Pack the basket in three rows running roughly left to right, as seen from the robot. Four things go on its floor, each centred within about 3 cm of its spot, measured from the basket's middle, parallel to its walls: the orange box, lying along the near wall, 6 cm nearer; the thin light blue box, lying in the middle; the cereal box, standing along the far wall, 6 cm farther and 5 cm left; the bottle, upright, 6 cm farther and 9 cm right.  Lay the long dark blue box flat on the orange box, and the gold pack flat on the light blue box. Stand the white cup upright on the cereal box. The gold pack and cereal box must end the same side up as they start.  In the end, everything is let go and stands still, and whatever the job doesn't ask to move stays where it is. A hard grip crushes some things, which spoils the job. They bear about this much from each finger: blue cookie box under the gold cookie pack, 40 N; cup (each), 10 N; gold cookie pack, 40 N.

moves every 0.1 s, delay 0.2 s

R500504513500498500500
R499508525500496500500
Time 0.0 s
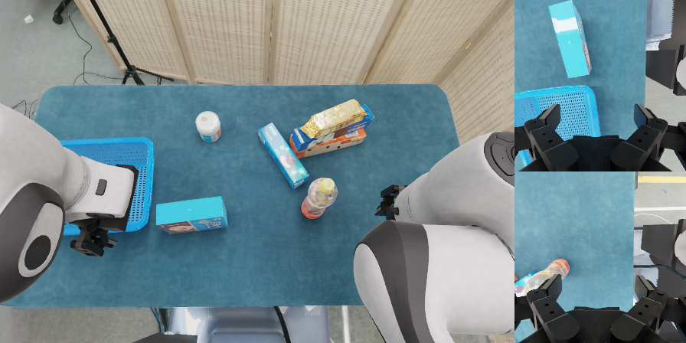C568 R560641271502600498495498400085e555553155 L436639280498600501494501400085e431554161

R499512538500494500500
R498516546499493500500
R498519551498492500500
R498520553497491500500
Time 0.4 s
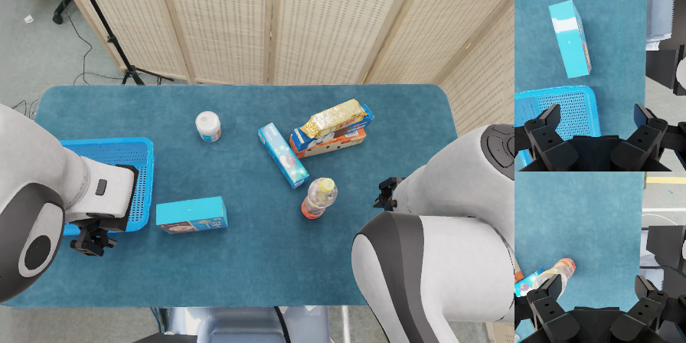C568 R560642278502600501498501400085e555551161 L436639280498600501494501400085e431554161

R498520554497491500500
R499520554497491500500
R499519554498491500500
R499519554498492500500
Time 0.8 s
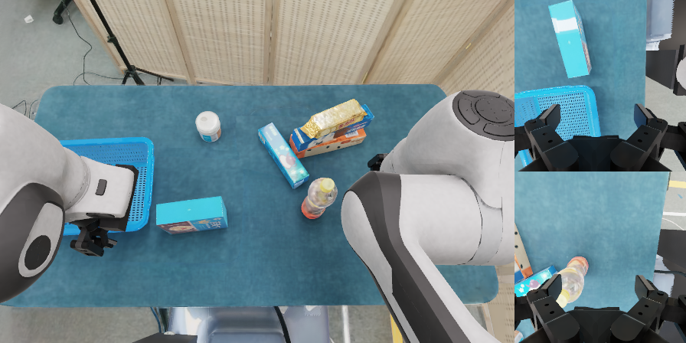C568 R559647291501600500506500400085e556547177 L436639280498600501494501400085e431554161

R500519554498492500500
R500519554498492500500
R500519555498491500500
R500520555499491500500
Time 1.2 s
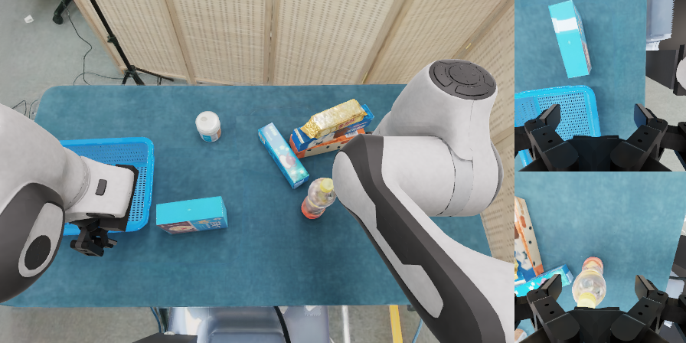C568 R559651305501600500513500401085e557546193 L436639280498600501494501400085e431554161

R500520555499491500500
R500520555499491500500
R500520555499492500500
R500520555499492500500
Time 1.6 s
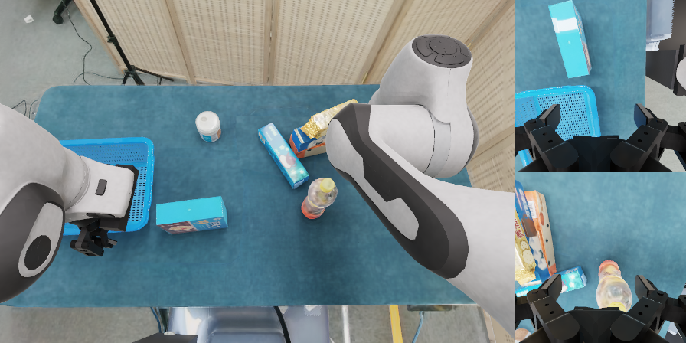C568 R558655319501600500521500402085e557548208 L436639280498600501494501400085e431554161

R499520555499492500500
R499520555499491500500
R499520555499491500500
R499520555499491500500
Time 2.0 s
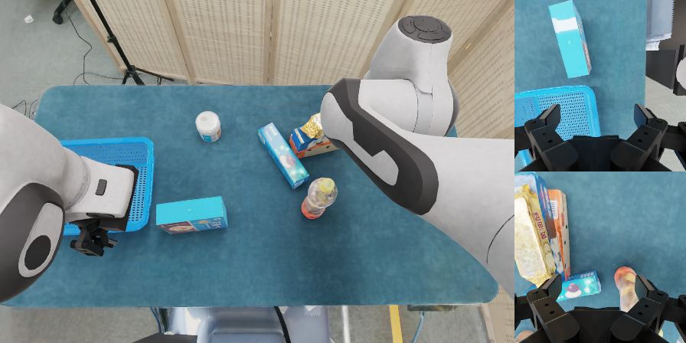C568 R558660333500600500528500404085e557552221 L436639280498600501494501400085e431554161

R499520554499492500500
R498519551498492500500
R498515539498494500500
R498513534497494500500
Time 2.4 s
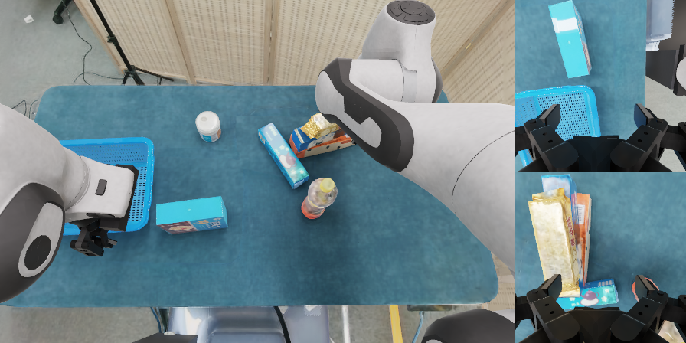C568 R558664347500600502535501406085e557558233 L436639280498600501494501400085e431554161

R498511529497495500500
R498509527498495500500
R498509524498495500500
R498508518498496500500
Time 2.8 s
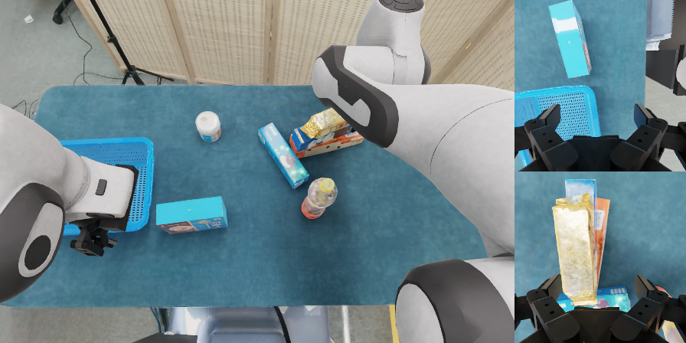C568 R558667356500600502538501408085e558564241 L436639280498600501494501400085e431554161

R499507515497497500500
R499506513497497500500
R499506512498497500500
R499506512498497500500
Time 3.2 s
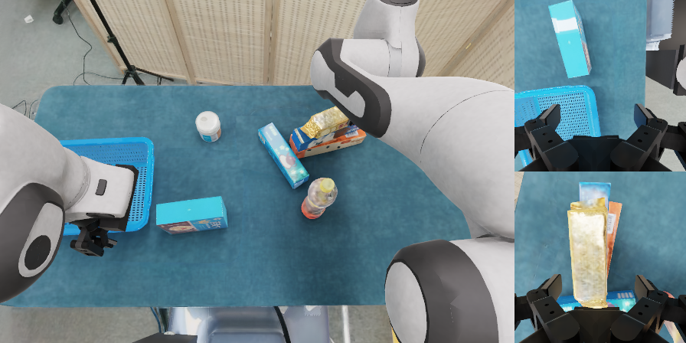C568 R558668360500600501540501409085e558568245 L436639280498600501494501400085e431554161

R499506511498497500500
R499506511498497500500
R499505508498497500500
R500505505498498500500
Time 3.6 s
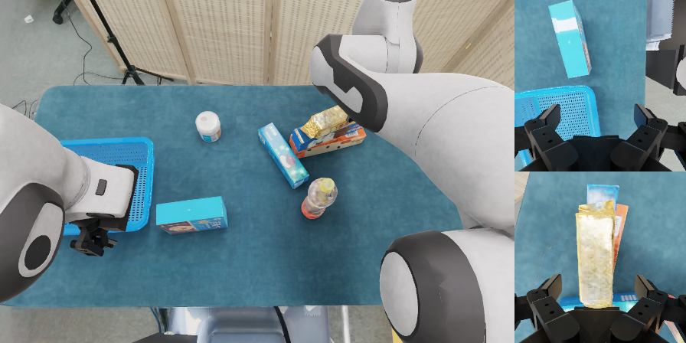C568 R557669363500600502542502409085e558570247 L436639280498600501494501400085e431554161

R500504503497498500500
R500503502497498500500
R500503501
R500503501
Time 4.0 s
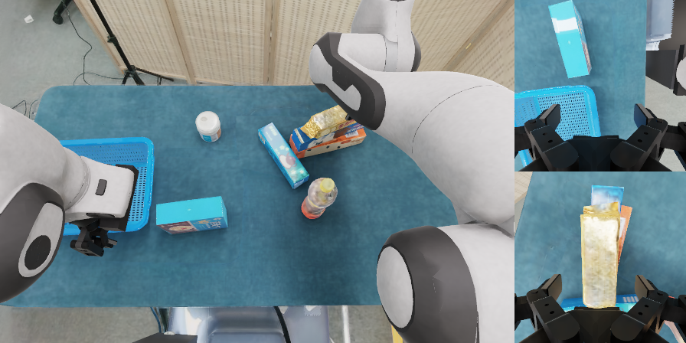C568 R557669364500600501543501410085e558571249 L436639280498600501494501400085e431554161

R500503501
R501503501
R501501501
hold
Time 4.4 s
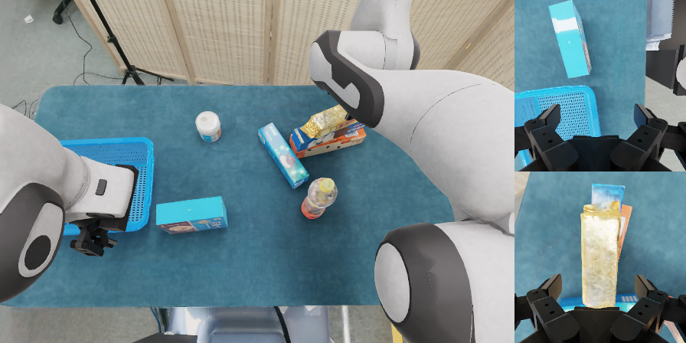C568 R557670364500600499544500410085e558572249 L436639280498600501494501400085e431554161

hold
hold
hold
hold
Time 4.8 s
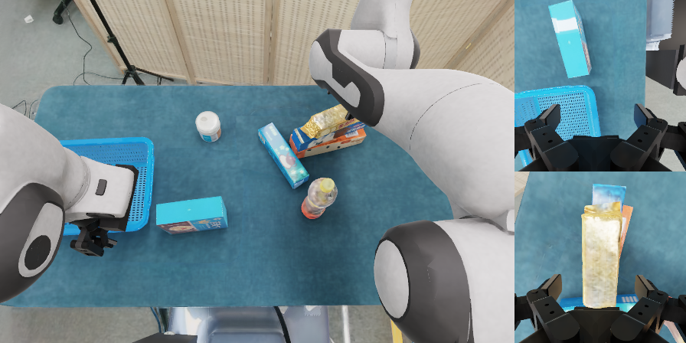C568 R557670365500600499544499410085e558573250 L436639280498600501494501400085e431554161

hold
R499511500500501500500
R497522501500502500500
R497533501
R498541502
R498544504502502499500
R499545503503502499500
R499543502503502499500
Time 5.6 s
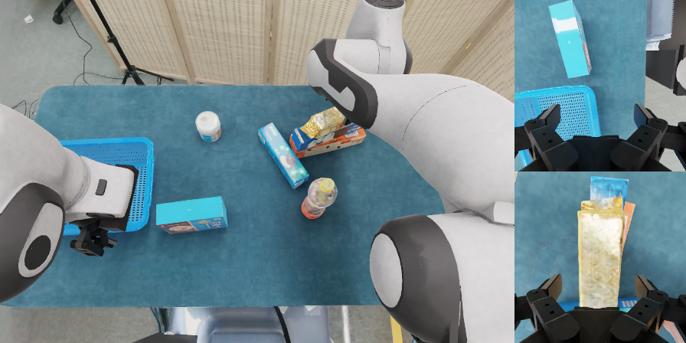C568 R557680364499600497544498410085e558576253 L436639280498600501494501400085e431554161

R499542502503502499500
R499535501503502499500
R499530502503502500500
R498519502503503500460
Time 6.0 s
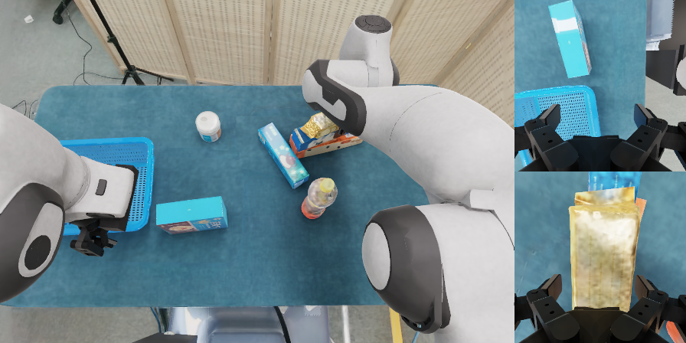C568 R557692364500600497545498411085e558581256 L436639280498600501494501400085e431554161

R499511502502503500460
R499505501502503500460
R499505501502502500460
R498505501502502500460
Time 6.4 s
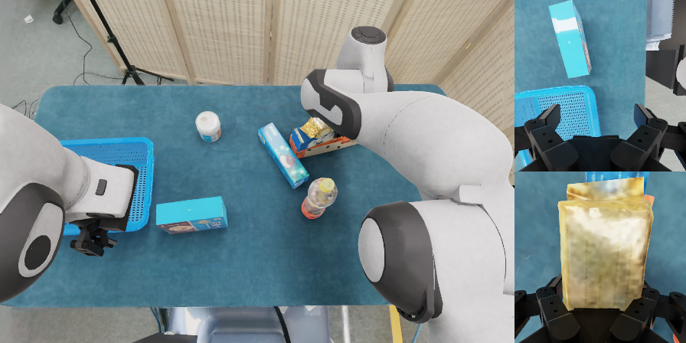C568 R557696365500600498544498410063e558583258 L436639280498600501494501400085e431554161

R497506501502502500460
R497506501502502500460
R497506501502502500460
R496489499502502500460
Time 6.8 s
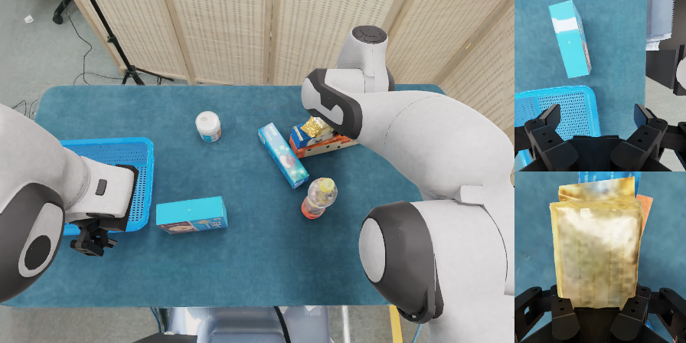C568 R557696365500600498544498410048e558582258 L436639280498600501494501400085e431554161

R495471496502503500490
R488453482502504500490
R482437467502506499490
R477428450501507499490
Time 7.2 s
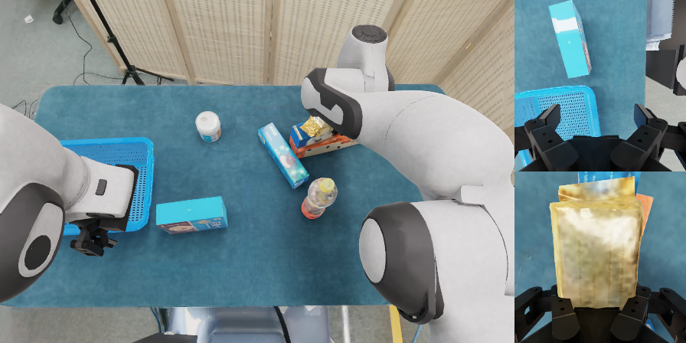C568 R556693365499600499543499410048e558580255 L436639280498600501494501400085e431554161

R482442453500505499490
R482445444499506499490
R483447439499507500490
R481444433499508500490
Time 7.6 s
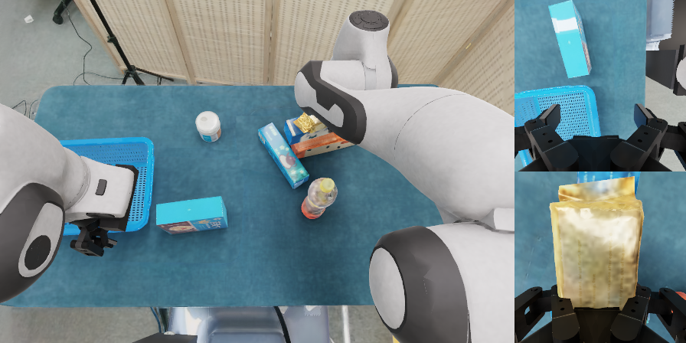C568 R549678357500600501539501408048e556569246 L436639280498600501494501400085e431554161

R486455445499507500490
R484451442499507500490
R482449440499507500490
R481448438499508500490
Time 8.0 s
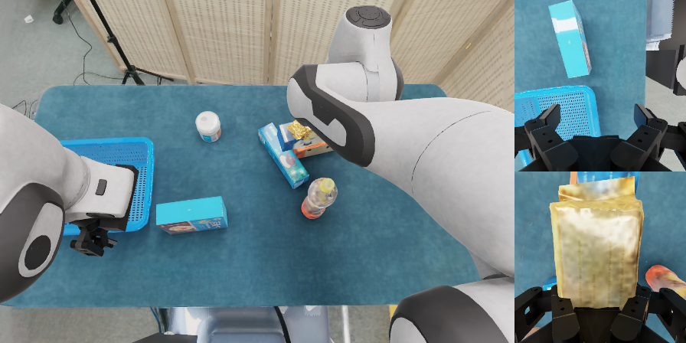C568 R544666344500600500533500406048e554558233 L436639280498600501494501400085e431554161

R480447438499508500490
R481453439500508501490
R482461442500507501490
R482472442500507501490
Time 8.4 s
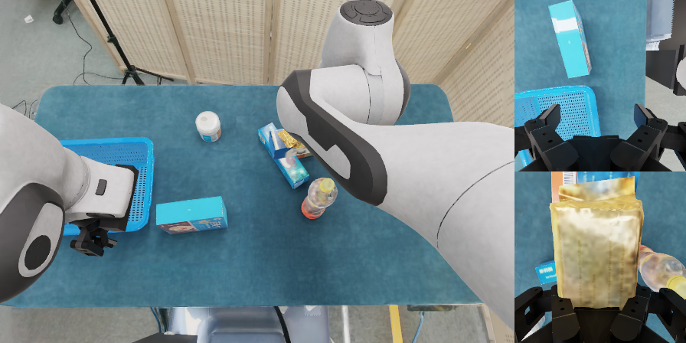C568 R537653331501600500527500404048e553551219 L436639280498600501494501400085e431554161

R481481441500508501490
R480488441499508502490
R479491440499508502490
R479492441500508502490
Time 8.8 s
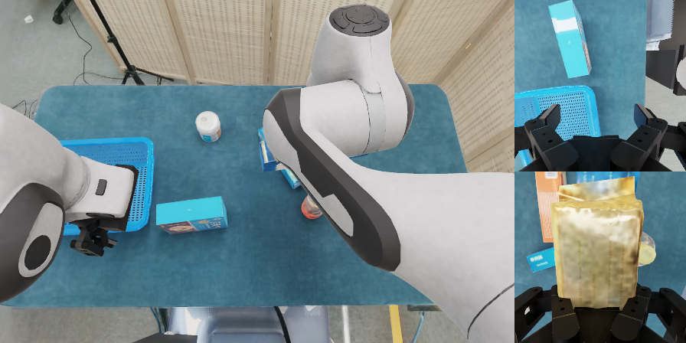C568 R531648318502600500522500402048e553547206 L436639280498600501494501400085e431554161

R479492441500508503490
R479492442500508503490
R479493443501508503490
R480498444501508503490
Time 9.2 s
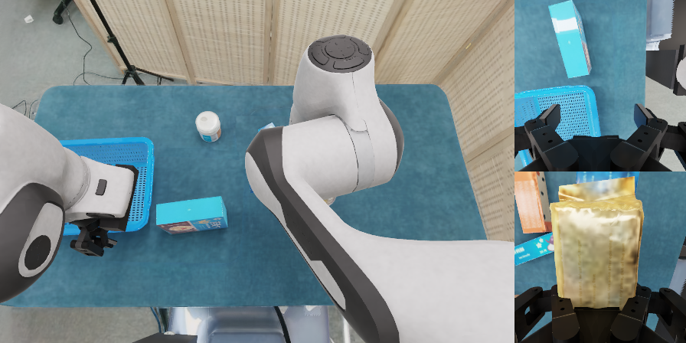C568 R525647304502600499516499401048e553546195 L436639280498600501494501400085e431554161

R480503445501508503490
R483515452501508503490
R486525460502507503490
R490535469502506503490
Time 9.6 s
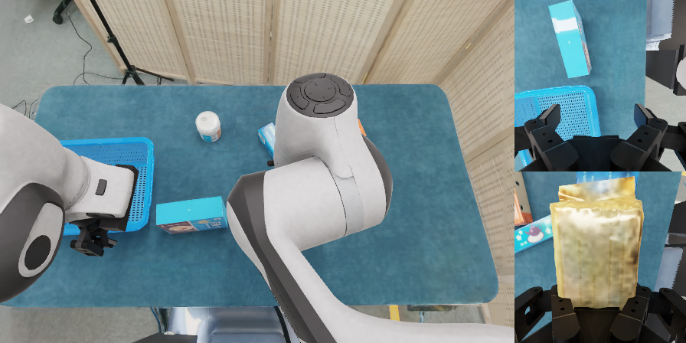C568 R519649290503600498511498401048e554546185 L436639280498600501494501400085e431554161

R492541475501505503490
R493543479501505503490
R492544483501504503490
R491545485501504503490
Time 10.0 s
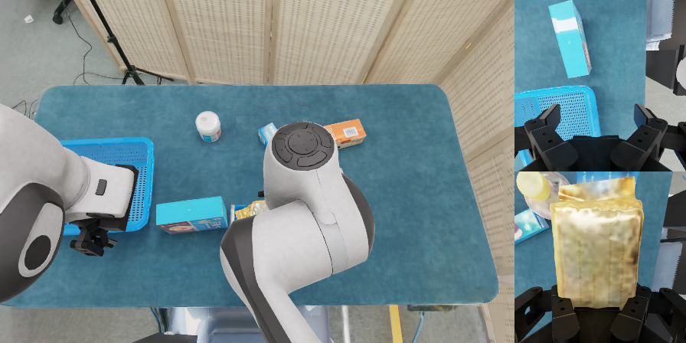C568 R517661282503600499508499400048e553546183 L436639280498600501494501400085e431554161

R490546485500504503490
R490546486500504503490
R490547486500504503490
R491547487500505503490
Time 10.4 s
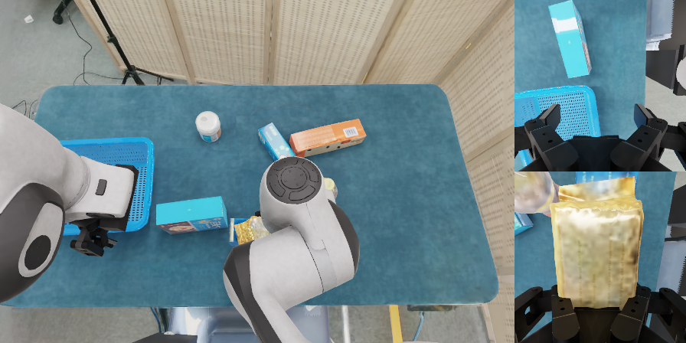C568 R515675278503600500506500400048e551546189 L436639280498600501494501400085e431554161

R492547487500505503490
R493546488500504502490
R494543489500504501490
R496534492501503501490
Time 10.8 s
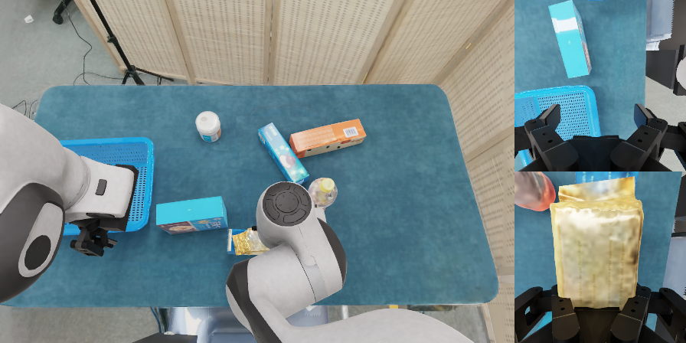C568 R513689274501600499504499400048e549546199 L436639280498600501494501400085e431554161

R497529495
R499524498
R500520499
R501517500
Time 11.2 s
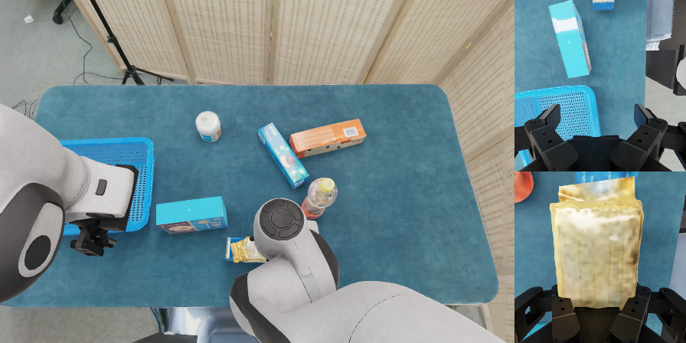C568 R511699272500600499503499400048e547548208 L436639280498600501494501400085e431554161

R503514501
R504512502
R505511503
R505510504
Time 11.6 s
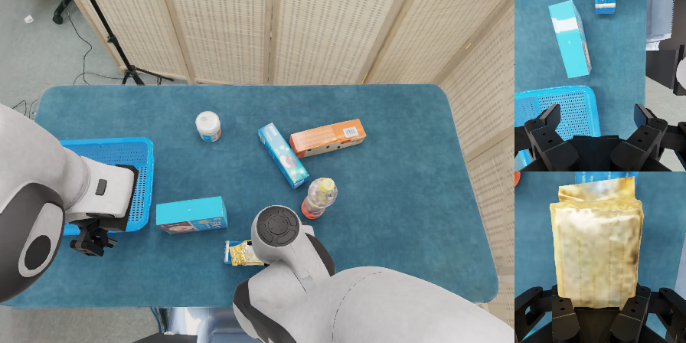C568 R510704271500600499503499400048e546550214 L436639280498600501494501400085e431554161

R504510504
R503508504
R502505504
R501502504
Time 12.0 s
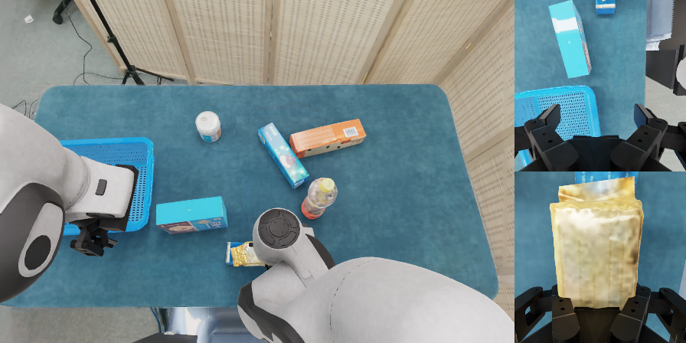C568 R511707271500600499503499400048e546551217 L436639280498600501494501400085e431554161

R501500504
R501500504
R501500504
R501500503
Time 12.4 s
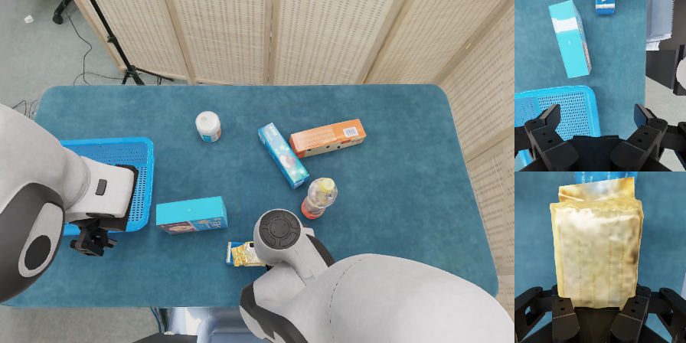C568 R511707271500600500502500400048e545552218 L436639280498600501494501400085e431554161

hold
hold
hold
hold
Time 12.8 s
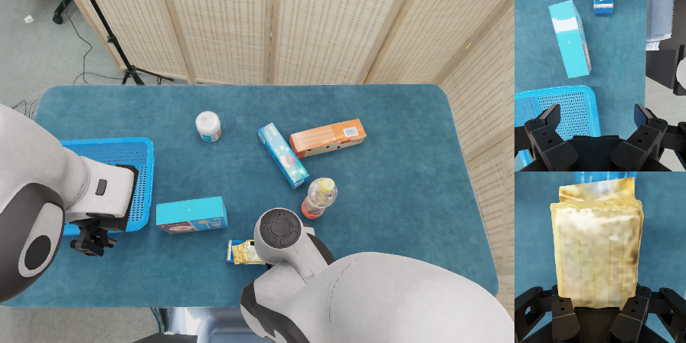C568 R511707272500600500501500400047e545552219 L436639280498600501494501400085e431554161

R500501499500500500534
R500501499500500500534
R500501499499500500534 L510504507
R500501499499500500527 L520508514500498499500
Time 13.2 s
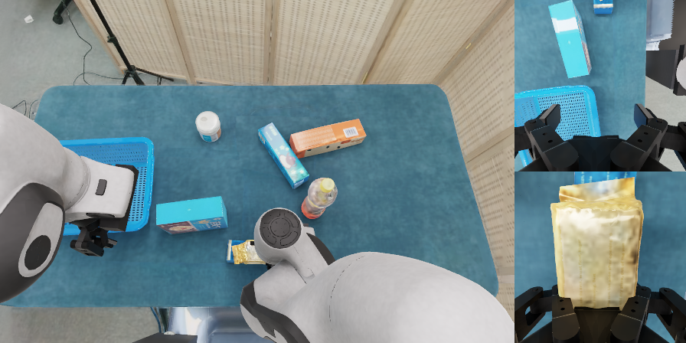C568 R511707272500600500501500400055e545552219 L436639280498600501494501400085e431553161

R500486499499500500518 L530512521
R501471499499500500509 L536514524499497498500
R501466498 L533513522499497498500
R505455497 L530512521499497498500
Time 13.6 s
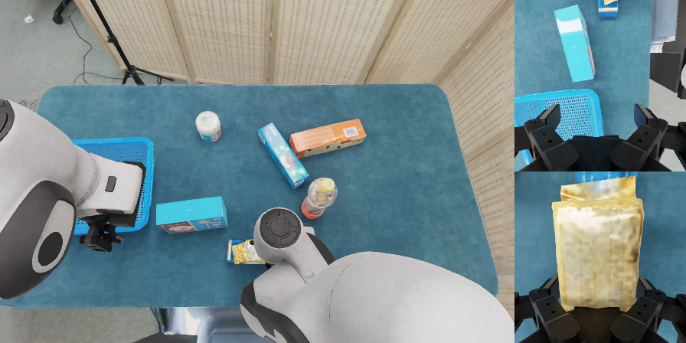C568 R511706272499600500500500400082e546551216 L441640283498600503494502400085e431552164

R509450495 L529512521499496498500
R512446493 L529511520499496498500
R524453490499499499480 L534513523499496497500
R535461488499499499480 L539514526499496497500
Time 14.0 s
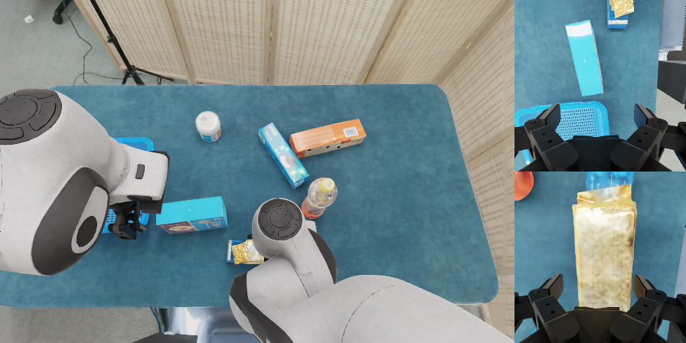C568 R511694274499600500500500400082e548548205 L448643288499600503496503400085e432549172

R546476485499499500483 L542516529499496497500
R554487484499499500493 L544518530499496497500
R557494482 L544518531498496497500
R556497482 L544519531498495497500
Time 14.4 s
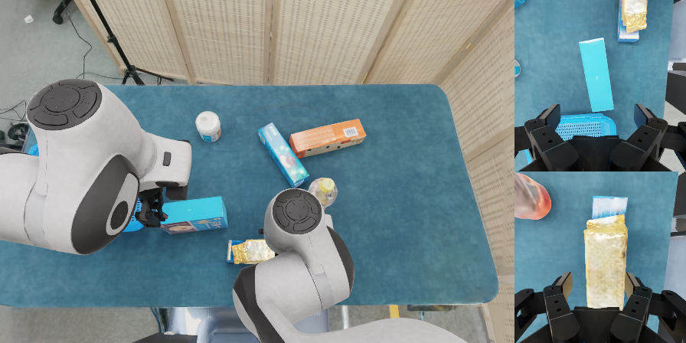C568 R520685274500600501500501400062e551546193 L458647295502600504499504400085e433547181

R554498482 L544518531498495497500
R553498483 L544518531498495497500
R553500484 L545519531499495497500
R553502484 L545519531499495496500
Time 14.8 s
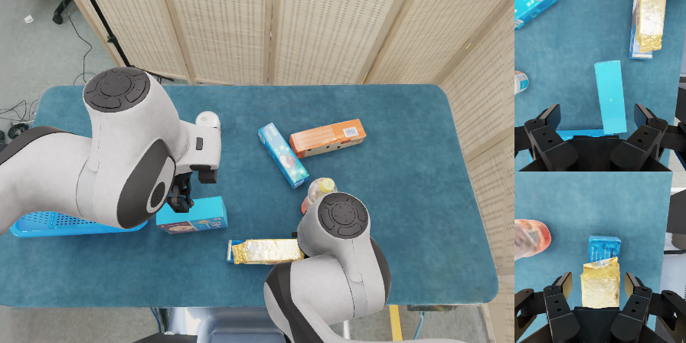C568 R535685272500600501499501400062e554545187 L469651303503600503502503400085e436546193

R552507485 L545519531499495496500
R550511485 L544519531498495496500
R549515487 L544519531498495497500
R548518488 L545519531498496497500
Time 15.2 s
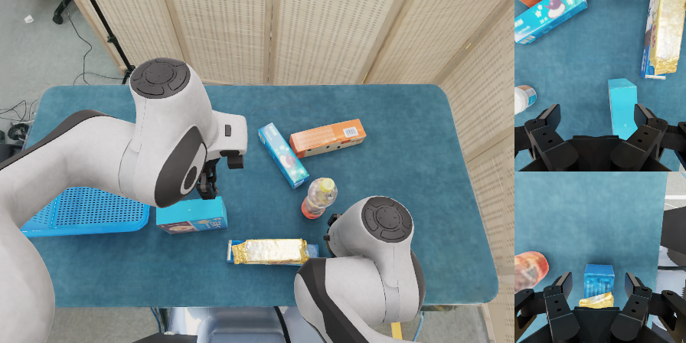C568 R550687270500600500498500400062e556545185 L480655311506600504505504400085e438546205

R547521488 L545519531499496497500
R547524489 L544519532499496498500
R546525489 L543520532499496498500
R546525490 L542520533499496498500
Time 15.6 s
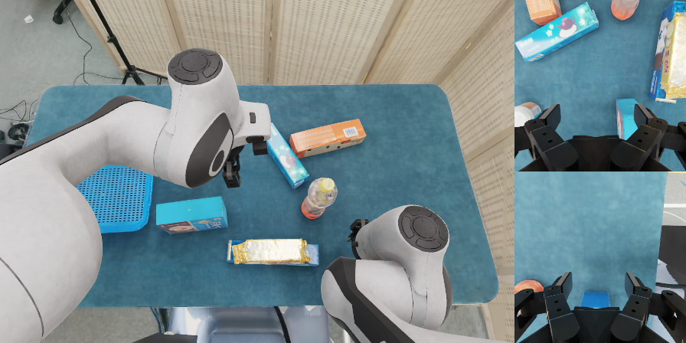C568 R564691268500600501499501400062e558545189 L492659318509599503508503400085e441549217

R546525490 L542520533500496498500
R546525491499497500500 L542520533500496499500
R541522493499497500500 L543520533500496499500
R537520495499497500500 L543520533500496499500
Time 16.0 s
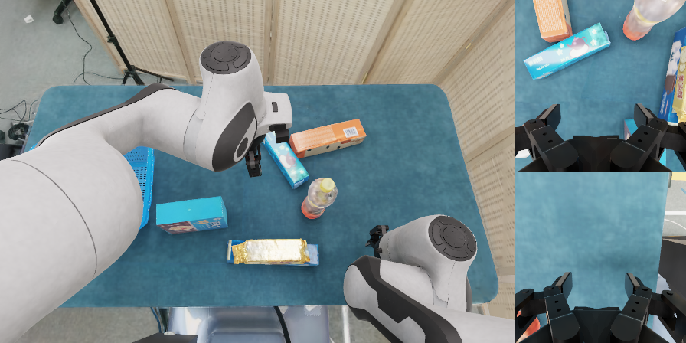C568 R577697266500600501498501400062e561546197 L503664326512599504511502401085e445553228

R524514497 L544520534500496498500
R513509499 L543521534500495498500
R505505499 L543521534500495498500
R502503499 L542521534500496498500
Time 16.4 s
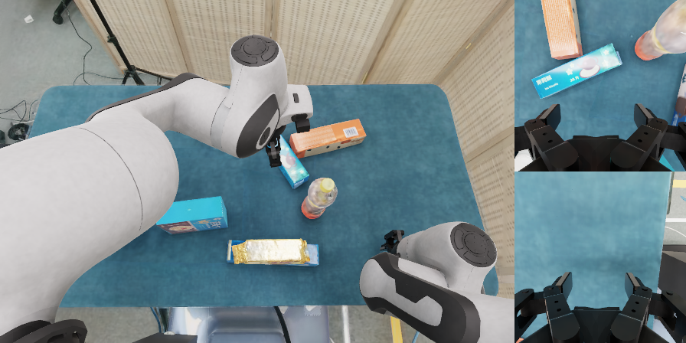C568 R586702265500600500499500400062e564547203 L514668333514599504514502401085e449559238

R501502499 L542521535500496499500
R501502499 L542521535500496499500
R501502499 L542521535499496499500
L541521534499496499500
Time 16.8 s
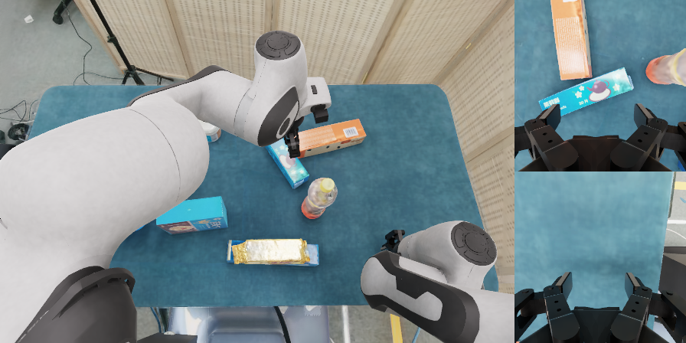C568 R586702265500600500501500400062e564547204 L526672341517598505517502401085e454566247

L539521534499496500500
L537521533499496500500
L528517526499496501500
L525515523499496501500
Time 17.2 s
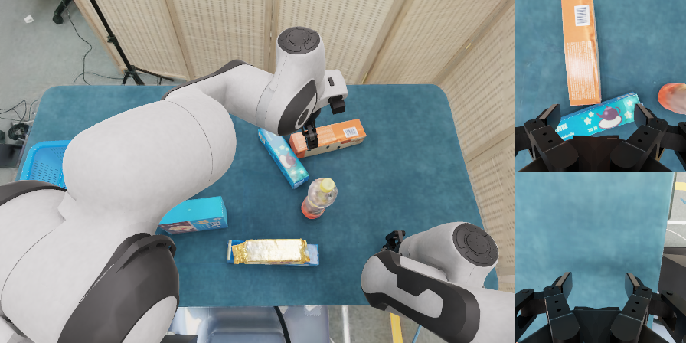C568 R587702265500600500501500400062e564547205 L537676349520598505520501402085e459576254

L521513521499497502500
L519512519499497502500
L518511518499497502500
L514510514500498502500
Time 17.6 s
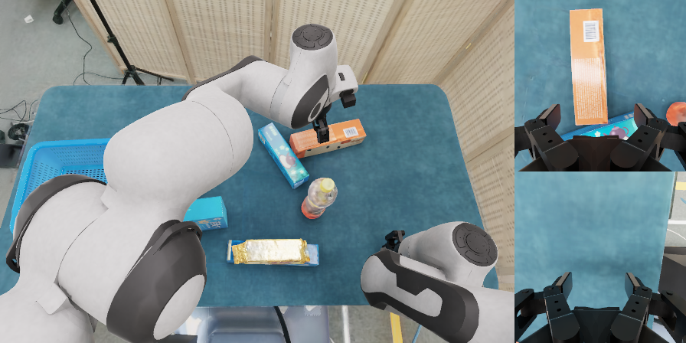C568 R586702265500600500501500400062e564547205 L544679354521598505522500402085e463583258

L511509512
L509509511500498502500
L508508510499498502500
L508508510499497502500
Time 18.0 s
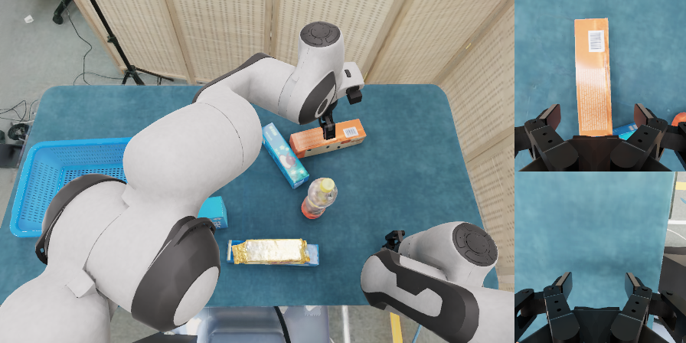C568 R587702265500600500501500400062e564547205 L547681357522597505522500402085e466589260

L508508510500497502500
L508508509500498502500
L506507506
L504507504500498503500
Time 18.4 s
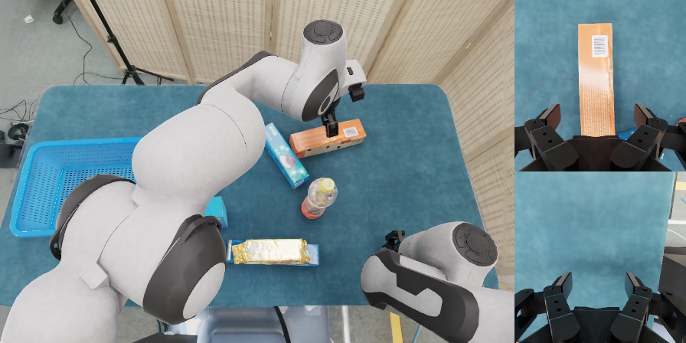C568 R587702265500600500501500400062e564547205 L549681359522597505523500403085e467592262

L502506504500498503500
L500505503500498503500
L500504503500499503500
L499504502499499503500
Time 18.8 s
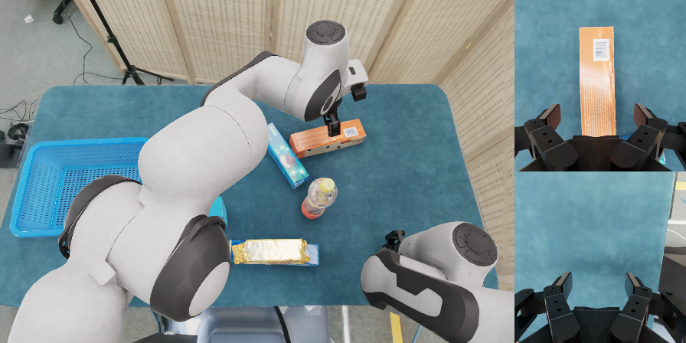C568 R587702265500600500501500400062e564547205 L551682359522597505523500403085e468594262

L500504502
L501504502
L501503501
hold
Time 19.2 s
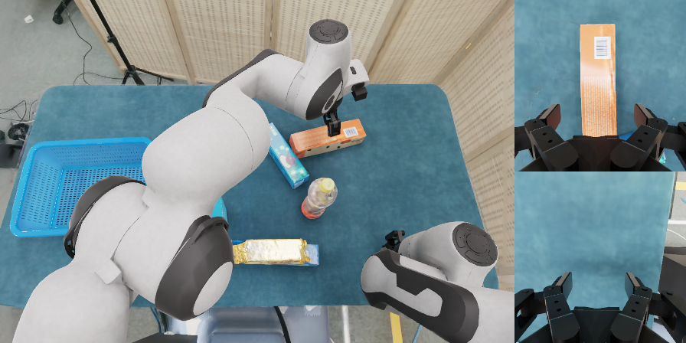C568 R587702265500600500501500400062e564547205 L550683360520598505524500403085e469595262

hold
L499498500
L499498500
hold
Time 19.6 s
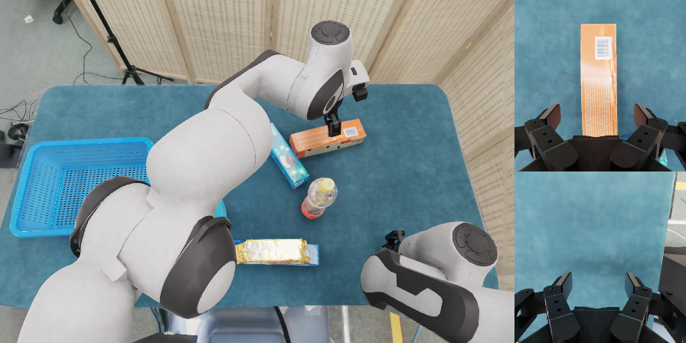C568 R587702265500600500501500400062e564547205 L551683360520598505524500403085e469596263

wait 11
L501513499
L502527500
L504541500
L507550502501499499500
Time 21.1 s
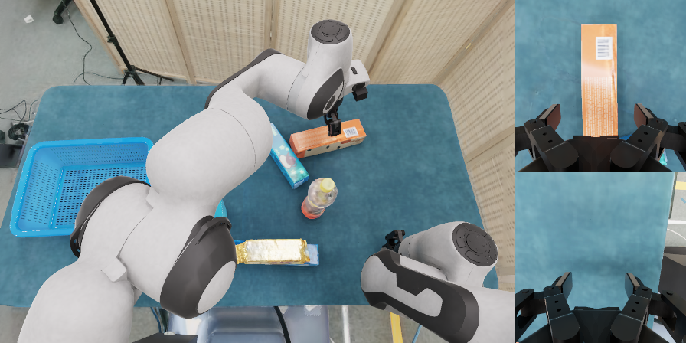C568 R587702265500600500501500400062e564547205 L550685360519598504524499403085e470598263

L508554505
L508554506503499499500
L507547507503500499500
L507539509503500499500
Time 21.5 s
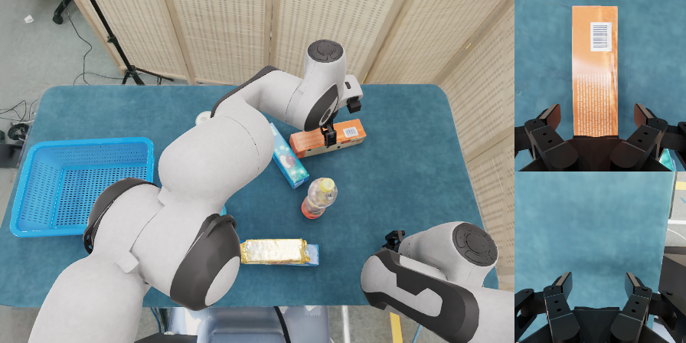C568 R587702265500600500501500400062e564547205 L550700358519598502525497403085e471603264

L508523510504500498500
L508511511504500498500
L507503510504500499460
L507500509503501499460
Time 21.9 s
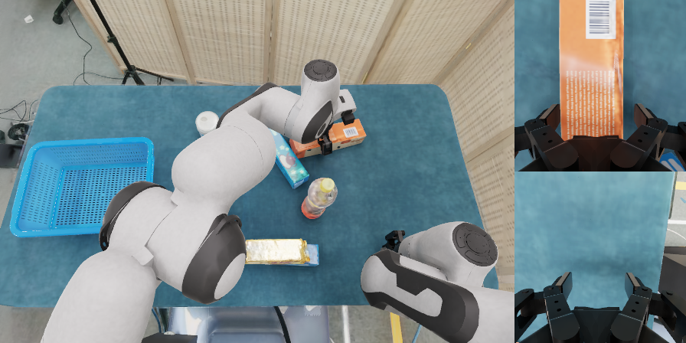C568 R587702265500600500501500400062e564547205 L550710358519598502526497403085e472609266

L506500509503501499460
L506502508503501499460
L504503506502500499460
L504503504502500499460
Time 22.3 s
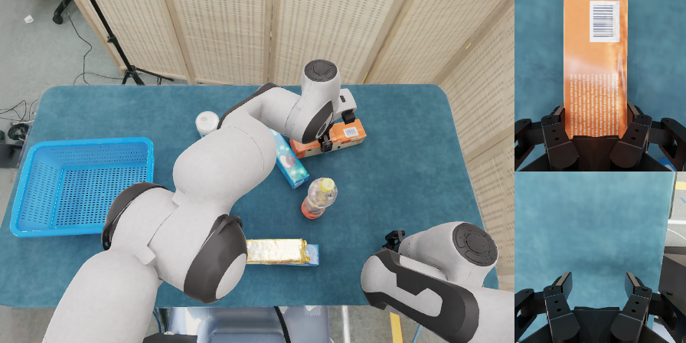C568 R587702265500600500501500400062e564547205 L551709359519598504526498403062e472610266

L503503504502500499460
L503503504
L506486506
L509469507
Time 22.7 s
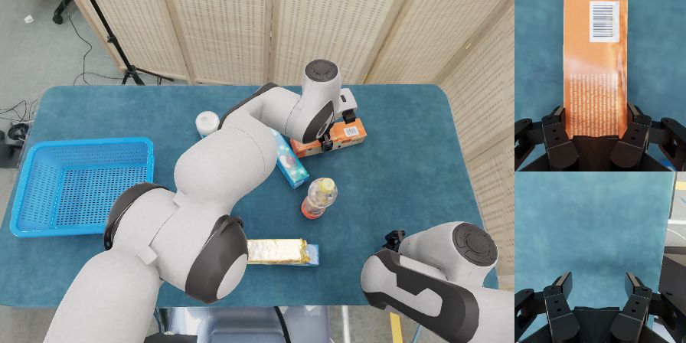C568 R587702265500600500501500400062e564547205 L552709360520598504526499403062e472610266

L505449506
L499435502499501500490
L481441494497501501490
L466451486496501501490
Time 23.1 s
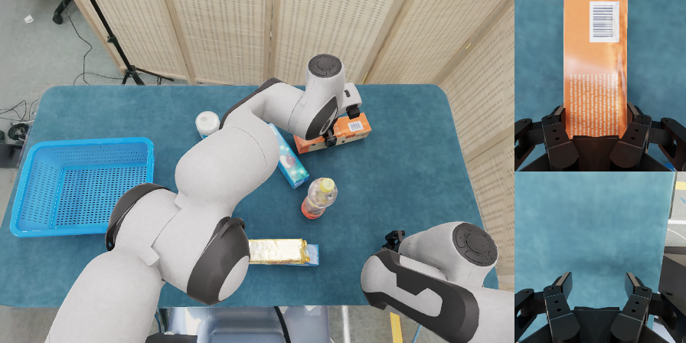C568 R587702265500600500501500400062e564547205 L554701363521598507525502403062e472608265

L452467480495501501490
L443479473494502501490
L441484468494503500490
L443484466494503499490
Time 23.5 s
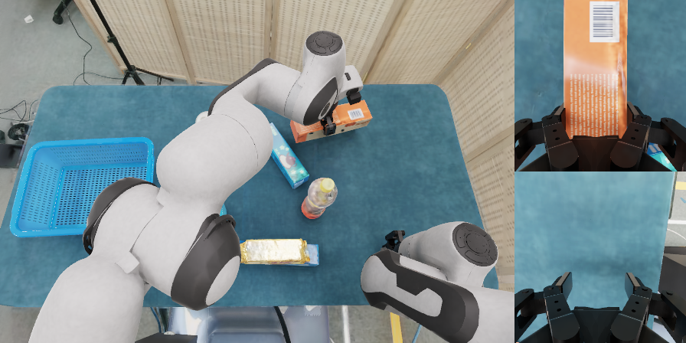C568 R587702265500600500501500400062e564547205 L546690364519598507525502403062e468599264

L446482463494503498490
L448480462495503498490
L449479461495503497490
L450479461496503497490
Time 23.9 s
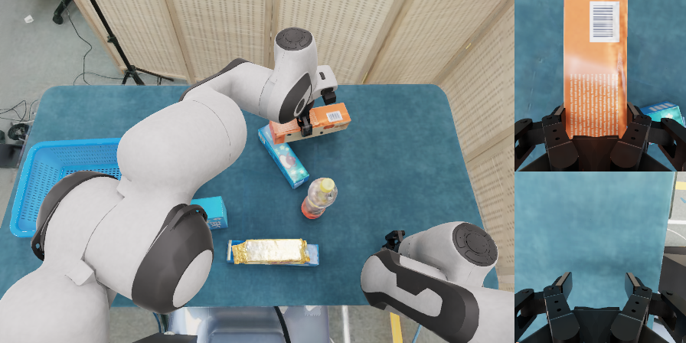C568 R587702265500600500501500400062e564547205 L530689361518598503524499403062e460588262

L450480461496503497490
L450480462496503498490
L450481462496503498490
L451481462497503498490
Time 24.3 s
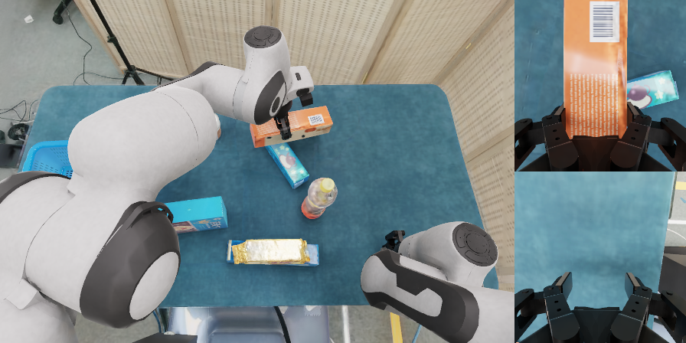C568 R587702265500600500501500400062e564547205 L516686356519598500523496403062e453578259

L451481462497503497490
L451482462497503497490
L451482463497503497490
L452482463497503498490
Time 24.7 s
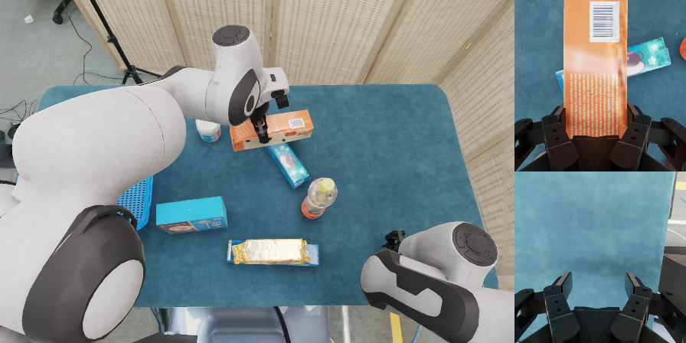C568 R587702265500600500501500400062e564547205 L502683351519598497521493403062e447571254

L453482463497503498490
L454482462497503498490
L454483461496503498490
L453483461496503498490
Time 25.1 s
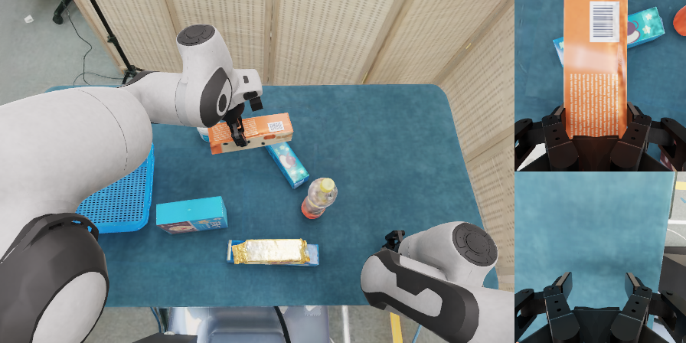C568 R587702265500600500501500400062e564547205 L487680348519598496520492402062e441565249

L452483461495503498490
L452483461495503498490
L453483461496503498490
L453483461496503498490
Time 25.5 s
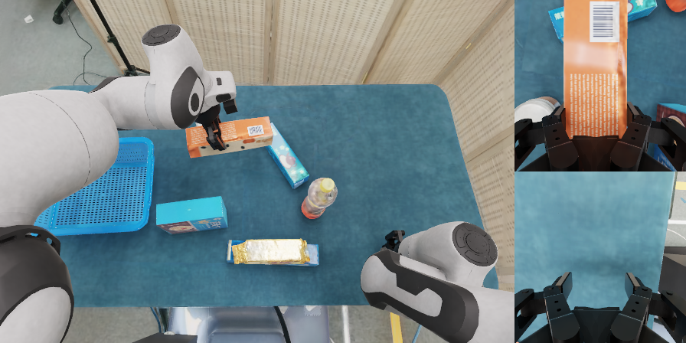C568 R586702265500600500501500400062e564547205 L473678343520598493518490402062e436561244

L454484461496503498490
L454485461496503498490
L454487462496503498490
L455489462496503497490
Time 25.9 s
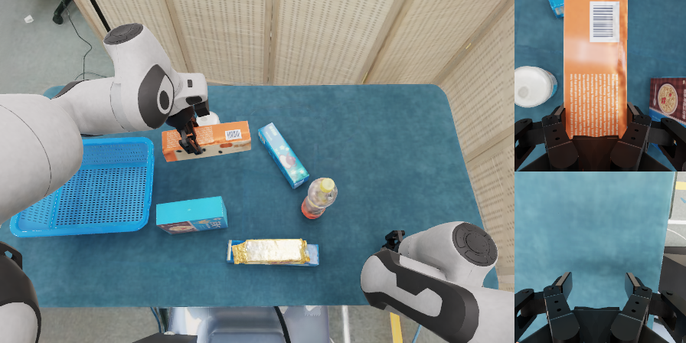C568 R586702265500600500501500400062e564547205 L459675339520598491517488402062e433558240

L455491462496503497490
L456492462496503497490
L457492463496503497490
L458492463496502497490
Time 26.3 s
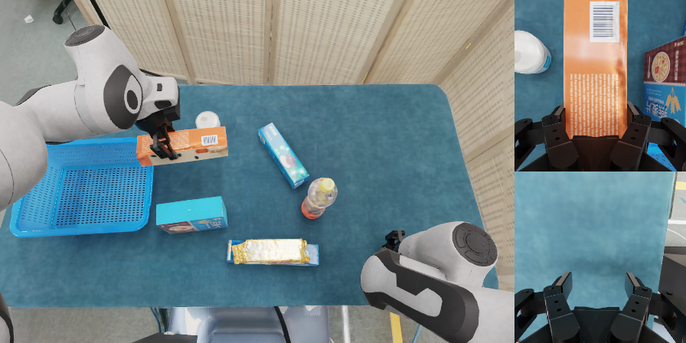C568 R586702265500600500501500400062e564547205 L444674334519597489515486402062e430556236

L459492463496502497490
L459492463496503497490
L459492463496503497490
L459492464496503497490
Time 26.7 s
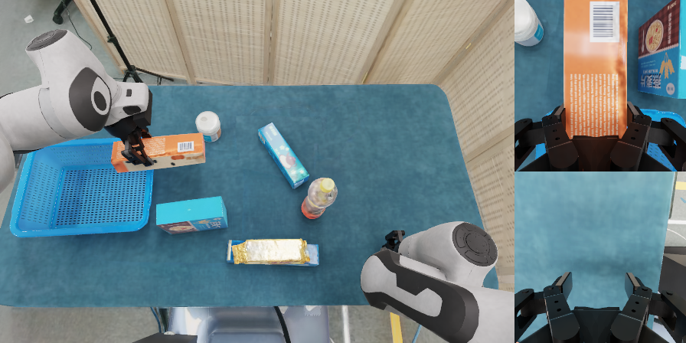C568 R586702265500600500501500400062e564547205 L429674329520597486514483402062e427555234

L458492464496503497490
L458492465496503498490
L458492465496504498490
L459492465496504498490
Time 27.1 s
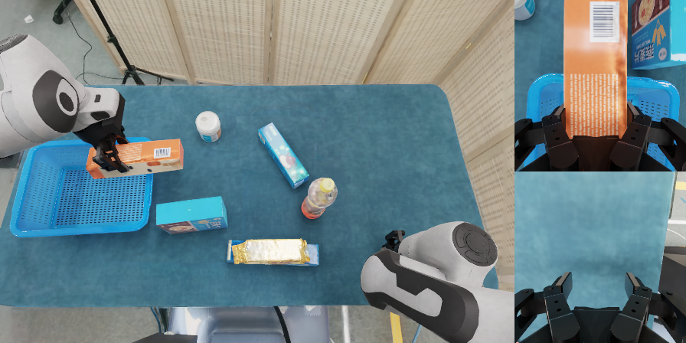C568 R586702265500600500501500400062e564547205 L415674325521596484513481403062e424554232

L460492466496504498490
L460492468496504498490
L460492469496503498490
L460492471496503497490
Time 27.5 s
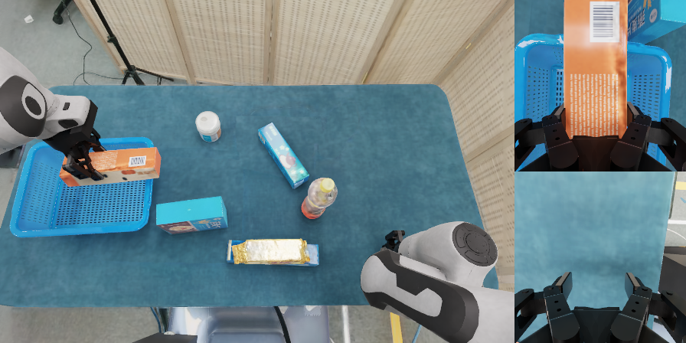C568 R586702265500600500501500400062e564547205 L400674319521596482511479403062e421554231

L460495472496503497490
L460499473496504497490
L469514477496504497490
L478527481496503497490
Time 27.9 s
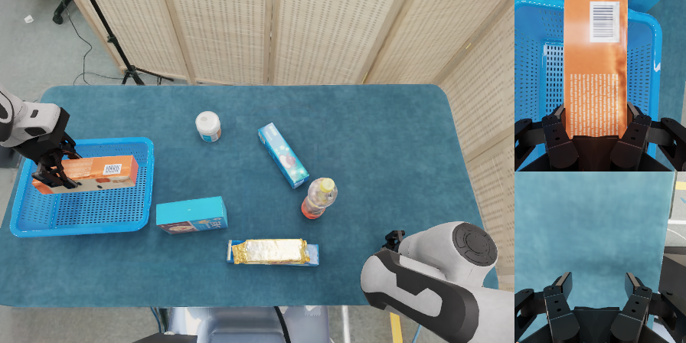C568 R586702265500600500501500400062e564547205 L386673314520596480510478403062e418555231

L491539485497503497490
L498547489498503497490
L503549487498502498490
L505546484499502498490
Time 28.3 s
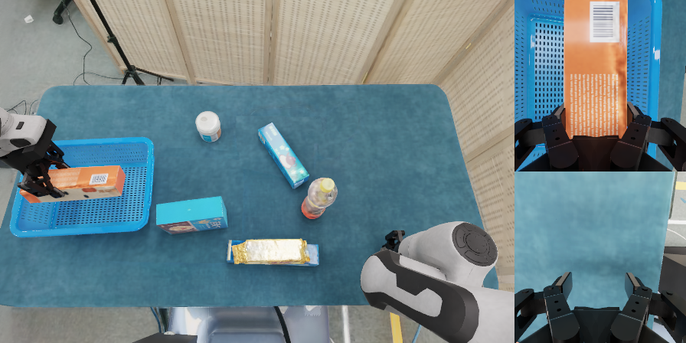C568 R586702265500600500501500400062e564547205 L380682311521595477508475403062e414557235

L506533483
L507525480
L507518479
L507514478
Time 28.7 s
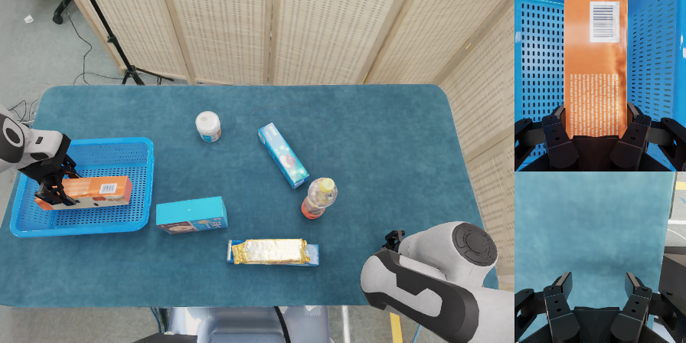C568 R586702265500600500501500400062e564547205 L379695309520595476508474404062e411561241

L507512478
L507509479
L507507481500500497490
L507506482500500497490
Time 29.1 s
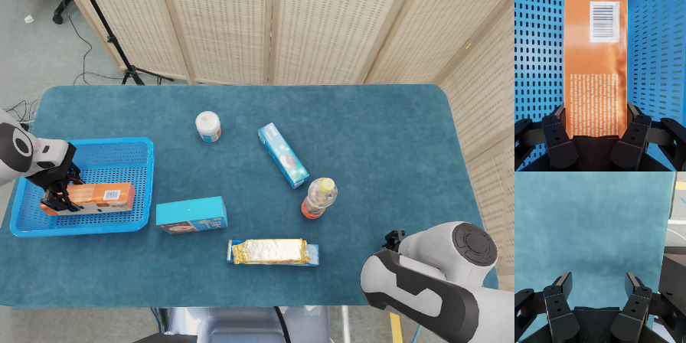C568 R586702265500600500501500400062e564547205 L379700306520595476507474404062e411563242

L507506483501500497490
L507507483501501497490
L508507482501501497490
L508506483500500497490
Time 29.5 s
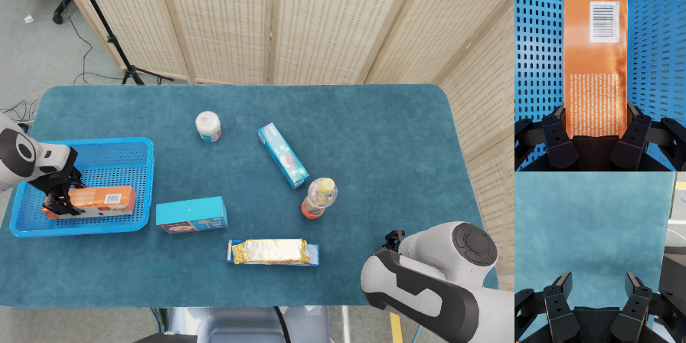C568 R586702265500600500501500400062e564547205 L379702305520595476507474404062e410563242

L508503485500500497490
L508501487501500497490
L508499488501500497490
L508498488501500497490
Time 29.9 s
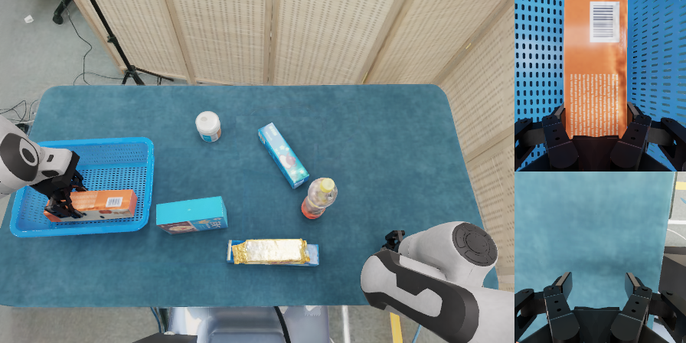C568 R586702265500600500501500400062e564547205 L379704304520595475507474404062e410563243

L508498487501500497490
L508498487501500497490
L507497489501500497490
L506495492
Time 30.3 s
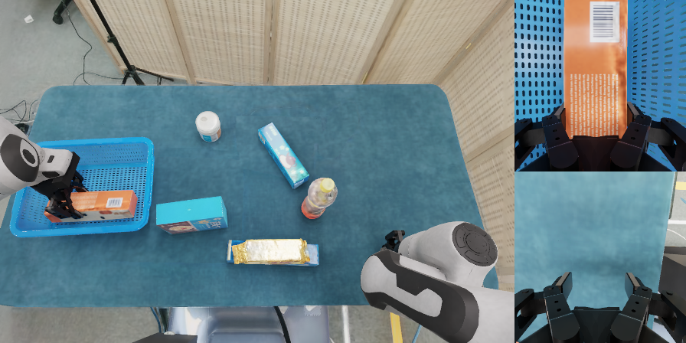C568 R586702265500600500501500400062e564547205 L380705303521595476507474404062e410563243

L505494495
L504494499
L503496501
L502499502
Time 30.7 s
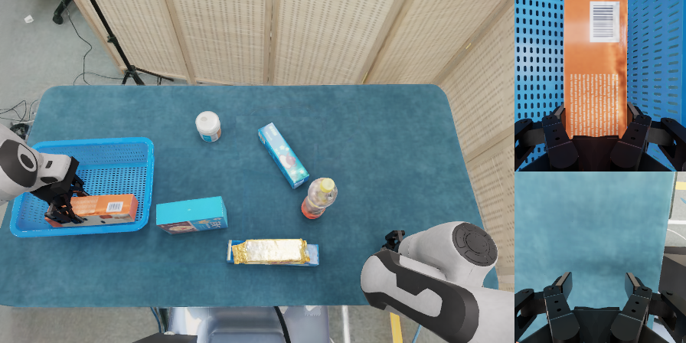C568 R586702265500600500501500400062e564547205 L381704300522595476506474404062e410562241

L500501502
L499503501
L499503501
L499503501
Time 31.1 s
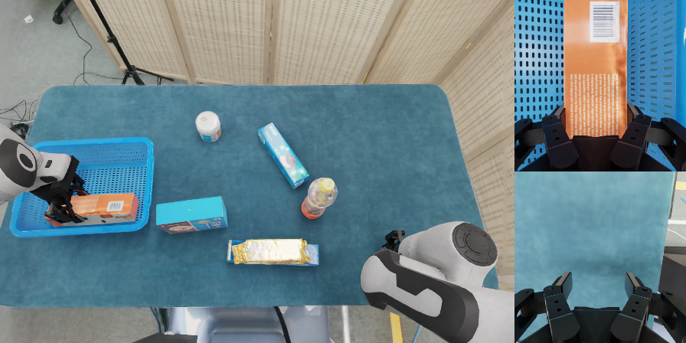C568 R586702265500600500501500400062e564547205 L381703300522595477506475403062e410561240

L499503501
L499503501
L499503501
L499502501
L499502501
L499501502
L499500502
L499499502
L499499502
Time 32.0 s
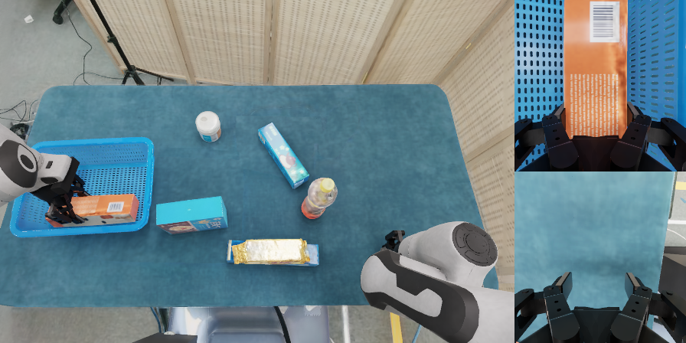C568 R586702265500600500501500400062e564547205 L381704300522595476506475403062e410562241

L499500502499500500514
L500501501499500500510
L500501500499500500510
hold
L501483499
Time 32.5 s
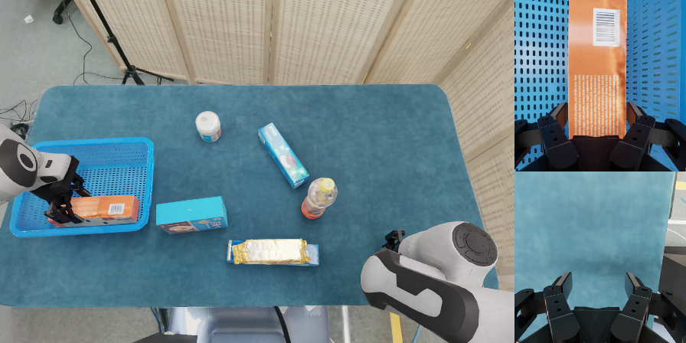C568 R586702265500600500501500400062e564547205 L381704301522595477506475403072e410562241

L501466499
L506447499
L510432499500501500500
L522439500501504501513
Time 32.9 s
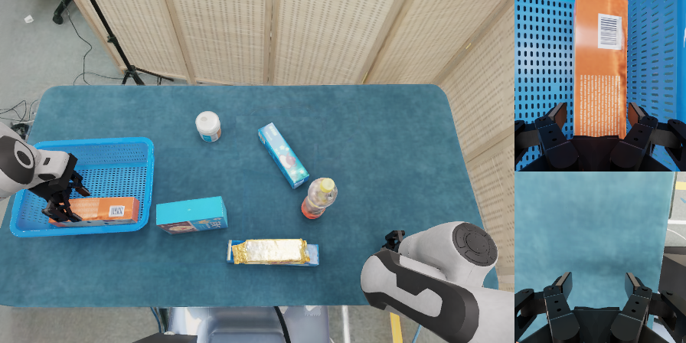C568 R586702265500600500501500400062e564547205 L381699302523594477506475403072e411560238

L533452502502506501513
L543470503502508502510
L550485501502509502500
L552492500502510501500
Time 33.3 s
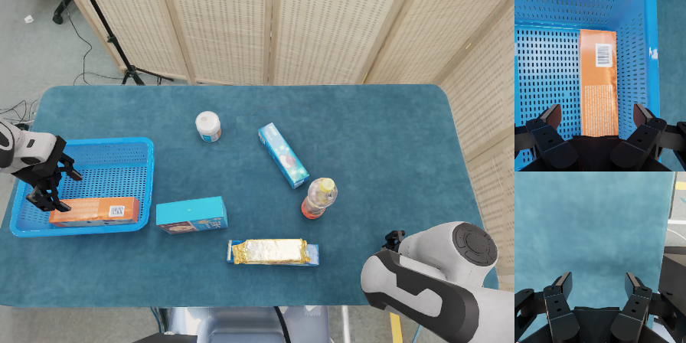C568 R586702265500600500501500400062e564547205 L387683307522595480500479402085e416555231

L550495501502509501500
L547494503504509502500
L546494505505508502500
L547493505505508502500
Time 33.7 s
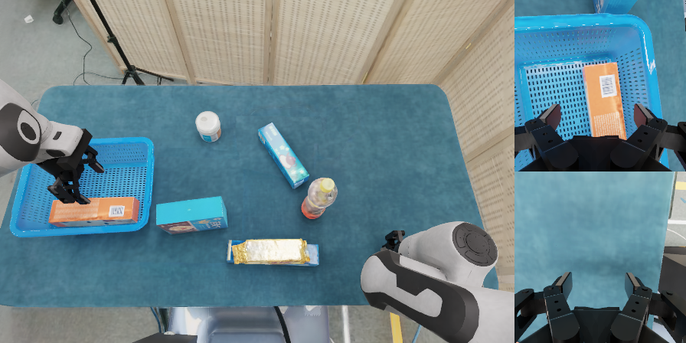C568 R586702265500600500501500400062e564547205 L402681310520596479489481403085e421553229

L547492505505508501500
L547492505505508501500
L546493505505508502500
L546493505505509502500
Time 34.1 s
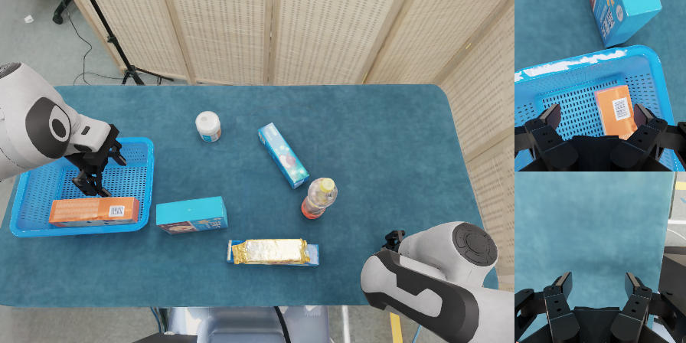C568 R586702265500600500501500400062e564547205 L416679315518596481479485403085e424552228

L546494505505509502500
L545494505504509502500
L544494506504508502500
L544496507504508502500
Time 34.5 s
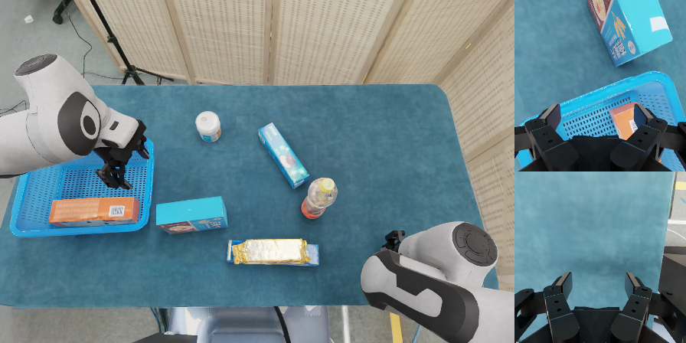C568 R586702265500600500501500400062e564547205 L430677318516597483469489406085e428552228

L543498510505509502500
L543501511505509502500
L543505512504509503500
L542510513504509503500
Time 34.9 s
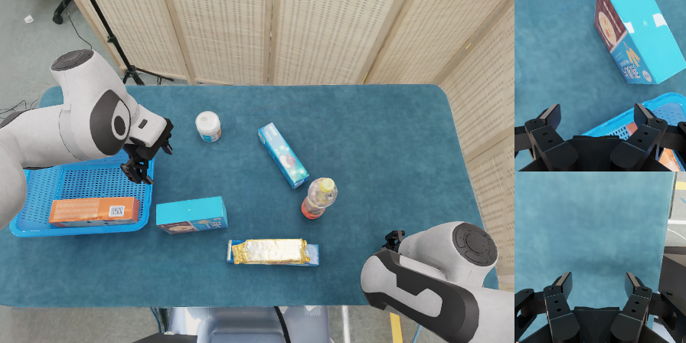C568 R586702265500600500501500400062e564547205 L444676321514598486459493409085e431552229

L542513515503509503500
L541516516503509503500
L541517517503510504500
L541517518504510504500
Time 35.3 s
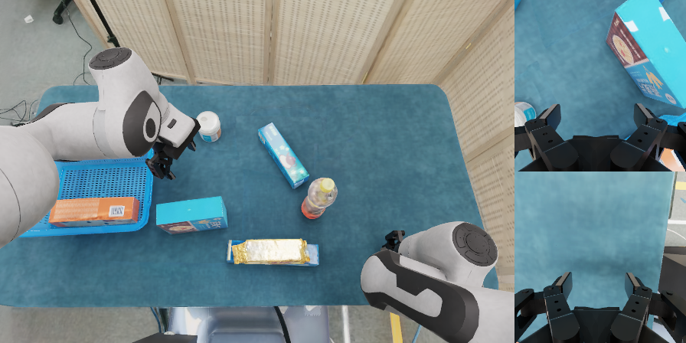C568 R586702265500600500501500400062e564547205 L457677325513599489451496413085e434553231

L542516518504510504500
L543516517504509503500
L543515517503509503500
L542515518503509503500
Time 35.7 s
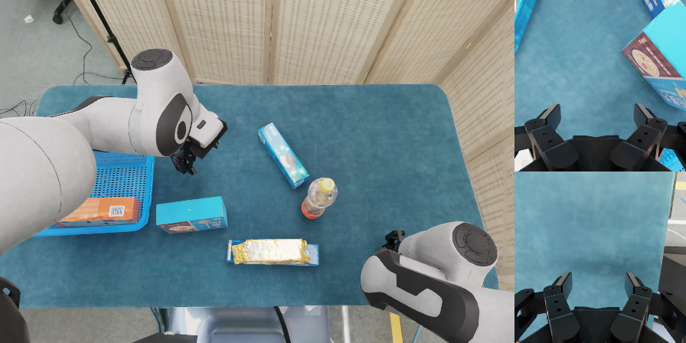C568 R586702265500600500501500400062e564547205 L470681329510599491442499419085e436556237

L542516519503510504500
L543516519504510504500
L544517519504510504500
L544517519504510503500
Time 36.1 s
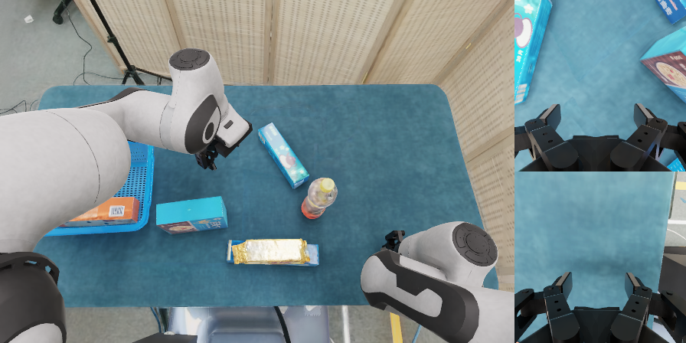C568 R586702265500600500501500400062e564547205 L483684333508599492433500425085e440561243

L544516519504509503500
L544516520504509503500
L544516520504509504500
L545516520504510504500
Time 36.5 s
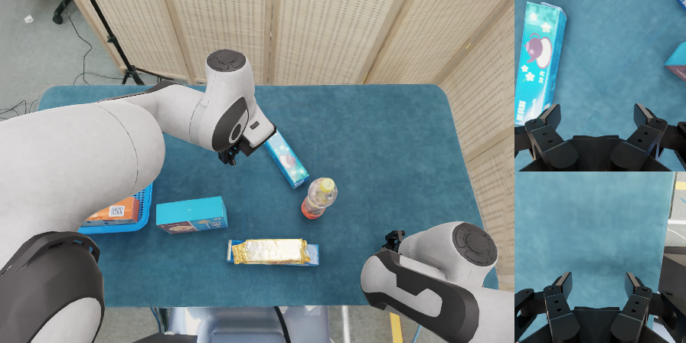C568 R586702265500600500501500400062e564547205 L496687337506600495426501433085e445566249

L543516519503510504500
L531513515502507504500
L525511513501506504500
L520510512501505505500
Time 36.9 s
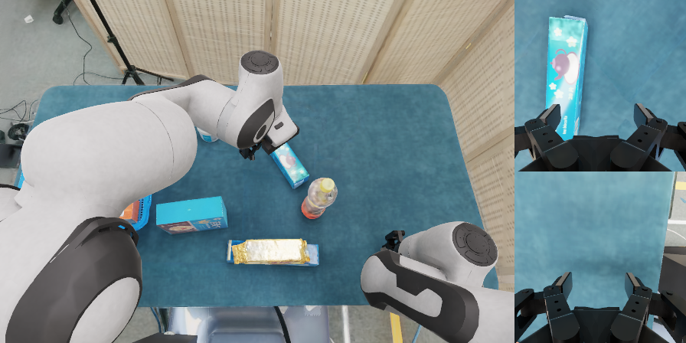C568 R586702265500600500501500400062e564547205 L510691342505600498420503441085e450572254

L518508511502505505500
L517507510502504505500
L513506507501503504500
L510506506501503504500
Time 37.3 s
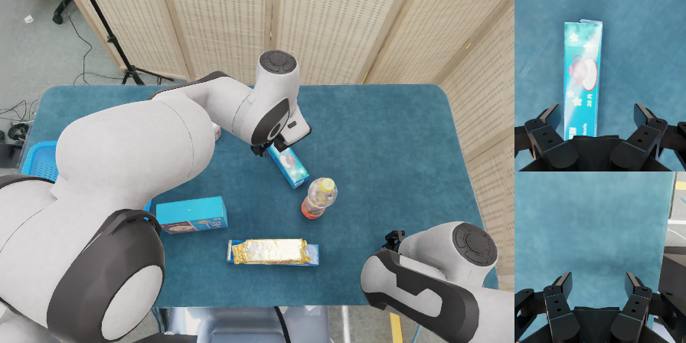C568 R586702265500600500501500400062e564547205 L516693345504600499417503445085e453576257

L507506505501502504500
L506505505501503505500
L507505504501503505500
L508505504501503505500
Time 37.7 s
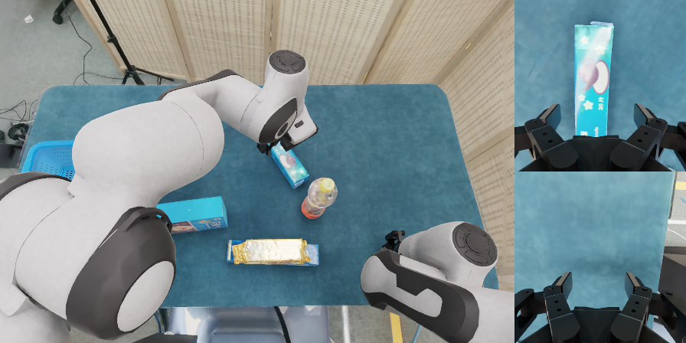C568 R586702265500600500501500400062e564547205 L519694346504600499416503446085e455579259

L508505504501503504500
L505505503501502504500
L501504503501502504500
L499503502501502504500
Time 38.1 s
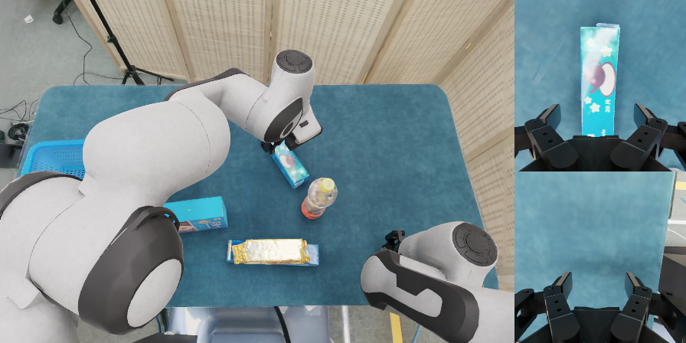C568 R586702265500600500501500400062e564547205 L522694347504600499415503448085e456581259

L497502502501501504500
L497502501501501504500
L497502501501501504500
L498502500501501504500
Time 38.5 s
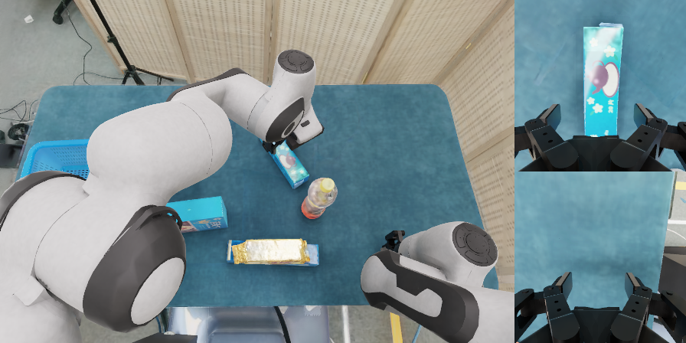C568 R586702265500600500501500400062e564547205 L522694347503600499415502448085e457581260

hold
hold
hold
hold
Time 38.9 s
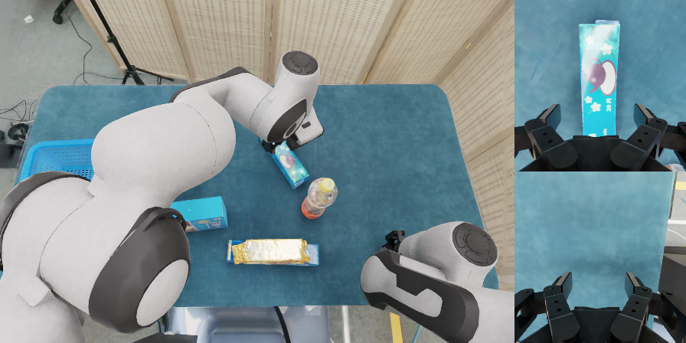C568 R586702265500600500501500400062e564547205 L522695347500600500414500449085e458582259

hold
hold
hold
hold
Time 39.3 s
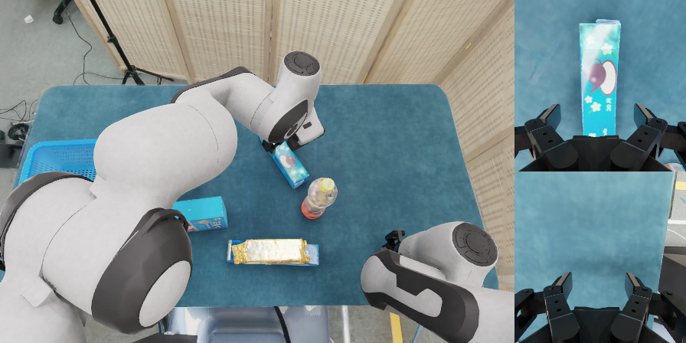C568 R586702265500600500501500400062e564547205 L522695347500600500414500449085e458582260

hold
L500511501
L500523502
L500535503500501499500
L502543504
L503540505
L504535505
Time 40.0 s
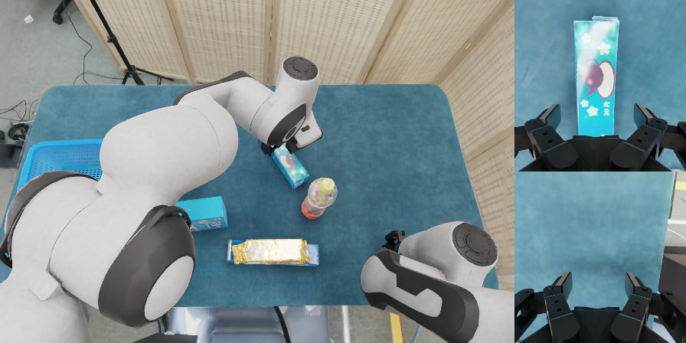C568 R586702265500600500501500400062e564547205 L521702347499600499414498449085e459585261

L505521506502501499460
L505510506502501499460
L505502506502501499460
L504499506503500499460
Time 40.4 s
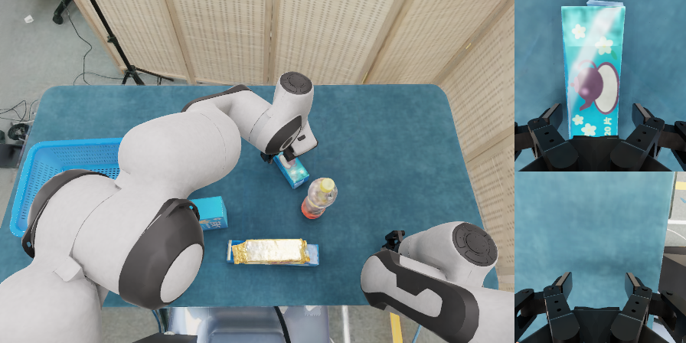C568 R586702265500600500501500400062e564547205 L521711346499600498414498449072e460590264

L503499505502500499460
L502500504502500499460
L502501503502500499460
L502501502502500499460
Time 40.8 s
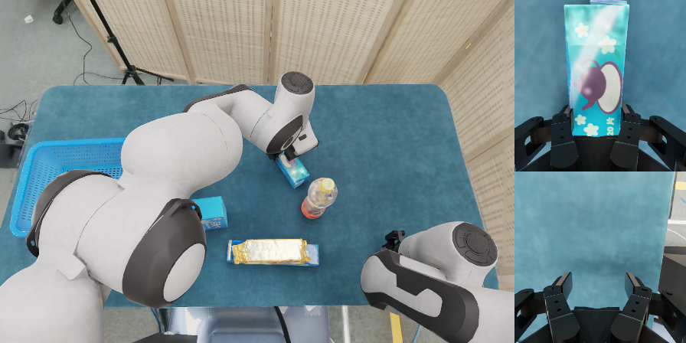C568 R586702265500600500501500400062e564547205 L521711347499600499414498449045e460590264

L499484501501500499460
L496466500
L481448496499496499490
L466433492497492500490
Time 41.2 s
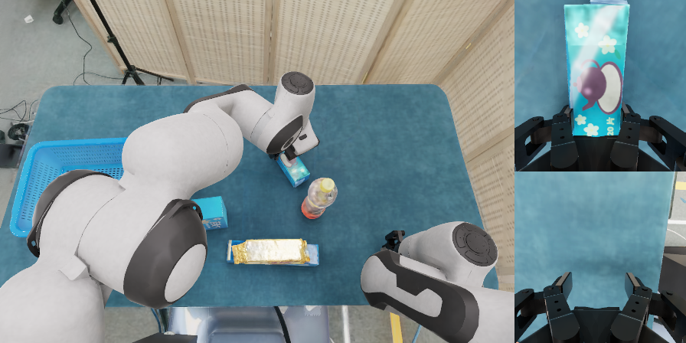C568 R586702265500600500501500400062e564547205 L522710348500600500414500449046e460589263

L449429484495489500490
L456446480494492500490
L452451475494491500490
L456461471493491499490
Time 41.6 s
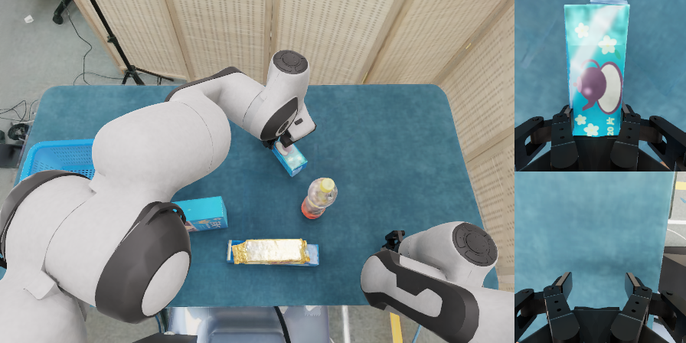C568 R586702265500600500501500400062e564547205 L513693352500600501418500443046e456581260

L456465470493491499490
L453469470493490499490
L451473471493490499490
L450478471493489500490
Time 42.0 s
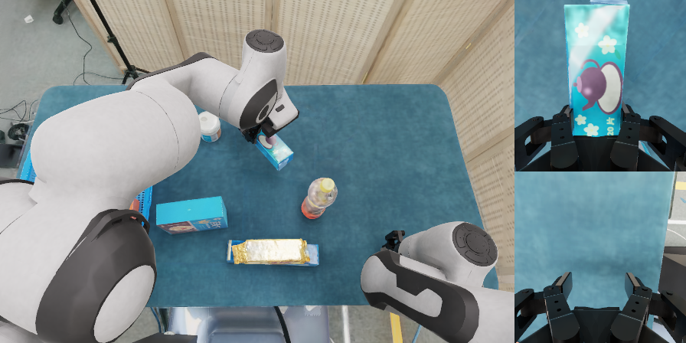C568 R586702265500600500501500400062e564547205 L501684349500600498424498435046e449572254

L449482471493489500490
L449484471493489500490
L450485471493489500490
L451485472493489500490
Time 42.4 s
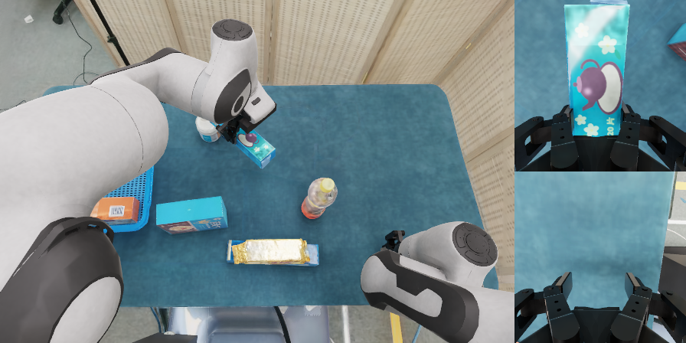C568 R586702265500600500501500400062e564547205 L486679347500600494431495428046e444567250

L452484472494489500490
L452484472494488499490
L453484472494488499490
L453484472494488499490
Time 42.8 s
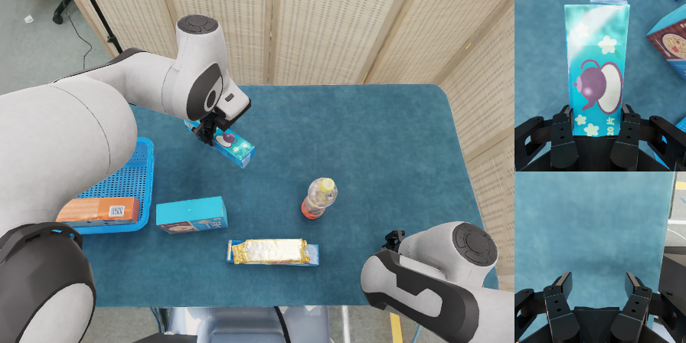C568 R586702265500600500501500400062e564547205 L472677344499600490440492421046e440563247

L454485472494488500490
L455486472493489500490
L456487472493489500490
L456489473494489499490
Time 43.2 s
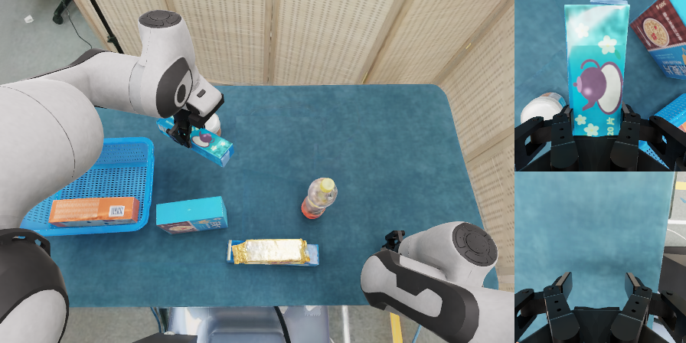C568 R586702265500600500501500400062e564547205 L456674341499599486449488415046e436560244

L456491474494488499490
L456492473494488499490
L457493473494488499490
L458494474494488499490
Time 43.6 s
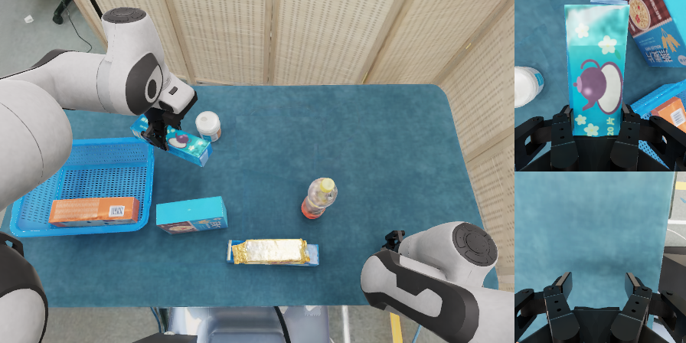C568 R586702265500600500501500400062e564547205 L442673338499598483459484410046e433559242

L459494474494488499490
L460494475494488499490
L460494475494488499490
L460495476494489500490
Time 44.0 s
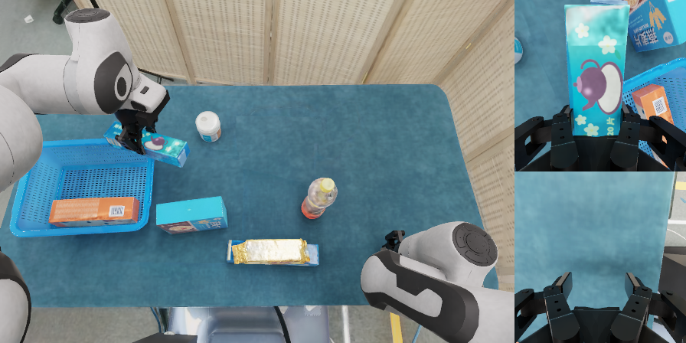C568 R586702265500600500501500400062e564547205 L427673335499598479470480407046e430558241

L460495476494489500490
L460496477494489500490
L459497479494489500490
L459498480494489501490
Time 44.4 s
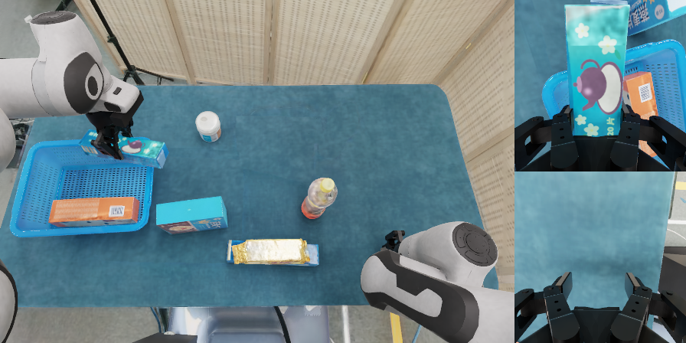C568 R586702265500600500501500400062e564547205 L413673332500597475482476405046e426558240

L458500482494489501490
L459505484494489501490
L459510486494490501490
L463520488494491501490
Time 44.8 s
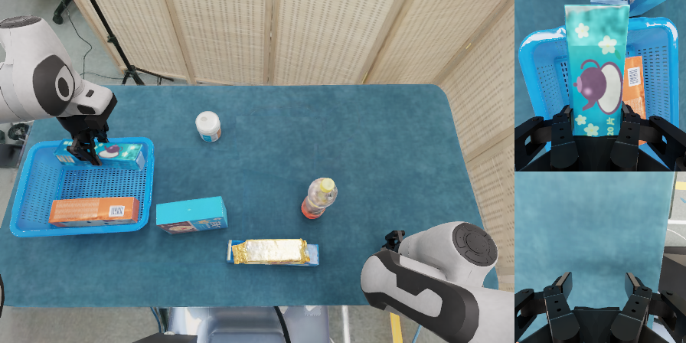C568 R586702265500600500501500400062e564547205 L399674328501596473493473404046e423559241

L467527489494492501490
L474535491494493501490
L479541493495495500490
L486545493497496500490
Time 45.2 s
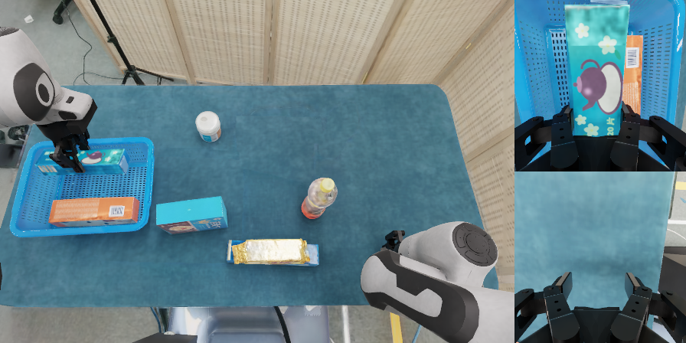C568 R586702265500600500501500400062e564547205 L387680324501595468503468405046e420562245

L492544492498498500490
L496533493
L500526490
L501521489
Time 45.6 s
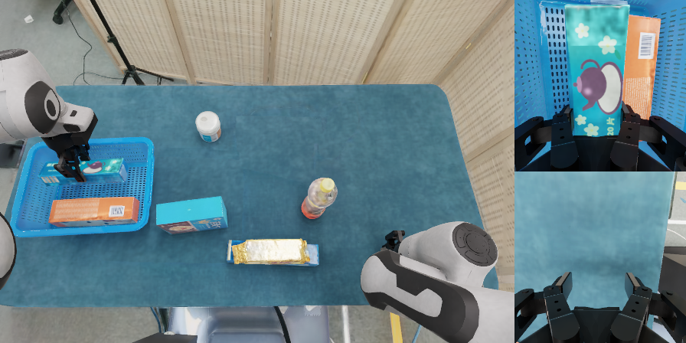C568 R586702265500600500501500400062e564547205 L383694323501594466506466406046e417567250

L501517487
L502516486
L502512486
L502510487
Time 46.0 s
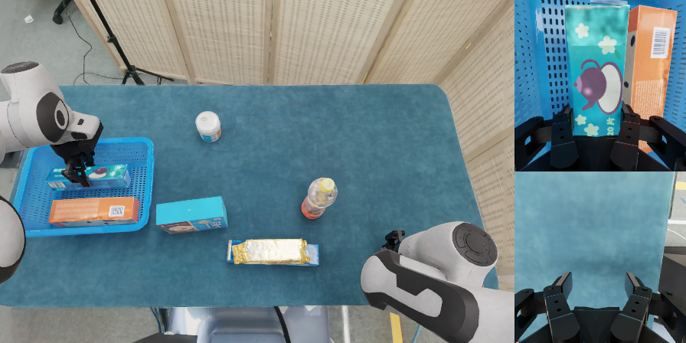C568 R586702265500600500501500400062e564547205 L383700322501594466506466406046e417570252

L502508487
L502508487
L502509487
L502509487
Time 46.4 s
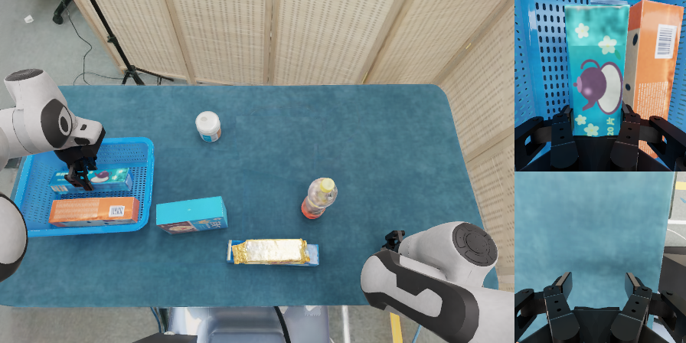C568 R586702265500600500501500400062e564547205 L383703321501594466506466406046e417570253

L502508488
L502505489
L502502491
L502501491
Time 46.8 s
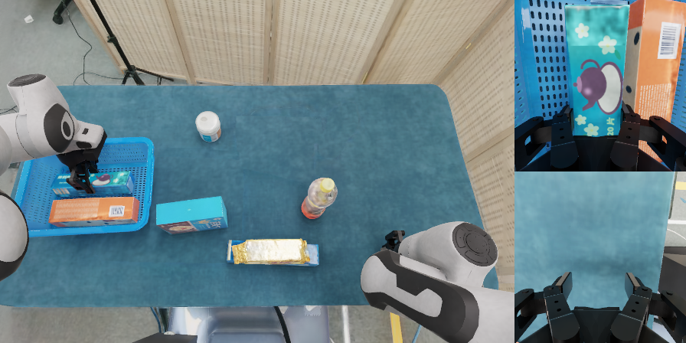C568 R586702265500600500501500400062e564547205 L383705320501594466506466406046e416571254

L502500492
L502500492
L502499492
L502498494
L503497497
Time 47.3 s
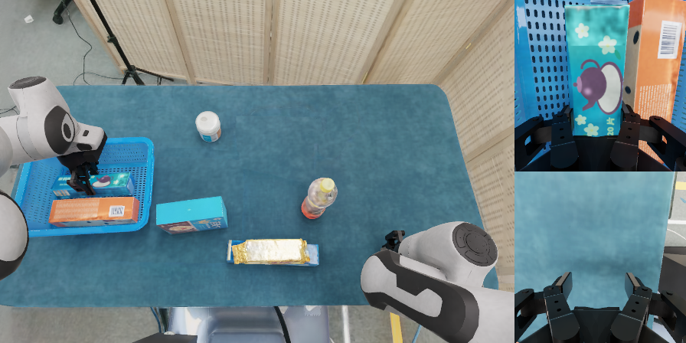C568 R586702265500600500501500400062e564547205 L383706318501594466506466406046e416571253

L503496499
L503496500
L502497500
hold
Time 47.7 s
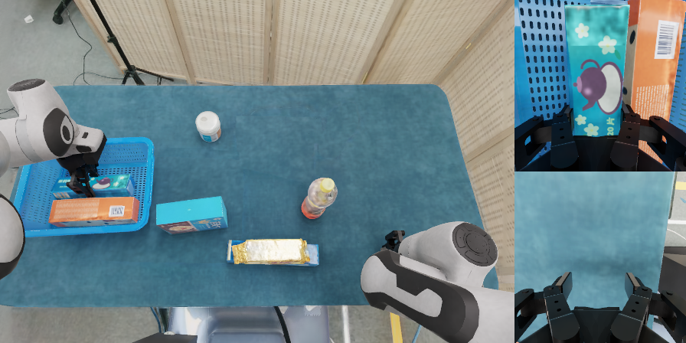C568 R586702265500600500501500400062e564547205 L384706317502594466506466406046e416570253

hold
hold
hold
hold
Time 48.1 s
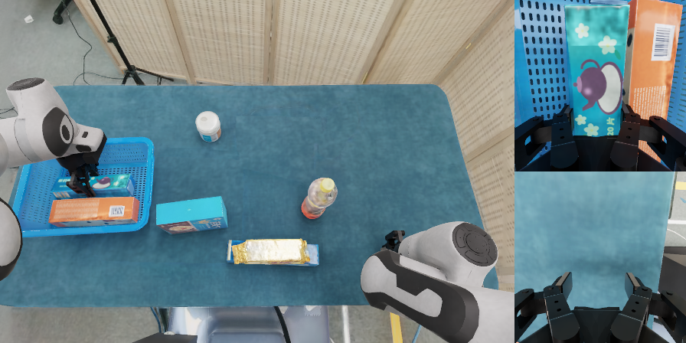C568 R586702265500600500501500400062e564547205 L384705317502594466506466406046e416570252

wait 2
L499502501500500500514
L499502501500500500509
L499502501500500500509
L499502501
L500485501
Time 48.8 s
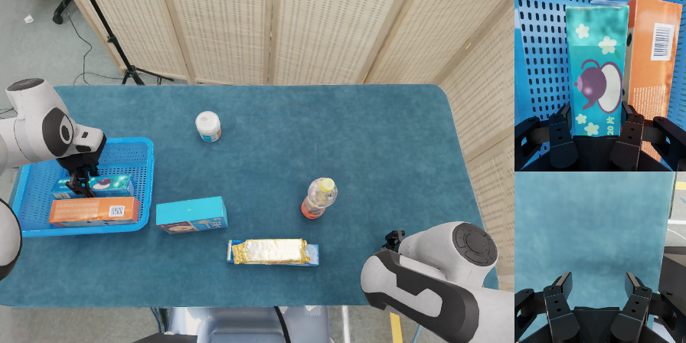C568 R586702265500600500501500400062e564547205 L384705317502594466506466406055e416569252

L500467501
L507450498
L514437494500500500500
L527443488501500499530
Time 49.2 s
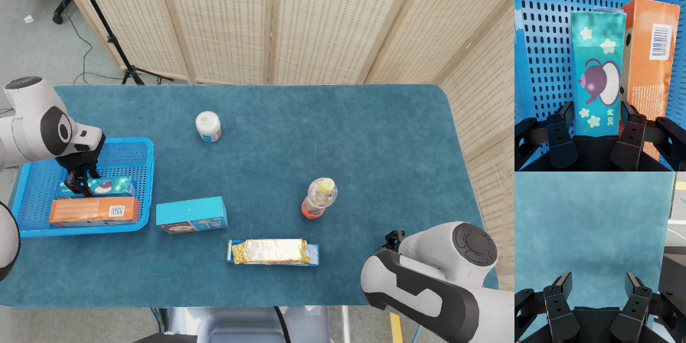C568 R586702265500600500501500400062e564547205 L384701318502594467506467406055e417567250

L538456482501500500530
L546471476501500500527
L551480473501499500518
L552484473502499500509
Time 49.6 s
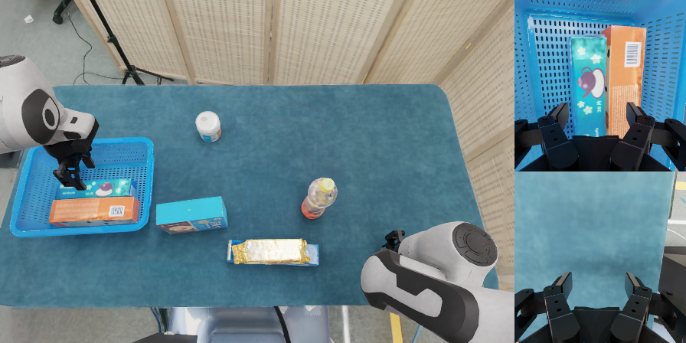C568 R586702265500600500501500400062e564547205 L390686317502595470505470405076e420560241

L550485475503499500500
L549485476504498500500
L549484477504498500500
L550484478505498499500
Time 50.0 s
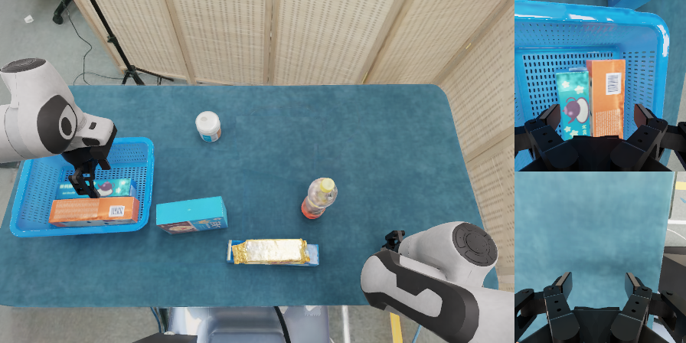C568 R586702265500600500501500400062e564547205 L404682311500596471503471404085e425554233

L550484478505498499500
L551485478505497499500
L550485478505497499500
L550486478504497498500
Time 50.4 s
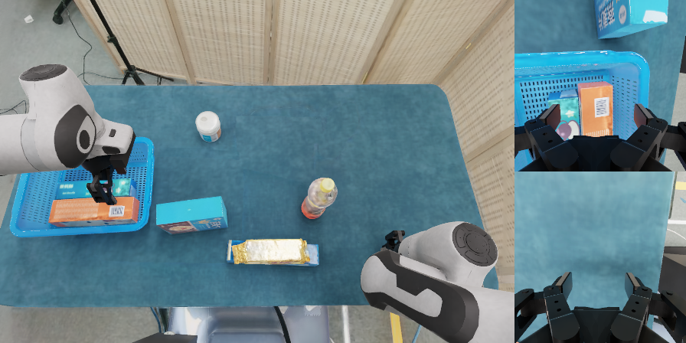C568 R586702265500600500501500400062e564547205 L417678306500597474502474403085e429550224

L550486478504498498500
L550486478505498498500
L550487479505498499500
L550489478505497499500
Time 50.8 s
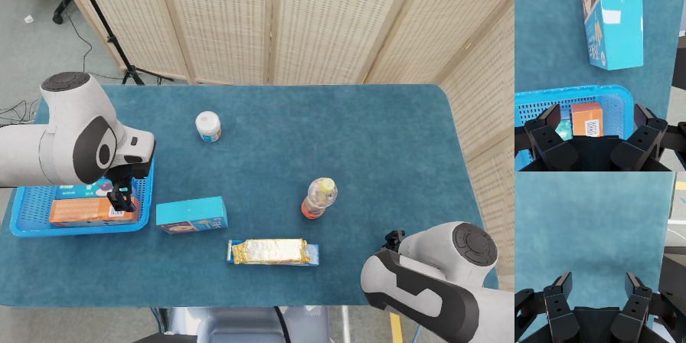C568 R586702265500600500501500400062e564547205 L431675302500597478502478403085e432548216

L550490478504497499500
L550493478504497498500
L550496479504498498500
L550498479505498498500
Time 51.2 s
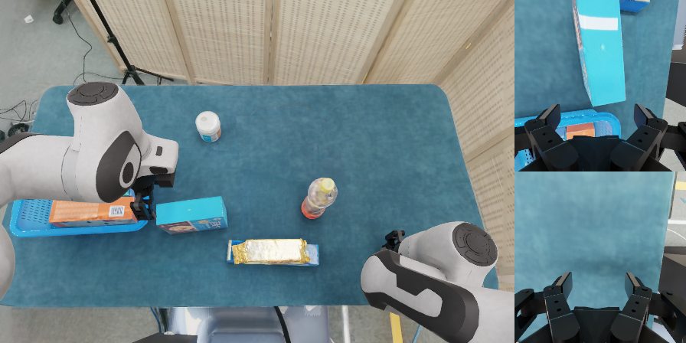C568 R586702265500600500501500400062e564547205 L445672297499598481502481402085e435546208

L550499479504498498500
L550499478504498498500
L550499478504498498500
L549499479504497499500
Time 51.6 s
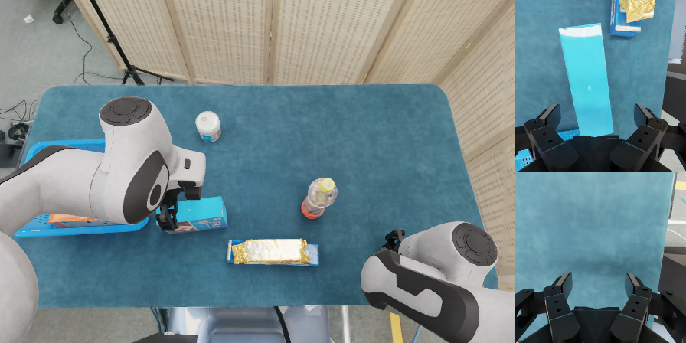C568 R586702265500600500501500400062e564547205 L458672292499599485501485401085e437546203

L549499479504497499500
L549500479504497498500
L549500479504498498500
L549500479504498498500
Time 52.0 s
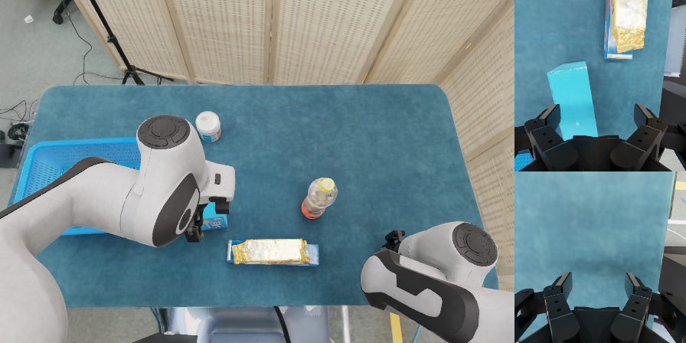C568 R586702265500600500501500400062e564547205 L472672287499599489500489401085e438546199

L549501479504498498500
L549503479503498498500
L548506479503498498500
L547511480503497498500
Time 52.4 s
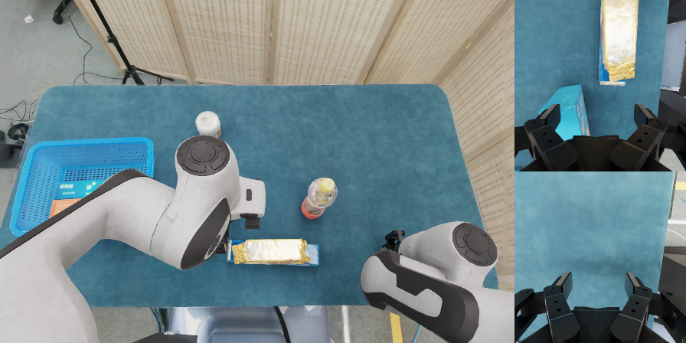C568 R586702265500600500501500400062e564547205 L486673282498600494499494400085e440546198

L545515481502497498500
L534514485500497498500
L530514488500498499500
L526513491
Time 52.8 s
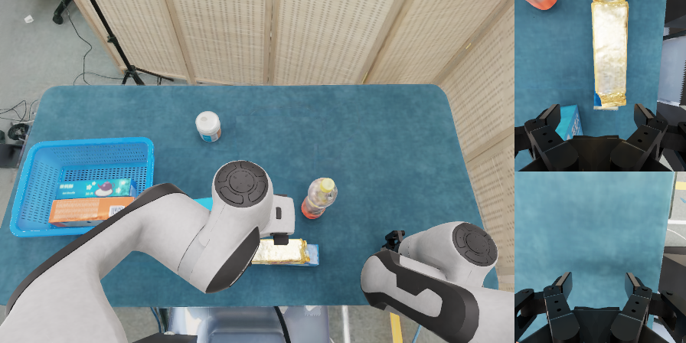C568 R586702265500600500501500400062e564547205 L498675277499600498499498400085e442546198

L526512493
L525511493500498499500
L521508495
L519506497
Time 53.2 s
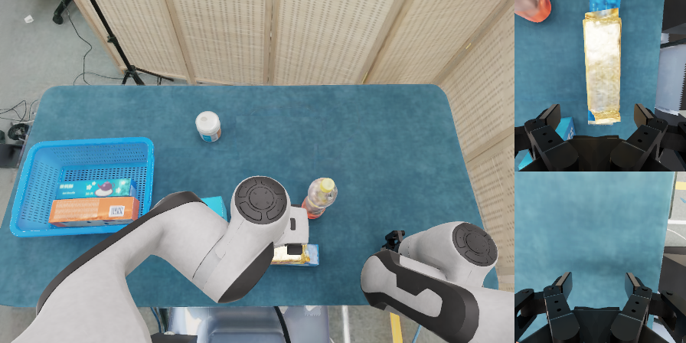C568 R586702265500600500501500400062e564547205 L503678274499600499499499400085e443546201

L517505498
L517505498
L518505497500498499500
L518506496
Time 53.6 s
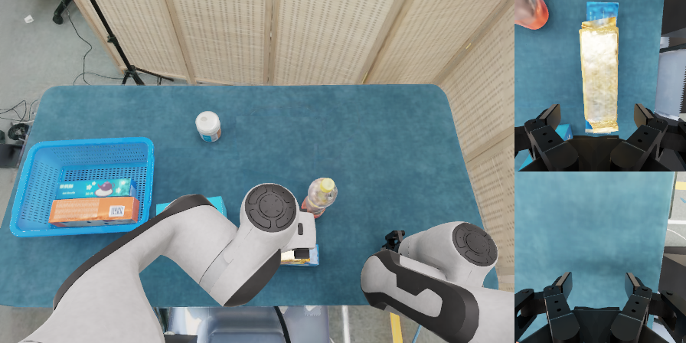C568 R586702265500600500501500400062e564547205 L506680273500600500499500400085e444546203

L518506496
L515504497
L512503499
L510502500
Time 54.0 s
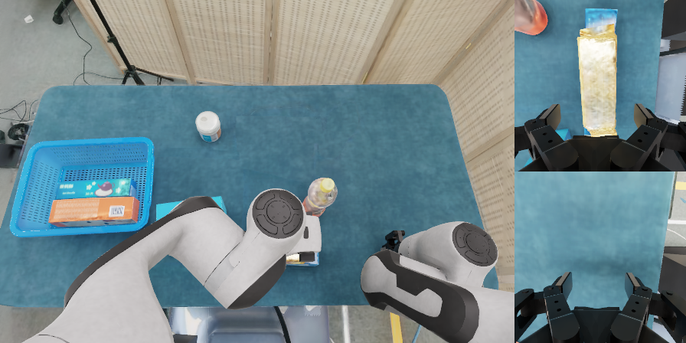C568 R586702265500600500501500400062e564547205 L509681272500600501500501400085e445547204

L509501500
L509501500
L508501500
L507502500
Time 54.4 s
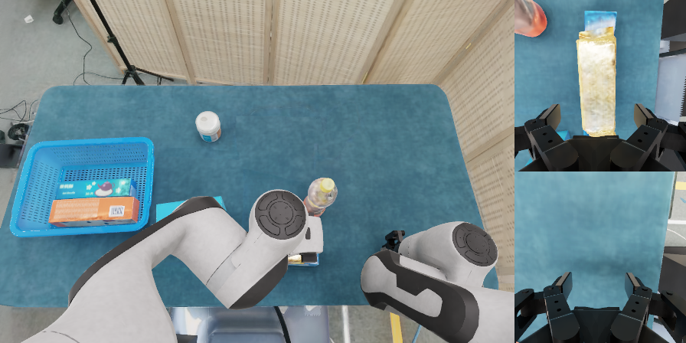C568 R586702265500600500501500400062e564547205 L509681272500600501500501400085e445547205

L505502500
L502501500
hold
L498500501
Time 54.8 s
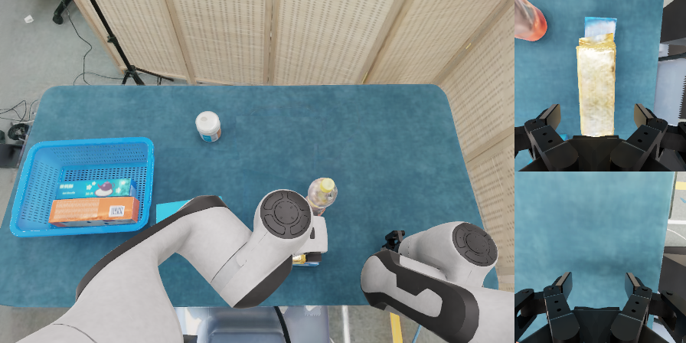C568 R586702265500600500501500400062e564547205 L512682272501600500501500400085e446547206

L498499501
hold
hold
hold
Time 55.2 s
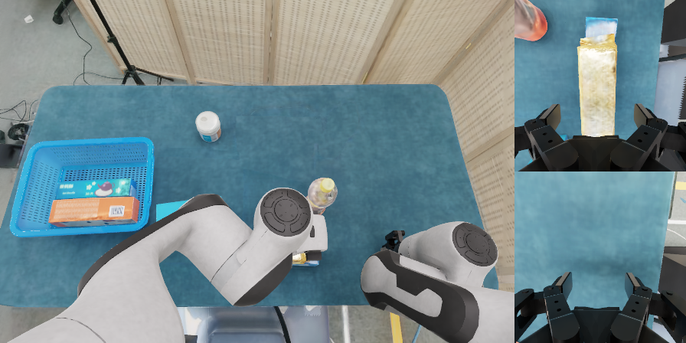C568 R586702265500600500501500400062e564547205 L511682272501600500502500400085e446547207

L498510500500501501500
L497521502500502501500
L498532502
L499541502
L499546500
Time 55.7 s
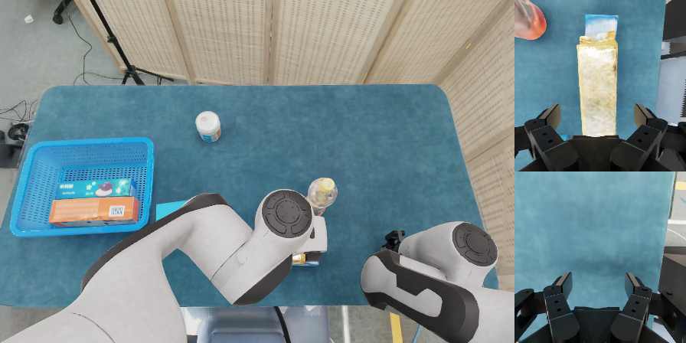C568 R586702265500600500501500400062e564547205 L511685273499600501499501400085e447548210

L499547499
L500547498
L501545498
L503538498
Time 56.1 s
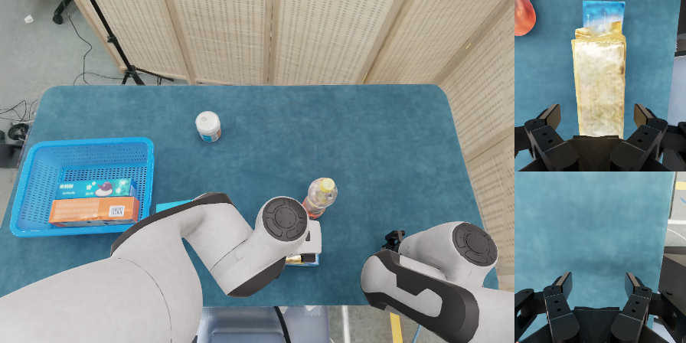C568 R586702265500600500501500400062e564547205 L510697273498600500499500400085e450551221

L504532499
L505520501500499498460
L506511502500499498460
L505504503501499498460
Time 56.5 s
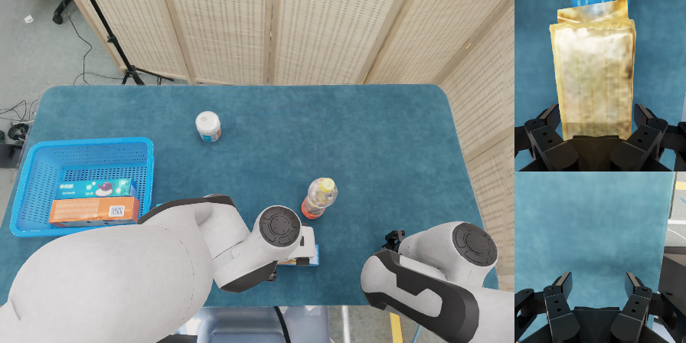C568 R586702265500600500501500400062e564547205 L509708272498600499499499400081e452555230

L505501503501500498460
L505501503501500498460
L505501502501500498460
L504500502500500499460
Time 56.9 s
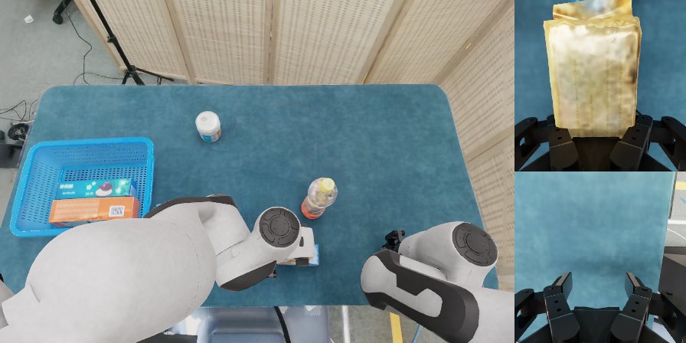C568 R586702265500600500501500400062e564547205 L510709272499600500499500400048e453556232

L504500501500500499460
L502483501500500499460
L500466501
L491445502
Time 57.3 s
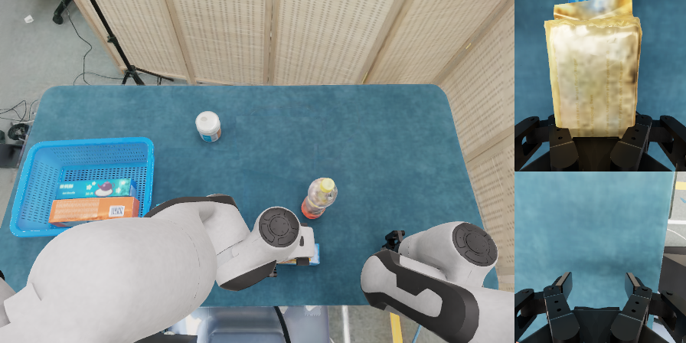C568 R586702265500600500501500400062e564547205 L510708273500600500500500400048e453556230

L478427504
L464416505501501503490
L463433501502502503490
L458435497502502503490
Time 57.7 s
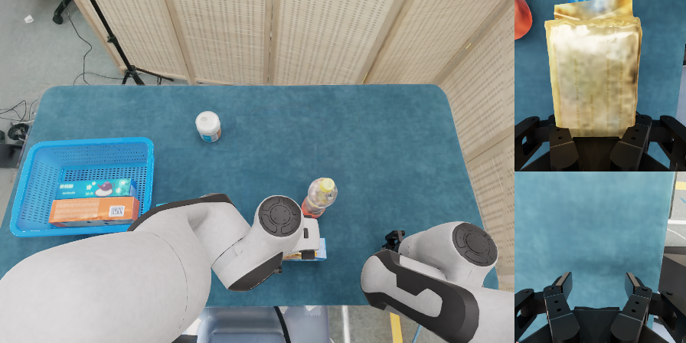C568 R586702265500600500501500400062e564547205 L512695276503600498502498400048e449552221

L455439494501502503490
L451436494500502503490
L446445498
L444455499
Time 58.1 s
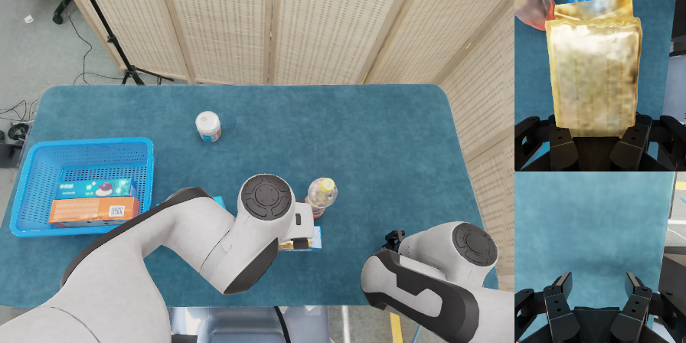C568 R586702265500600500501500400062e564547205 L504677278501600500502500400048e443547203

L441472498
L441485497498501500490
L441494497
L442497497
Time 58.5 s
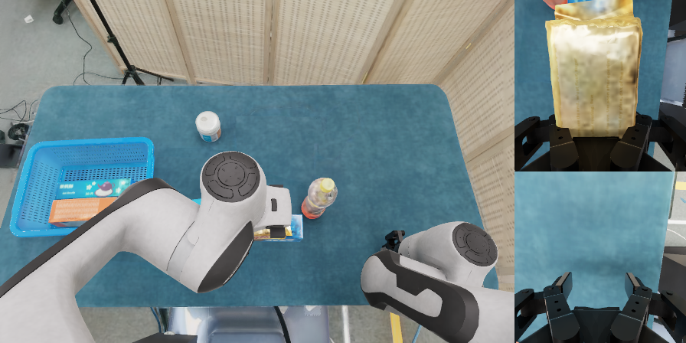C568 R586702265500600500501500400062e564547205 L490666282500600502502502400048e439546191

L444497497498501500490
L445496497
L445495497
L445495498
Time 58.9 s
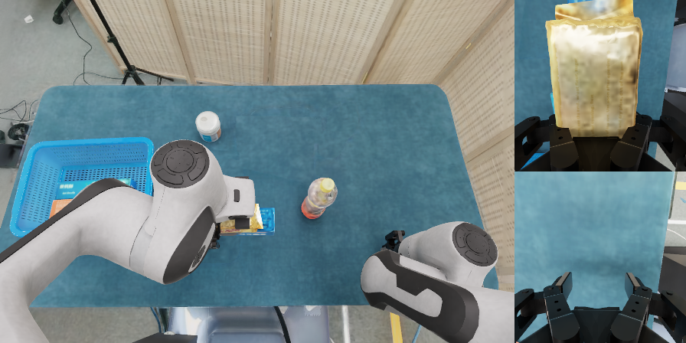C568 R586702265500600500501500400062e564547205 L475667285501600501504501400048e437546188

L444495498499501501490
L444495498
L445496498
L446496498
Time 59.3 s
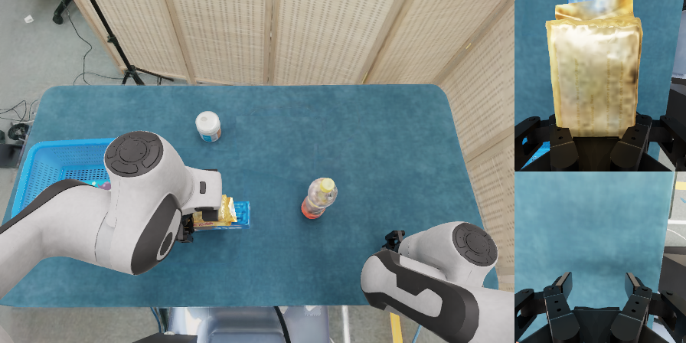C568 R586702265500600500501500400062e564547205 L461667288501600501505501400048e435546187

L447496498
L447496498
L448496498
L449496499499502500490
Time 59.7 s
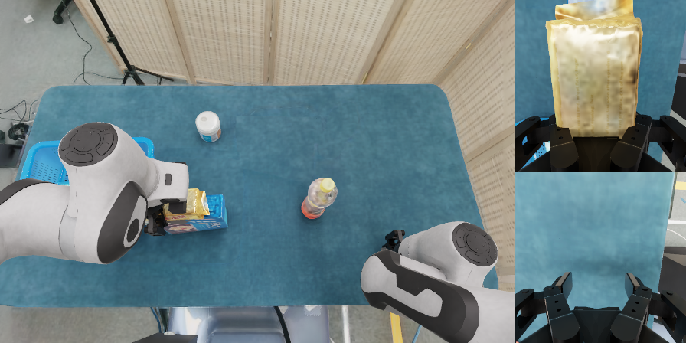C568 R586702265500600500501500400062e564547205 L446666291500600501506501400048e434546187

L450497500
L451497502
L451497505
L451497507498502500490
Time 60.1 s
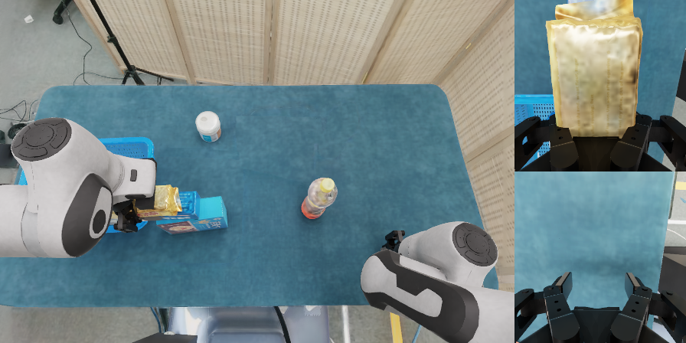C568 R586702265500600500501500400062e564547205 L431666293500600501507501400048e433546188

L451498508
L452498508
L452499508
L452500508
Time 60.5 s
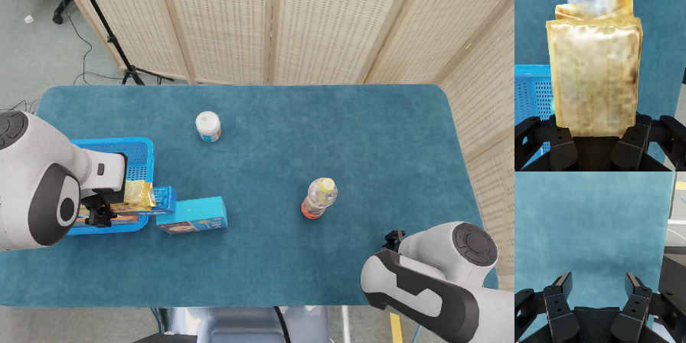C568 R586702265500600500501500400062e564547205 L417666296500600501508501400048e431546192

L453503508499502500490
L453506508
L455512508
L456516508
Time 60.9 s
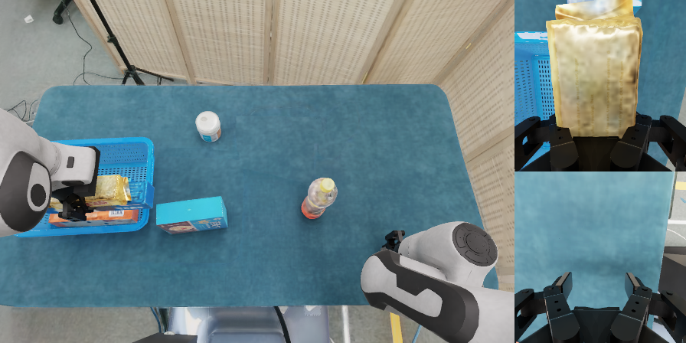C568 R586702265500600500501500400062e564547205 L403667299499600501509501400048e429546199

L461523507499503499490
L464529507499503499490
L475536504499503499490
L485538501499502498490
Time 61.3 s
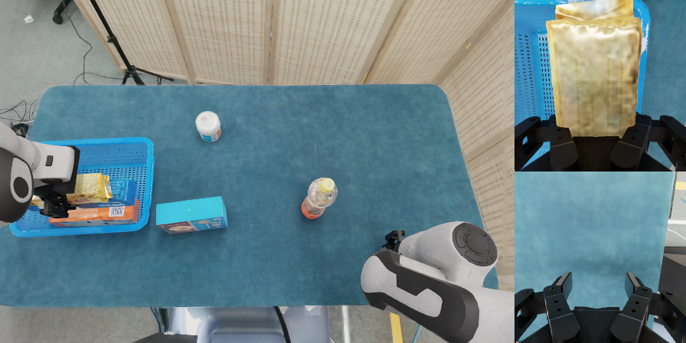C568 R586702265500600500501500400062e564547205 L391673301498600501509501400048e426546208

L494530499499502497490
L499525498499502497490
L500519497500502497490
L501516497501502497490
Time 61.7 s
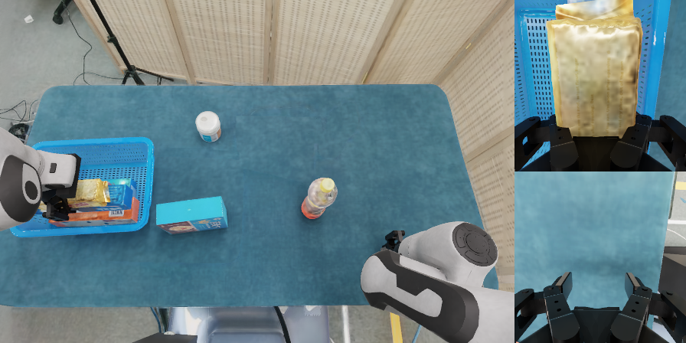C568 R586702265500600500501500400062e564547205 L387685301498600499508499400048e424549217

L501513496501502497490
L501509495501502497490
L502507494501502498490
L502506494501502498490
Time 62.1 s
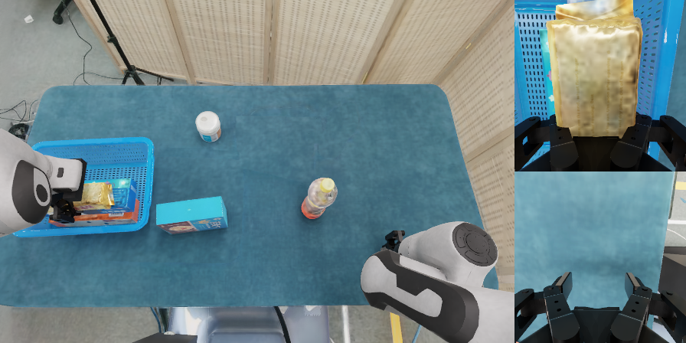C568 R586702265500600500501500400062e564547205 L386690302498600499508499400048e423550222

L503506493501502497490
L503507492501502497490
L504507491501502497490
L504505491501502497490
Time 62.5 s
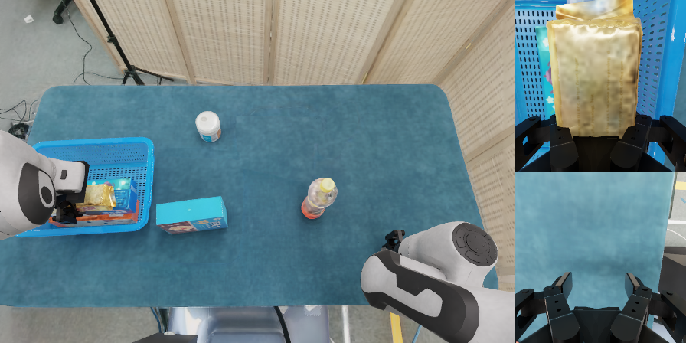C568 R586702265500600500501500400062e564547205 L386693302498600500508500400048e422551225

L504502492500501497490
L504499493501501497490
L503497493501501497490
L503497493501501497490
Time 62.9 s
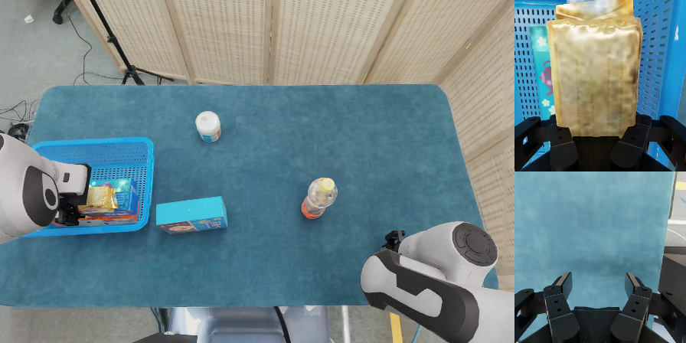C568 R586702265500600500501500400062e564547205 L386695301498600499508500400047e422552226

L503497493501502498490
L503497494
L504496495
L504496496
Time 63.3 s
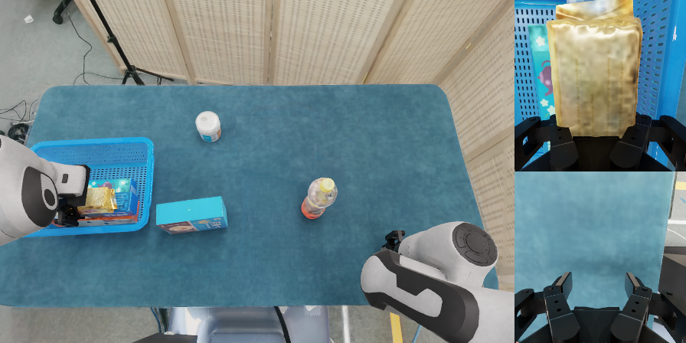C568 R586702265500600500501500400062e564547205 L386695301499600500507500400047e422551226

L504496498
L502496500
L501497501
hold
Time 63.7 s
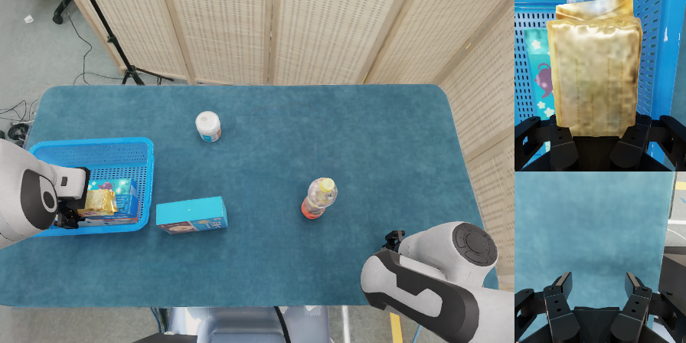C568 R586702265500600500501500400062e564547205 L387695299500600500506500400047e422551225

hold
hold
hold
hold
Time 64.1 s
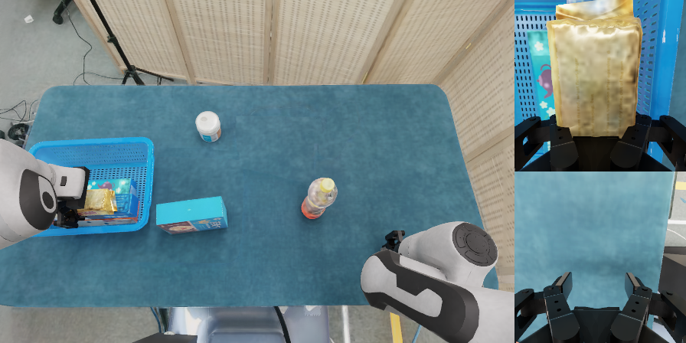C568 R586702265500600500501500400062e564547205 L387694300500600501506501400047e422551224

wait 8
L500502500499499500515
L500502500499499500515
L500501501499499500515
L499500501500499500508
L500489501
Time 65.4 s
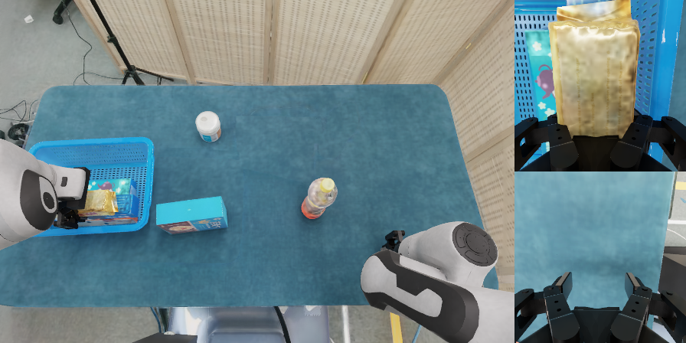C568 R586702265500600500501500400062e564547205 L387694299500600500506500400062e422551224

L500477500
L500470500499499500512
L500467499500500500513
L499475497500500500460
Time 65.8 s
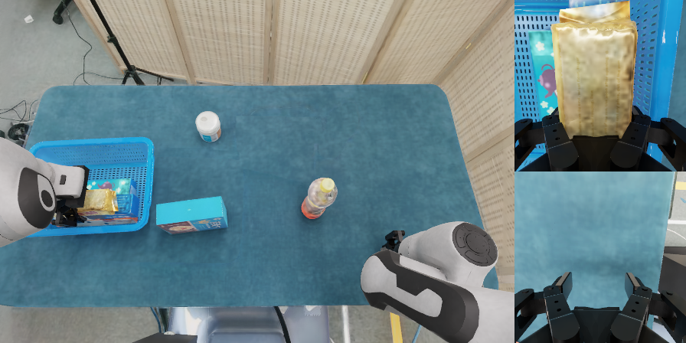C568 R586702265500600500501500400062e564547205 L387691300500600500507500400065e422550222

L499485495500500501460
L499493494499500501460
L499498493499500501460
L499499494499500501460
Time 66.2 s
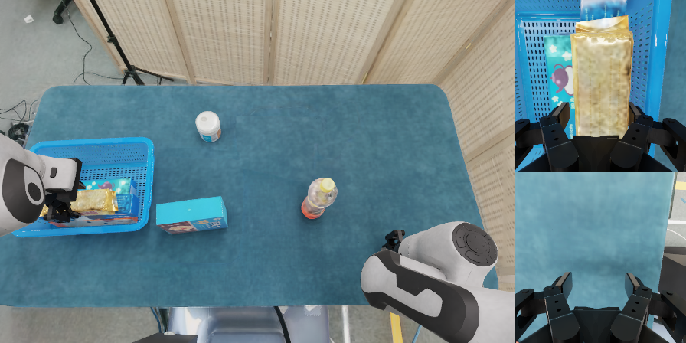C568 R586702265500600500501500400062e564547205 L387685301501600501506501400056e423549218

L499499494499500501460
L499500494499500501460
L499500494499500501460
L499490500497500500460
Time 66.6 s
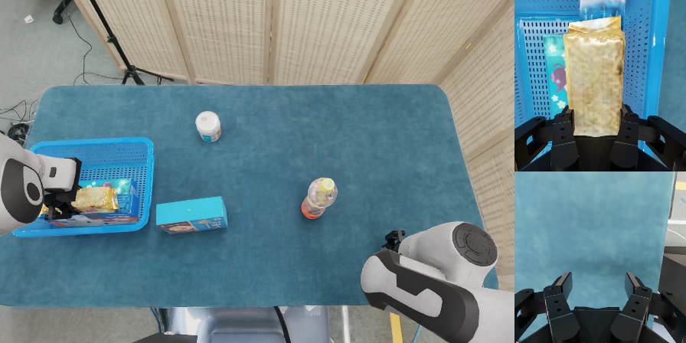C568 R586702265500600500501500400062e564547205 L387685301500600501507501400043e424549217

L499479507494500500490
L497480523489500499490
L495482540486500499490
L494491553483500499490
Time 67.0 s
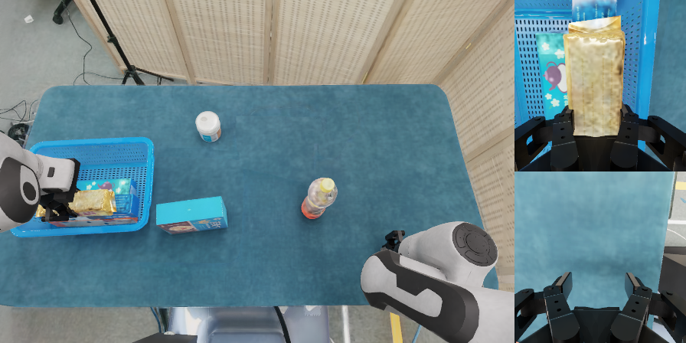C568 R586702265500600500501500400062e564547205 L386682299500600494507494400043e423549218

L494504560480501499490
L495521560480501499490
L496531556482501499490
L498531545487501499490
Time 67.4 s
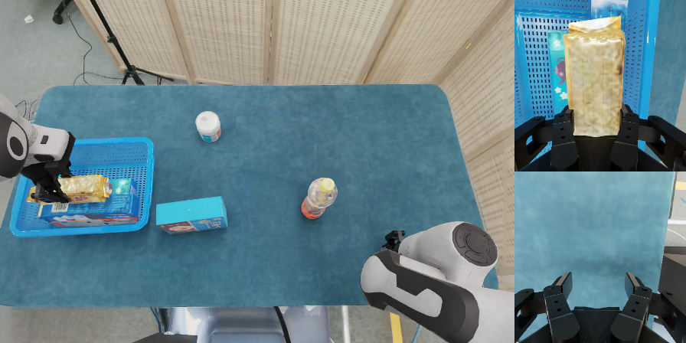C568 R586702265500600500501500400062e564547205 L384677309502597477507477403043e422553228

L500532531492501499490
L502528519496501499490
L504523512
L506518509
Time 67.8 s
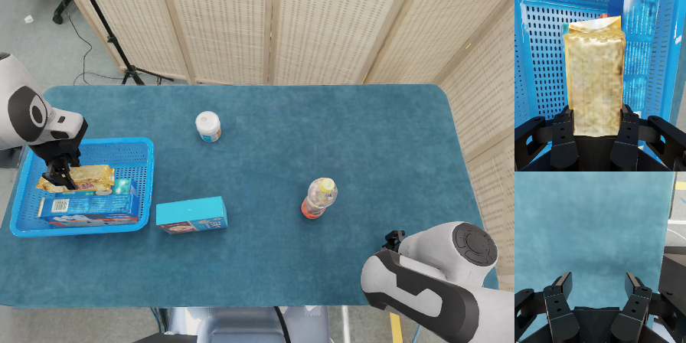C568 R586702265500600500501500400062e564547205 L382687316501594466507466406044e420561243

L505514510
L505513511
L505513511
L505514510
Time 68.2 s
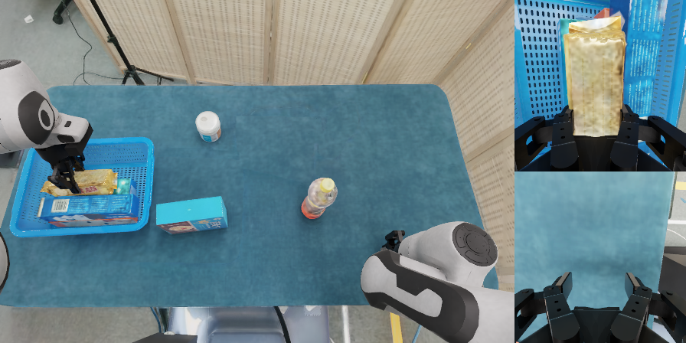C568 R586702265500600500501500400062e564547205 L382690315502593464507464407044e419563246

L505515509
L505516508
L506514508
L506512508
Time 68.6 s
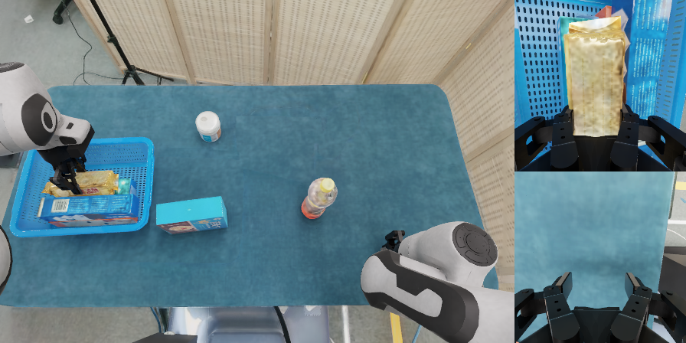C568 R586702265500600500501500400062e564547205 L382692315501593464506464407044e419564247

L505509509
L505507510
L505507510
L505507510
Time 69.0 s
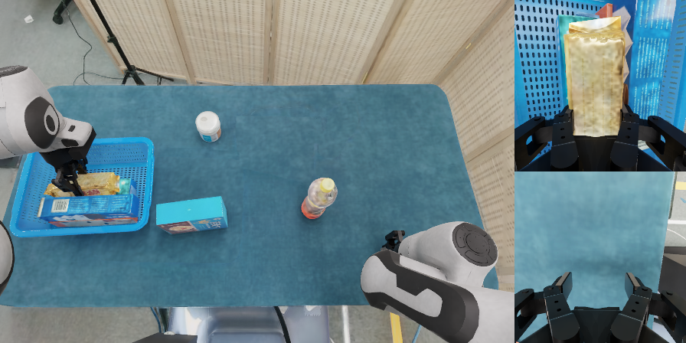C568 R586702265500600500501500400062e564547205 L382694314501593464506464407044e419564247

L506506508
L506505506
L505503504
L503501503
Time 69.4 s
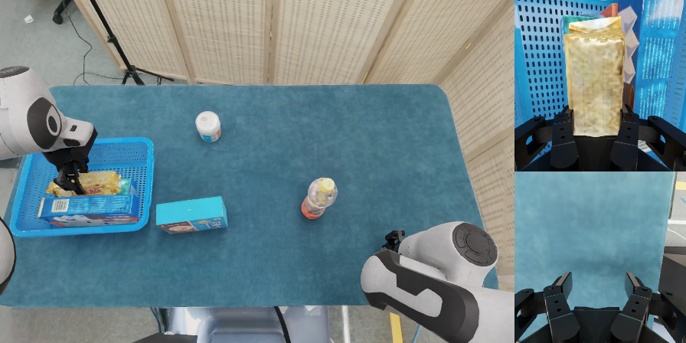C568 R586702265500600500501500400062e564547205 L383695316501594465506465406044e419565248

L501499502
L499499501
L499498501
L499498501
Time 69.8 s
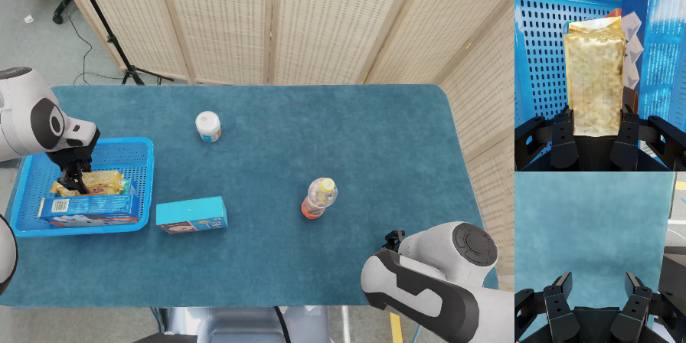C568 R586702265500600500501500400062e564547205 L384696316502594466506466406044e419565248

L500498502
L500498501
L501499501
hold
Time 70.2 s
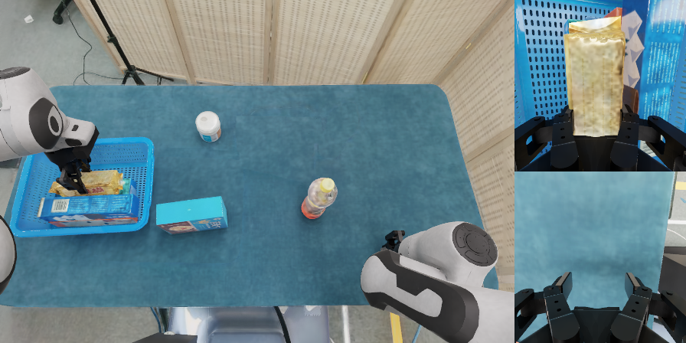C568 R586702265500600500501500400062e564547205 L384696317502594466506466406044e419565248

hold
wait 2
L500500499499500500515
L500501499499500500515
L500501499499500500515
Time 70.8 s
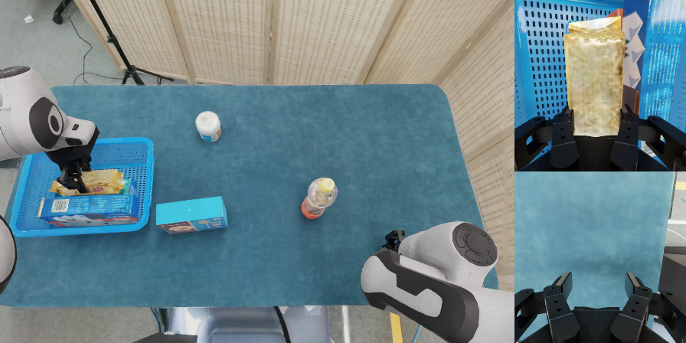C568 R586702265500600500501500400062e564547205 L384695317502594466506466406043e419565248

L500501499499500500509
L501484499
L502468499
L511458496501500500500
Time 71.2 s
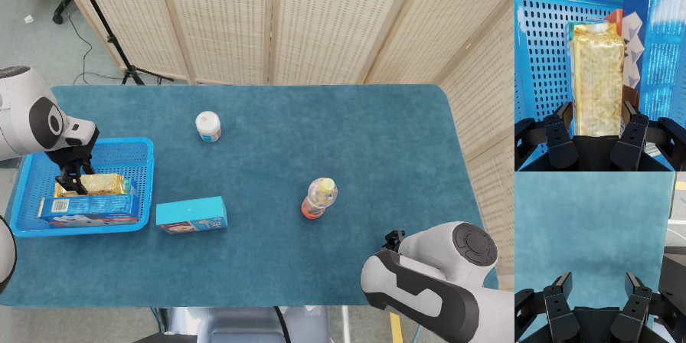C568 R586702265500600500501500400062e564547205 L384695317502594466506466406058e419564247

L521453493503500501500
L533461487505499501527
L543472482506499502527
L549484476506498502523
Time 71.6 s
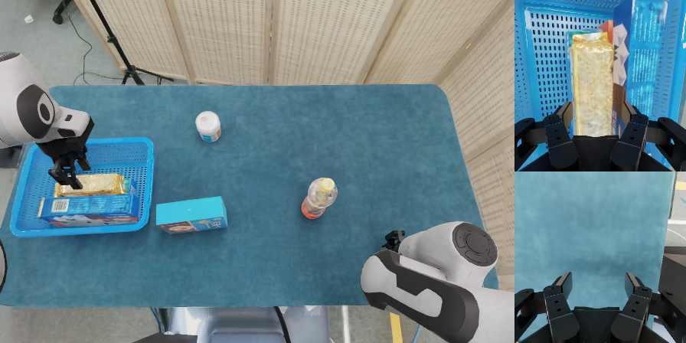C568 R586702265500600500501500400062e564547205 L387684318503595468505468406062e421561243

L551491475506497502515
L550494476507497502506
L548494477508497502500
L547493477509497502500
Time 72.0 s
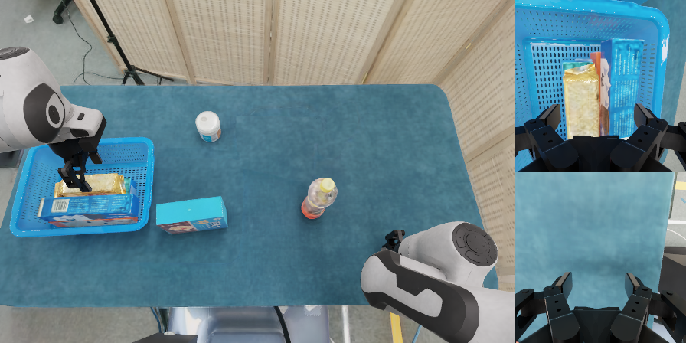C568 R586702265500600500501500400062e564547205 L401679314502596471506471405085e425555234

L546492477509497502500
L546492477509497502500
L547492477509497502500
L547493478509497501500
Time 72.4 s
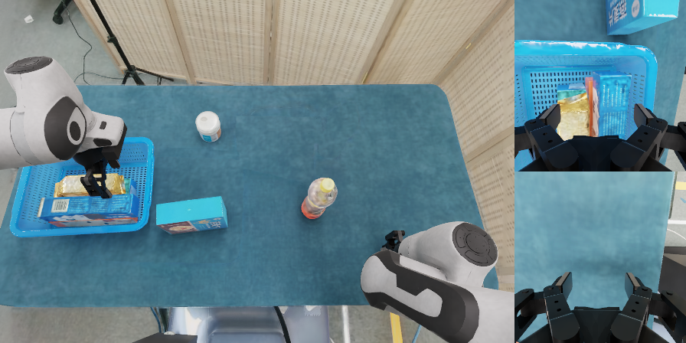C568 R586702265500600500501500400062e564547205 L414677310502597477507476403085e428551226

L547493478509496501500
L546493478509496501500
L545493478509496501500
L545493478509497501500
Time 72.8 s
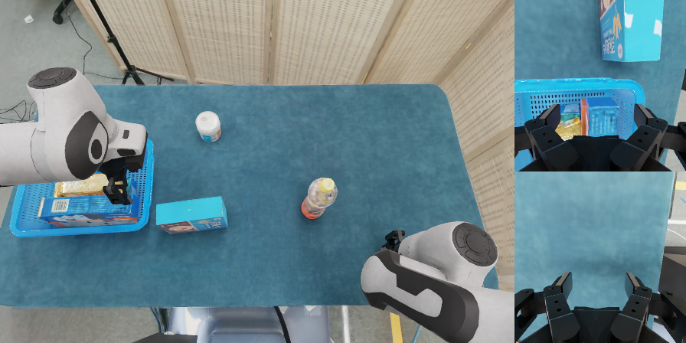C568 R586702265500600500501500400062e564547205 L428675306501598482508482402085e431548217

L545494478509497501500
L544494478509497501500
L542495479509497501500
L531496482508497501500
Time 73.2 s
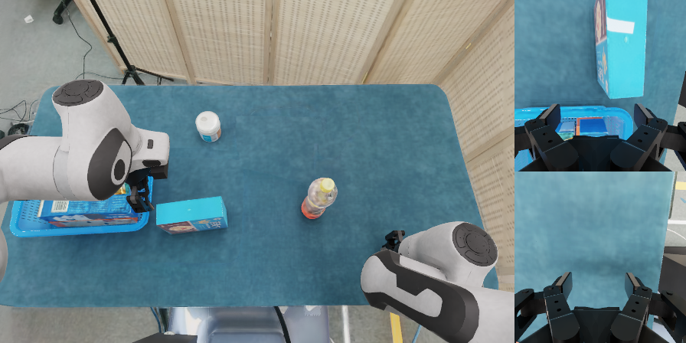C568 R586702265500600500501500400062e564547205 L441673302501599488509488401085e433546209

L526497484507497501500
L522498486506497501500
L520498487506497500500
L519499488506497500500
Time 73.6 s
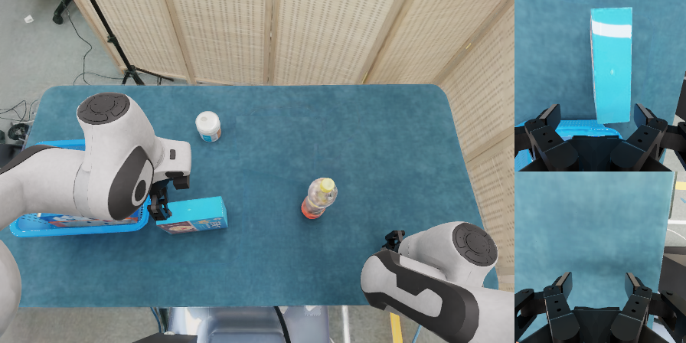C568 R586702265500600500501500400062e564547205 L450671299500600493510493401085e435546204

L515500489505497500500
L512500490505497500500
L511500490504498500500
L511500491504498500500
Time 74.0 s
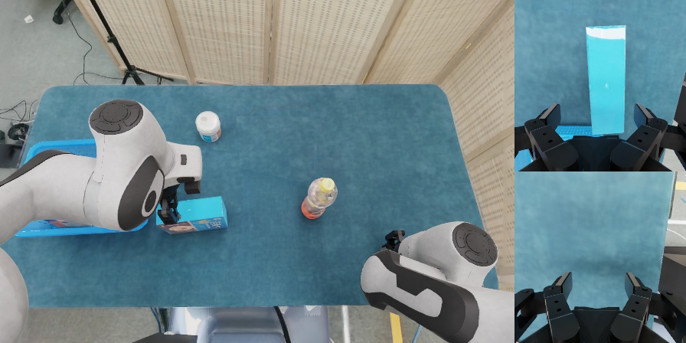C568 R586702265500600500501500400062e564547205 L455670298500600495511495401085e435546201

L511500491504498500500
L512500491504498500500
L510501491504498500500
L507501492504498500500
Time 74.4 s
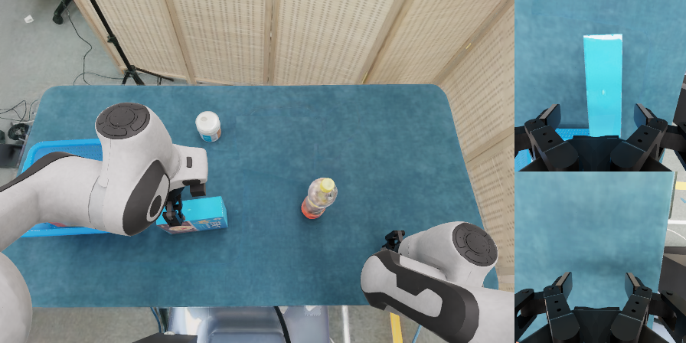C568 R586702265500600500501500400062e564547205 L458670297500600496511496401085e435545200

L504502493504497500500
L502502493504497500500
L502502493503498500500
L502502493503498500500
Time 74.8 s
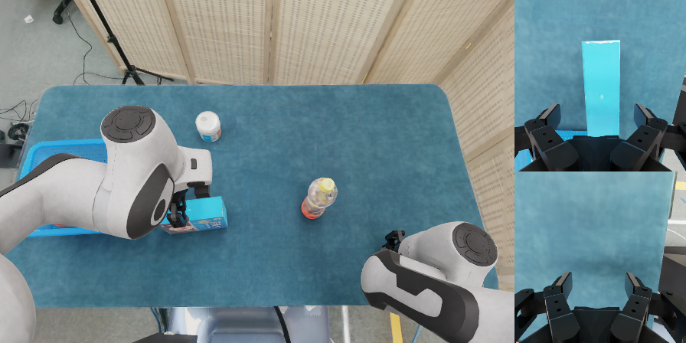C568 R586702265500600500501500400062e564547205 L459670297500600497512497401085e435545199

L502501494
L501500496
L500499498
hold
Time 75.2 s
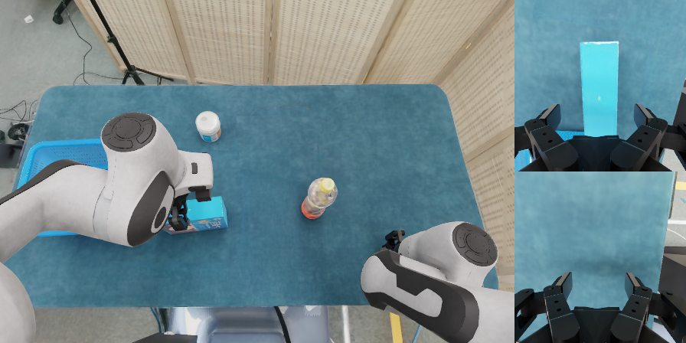C568 R586702265500600500501500400062e564547205 L460670295500600500513500401085e435545198

hold
hold
hold
hold
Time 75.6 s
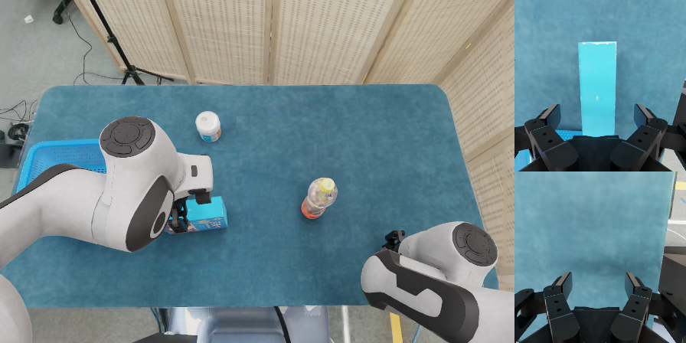C568 R586702265500600500501500400062e564547205 L459670295500600500514500401085e435545196

hold
hold
hold
hold
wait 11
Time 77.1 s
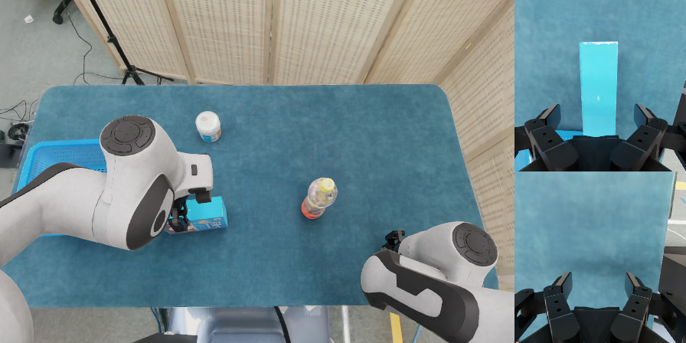C568 R586702265500600500501500400062e564547205 L459670295500600500514500401085e435545198

hold
L500513500
L500527501
L500540501
L500550499
L499548498
L499543498
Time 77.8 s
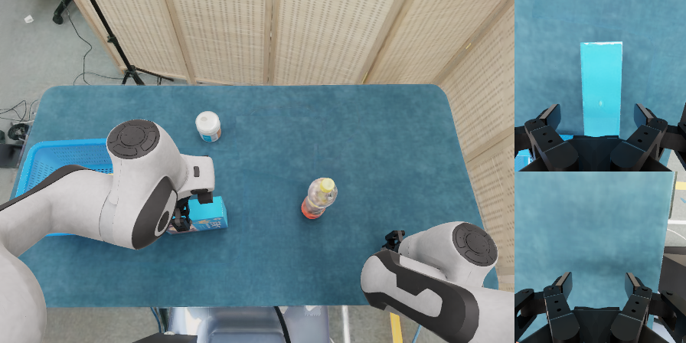C568 R586702265500600500501500400062e564547205 L460678296500600500513500401085e436546204

L499528498500498500460
L498515499501498500460
L498505499501498500460
L498500500502498501460
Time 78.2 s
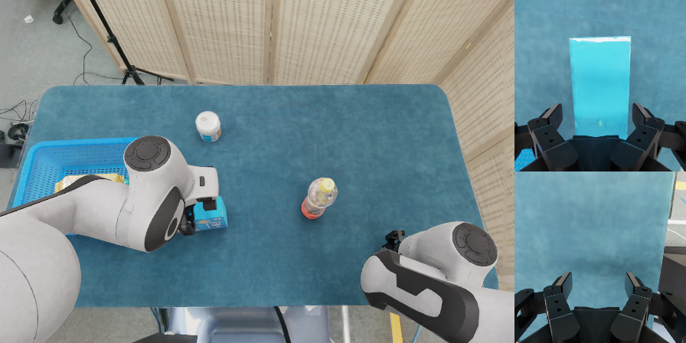C568 R586702265500600500501500400062e564547205 L460689296500600499512499401072e437547213

L498498499502498501460
L498498499501499501460
L498499499501499500460
L498499498501499500460
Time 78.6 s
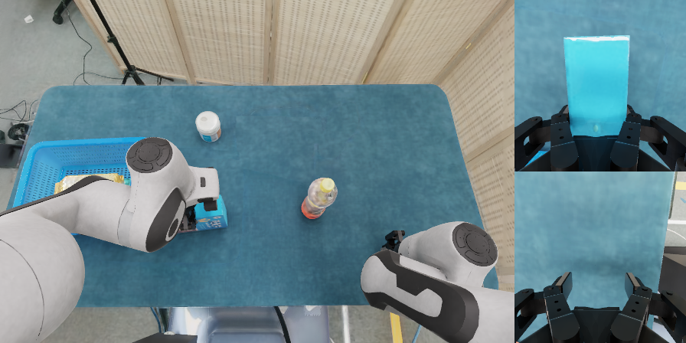C568 R586702265500600500501500400062e564547205 L460689296500600499513499401045e437547214

L498482498501500500460
L498465498501500500460
L498442498
L498423497
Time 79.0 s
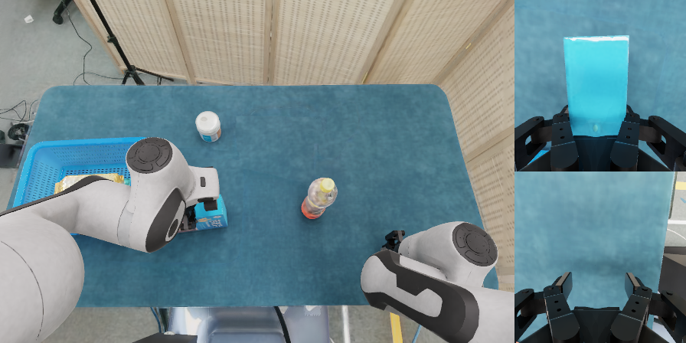C568 R586702265500600500501500400062e564547205 L460688296500600500514500401045e437547211

L497412499
L497408499
L487426503
L477445506
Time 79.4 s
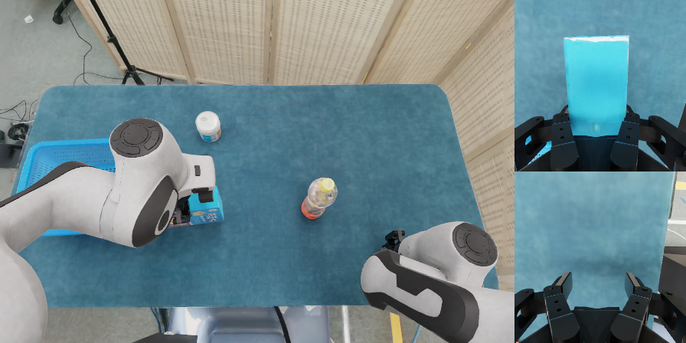C568 R586702265500600500501500400062e564547205 L459668297498600501514501401045e435546198

L467469511498503497490
L460484514497504498490
L457492517497504498490
L457495519497504499490
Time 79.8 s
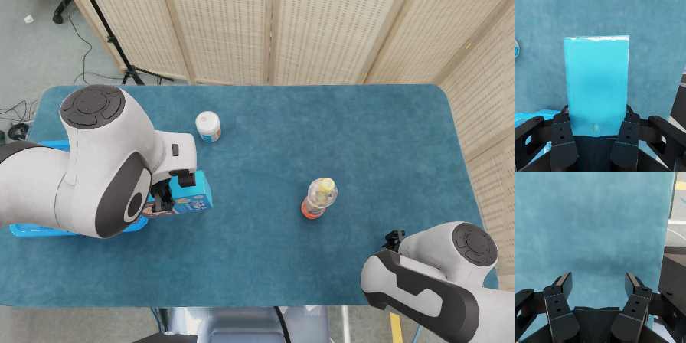C568 R586702265500600500501500400062e564547205 L450655300499600503516503401045e433546190

L458495521497505499490
L459495522497505499490
L459495524497505499490
L458494524497505500490
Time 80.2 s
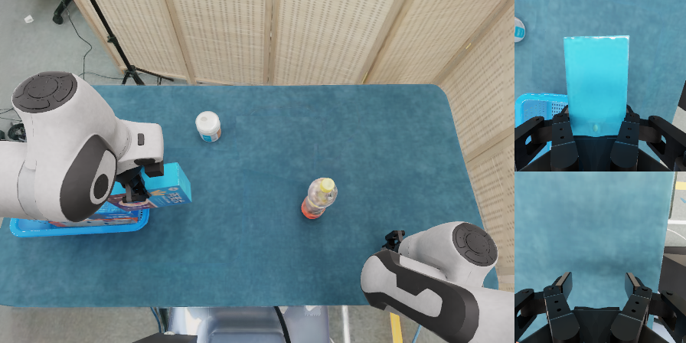C568 R586702265500600500501500400062e564547205 L437655304499600502515502401045e432545193

L458494524497505500490
L458494524497505499490
L458494524497505499490
L457495524497505499490
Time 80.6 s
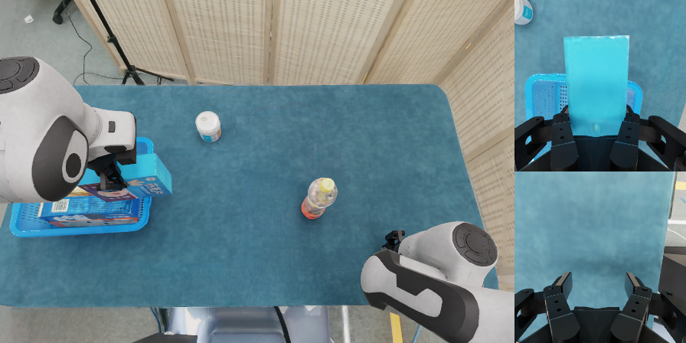C568 R586702265500600500501500400062e564547205 L424655310499600502514502401045e431545199

L457495524497505499490
L457495524497505499490
L457495524497505499490
L457494524498505499490
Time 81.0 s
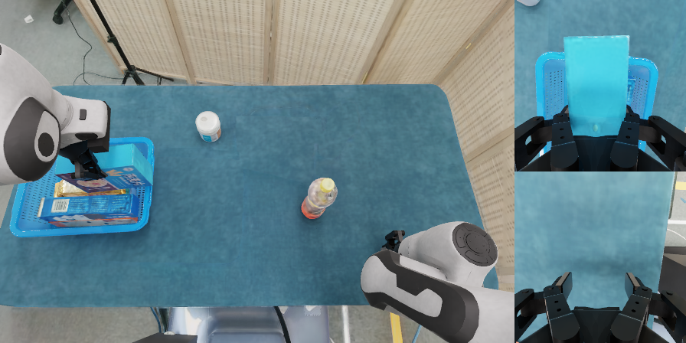C568 R586702265500600500501500400062e564547205 L411655316499600502513502401045e429546206

L458494525498505499490
L458494525497505499490
L458495525497505498490
L459495526497505498490
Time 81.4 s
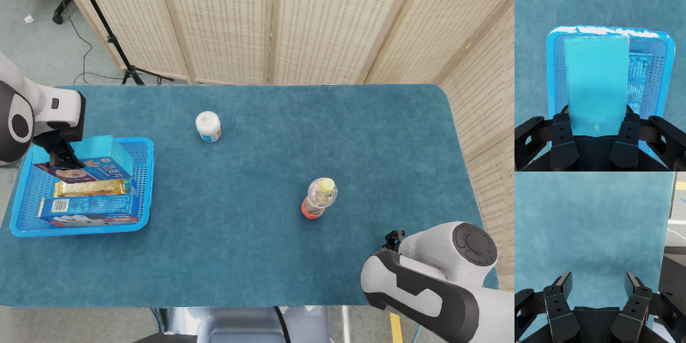C568 R586702265500600500501500400062e564547205 L397655322498600502512502401045e427547213

L459496526498505497490
L460496527498505497490
L461500526498504496490
L462504526498504496490
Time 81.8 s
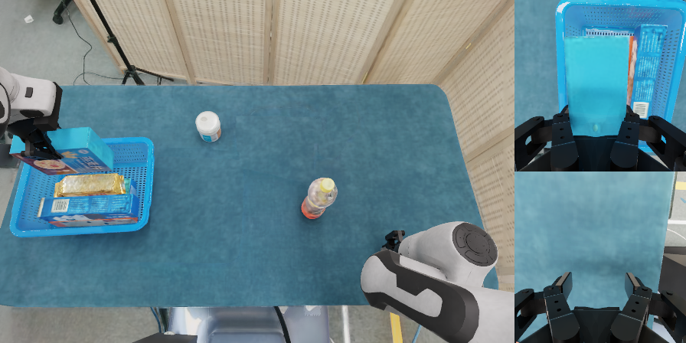C568 R586702265500600500501500400062e564547205 L384655327497600501510502401045e424550221

L472517521498504496490
L482528516499504496490
L493538510499504496490
L499543508500504497490
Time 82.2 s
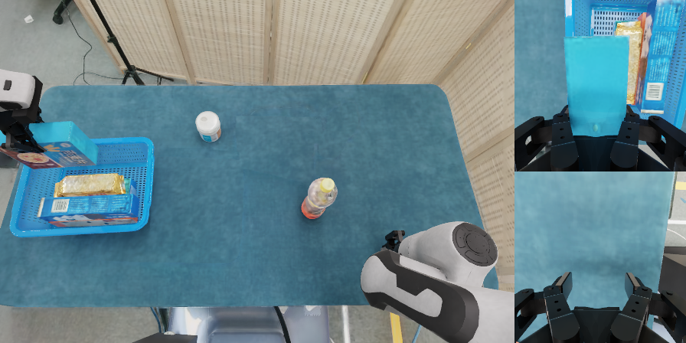C568 R586702265500600500501500400062e564547205 L373659331497600500510500401045e422553229

L502542505501504497490
L504538502501503497490
L505526501501503497490
L505519500502503497490
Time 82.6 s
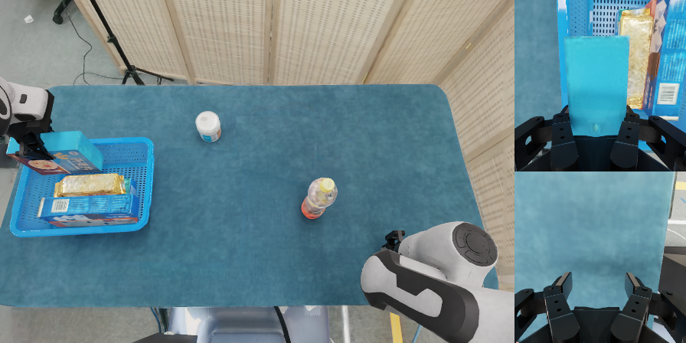C568 R586702265500600500501500400062e564547205 L372673332497600498509499400044e420557236

L505514501502503497490
L506512501502503496490
L506511501502503496490
L505510501502503497490
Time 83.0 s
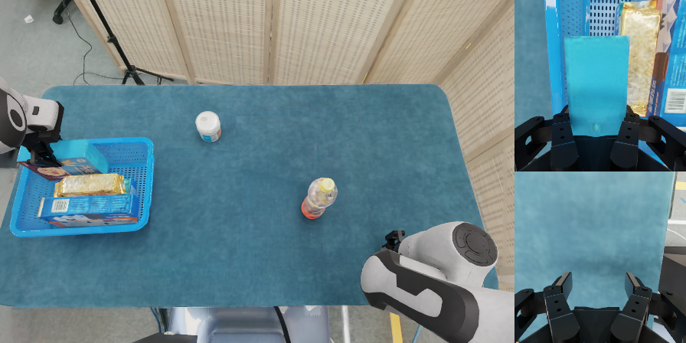C568 R586702265500600500501500400062e564547205 L372680331497600498509498400044e419558239

L505508502502503497490
L505507502502503497490
L505507502502503497490
L505507502502503497490
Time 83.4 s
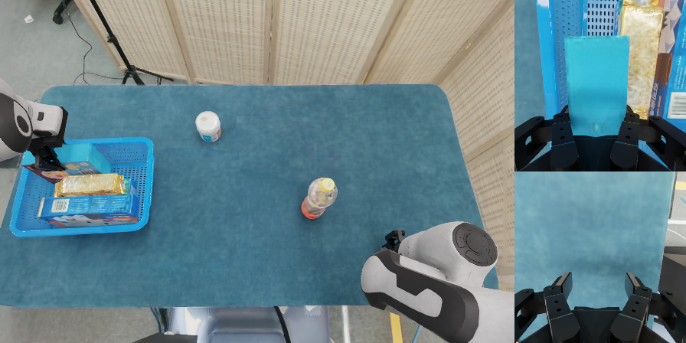C568 R586702265500600500501500400062e564547205 L372683330497600498509498400044e419559240

L505506502502503496490
L505503502502503496490
L505501503502502496490
L505499503502502497490
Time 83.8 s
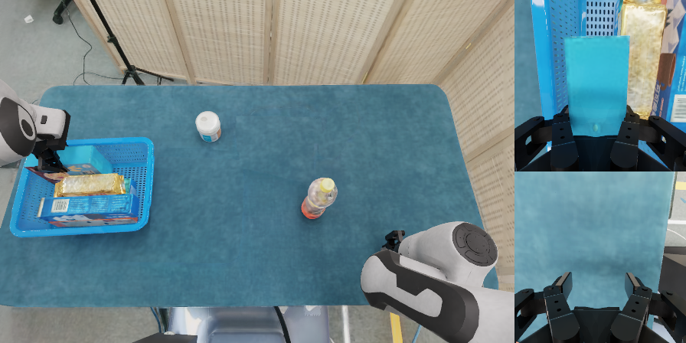C568 R586702265500600500501500400062e564547205 L372686330497600499509499400044e419560241

L505499503501503497490
L505499503501503497490
L504498502501502497490
L502498502
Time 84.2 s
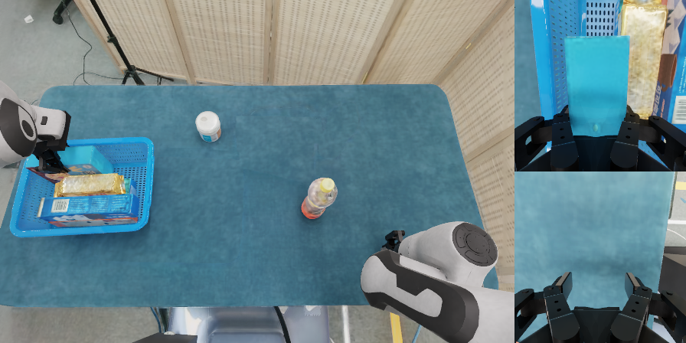C568 R586702265500600500501500400062e564547205 L373686330498600499508499400044e419560241

L501498501
L500498501
L500498501
L500498501
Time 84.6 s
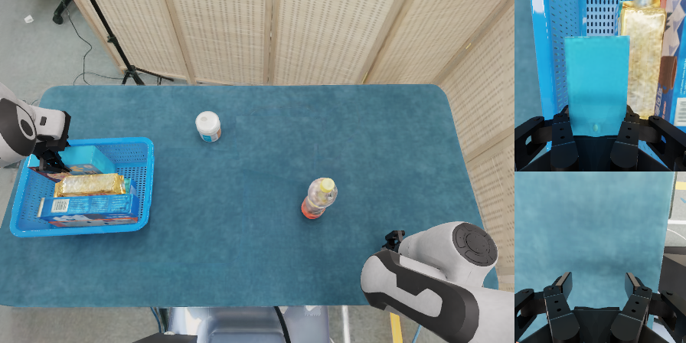C568 R586702265500600500501500400062e564547205 L373686330500600500507500400044e419560241

L500498501
L500498501
hold
hold
hold
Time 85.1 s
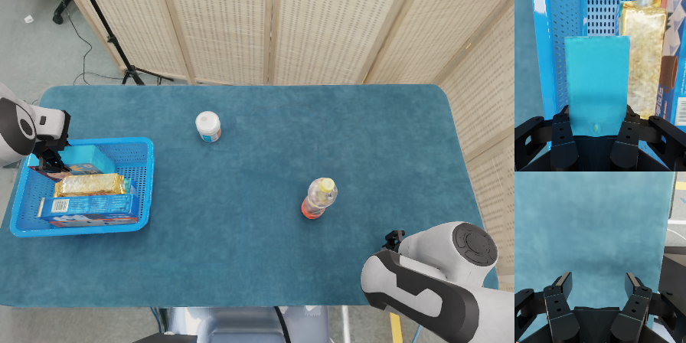C568 R586702265500600500501500400062e564547205 L373686331500600500507500400045e419560241

hold
hold
hold
hold
hold
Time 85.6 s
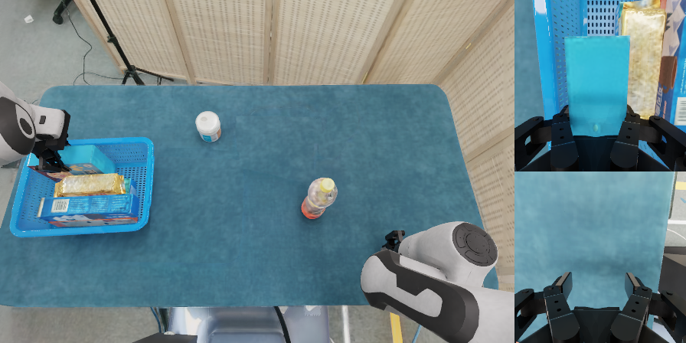C568 R586702265500600500501500400062e564547205 L374686330500600500507500400045e419560241

L500500500500500500521
L500501500500500500521
L500501500500500500521
L500501500500500500515
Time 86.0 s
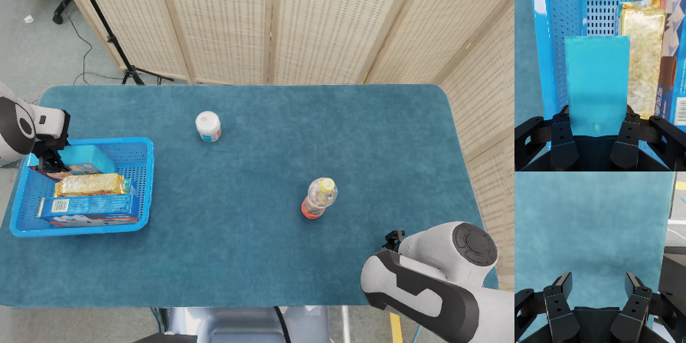C568 R586702265500600500501500400062e564547205 L374686330500600500507500400051e419560241

L502485498500500500506
L503469497
L514459495500502500500
L523456494500503501500
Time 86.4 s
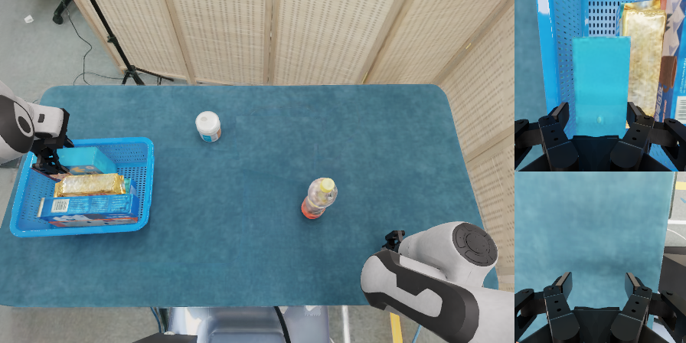C568 R586702265500600500501500400062e564547205 L374683331501600500506500400066e419559239

L536467491499505502500
L545481488499506502500
L550493485499506502500
L551500482498506503500
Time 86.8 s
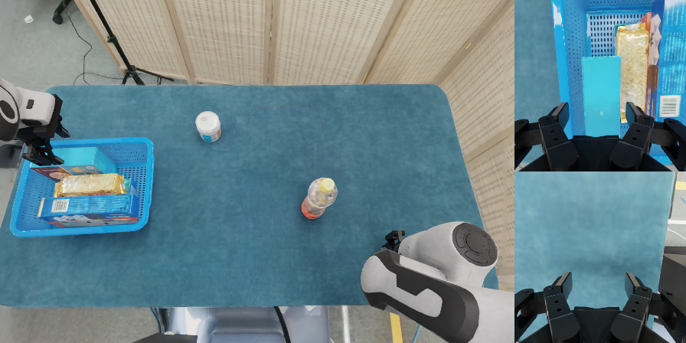C568 R586702265500600500501500400062e564547205 L381669332502600501502501400066e422554232

L549501481499506503500
L548500482499506503500
L547498483500505503500
L546498484500505503500
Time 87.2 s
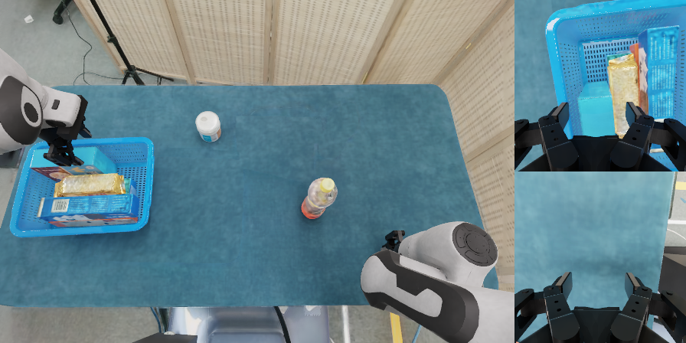C568 R586702265500600500501500400062e564547205 L397668329503600500494500400066e425552227

L546498484501505503500
L546498484501506503500
L546498485501506503500
L546498485501506503500
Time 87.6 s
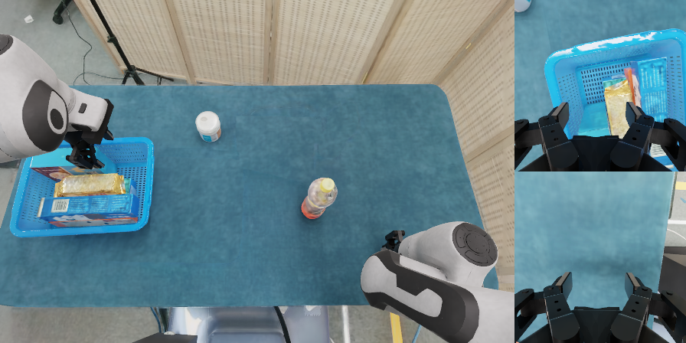C568 R586702265500600500501500400062e564547205 L411666327503600499487500401066e428550222

L545498486501505504500
L545499485501505504500
L545499485501505503500
L545499485500506503500
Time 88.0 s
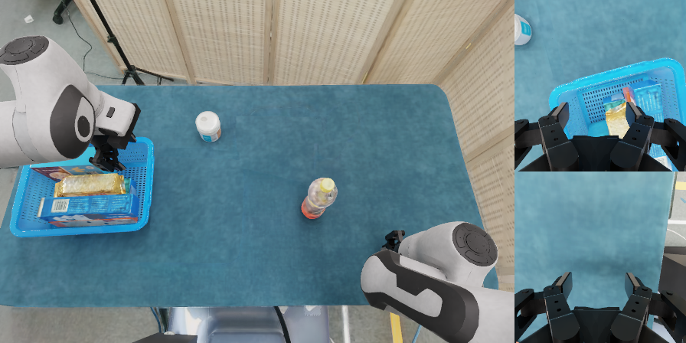C568 R586702265500600500501500400062e564547205 L426664325502600500479500402066e431548218

L544499486500506503500
L544499486500505503500
L544499486500505503500
L544499485501505503500
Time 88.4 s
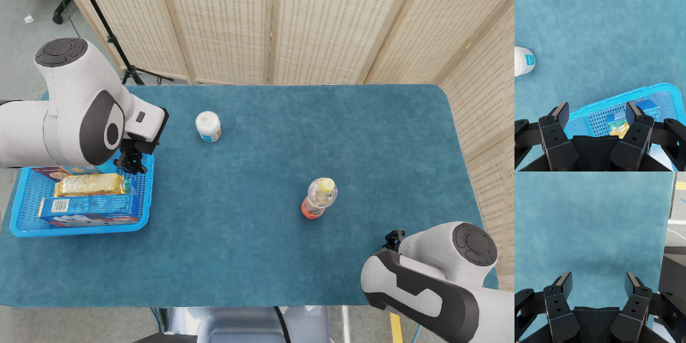C568 R586702265500600500501500400062e564547205 L440663322502600500472500404066e433548215

L544498485501505503500
L544498485501505503500
L543498486500506503500
L543499486500506503500
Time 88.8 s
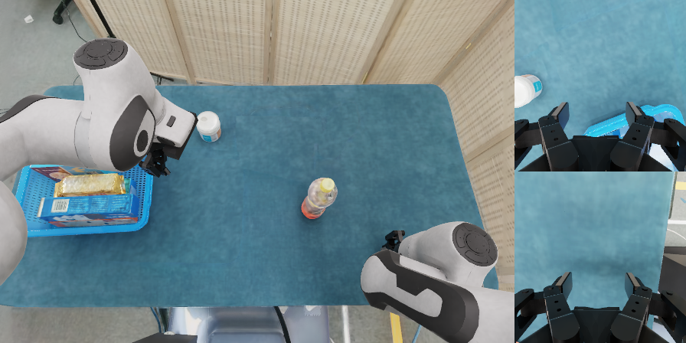C568 R586702265500600500501500400062e564547205 L455661320502600500465501406066e435547214

L543499488500505502500
L544498490500505502500
L545497491500505502500
L546496492500505502500
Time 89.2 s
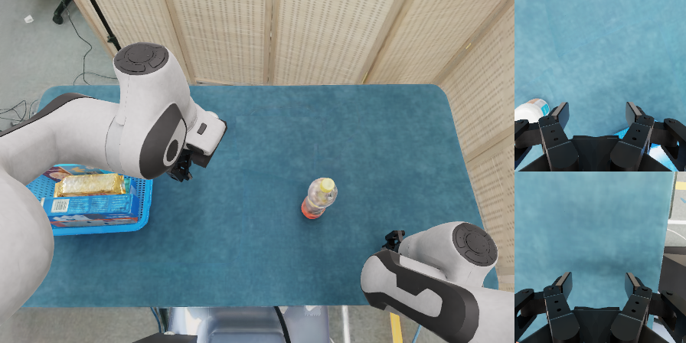C568 R586702265500600500501500400062e564547205 L469660316502600500458500409066e437547212

L546497493500505502500
L547498494500505502500
L547500495500505502500
L547501496500505502500
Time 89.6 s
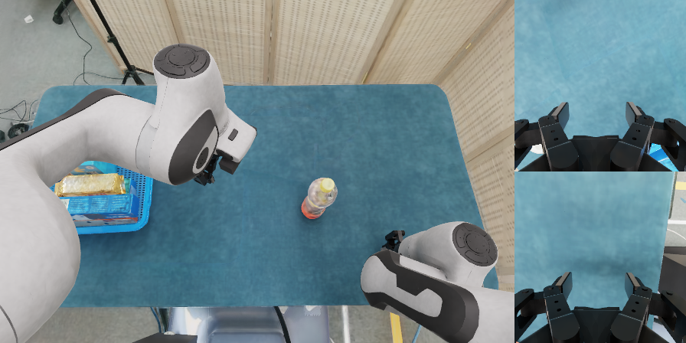C568 R586702265500600500501500400062e564547205 L483657313502600500451501413066e439547212

L547502497500505502500
L548503498500505502500
L548503498500505503500
L548503498500505503500
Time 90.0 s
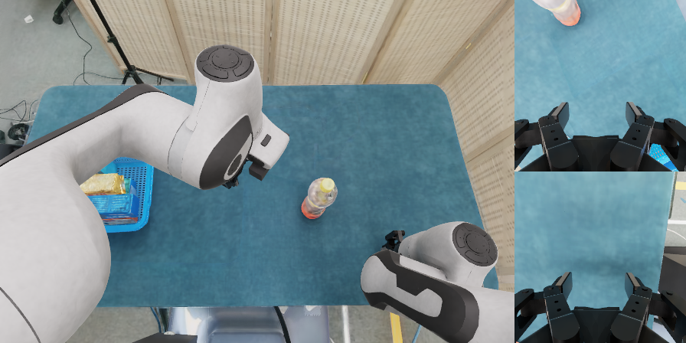C568 R586702265500600500501500400062e564547205 L497654311502600500445501416066e442548213

L548503499500505503500
L548503499500505503500
L548503500500505503500
L549503500500505502500
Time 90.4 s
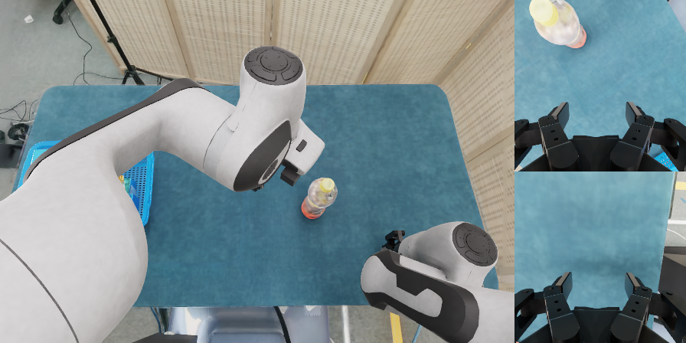C568 R586702265500600500501500400062e564547205 L511653308502600500440501420066e445549216

L549504500500505502500
L547505500501505502500
L535507502501503503500
L531508502501503503500
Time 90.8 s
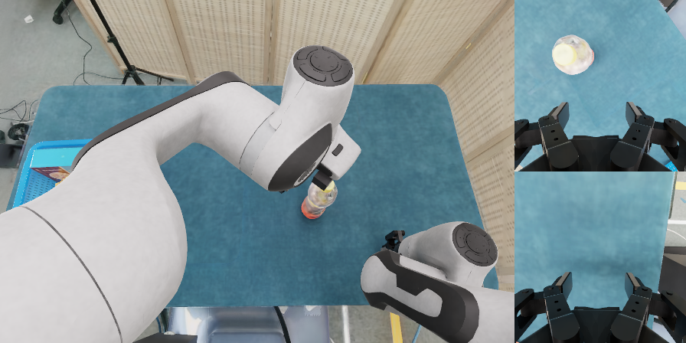C568 R586702265500600500501500400062e564547205 L525651306503600499434501425066e449551220

L527508503500502503500
L526508503501502503500
L524508503
L519509503
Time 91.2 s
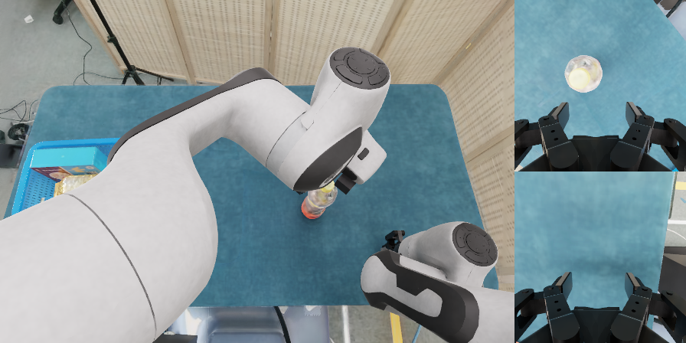C568 R586702265500600500501500400062e564547205 L533651305502600499431501428066e451552223

L516509502501500502500
L514509503
L513508503
L513508503501500502500
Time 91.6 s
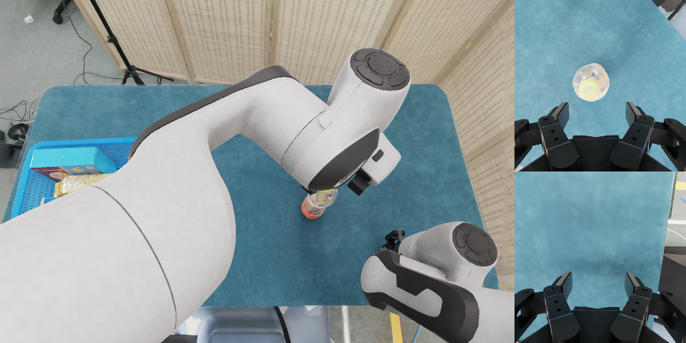C568 R586702265500600500501500400062e564547205 L538651305502600499429501429066e453554225

L514508502
L514508502501500503500
L511509502501500503500
L508509503501499503500
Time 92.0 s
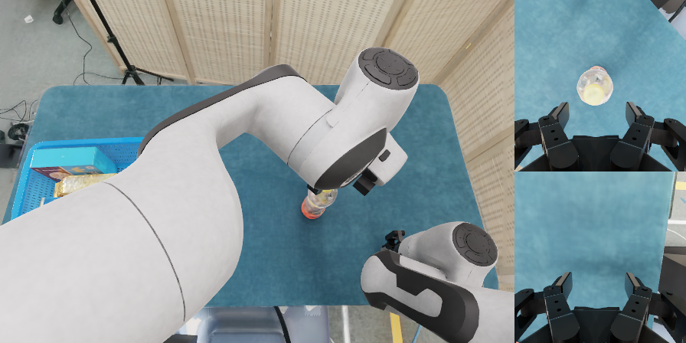C568 R586702265500600500501500400062e564547205 L540650305502600499428501430066e454554226

L506509503501499502500
L504509504501499502500
L503509503501499502500
L503509503502499502500
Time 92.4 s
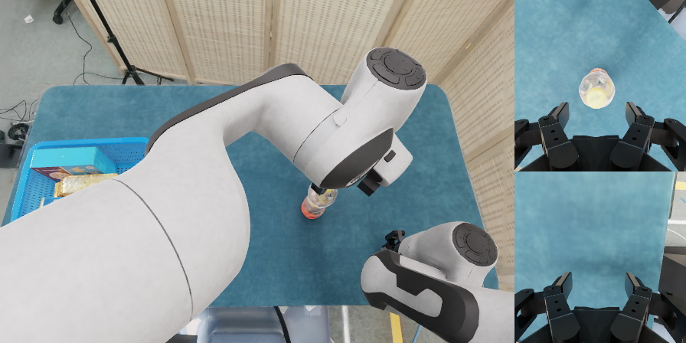C568 R586702265500600500501500400062e564547205 L542650304502600499428501431066e455555227

L504508503
L504506502
L503503502
L501500502
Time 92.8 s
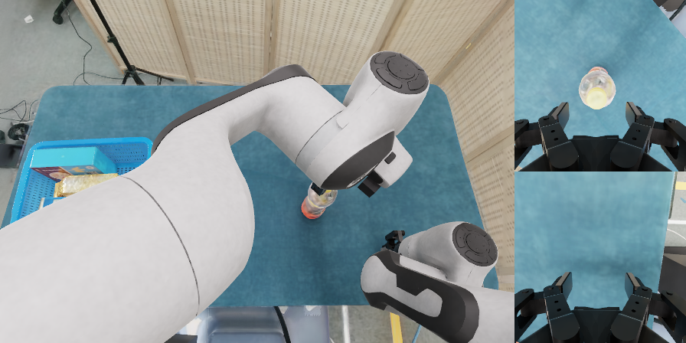C568 R586702265500600500501500400062e564547205 L542653305500600499428500430066e456555228

L500499503
L499498502
L499499502
hold
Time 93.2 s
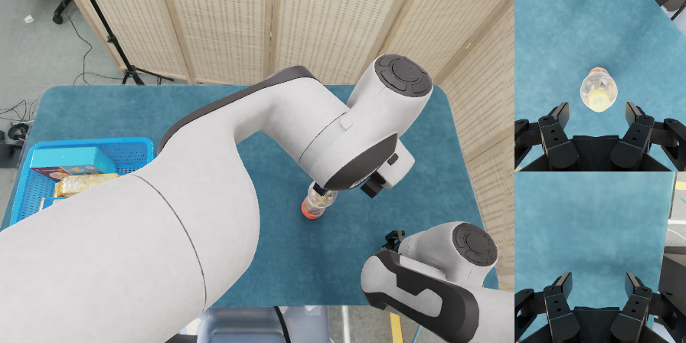C568 R586702265500600500501500400062e564547205 L543653305500600500429500430066e456556229

hold
hold
L499500498
L499500498
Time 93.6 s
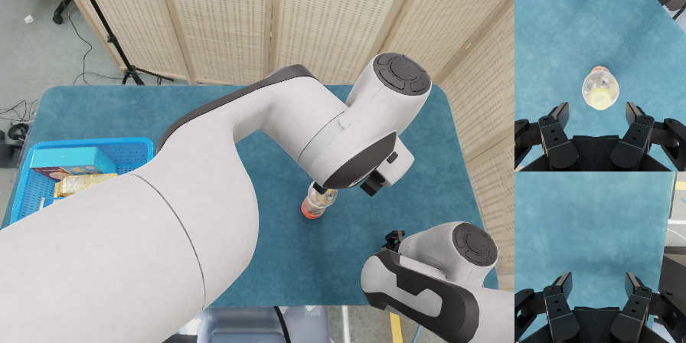C568 R586702265500600500501500400062e564547205 L543653305500600500429500430066e456556229

L499500498
L498500499
L498500499
L498500499
L498500499
L499500498
L499500498
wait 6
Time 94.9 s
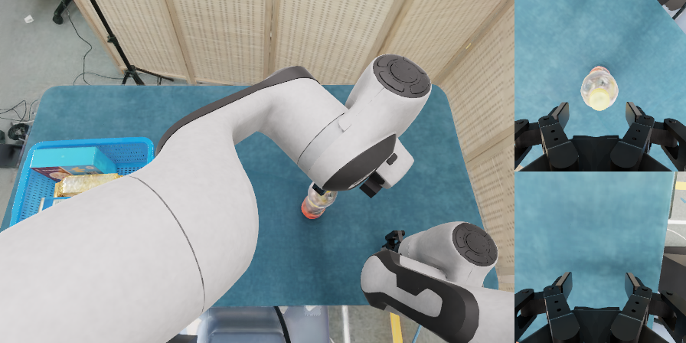C568 R586702265500600500501500400062e564547205 L542653305500600501429501430066e456556228

hold
L500511502
L499521504
L499531504
L500538504
L501537504
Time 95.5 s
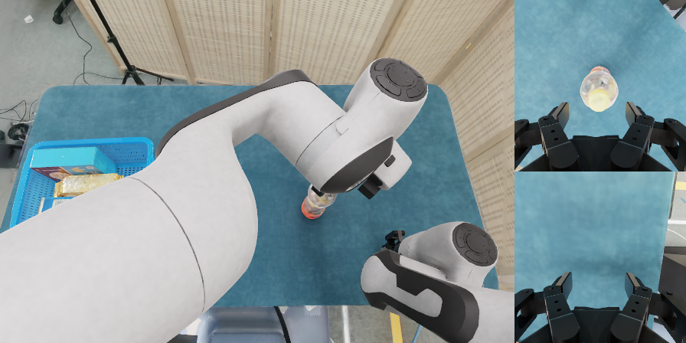C568 R586702265500600500501500400062e564547205 L542656305501600501429501430066e456556229

L503533504
L503522504499500501460
L504513504500499501460
L504506504500499501460
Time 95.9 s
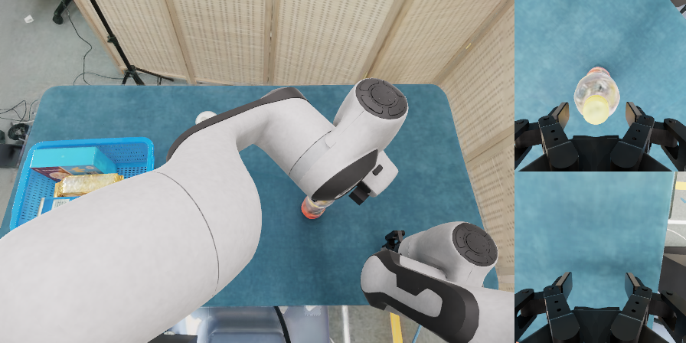C568 R586702265500600500501500400062e564547205 L541665305500600500428500430063e457557231

L504503505500499500460
L504503505500499500460
L502504503500499501464
L502505502500499501470
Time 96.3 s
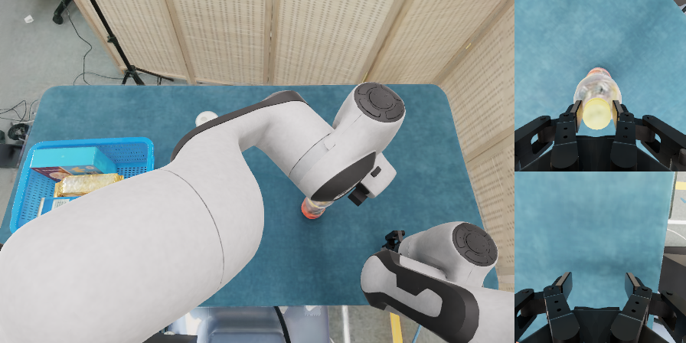C568 R586702265500600500501500400062e564547205 L542666305501600500428501430030e458558232

L501506502499499501471
L498490503499499501471
L495474504499499501471
L483467506
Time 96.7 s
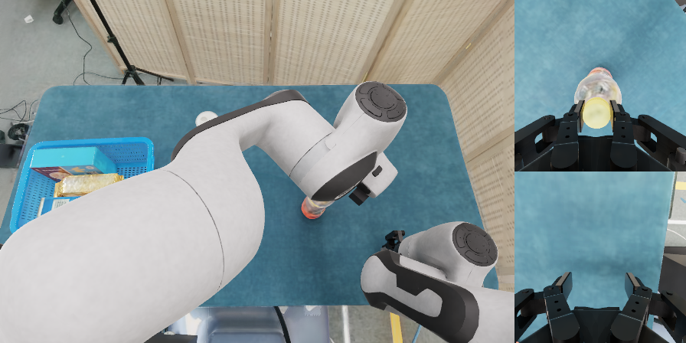C568 R586702265500600500501500400062e564547205 L542665306501600501428501430029e458558232

L473460509500499500473
L462459510500500499473
L455461509500501499473
L450465507
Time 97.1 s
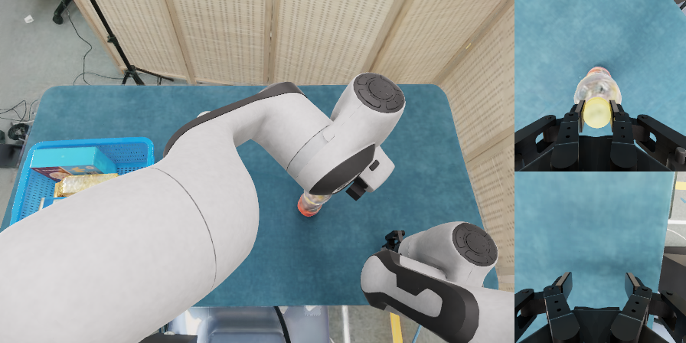C568 R586702265500600500501500400062e564547205 L537661308499600501430499429028e456557230

L449470503
L449472501
L451472500499502498490
L451472500499502498490
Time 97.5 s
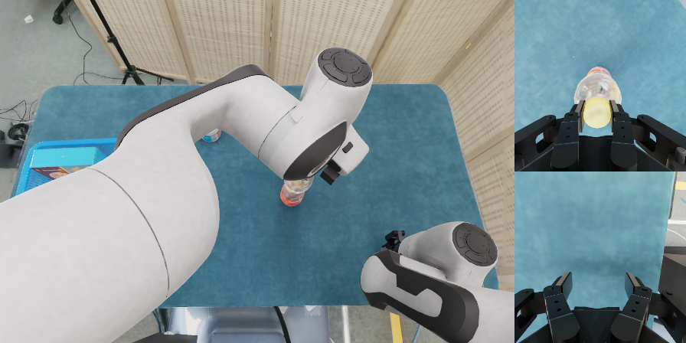C568 R586702265500600500501500400062e564547205 L523656313498600501430499428027e451553226

L452472501499502498490
L452472501499502498490
L453472501499502498490
L453472501500503497490
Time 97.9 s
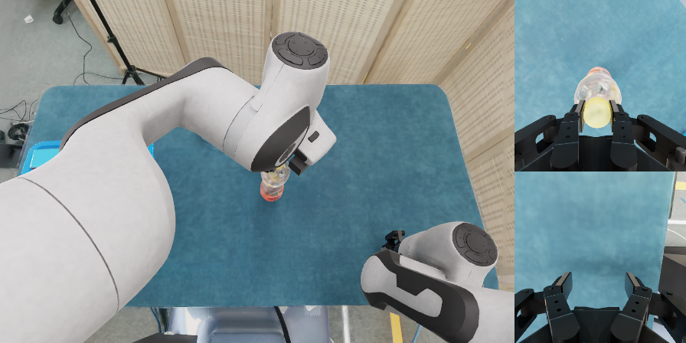C568 R586702265500600500501500400062e564547205 L509653316498600500430499428027e446551222

L454472501500503497490
L454472501500503497490
L454472500500502498490
L455473501499502498490
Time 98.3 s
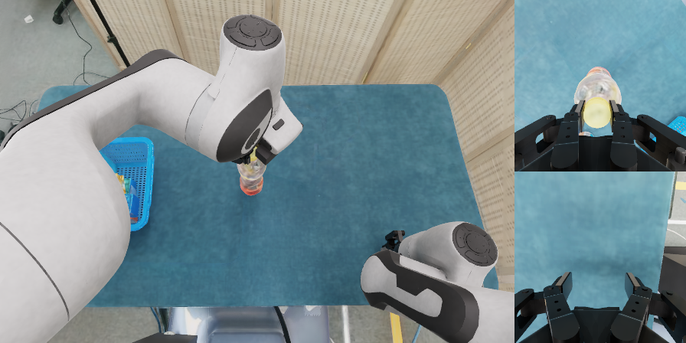C568 R586702265500600500501500400062e564547205 L495649319498600500430499428027e443549218

L456473501499502497490
L456473501500502497490
L456473502500503497490
L456473501500503497490
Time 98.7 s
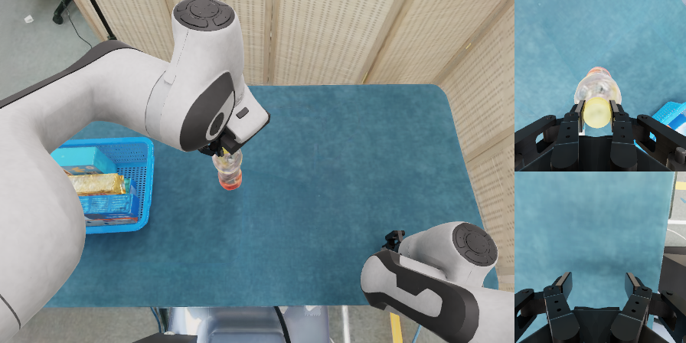C568 R586702265500600500501500400062e564547205 L480645322498600500430498428027e440548215

L457473501500503497490
L457473502500502497490
L458473502500502497490
L458473502500503497490
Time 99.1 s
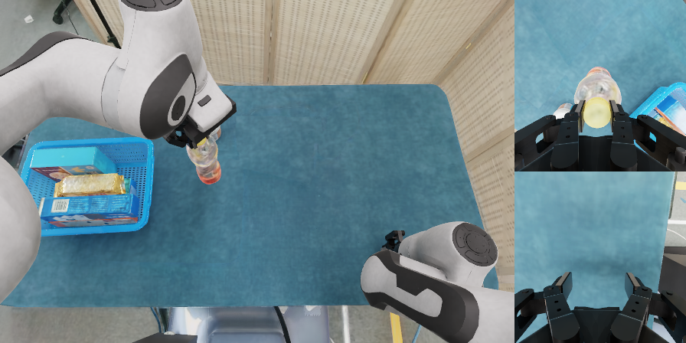C568 R586702265500600500501500400062e564547205 L466642325497600500430498428027e437547213

L458473503500503497490
L459473504500503497490
L459472506500503497490
L459473507500503497490
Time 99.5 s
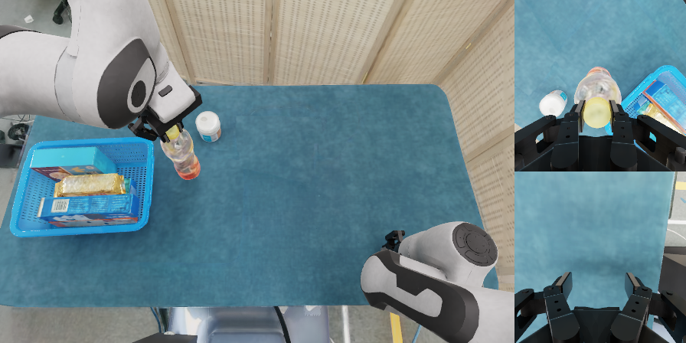C568 R586702265500600500501500400062e564547205 L452639326498600500430498428027e435547212

L459474509500503497490
L458476509500503497490
L458479510500503498490
L458482511500503498490
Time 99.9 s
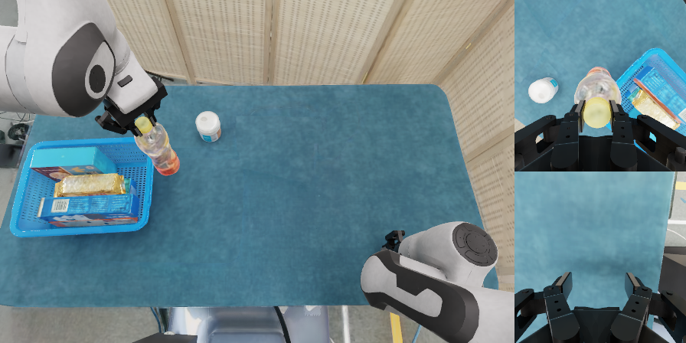C568 R586702265500600500501500400062e564547205 L438636328498600500430499428027e433547212

L458484513500503498490
L457486514500503498490
L456486515500503498490
L457490515500503498490
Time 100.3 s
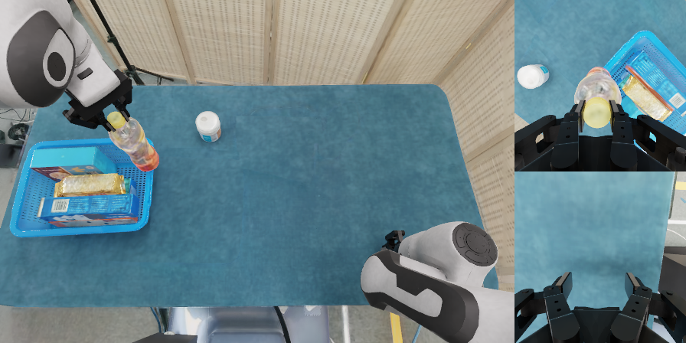C568 R586702265500600500501500400062e564547205 L425635331498600500430499428027e431547213

L458493515500503498490
L468505513500503498490
L477517511500503498490
L489527508501503498490
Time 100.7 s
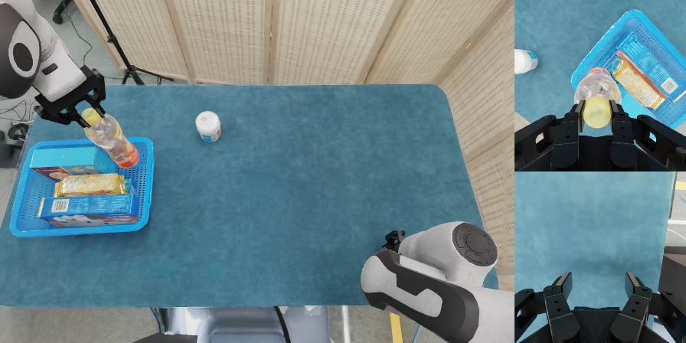C568 R586702265500600500501500400062e564547205 L411637333498600499431498428027e429548217

L496534507502503498490
L500535503502503497490
L500531500502503497490
L500518500503502497490
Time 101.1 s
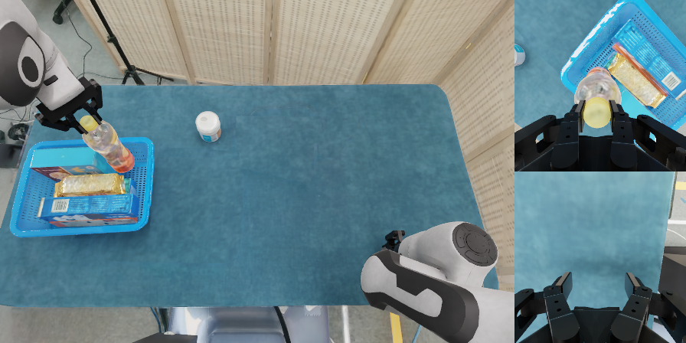C568 R586702265500600500501500400062e564547205 L408649334497600498430497428027e429550222

L500511500503502497490
L500508499503502497490
L500510498502502497490
L500509498502502497490
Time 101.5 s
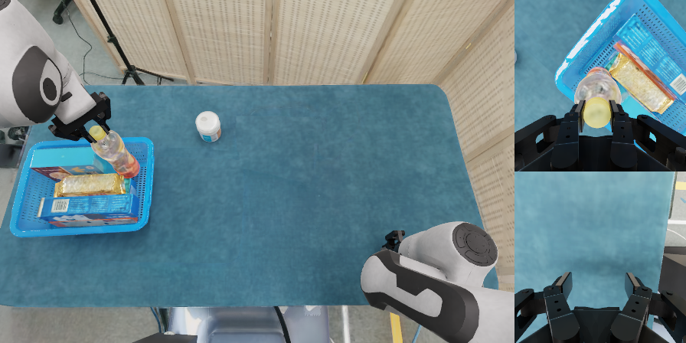C568 R586702265500600500501500400062e564547205 L408657334497600498430497429027e428550225

L500505499502502497490
L500502500502502497490
L500500500502502497490
L500500500502502497490
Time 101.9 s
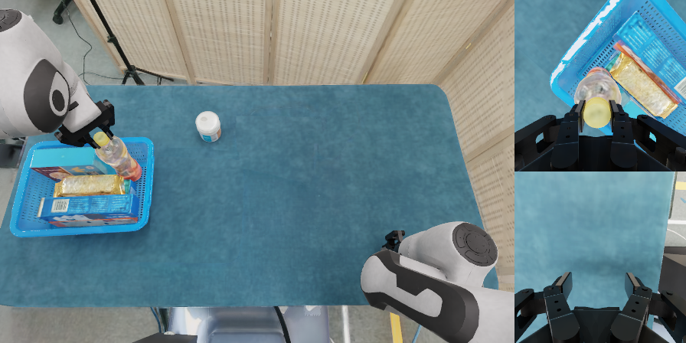C568 R586702265500600500501500400062e564547205 L407662333497600498430496429027e428551226

L500501500503502497490
L500499501502502497490
L500498501502502497490
L501498500502502497490
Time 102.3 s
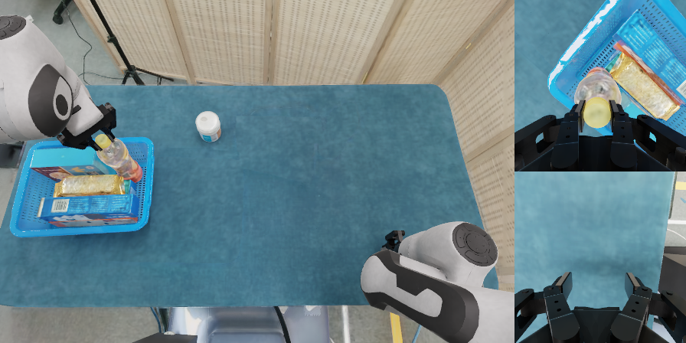C568 R586702265500600500501500400062e564547205 L407664332497600498430497429027e428551227

L501498500502502497490
L501498500502502497490
L501498500502502497490
L501498500502501497490
L502498500
L504498501
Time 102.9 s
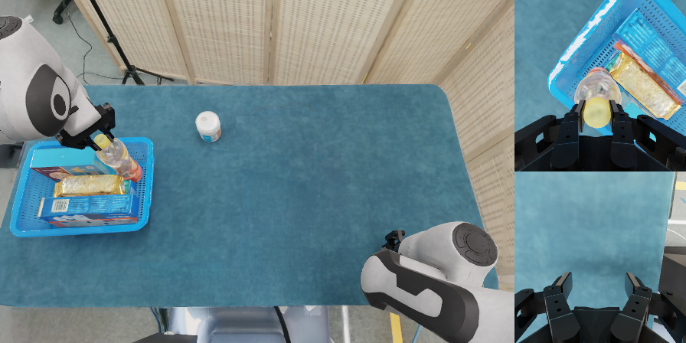C568 R586702265500600500501500400062e564547205 L407664332499600499429498430027e428551226

L505498501
L505498501
L503497500
L501497500
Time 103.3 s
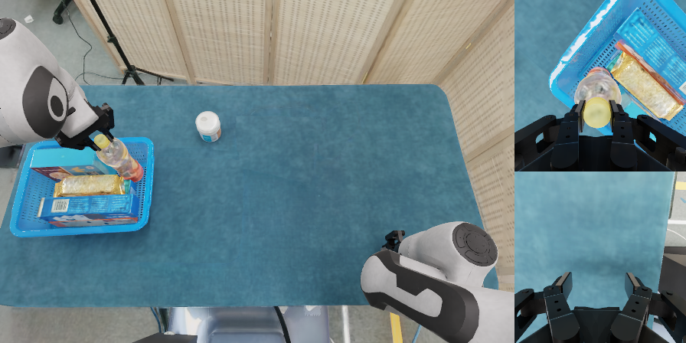C568 R586702265500600500501500400062e564547205 L407664333500600500429500430027e428551226

L499498499500500500535
L498498499500499500535
L498498499500499500535
L498500499499500500526
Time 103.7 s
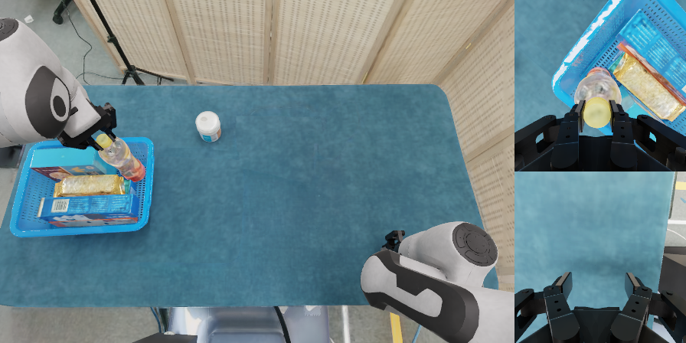C568 R586702265500600500501500400062e564547205 L408663333500600501429501430036e428551226

L500487499499501500517
L503473500498502500509
L513467506498507501524
L522466514498512501523
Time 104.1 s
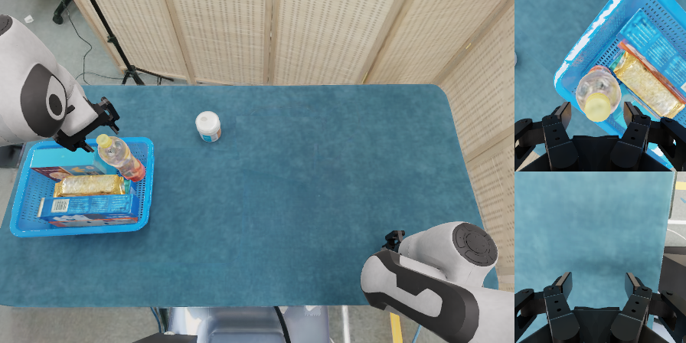C568 R586702265500600500501500400062e564547205 L408661333501600501429501430062e428550224

L531477521498516501523
L535489525498518501517
L537501527497520502508
L537508529497520502500
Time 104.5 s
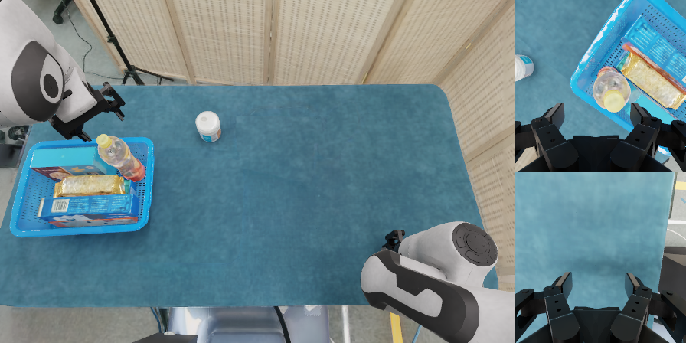C568 R586702265500600500501500400062e564547205 L416651337501600503420503439085e429550223

L535516531497520502500
L533521532497520502500
L531527531497519502500
L529531531497518502500
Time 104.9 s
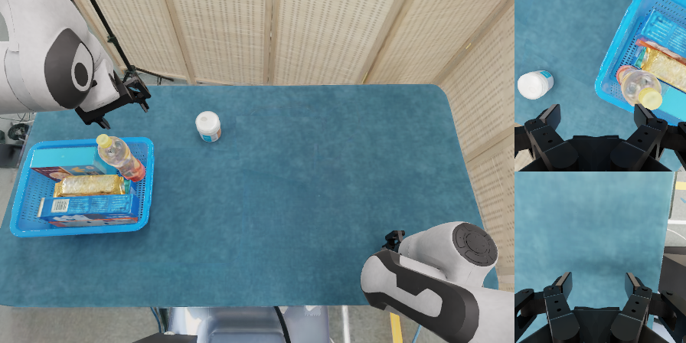C568 R586702265500600500501500400062e564547205 L428652343502600503410503456085e431552228

L528535531498517502500
L527537532499517502500
L527538533499517503500
L527538533499517503500
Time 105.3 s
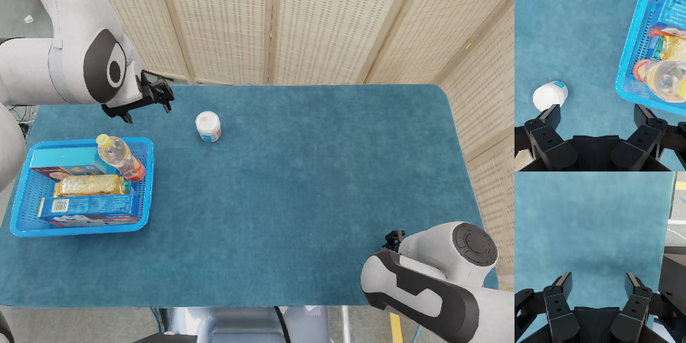C568 R586702265500600500501500400062e564547205 L438659349503600501404503472085e433555236

L527537533500517503500
L528537533500517503500
L528538533500517503500
L528538533500517503500
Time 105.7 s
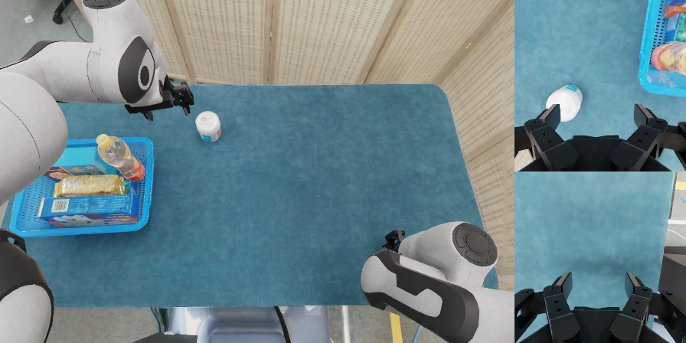C568 R586702265500600500501500400062e564547205 L447668355503600500401503487085e435561244

L528539533500517503500
L526539532500516503500
L519532527501512503500
L515530524501510503500
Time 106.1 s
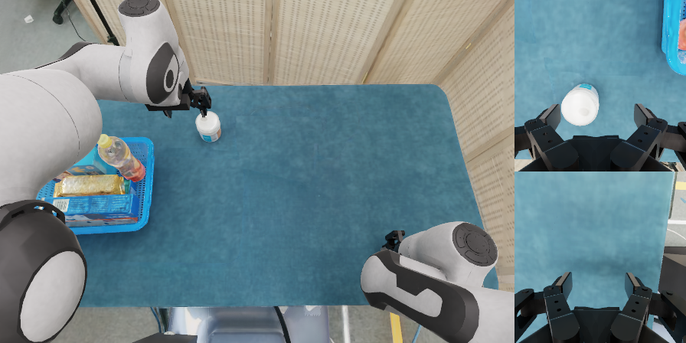C568 R586702265500600500501500400062e564547205 L456677360503600500400503503085e437567251

L511528522501509503500
L509526520500508503500
L509525518500507503500
L507521516500506503500
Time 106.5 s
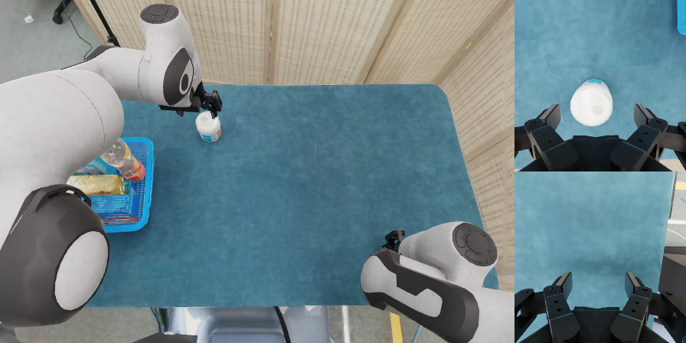C568 R586702265500600500501500400062e564547205 L460683364503600500401503511085e438572257

L505520514501505503500
L504519512501504504500
L503519511501504504500
L503519511500504503500
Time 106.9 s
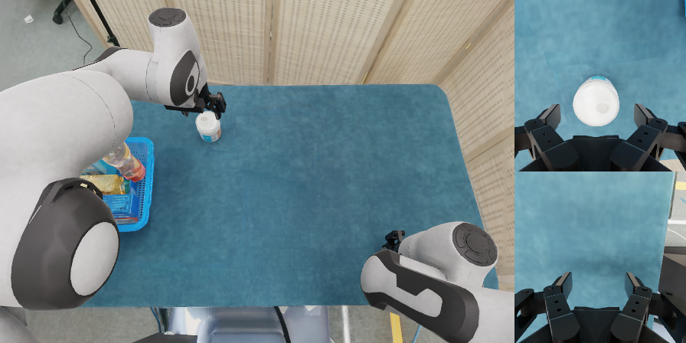C568 R586702265500600500501500400062e564547205 L462687366503600500401503514085e439575259

L503519511500503503500
L503519511501503503500
L502516510501503503500
L501514509501503503500
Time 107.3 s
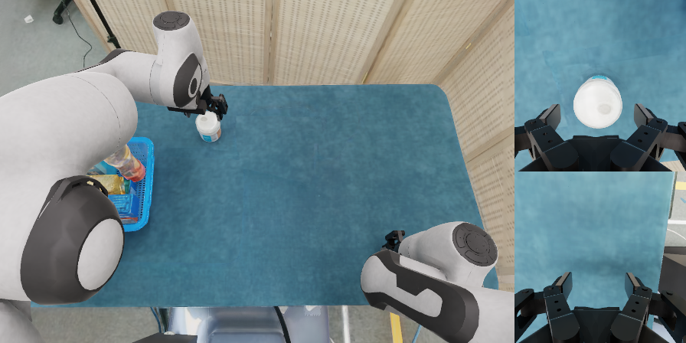C568 R586702265500600500501500400062e564547205 L463689366503600499401503515085e439576260

L501511509500503503500
L500510509500502503500
L500510509500502503500
L500511507500502503500
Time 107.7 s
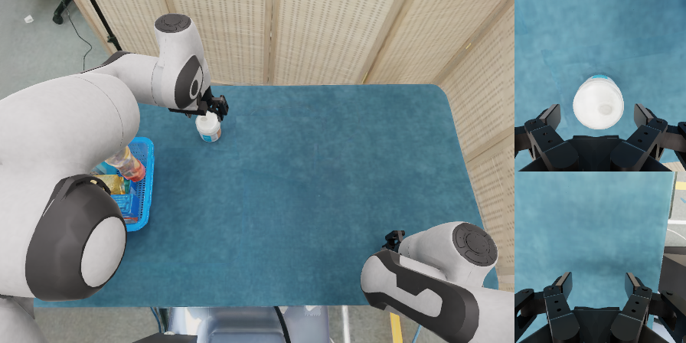C568 R586702265500600500501500400062e564547205 L463690367503600500401503516085e439577261

L501510506500502503500
L500508504
L500503503
L498500501
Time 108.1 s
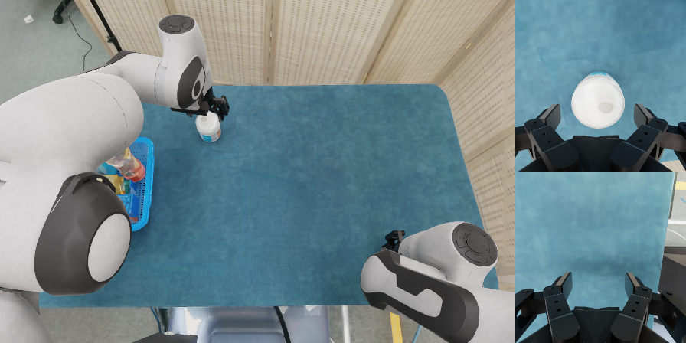C568 R586702265500600500501500400062e564547205 L464693368501600500402501518085e440579262

L497497500
L497497499
L498497497
L499498496
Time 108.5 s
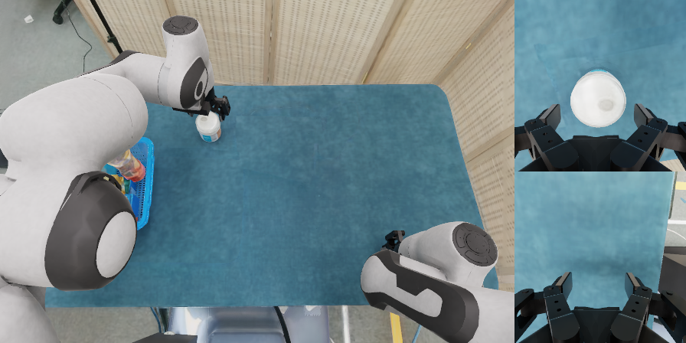C568 R586702265500600500501500400062e564547205 L463693370500600501402500518085e441580263

L500498496
L500498497
L500498497
L500498497
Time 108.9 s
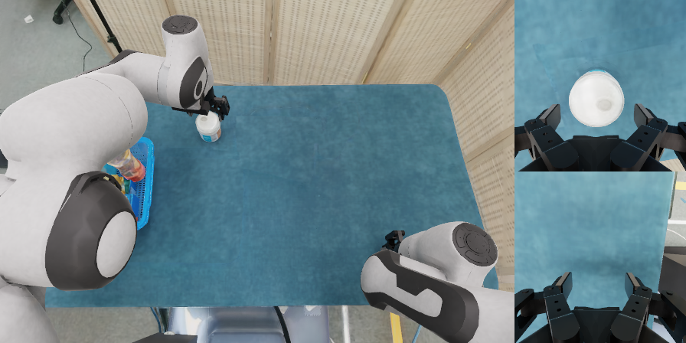C568 R586702265500600500501500400062e564547205 L463693369500600500402500518085e441580263

L500498498
L500498498
L500499498
L500500498
L500501498
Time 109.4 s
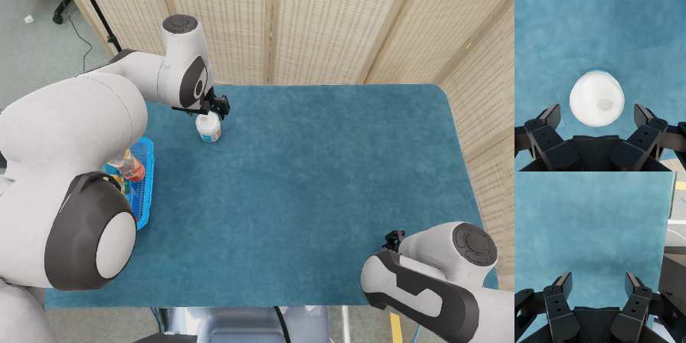C568 R586702265500600500501500400062e564547205 L463692369500600500402500518085e441580263

L500501498
L500501498
hold
hold
hold
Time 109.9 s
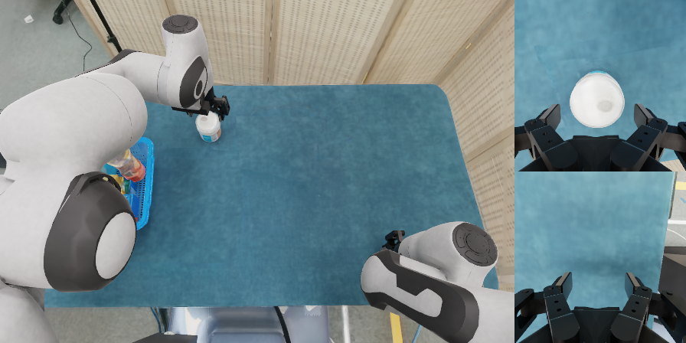C568 R586702265500600500501500400062e564547205 L463693369500600500402500518085e441580263

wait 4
L500503501
L500506500
L500508500
L500510501
L500511502
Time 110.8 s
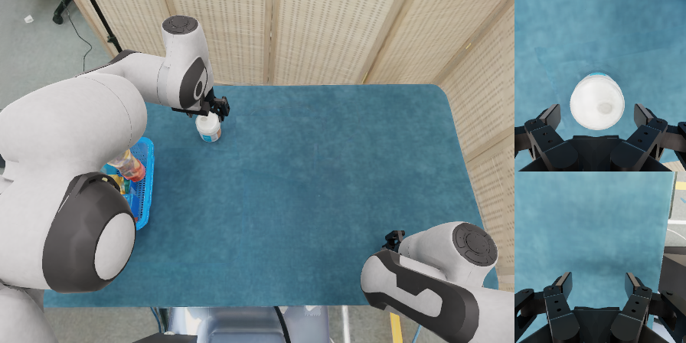C568 R586702265500600500501500400062e564547205 L463693368500600499402500518085e441580263

L500511503
L501512504
L501514505
L501513506
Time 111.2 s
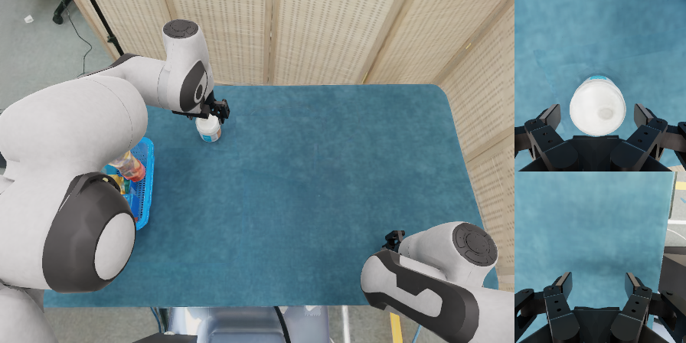C568 R586702265500600500501500400062e564547205 L463695367500600499402500518085e441580263

L501515506
L501515506
L500515507
L500515507
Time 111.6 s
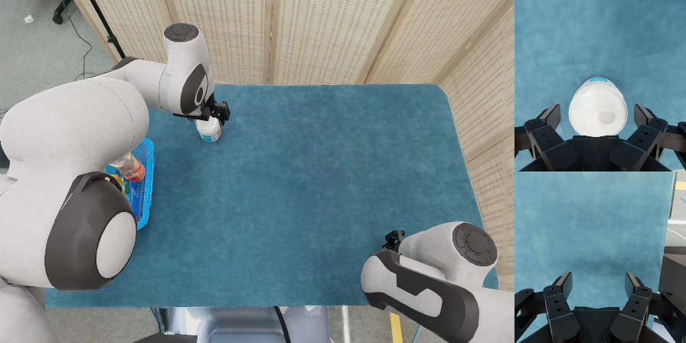C568 R586702265500600500501500400062e564547205 L463697367500600499402500518085e441581263

L500515507
L501514507
L501515507
L501516507
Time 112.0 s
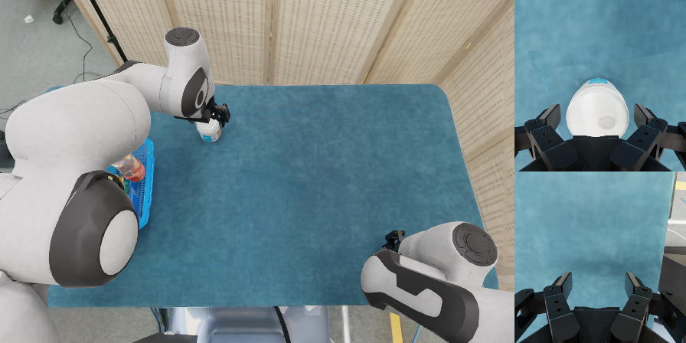C568 R586702265500600500501500400062e564547205 L463699367500600499402500518085e441582264

L501515507
L501515507
L501515507
L501514508
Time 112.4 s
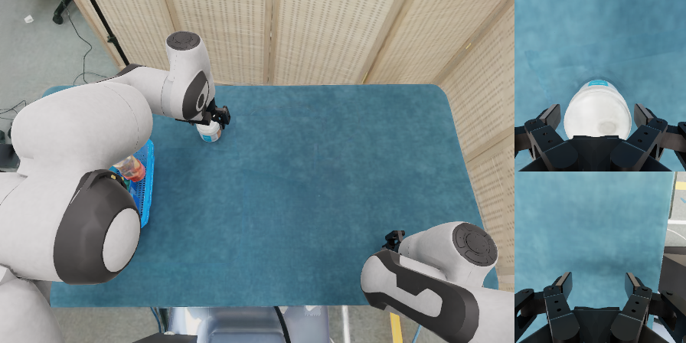C568 R586702265500600500501500400062e564547205 L463702366500600499402500518085e441583265

L501515508
L501515508
L501515508
L501515508
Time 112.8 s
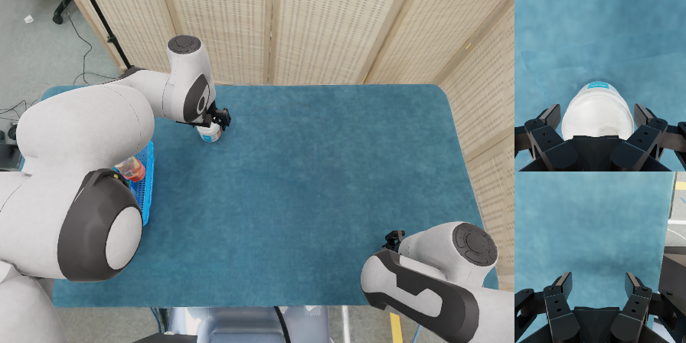C568 R586702265500600500501500400062e564547205 L463704366500600499402500518085e441584265

L501516508
L501514509
L501511509
L501509509
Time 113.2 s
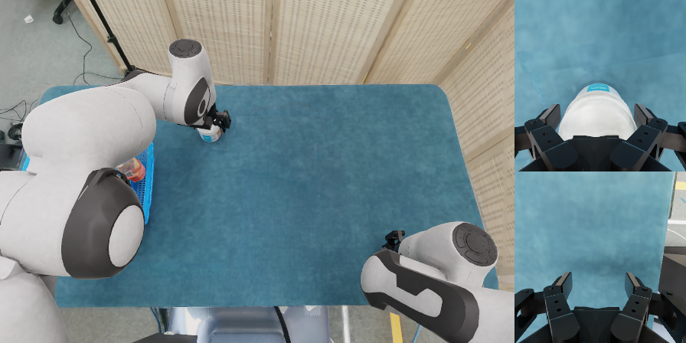C568 R586702265500600500501500400062e564547205 L463707366500600499402500518085e441585266

L501507509
L501506510
L501506509
L501506509
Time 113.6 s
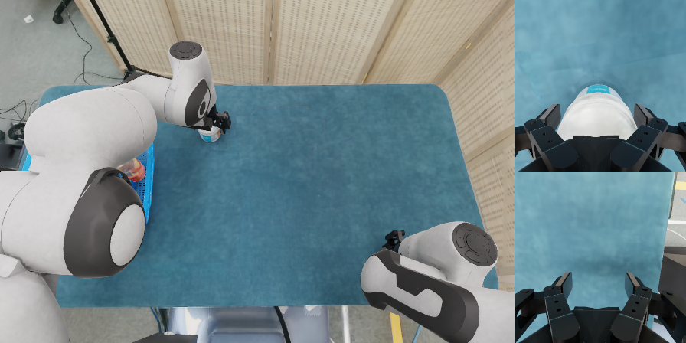C568 R586702265500600500501500400062e564547205 L463708366500600499402500518085e441586266

L501505507
L501503506
L500501503
hold
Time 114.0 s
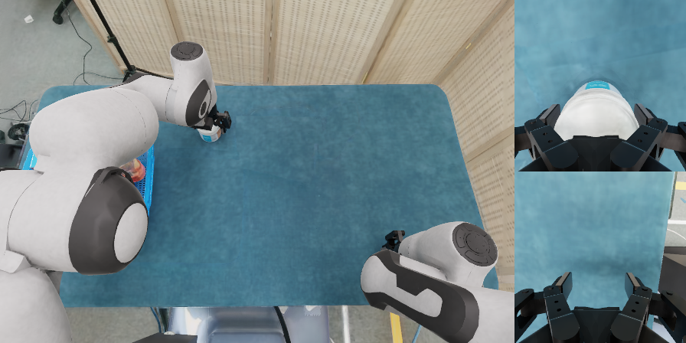C568 R586702265500600500501500400062e564547205 L463709368500600500402500518085e441587267

hold
L500498499
L500499498
L500499498
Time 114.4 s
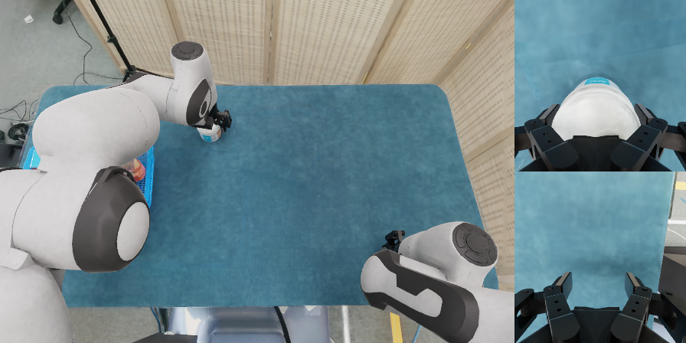C568 R586702265500600500501500400062e564547205 L463709369500600500402500518085e441588268

L500499498
L500499498
L499499498
L499499498
L499499498
L499499498
L499499498
L499499498
L499499498
L500499498
L500499498
L500499498500500500483
L500499498500500500483
L500499498500500500487
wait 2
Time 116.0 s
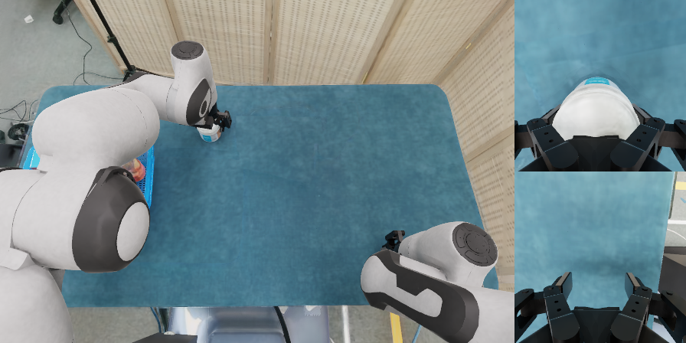C568 R586702265500600500501500400062e564547205 L463709369500600500402500518068e441588268

hold
hold
hold
hold
hold
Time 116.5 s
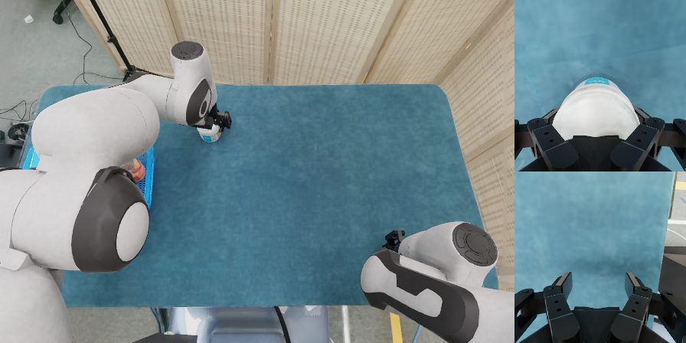C568 R586702265500600500501500400062e564547205 L463709368500600500402500518068e441587267

hold
L498483501
L497466500500499500500
L485448495500497500500
L473434490500495500500
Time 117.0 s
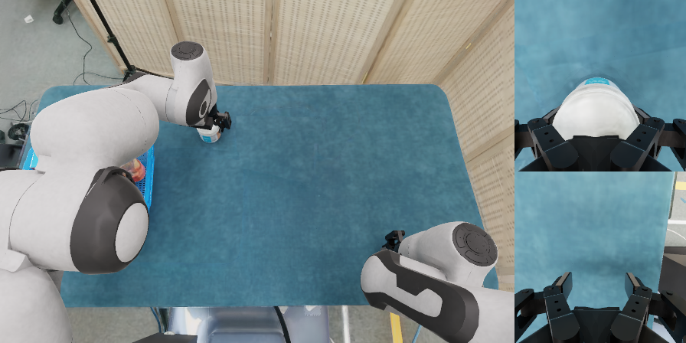C568 R586702265500600500501500400062e564547205 L463708368500600500402500518068e441585266

L461429484500493499500
L453430479500491499500
L451434475499490498500
L453437473499490498500
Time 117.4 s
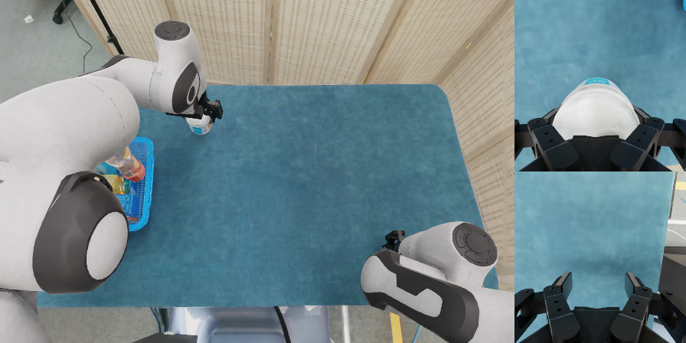C568 R586702265500600500501500400062e564547205 L454689366498600501401498512068e438576259

L455439473499490497500
L457439474500491497500
L458439475500491497500
L459439475500492497500
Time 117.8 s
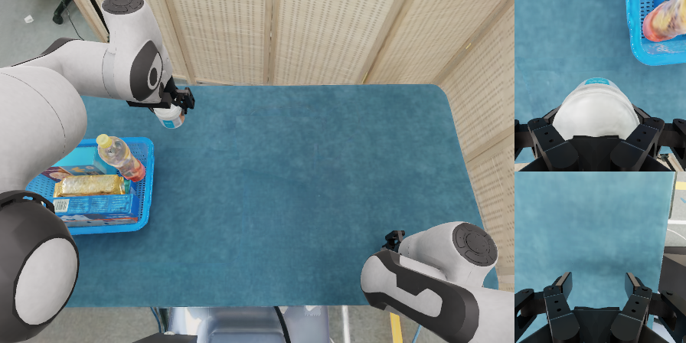C568 R586702265500600500501500400062e564547205 L438671360498600500400498502068e433564249

L460441477500492497500
L461443478500493497500
L463454481500493497500
L466464482501494497500
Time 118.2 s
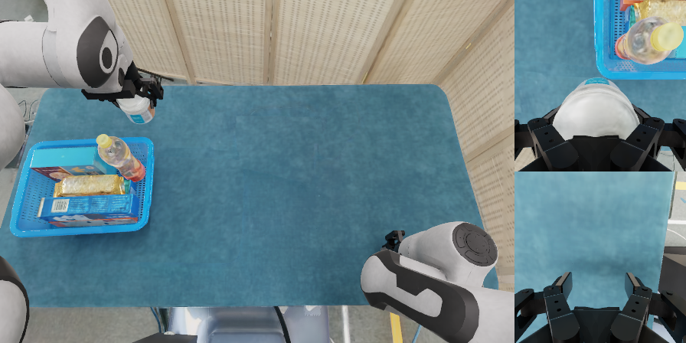C568 R586702265500600500501500400062e564547205 L424654353497600500400497491068e430557238

L466478483501494496500
L466487483500494496500
L464494483500494496500
L462496484501495496500
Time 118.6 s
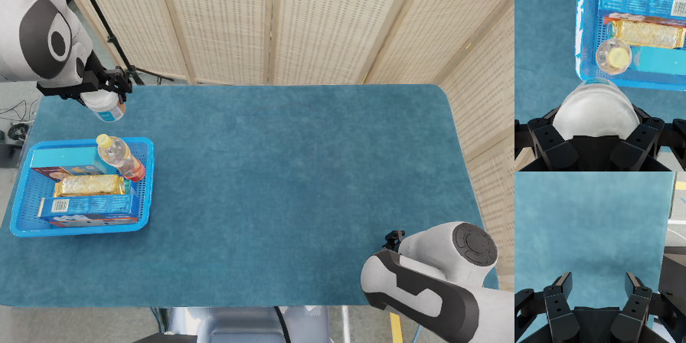C568 R586702265500600500501500400062e564547205 L411645347497600500402497482068e428553231

L462496485501495497500
L462495486502495497500
L463497487502495497500
L463499487503496497500
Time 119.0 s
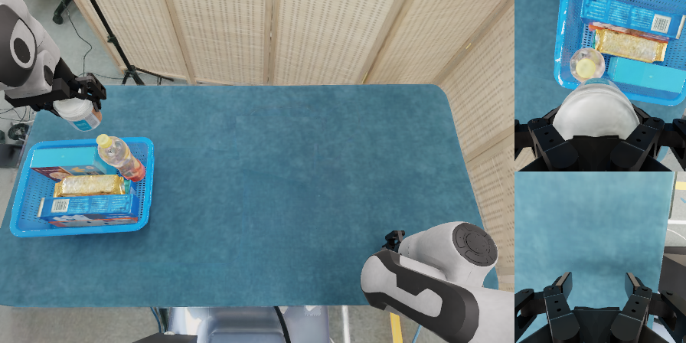C568 R586702265500600500501500400062e564547205 L398646340497600498404497473068e426552228

L465508489503496497500
L467516491503497497500
L471524494503497497500
L474530496504498497500
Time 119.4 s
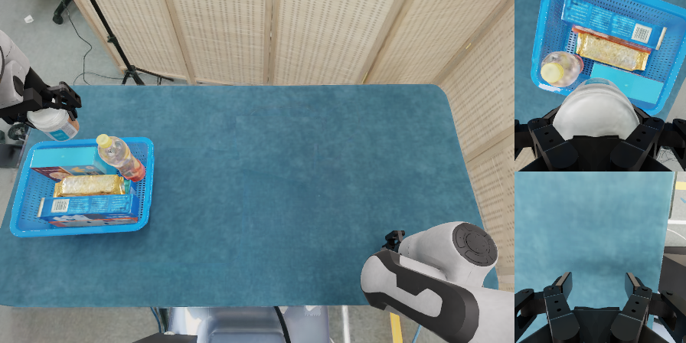C568 R586702265500600500501500400062e564547205 L386648334497600497406497465068e423552227

L476534499504499497500
L477535502503499498500
L483527505503500498500
L487524508503501498500
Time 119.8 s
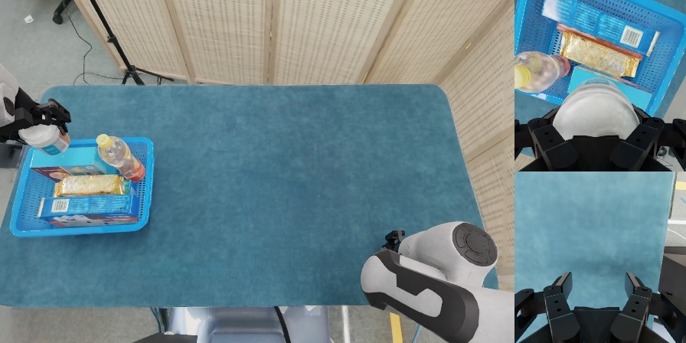C568 R586702265500600500501500400062e564547205 L378658329498600497408497460068e422552227

L490521510504501498500
L491517511504502498500
L492516511503502498500
L493514511503502498500
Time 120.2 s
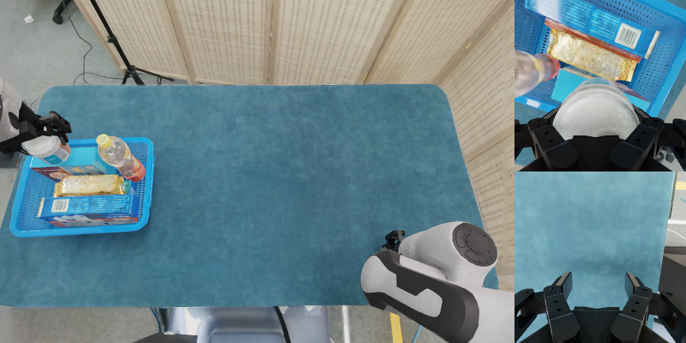C568 R586702265500600500501500400062e564547205 L376665328498600497409497458068e420553230

L494512512503503498500
L495509513504503498500
L495508513504503498500
L495508512504503498500
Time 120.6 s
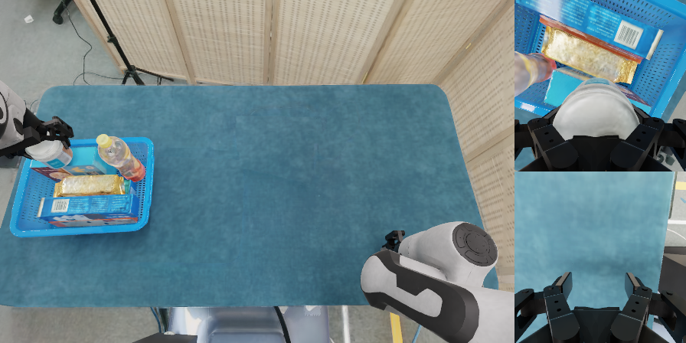C568 R586702265500600500501500400062e564547205 L375669328499600497409497458068e419554231

L495509512503503498500
L495510512503503499500
L495508512503503499500
L495505513503503499500
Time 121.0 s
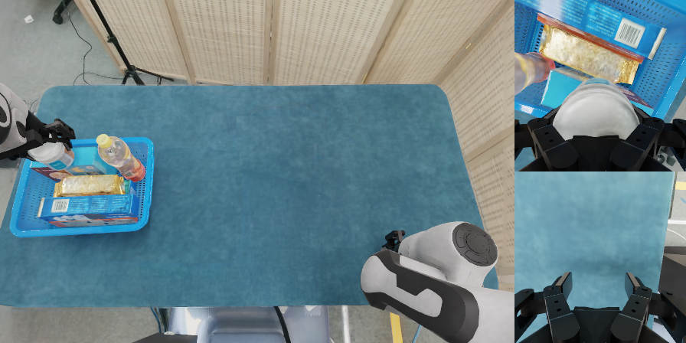C568 R586702265500600500501500400062e564547205 L375671328499600497409498458068e419555232

L496502512503503499500
L496500513503503499500
L496500513503503499500
L496500513503503499500
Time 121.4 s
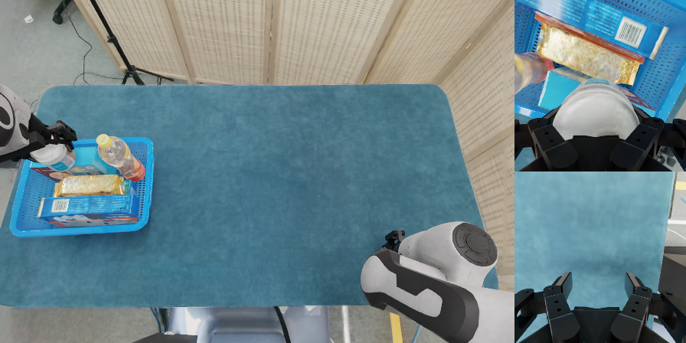C568 R586702265500600500501500400062e564547205 L374672328499600497409498458068e419555233

L496500511503502498500
L496500509
L496500507
L498500505
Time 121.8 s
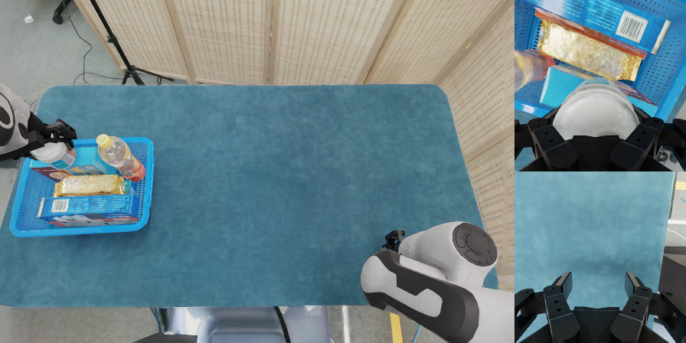C568 R586702265500600500501500400062e564547205 L374672330500600500409500459068e419555233

L500500503
hold
L502500499
L503499499
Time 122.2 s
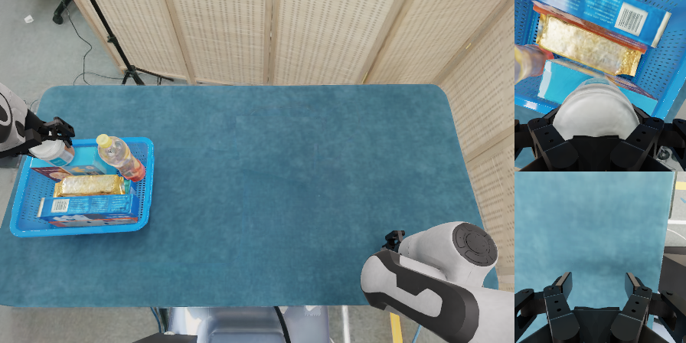C568 R586702265500600500501500400062e564547205 L373673331500600500409500460068e418556234

L503499499
L502499499
L502499498
L501499498
L501499498
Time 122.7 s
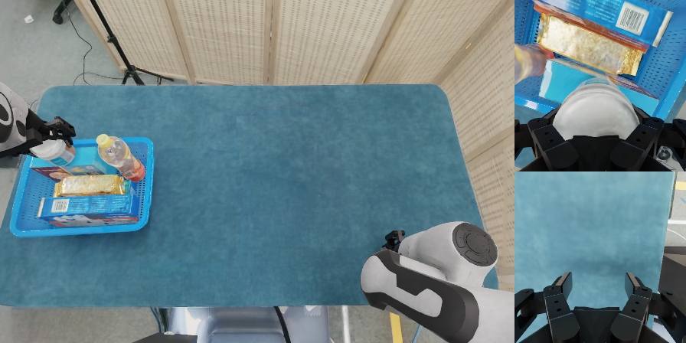C568 R586702265500600500501500400062e564547205 L373673331500600500408500460068e418556234

L501499498
L501499498
L501499498
L501499498
L501499498
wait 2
L500499499500500500517
L500499499500500500517
L500499499500500500513
L500501499500500500505
L500502499
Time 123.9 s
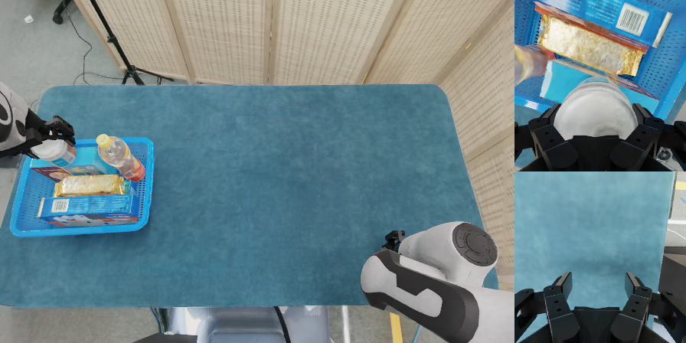C568 R586702265500600500501500400062e564547205 L373672331500600500408500460085e418556234

L500503499
L500503499
L500503499
L500503499
L500502500
hold
L499485501
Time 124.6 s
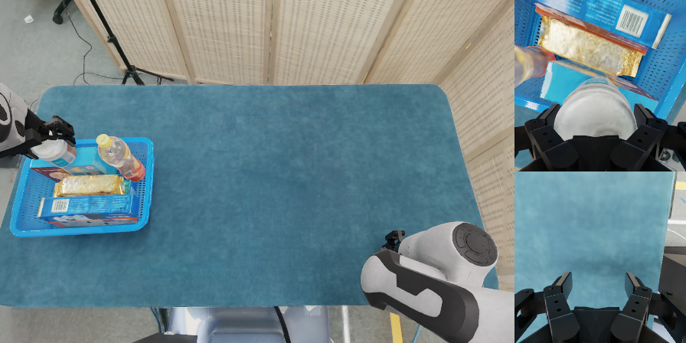C568 R586702265500600500501500400062e564547205 L374672330501600500408501460085e418555233

L499469501
L497448500
L494430499
L482425494
L470426489
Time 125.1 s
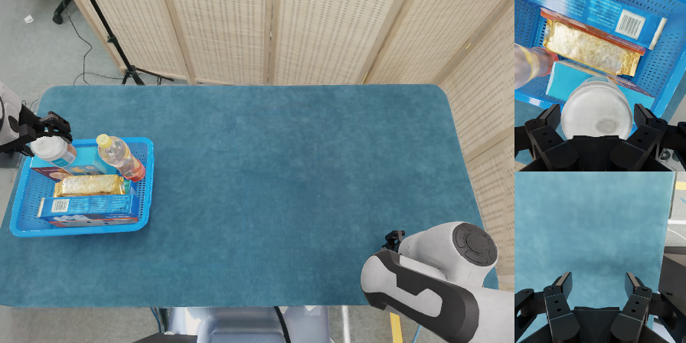C568 R586702265500600500501500400062e564547205 L374663331501600500408501460085e419554230

L459436485
L453446483
L458460486498502502500
L466471490498502502500
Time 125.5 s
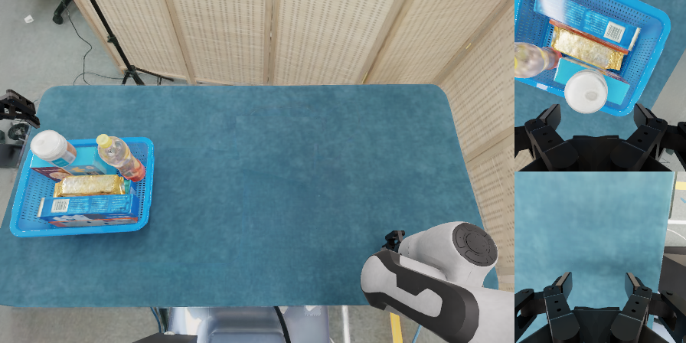C568 R586702265500600500501500400062e564547205 L365642327502600502409503458085e419551224

L480484495498502502500
L489492499498502502500
L494496500498502502500
L494497500498502502500
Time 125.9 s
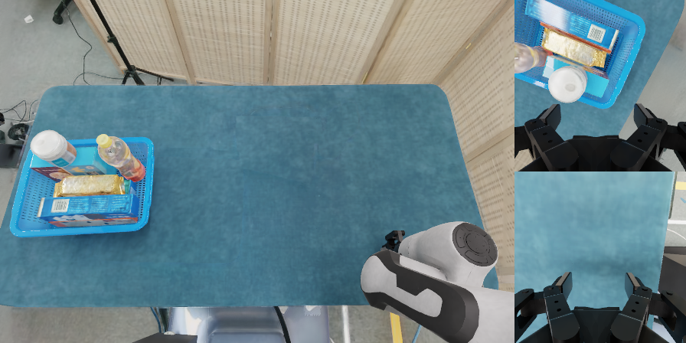C568 R586702265500600500501500400062e564547205 L358636325502600502409502458085e419551222

L494497501498502502500
L494497501498502502500
L495498501498502502500
L496499502
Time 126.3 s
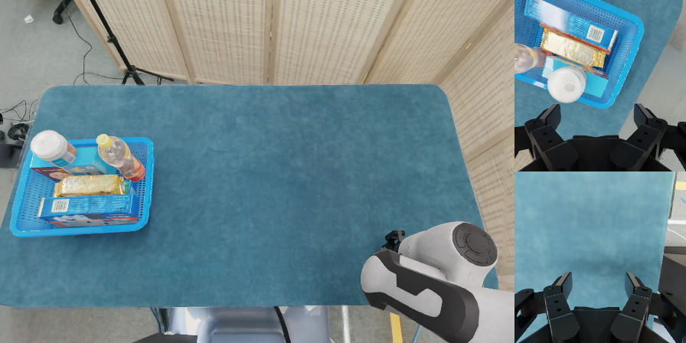C568 R586702265500600500501500400062e564547205 L358635324501600501409502459085e418551222

L498501502
L499501502
hold
hold
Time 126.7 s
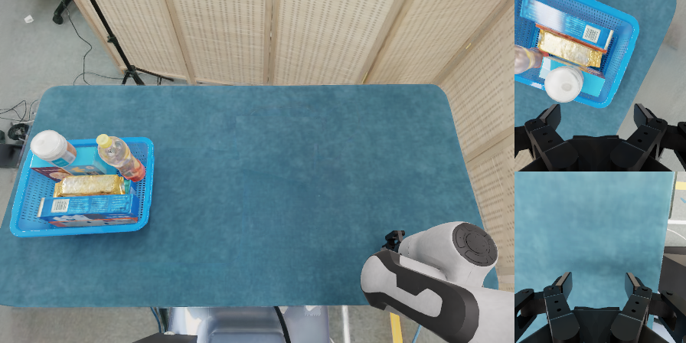C568 R586702265500600500501500400062e564547205 L357635325500600500408500460085e418551223

hold
hold
hold
hold
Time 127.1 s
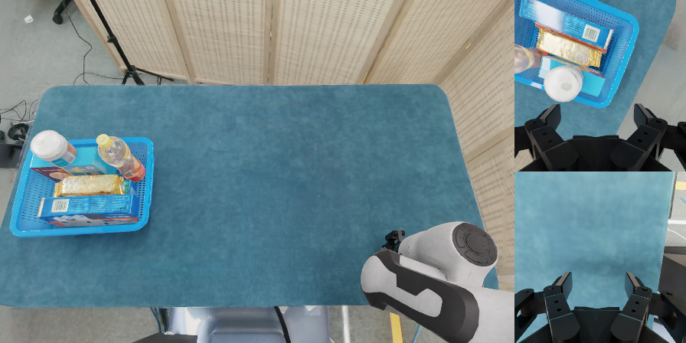C568 R586702265500600500501500400062e564547205 L357635325500600500408500460085e418551223

hold
hold
hold
hold
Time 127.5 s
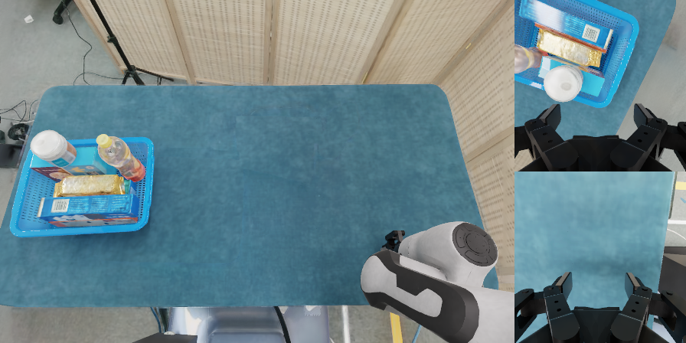C568 R586702265500600500501500400062e564547205 L357635325500600500408500460085e418551223

hold
hold
hold
hold
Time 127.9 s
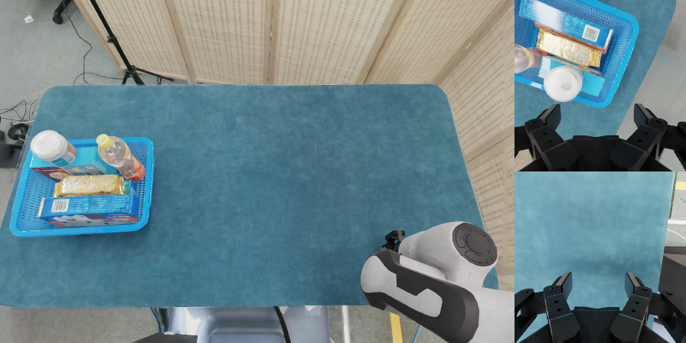C568 R586702265500600500501500400062e564547205 L357635325500600500408500460085e418551223

hold
hold
hold
hold
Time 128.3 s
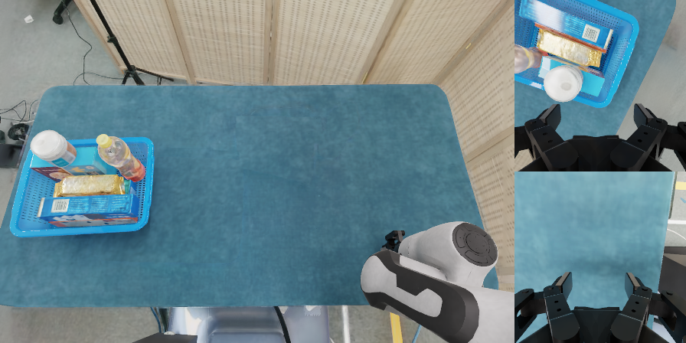C568 R586702265500600500501500400062e564547205 L357635325500600500408500460085e418551223

done
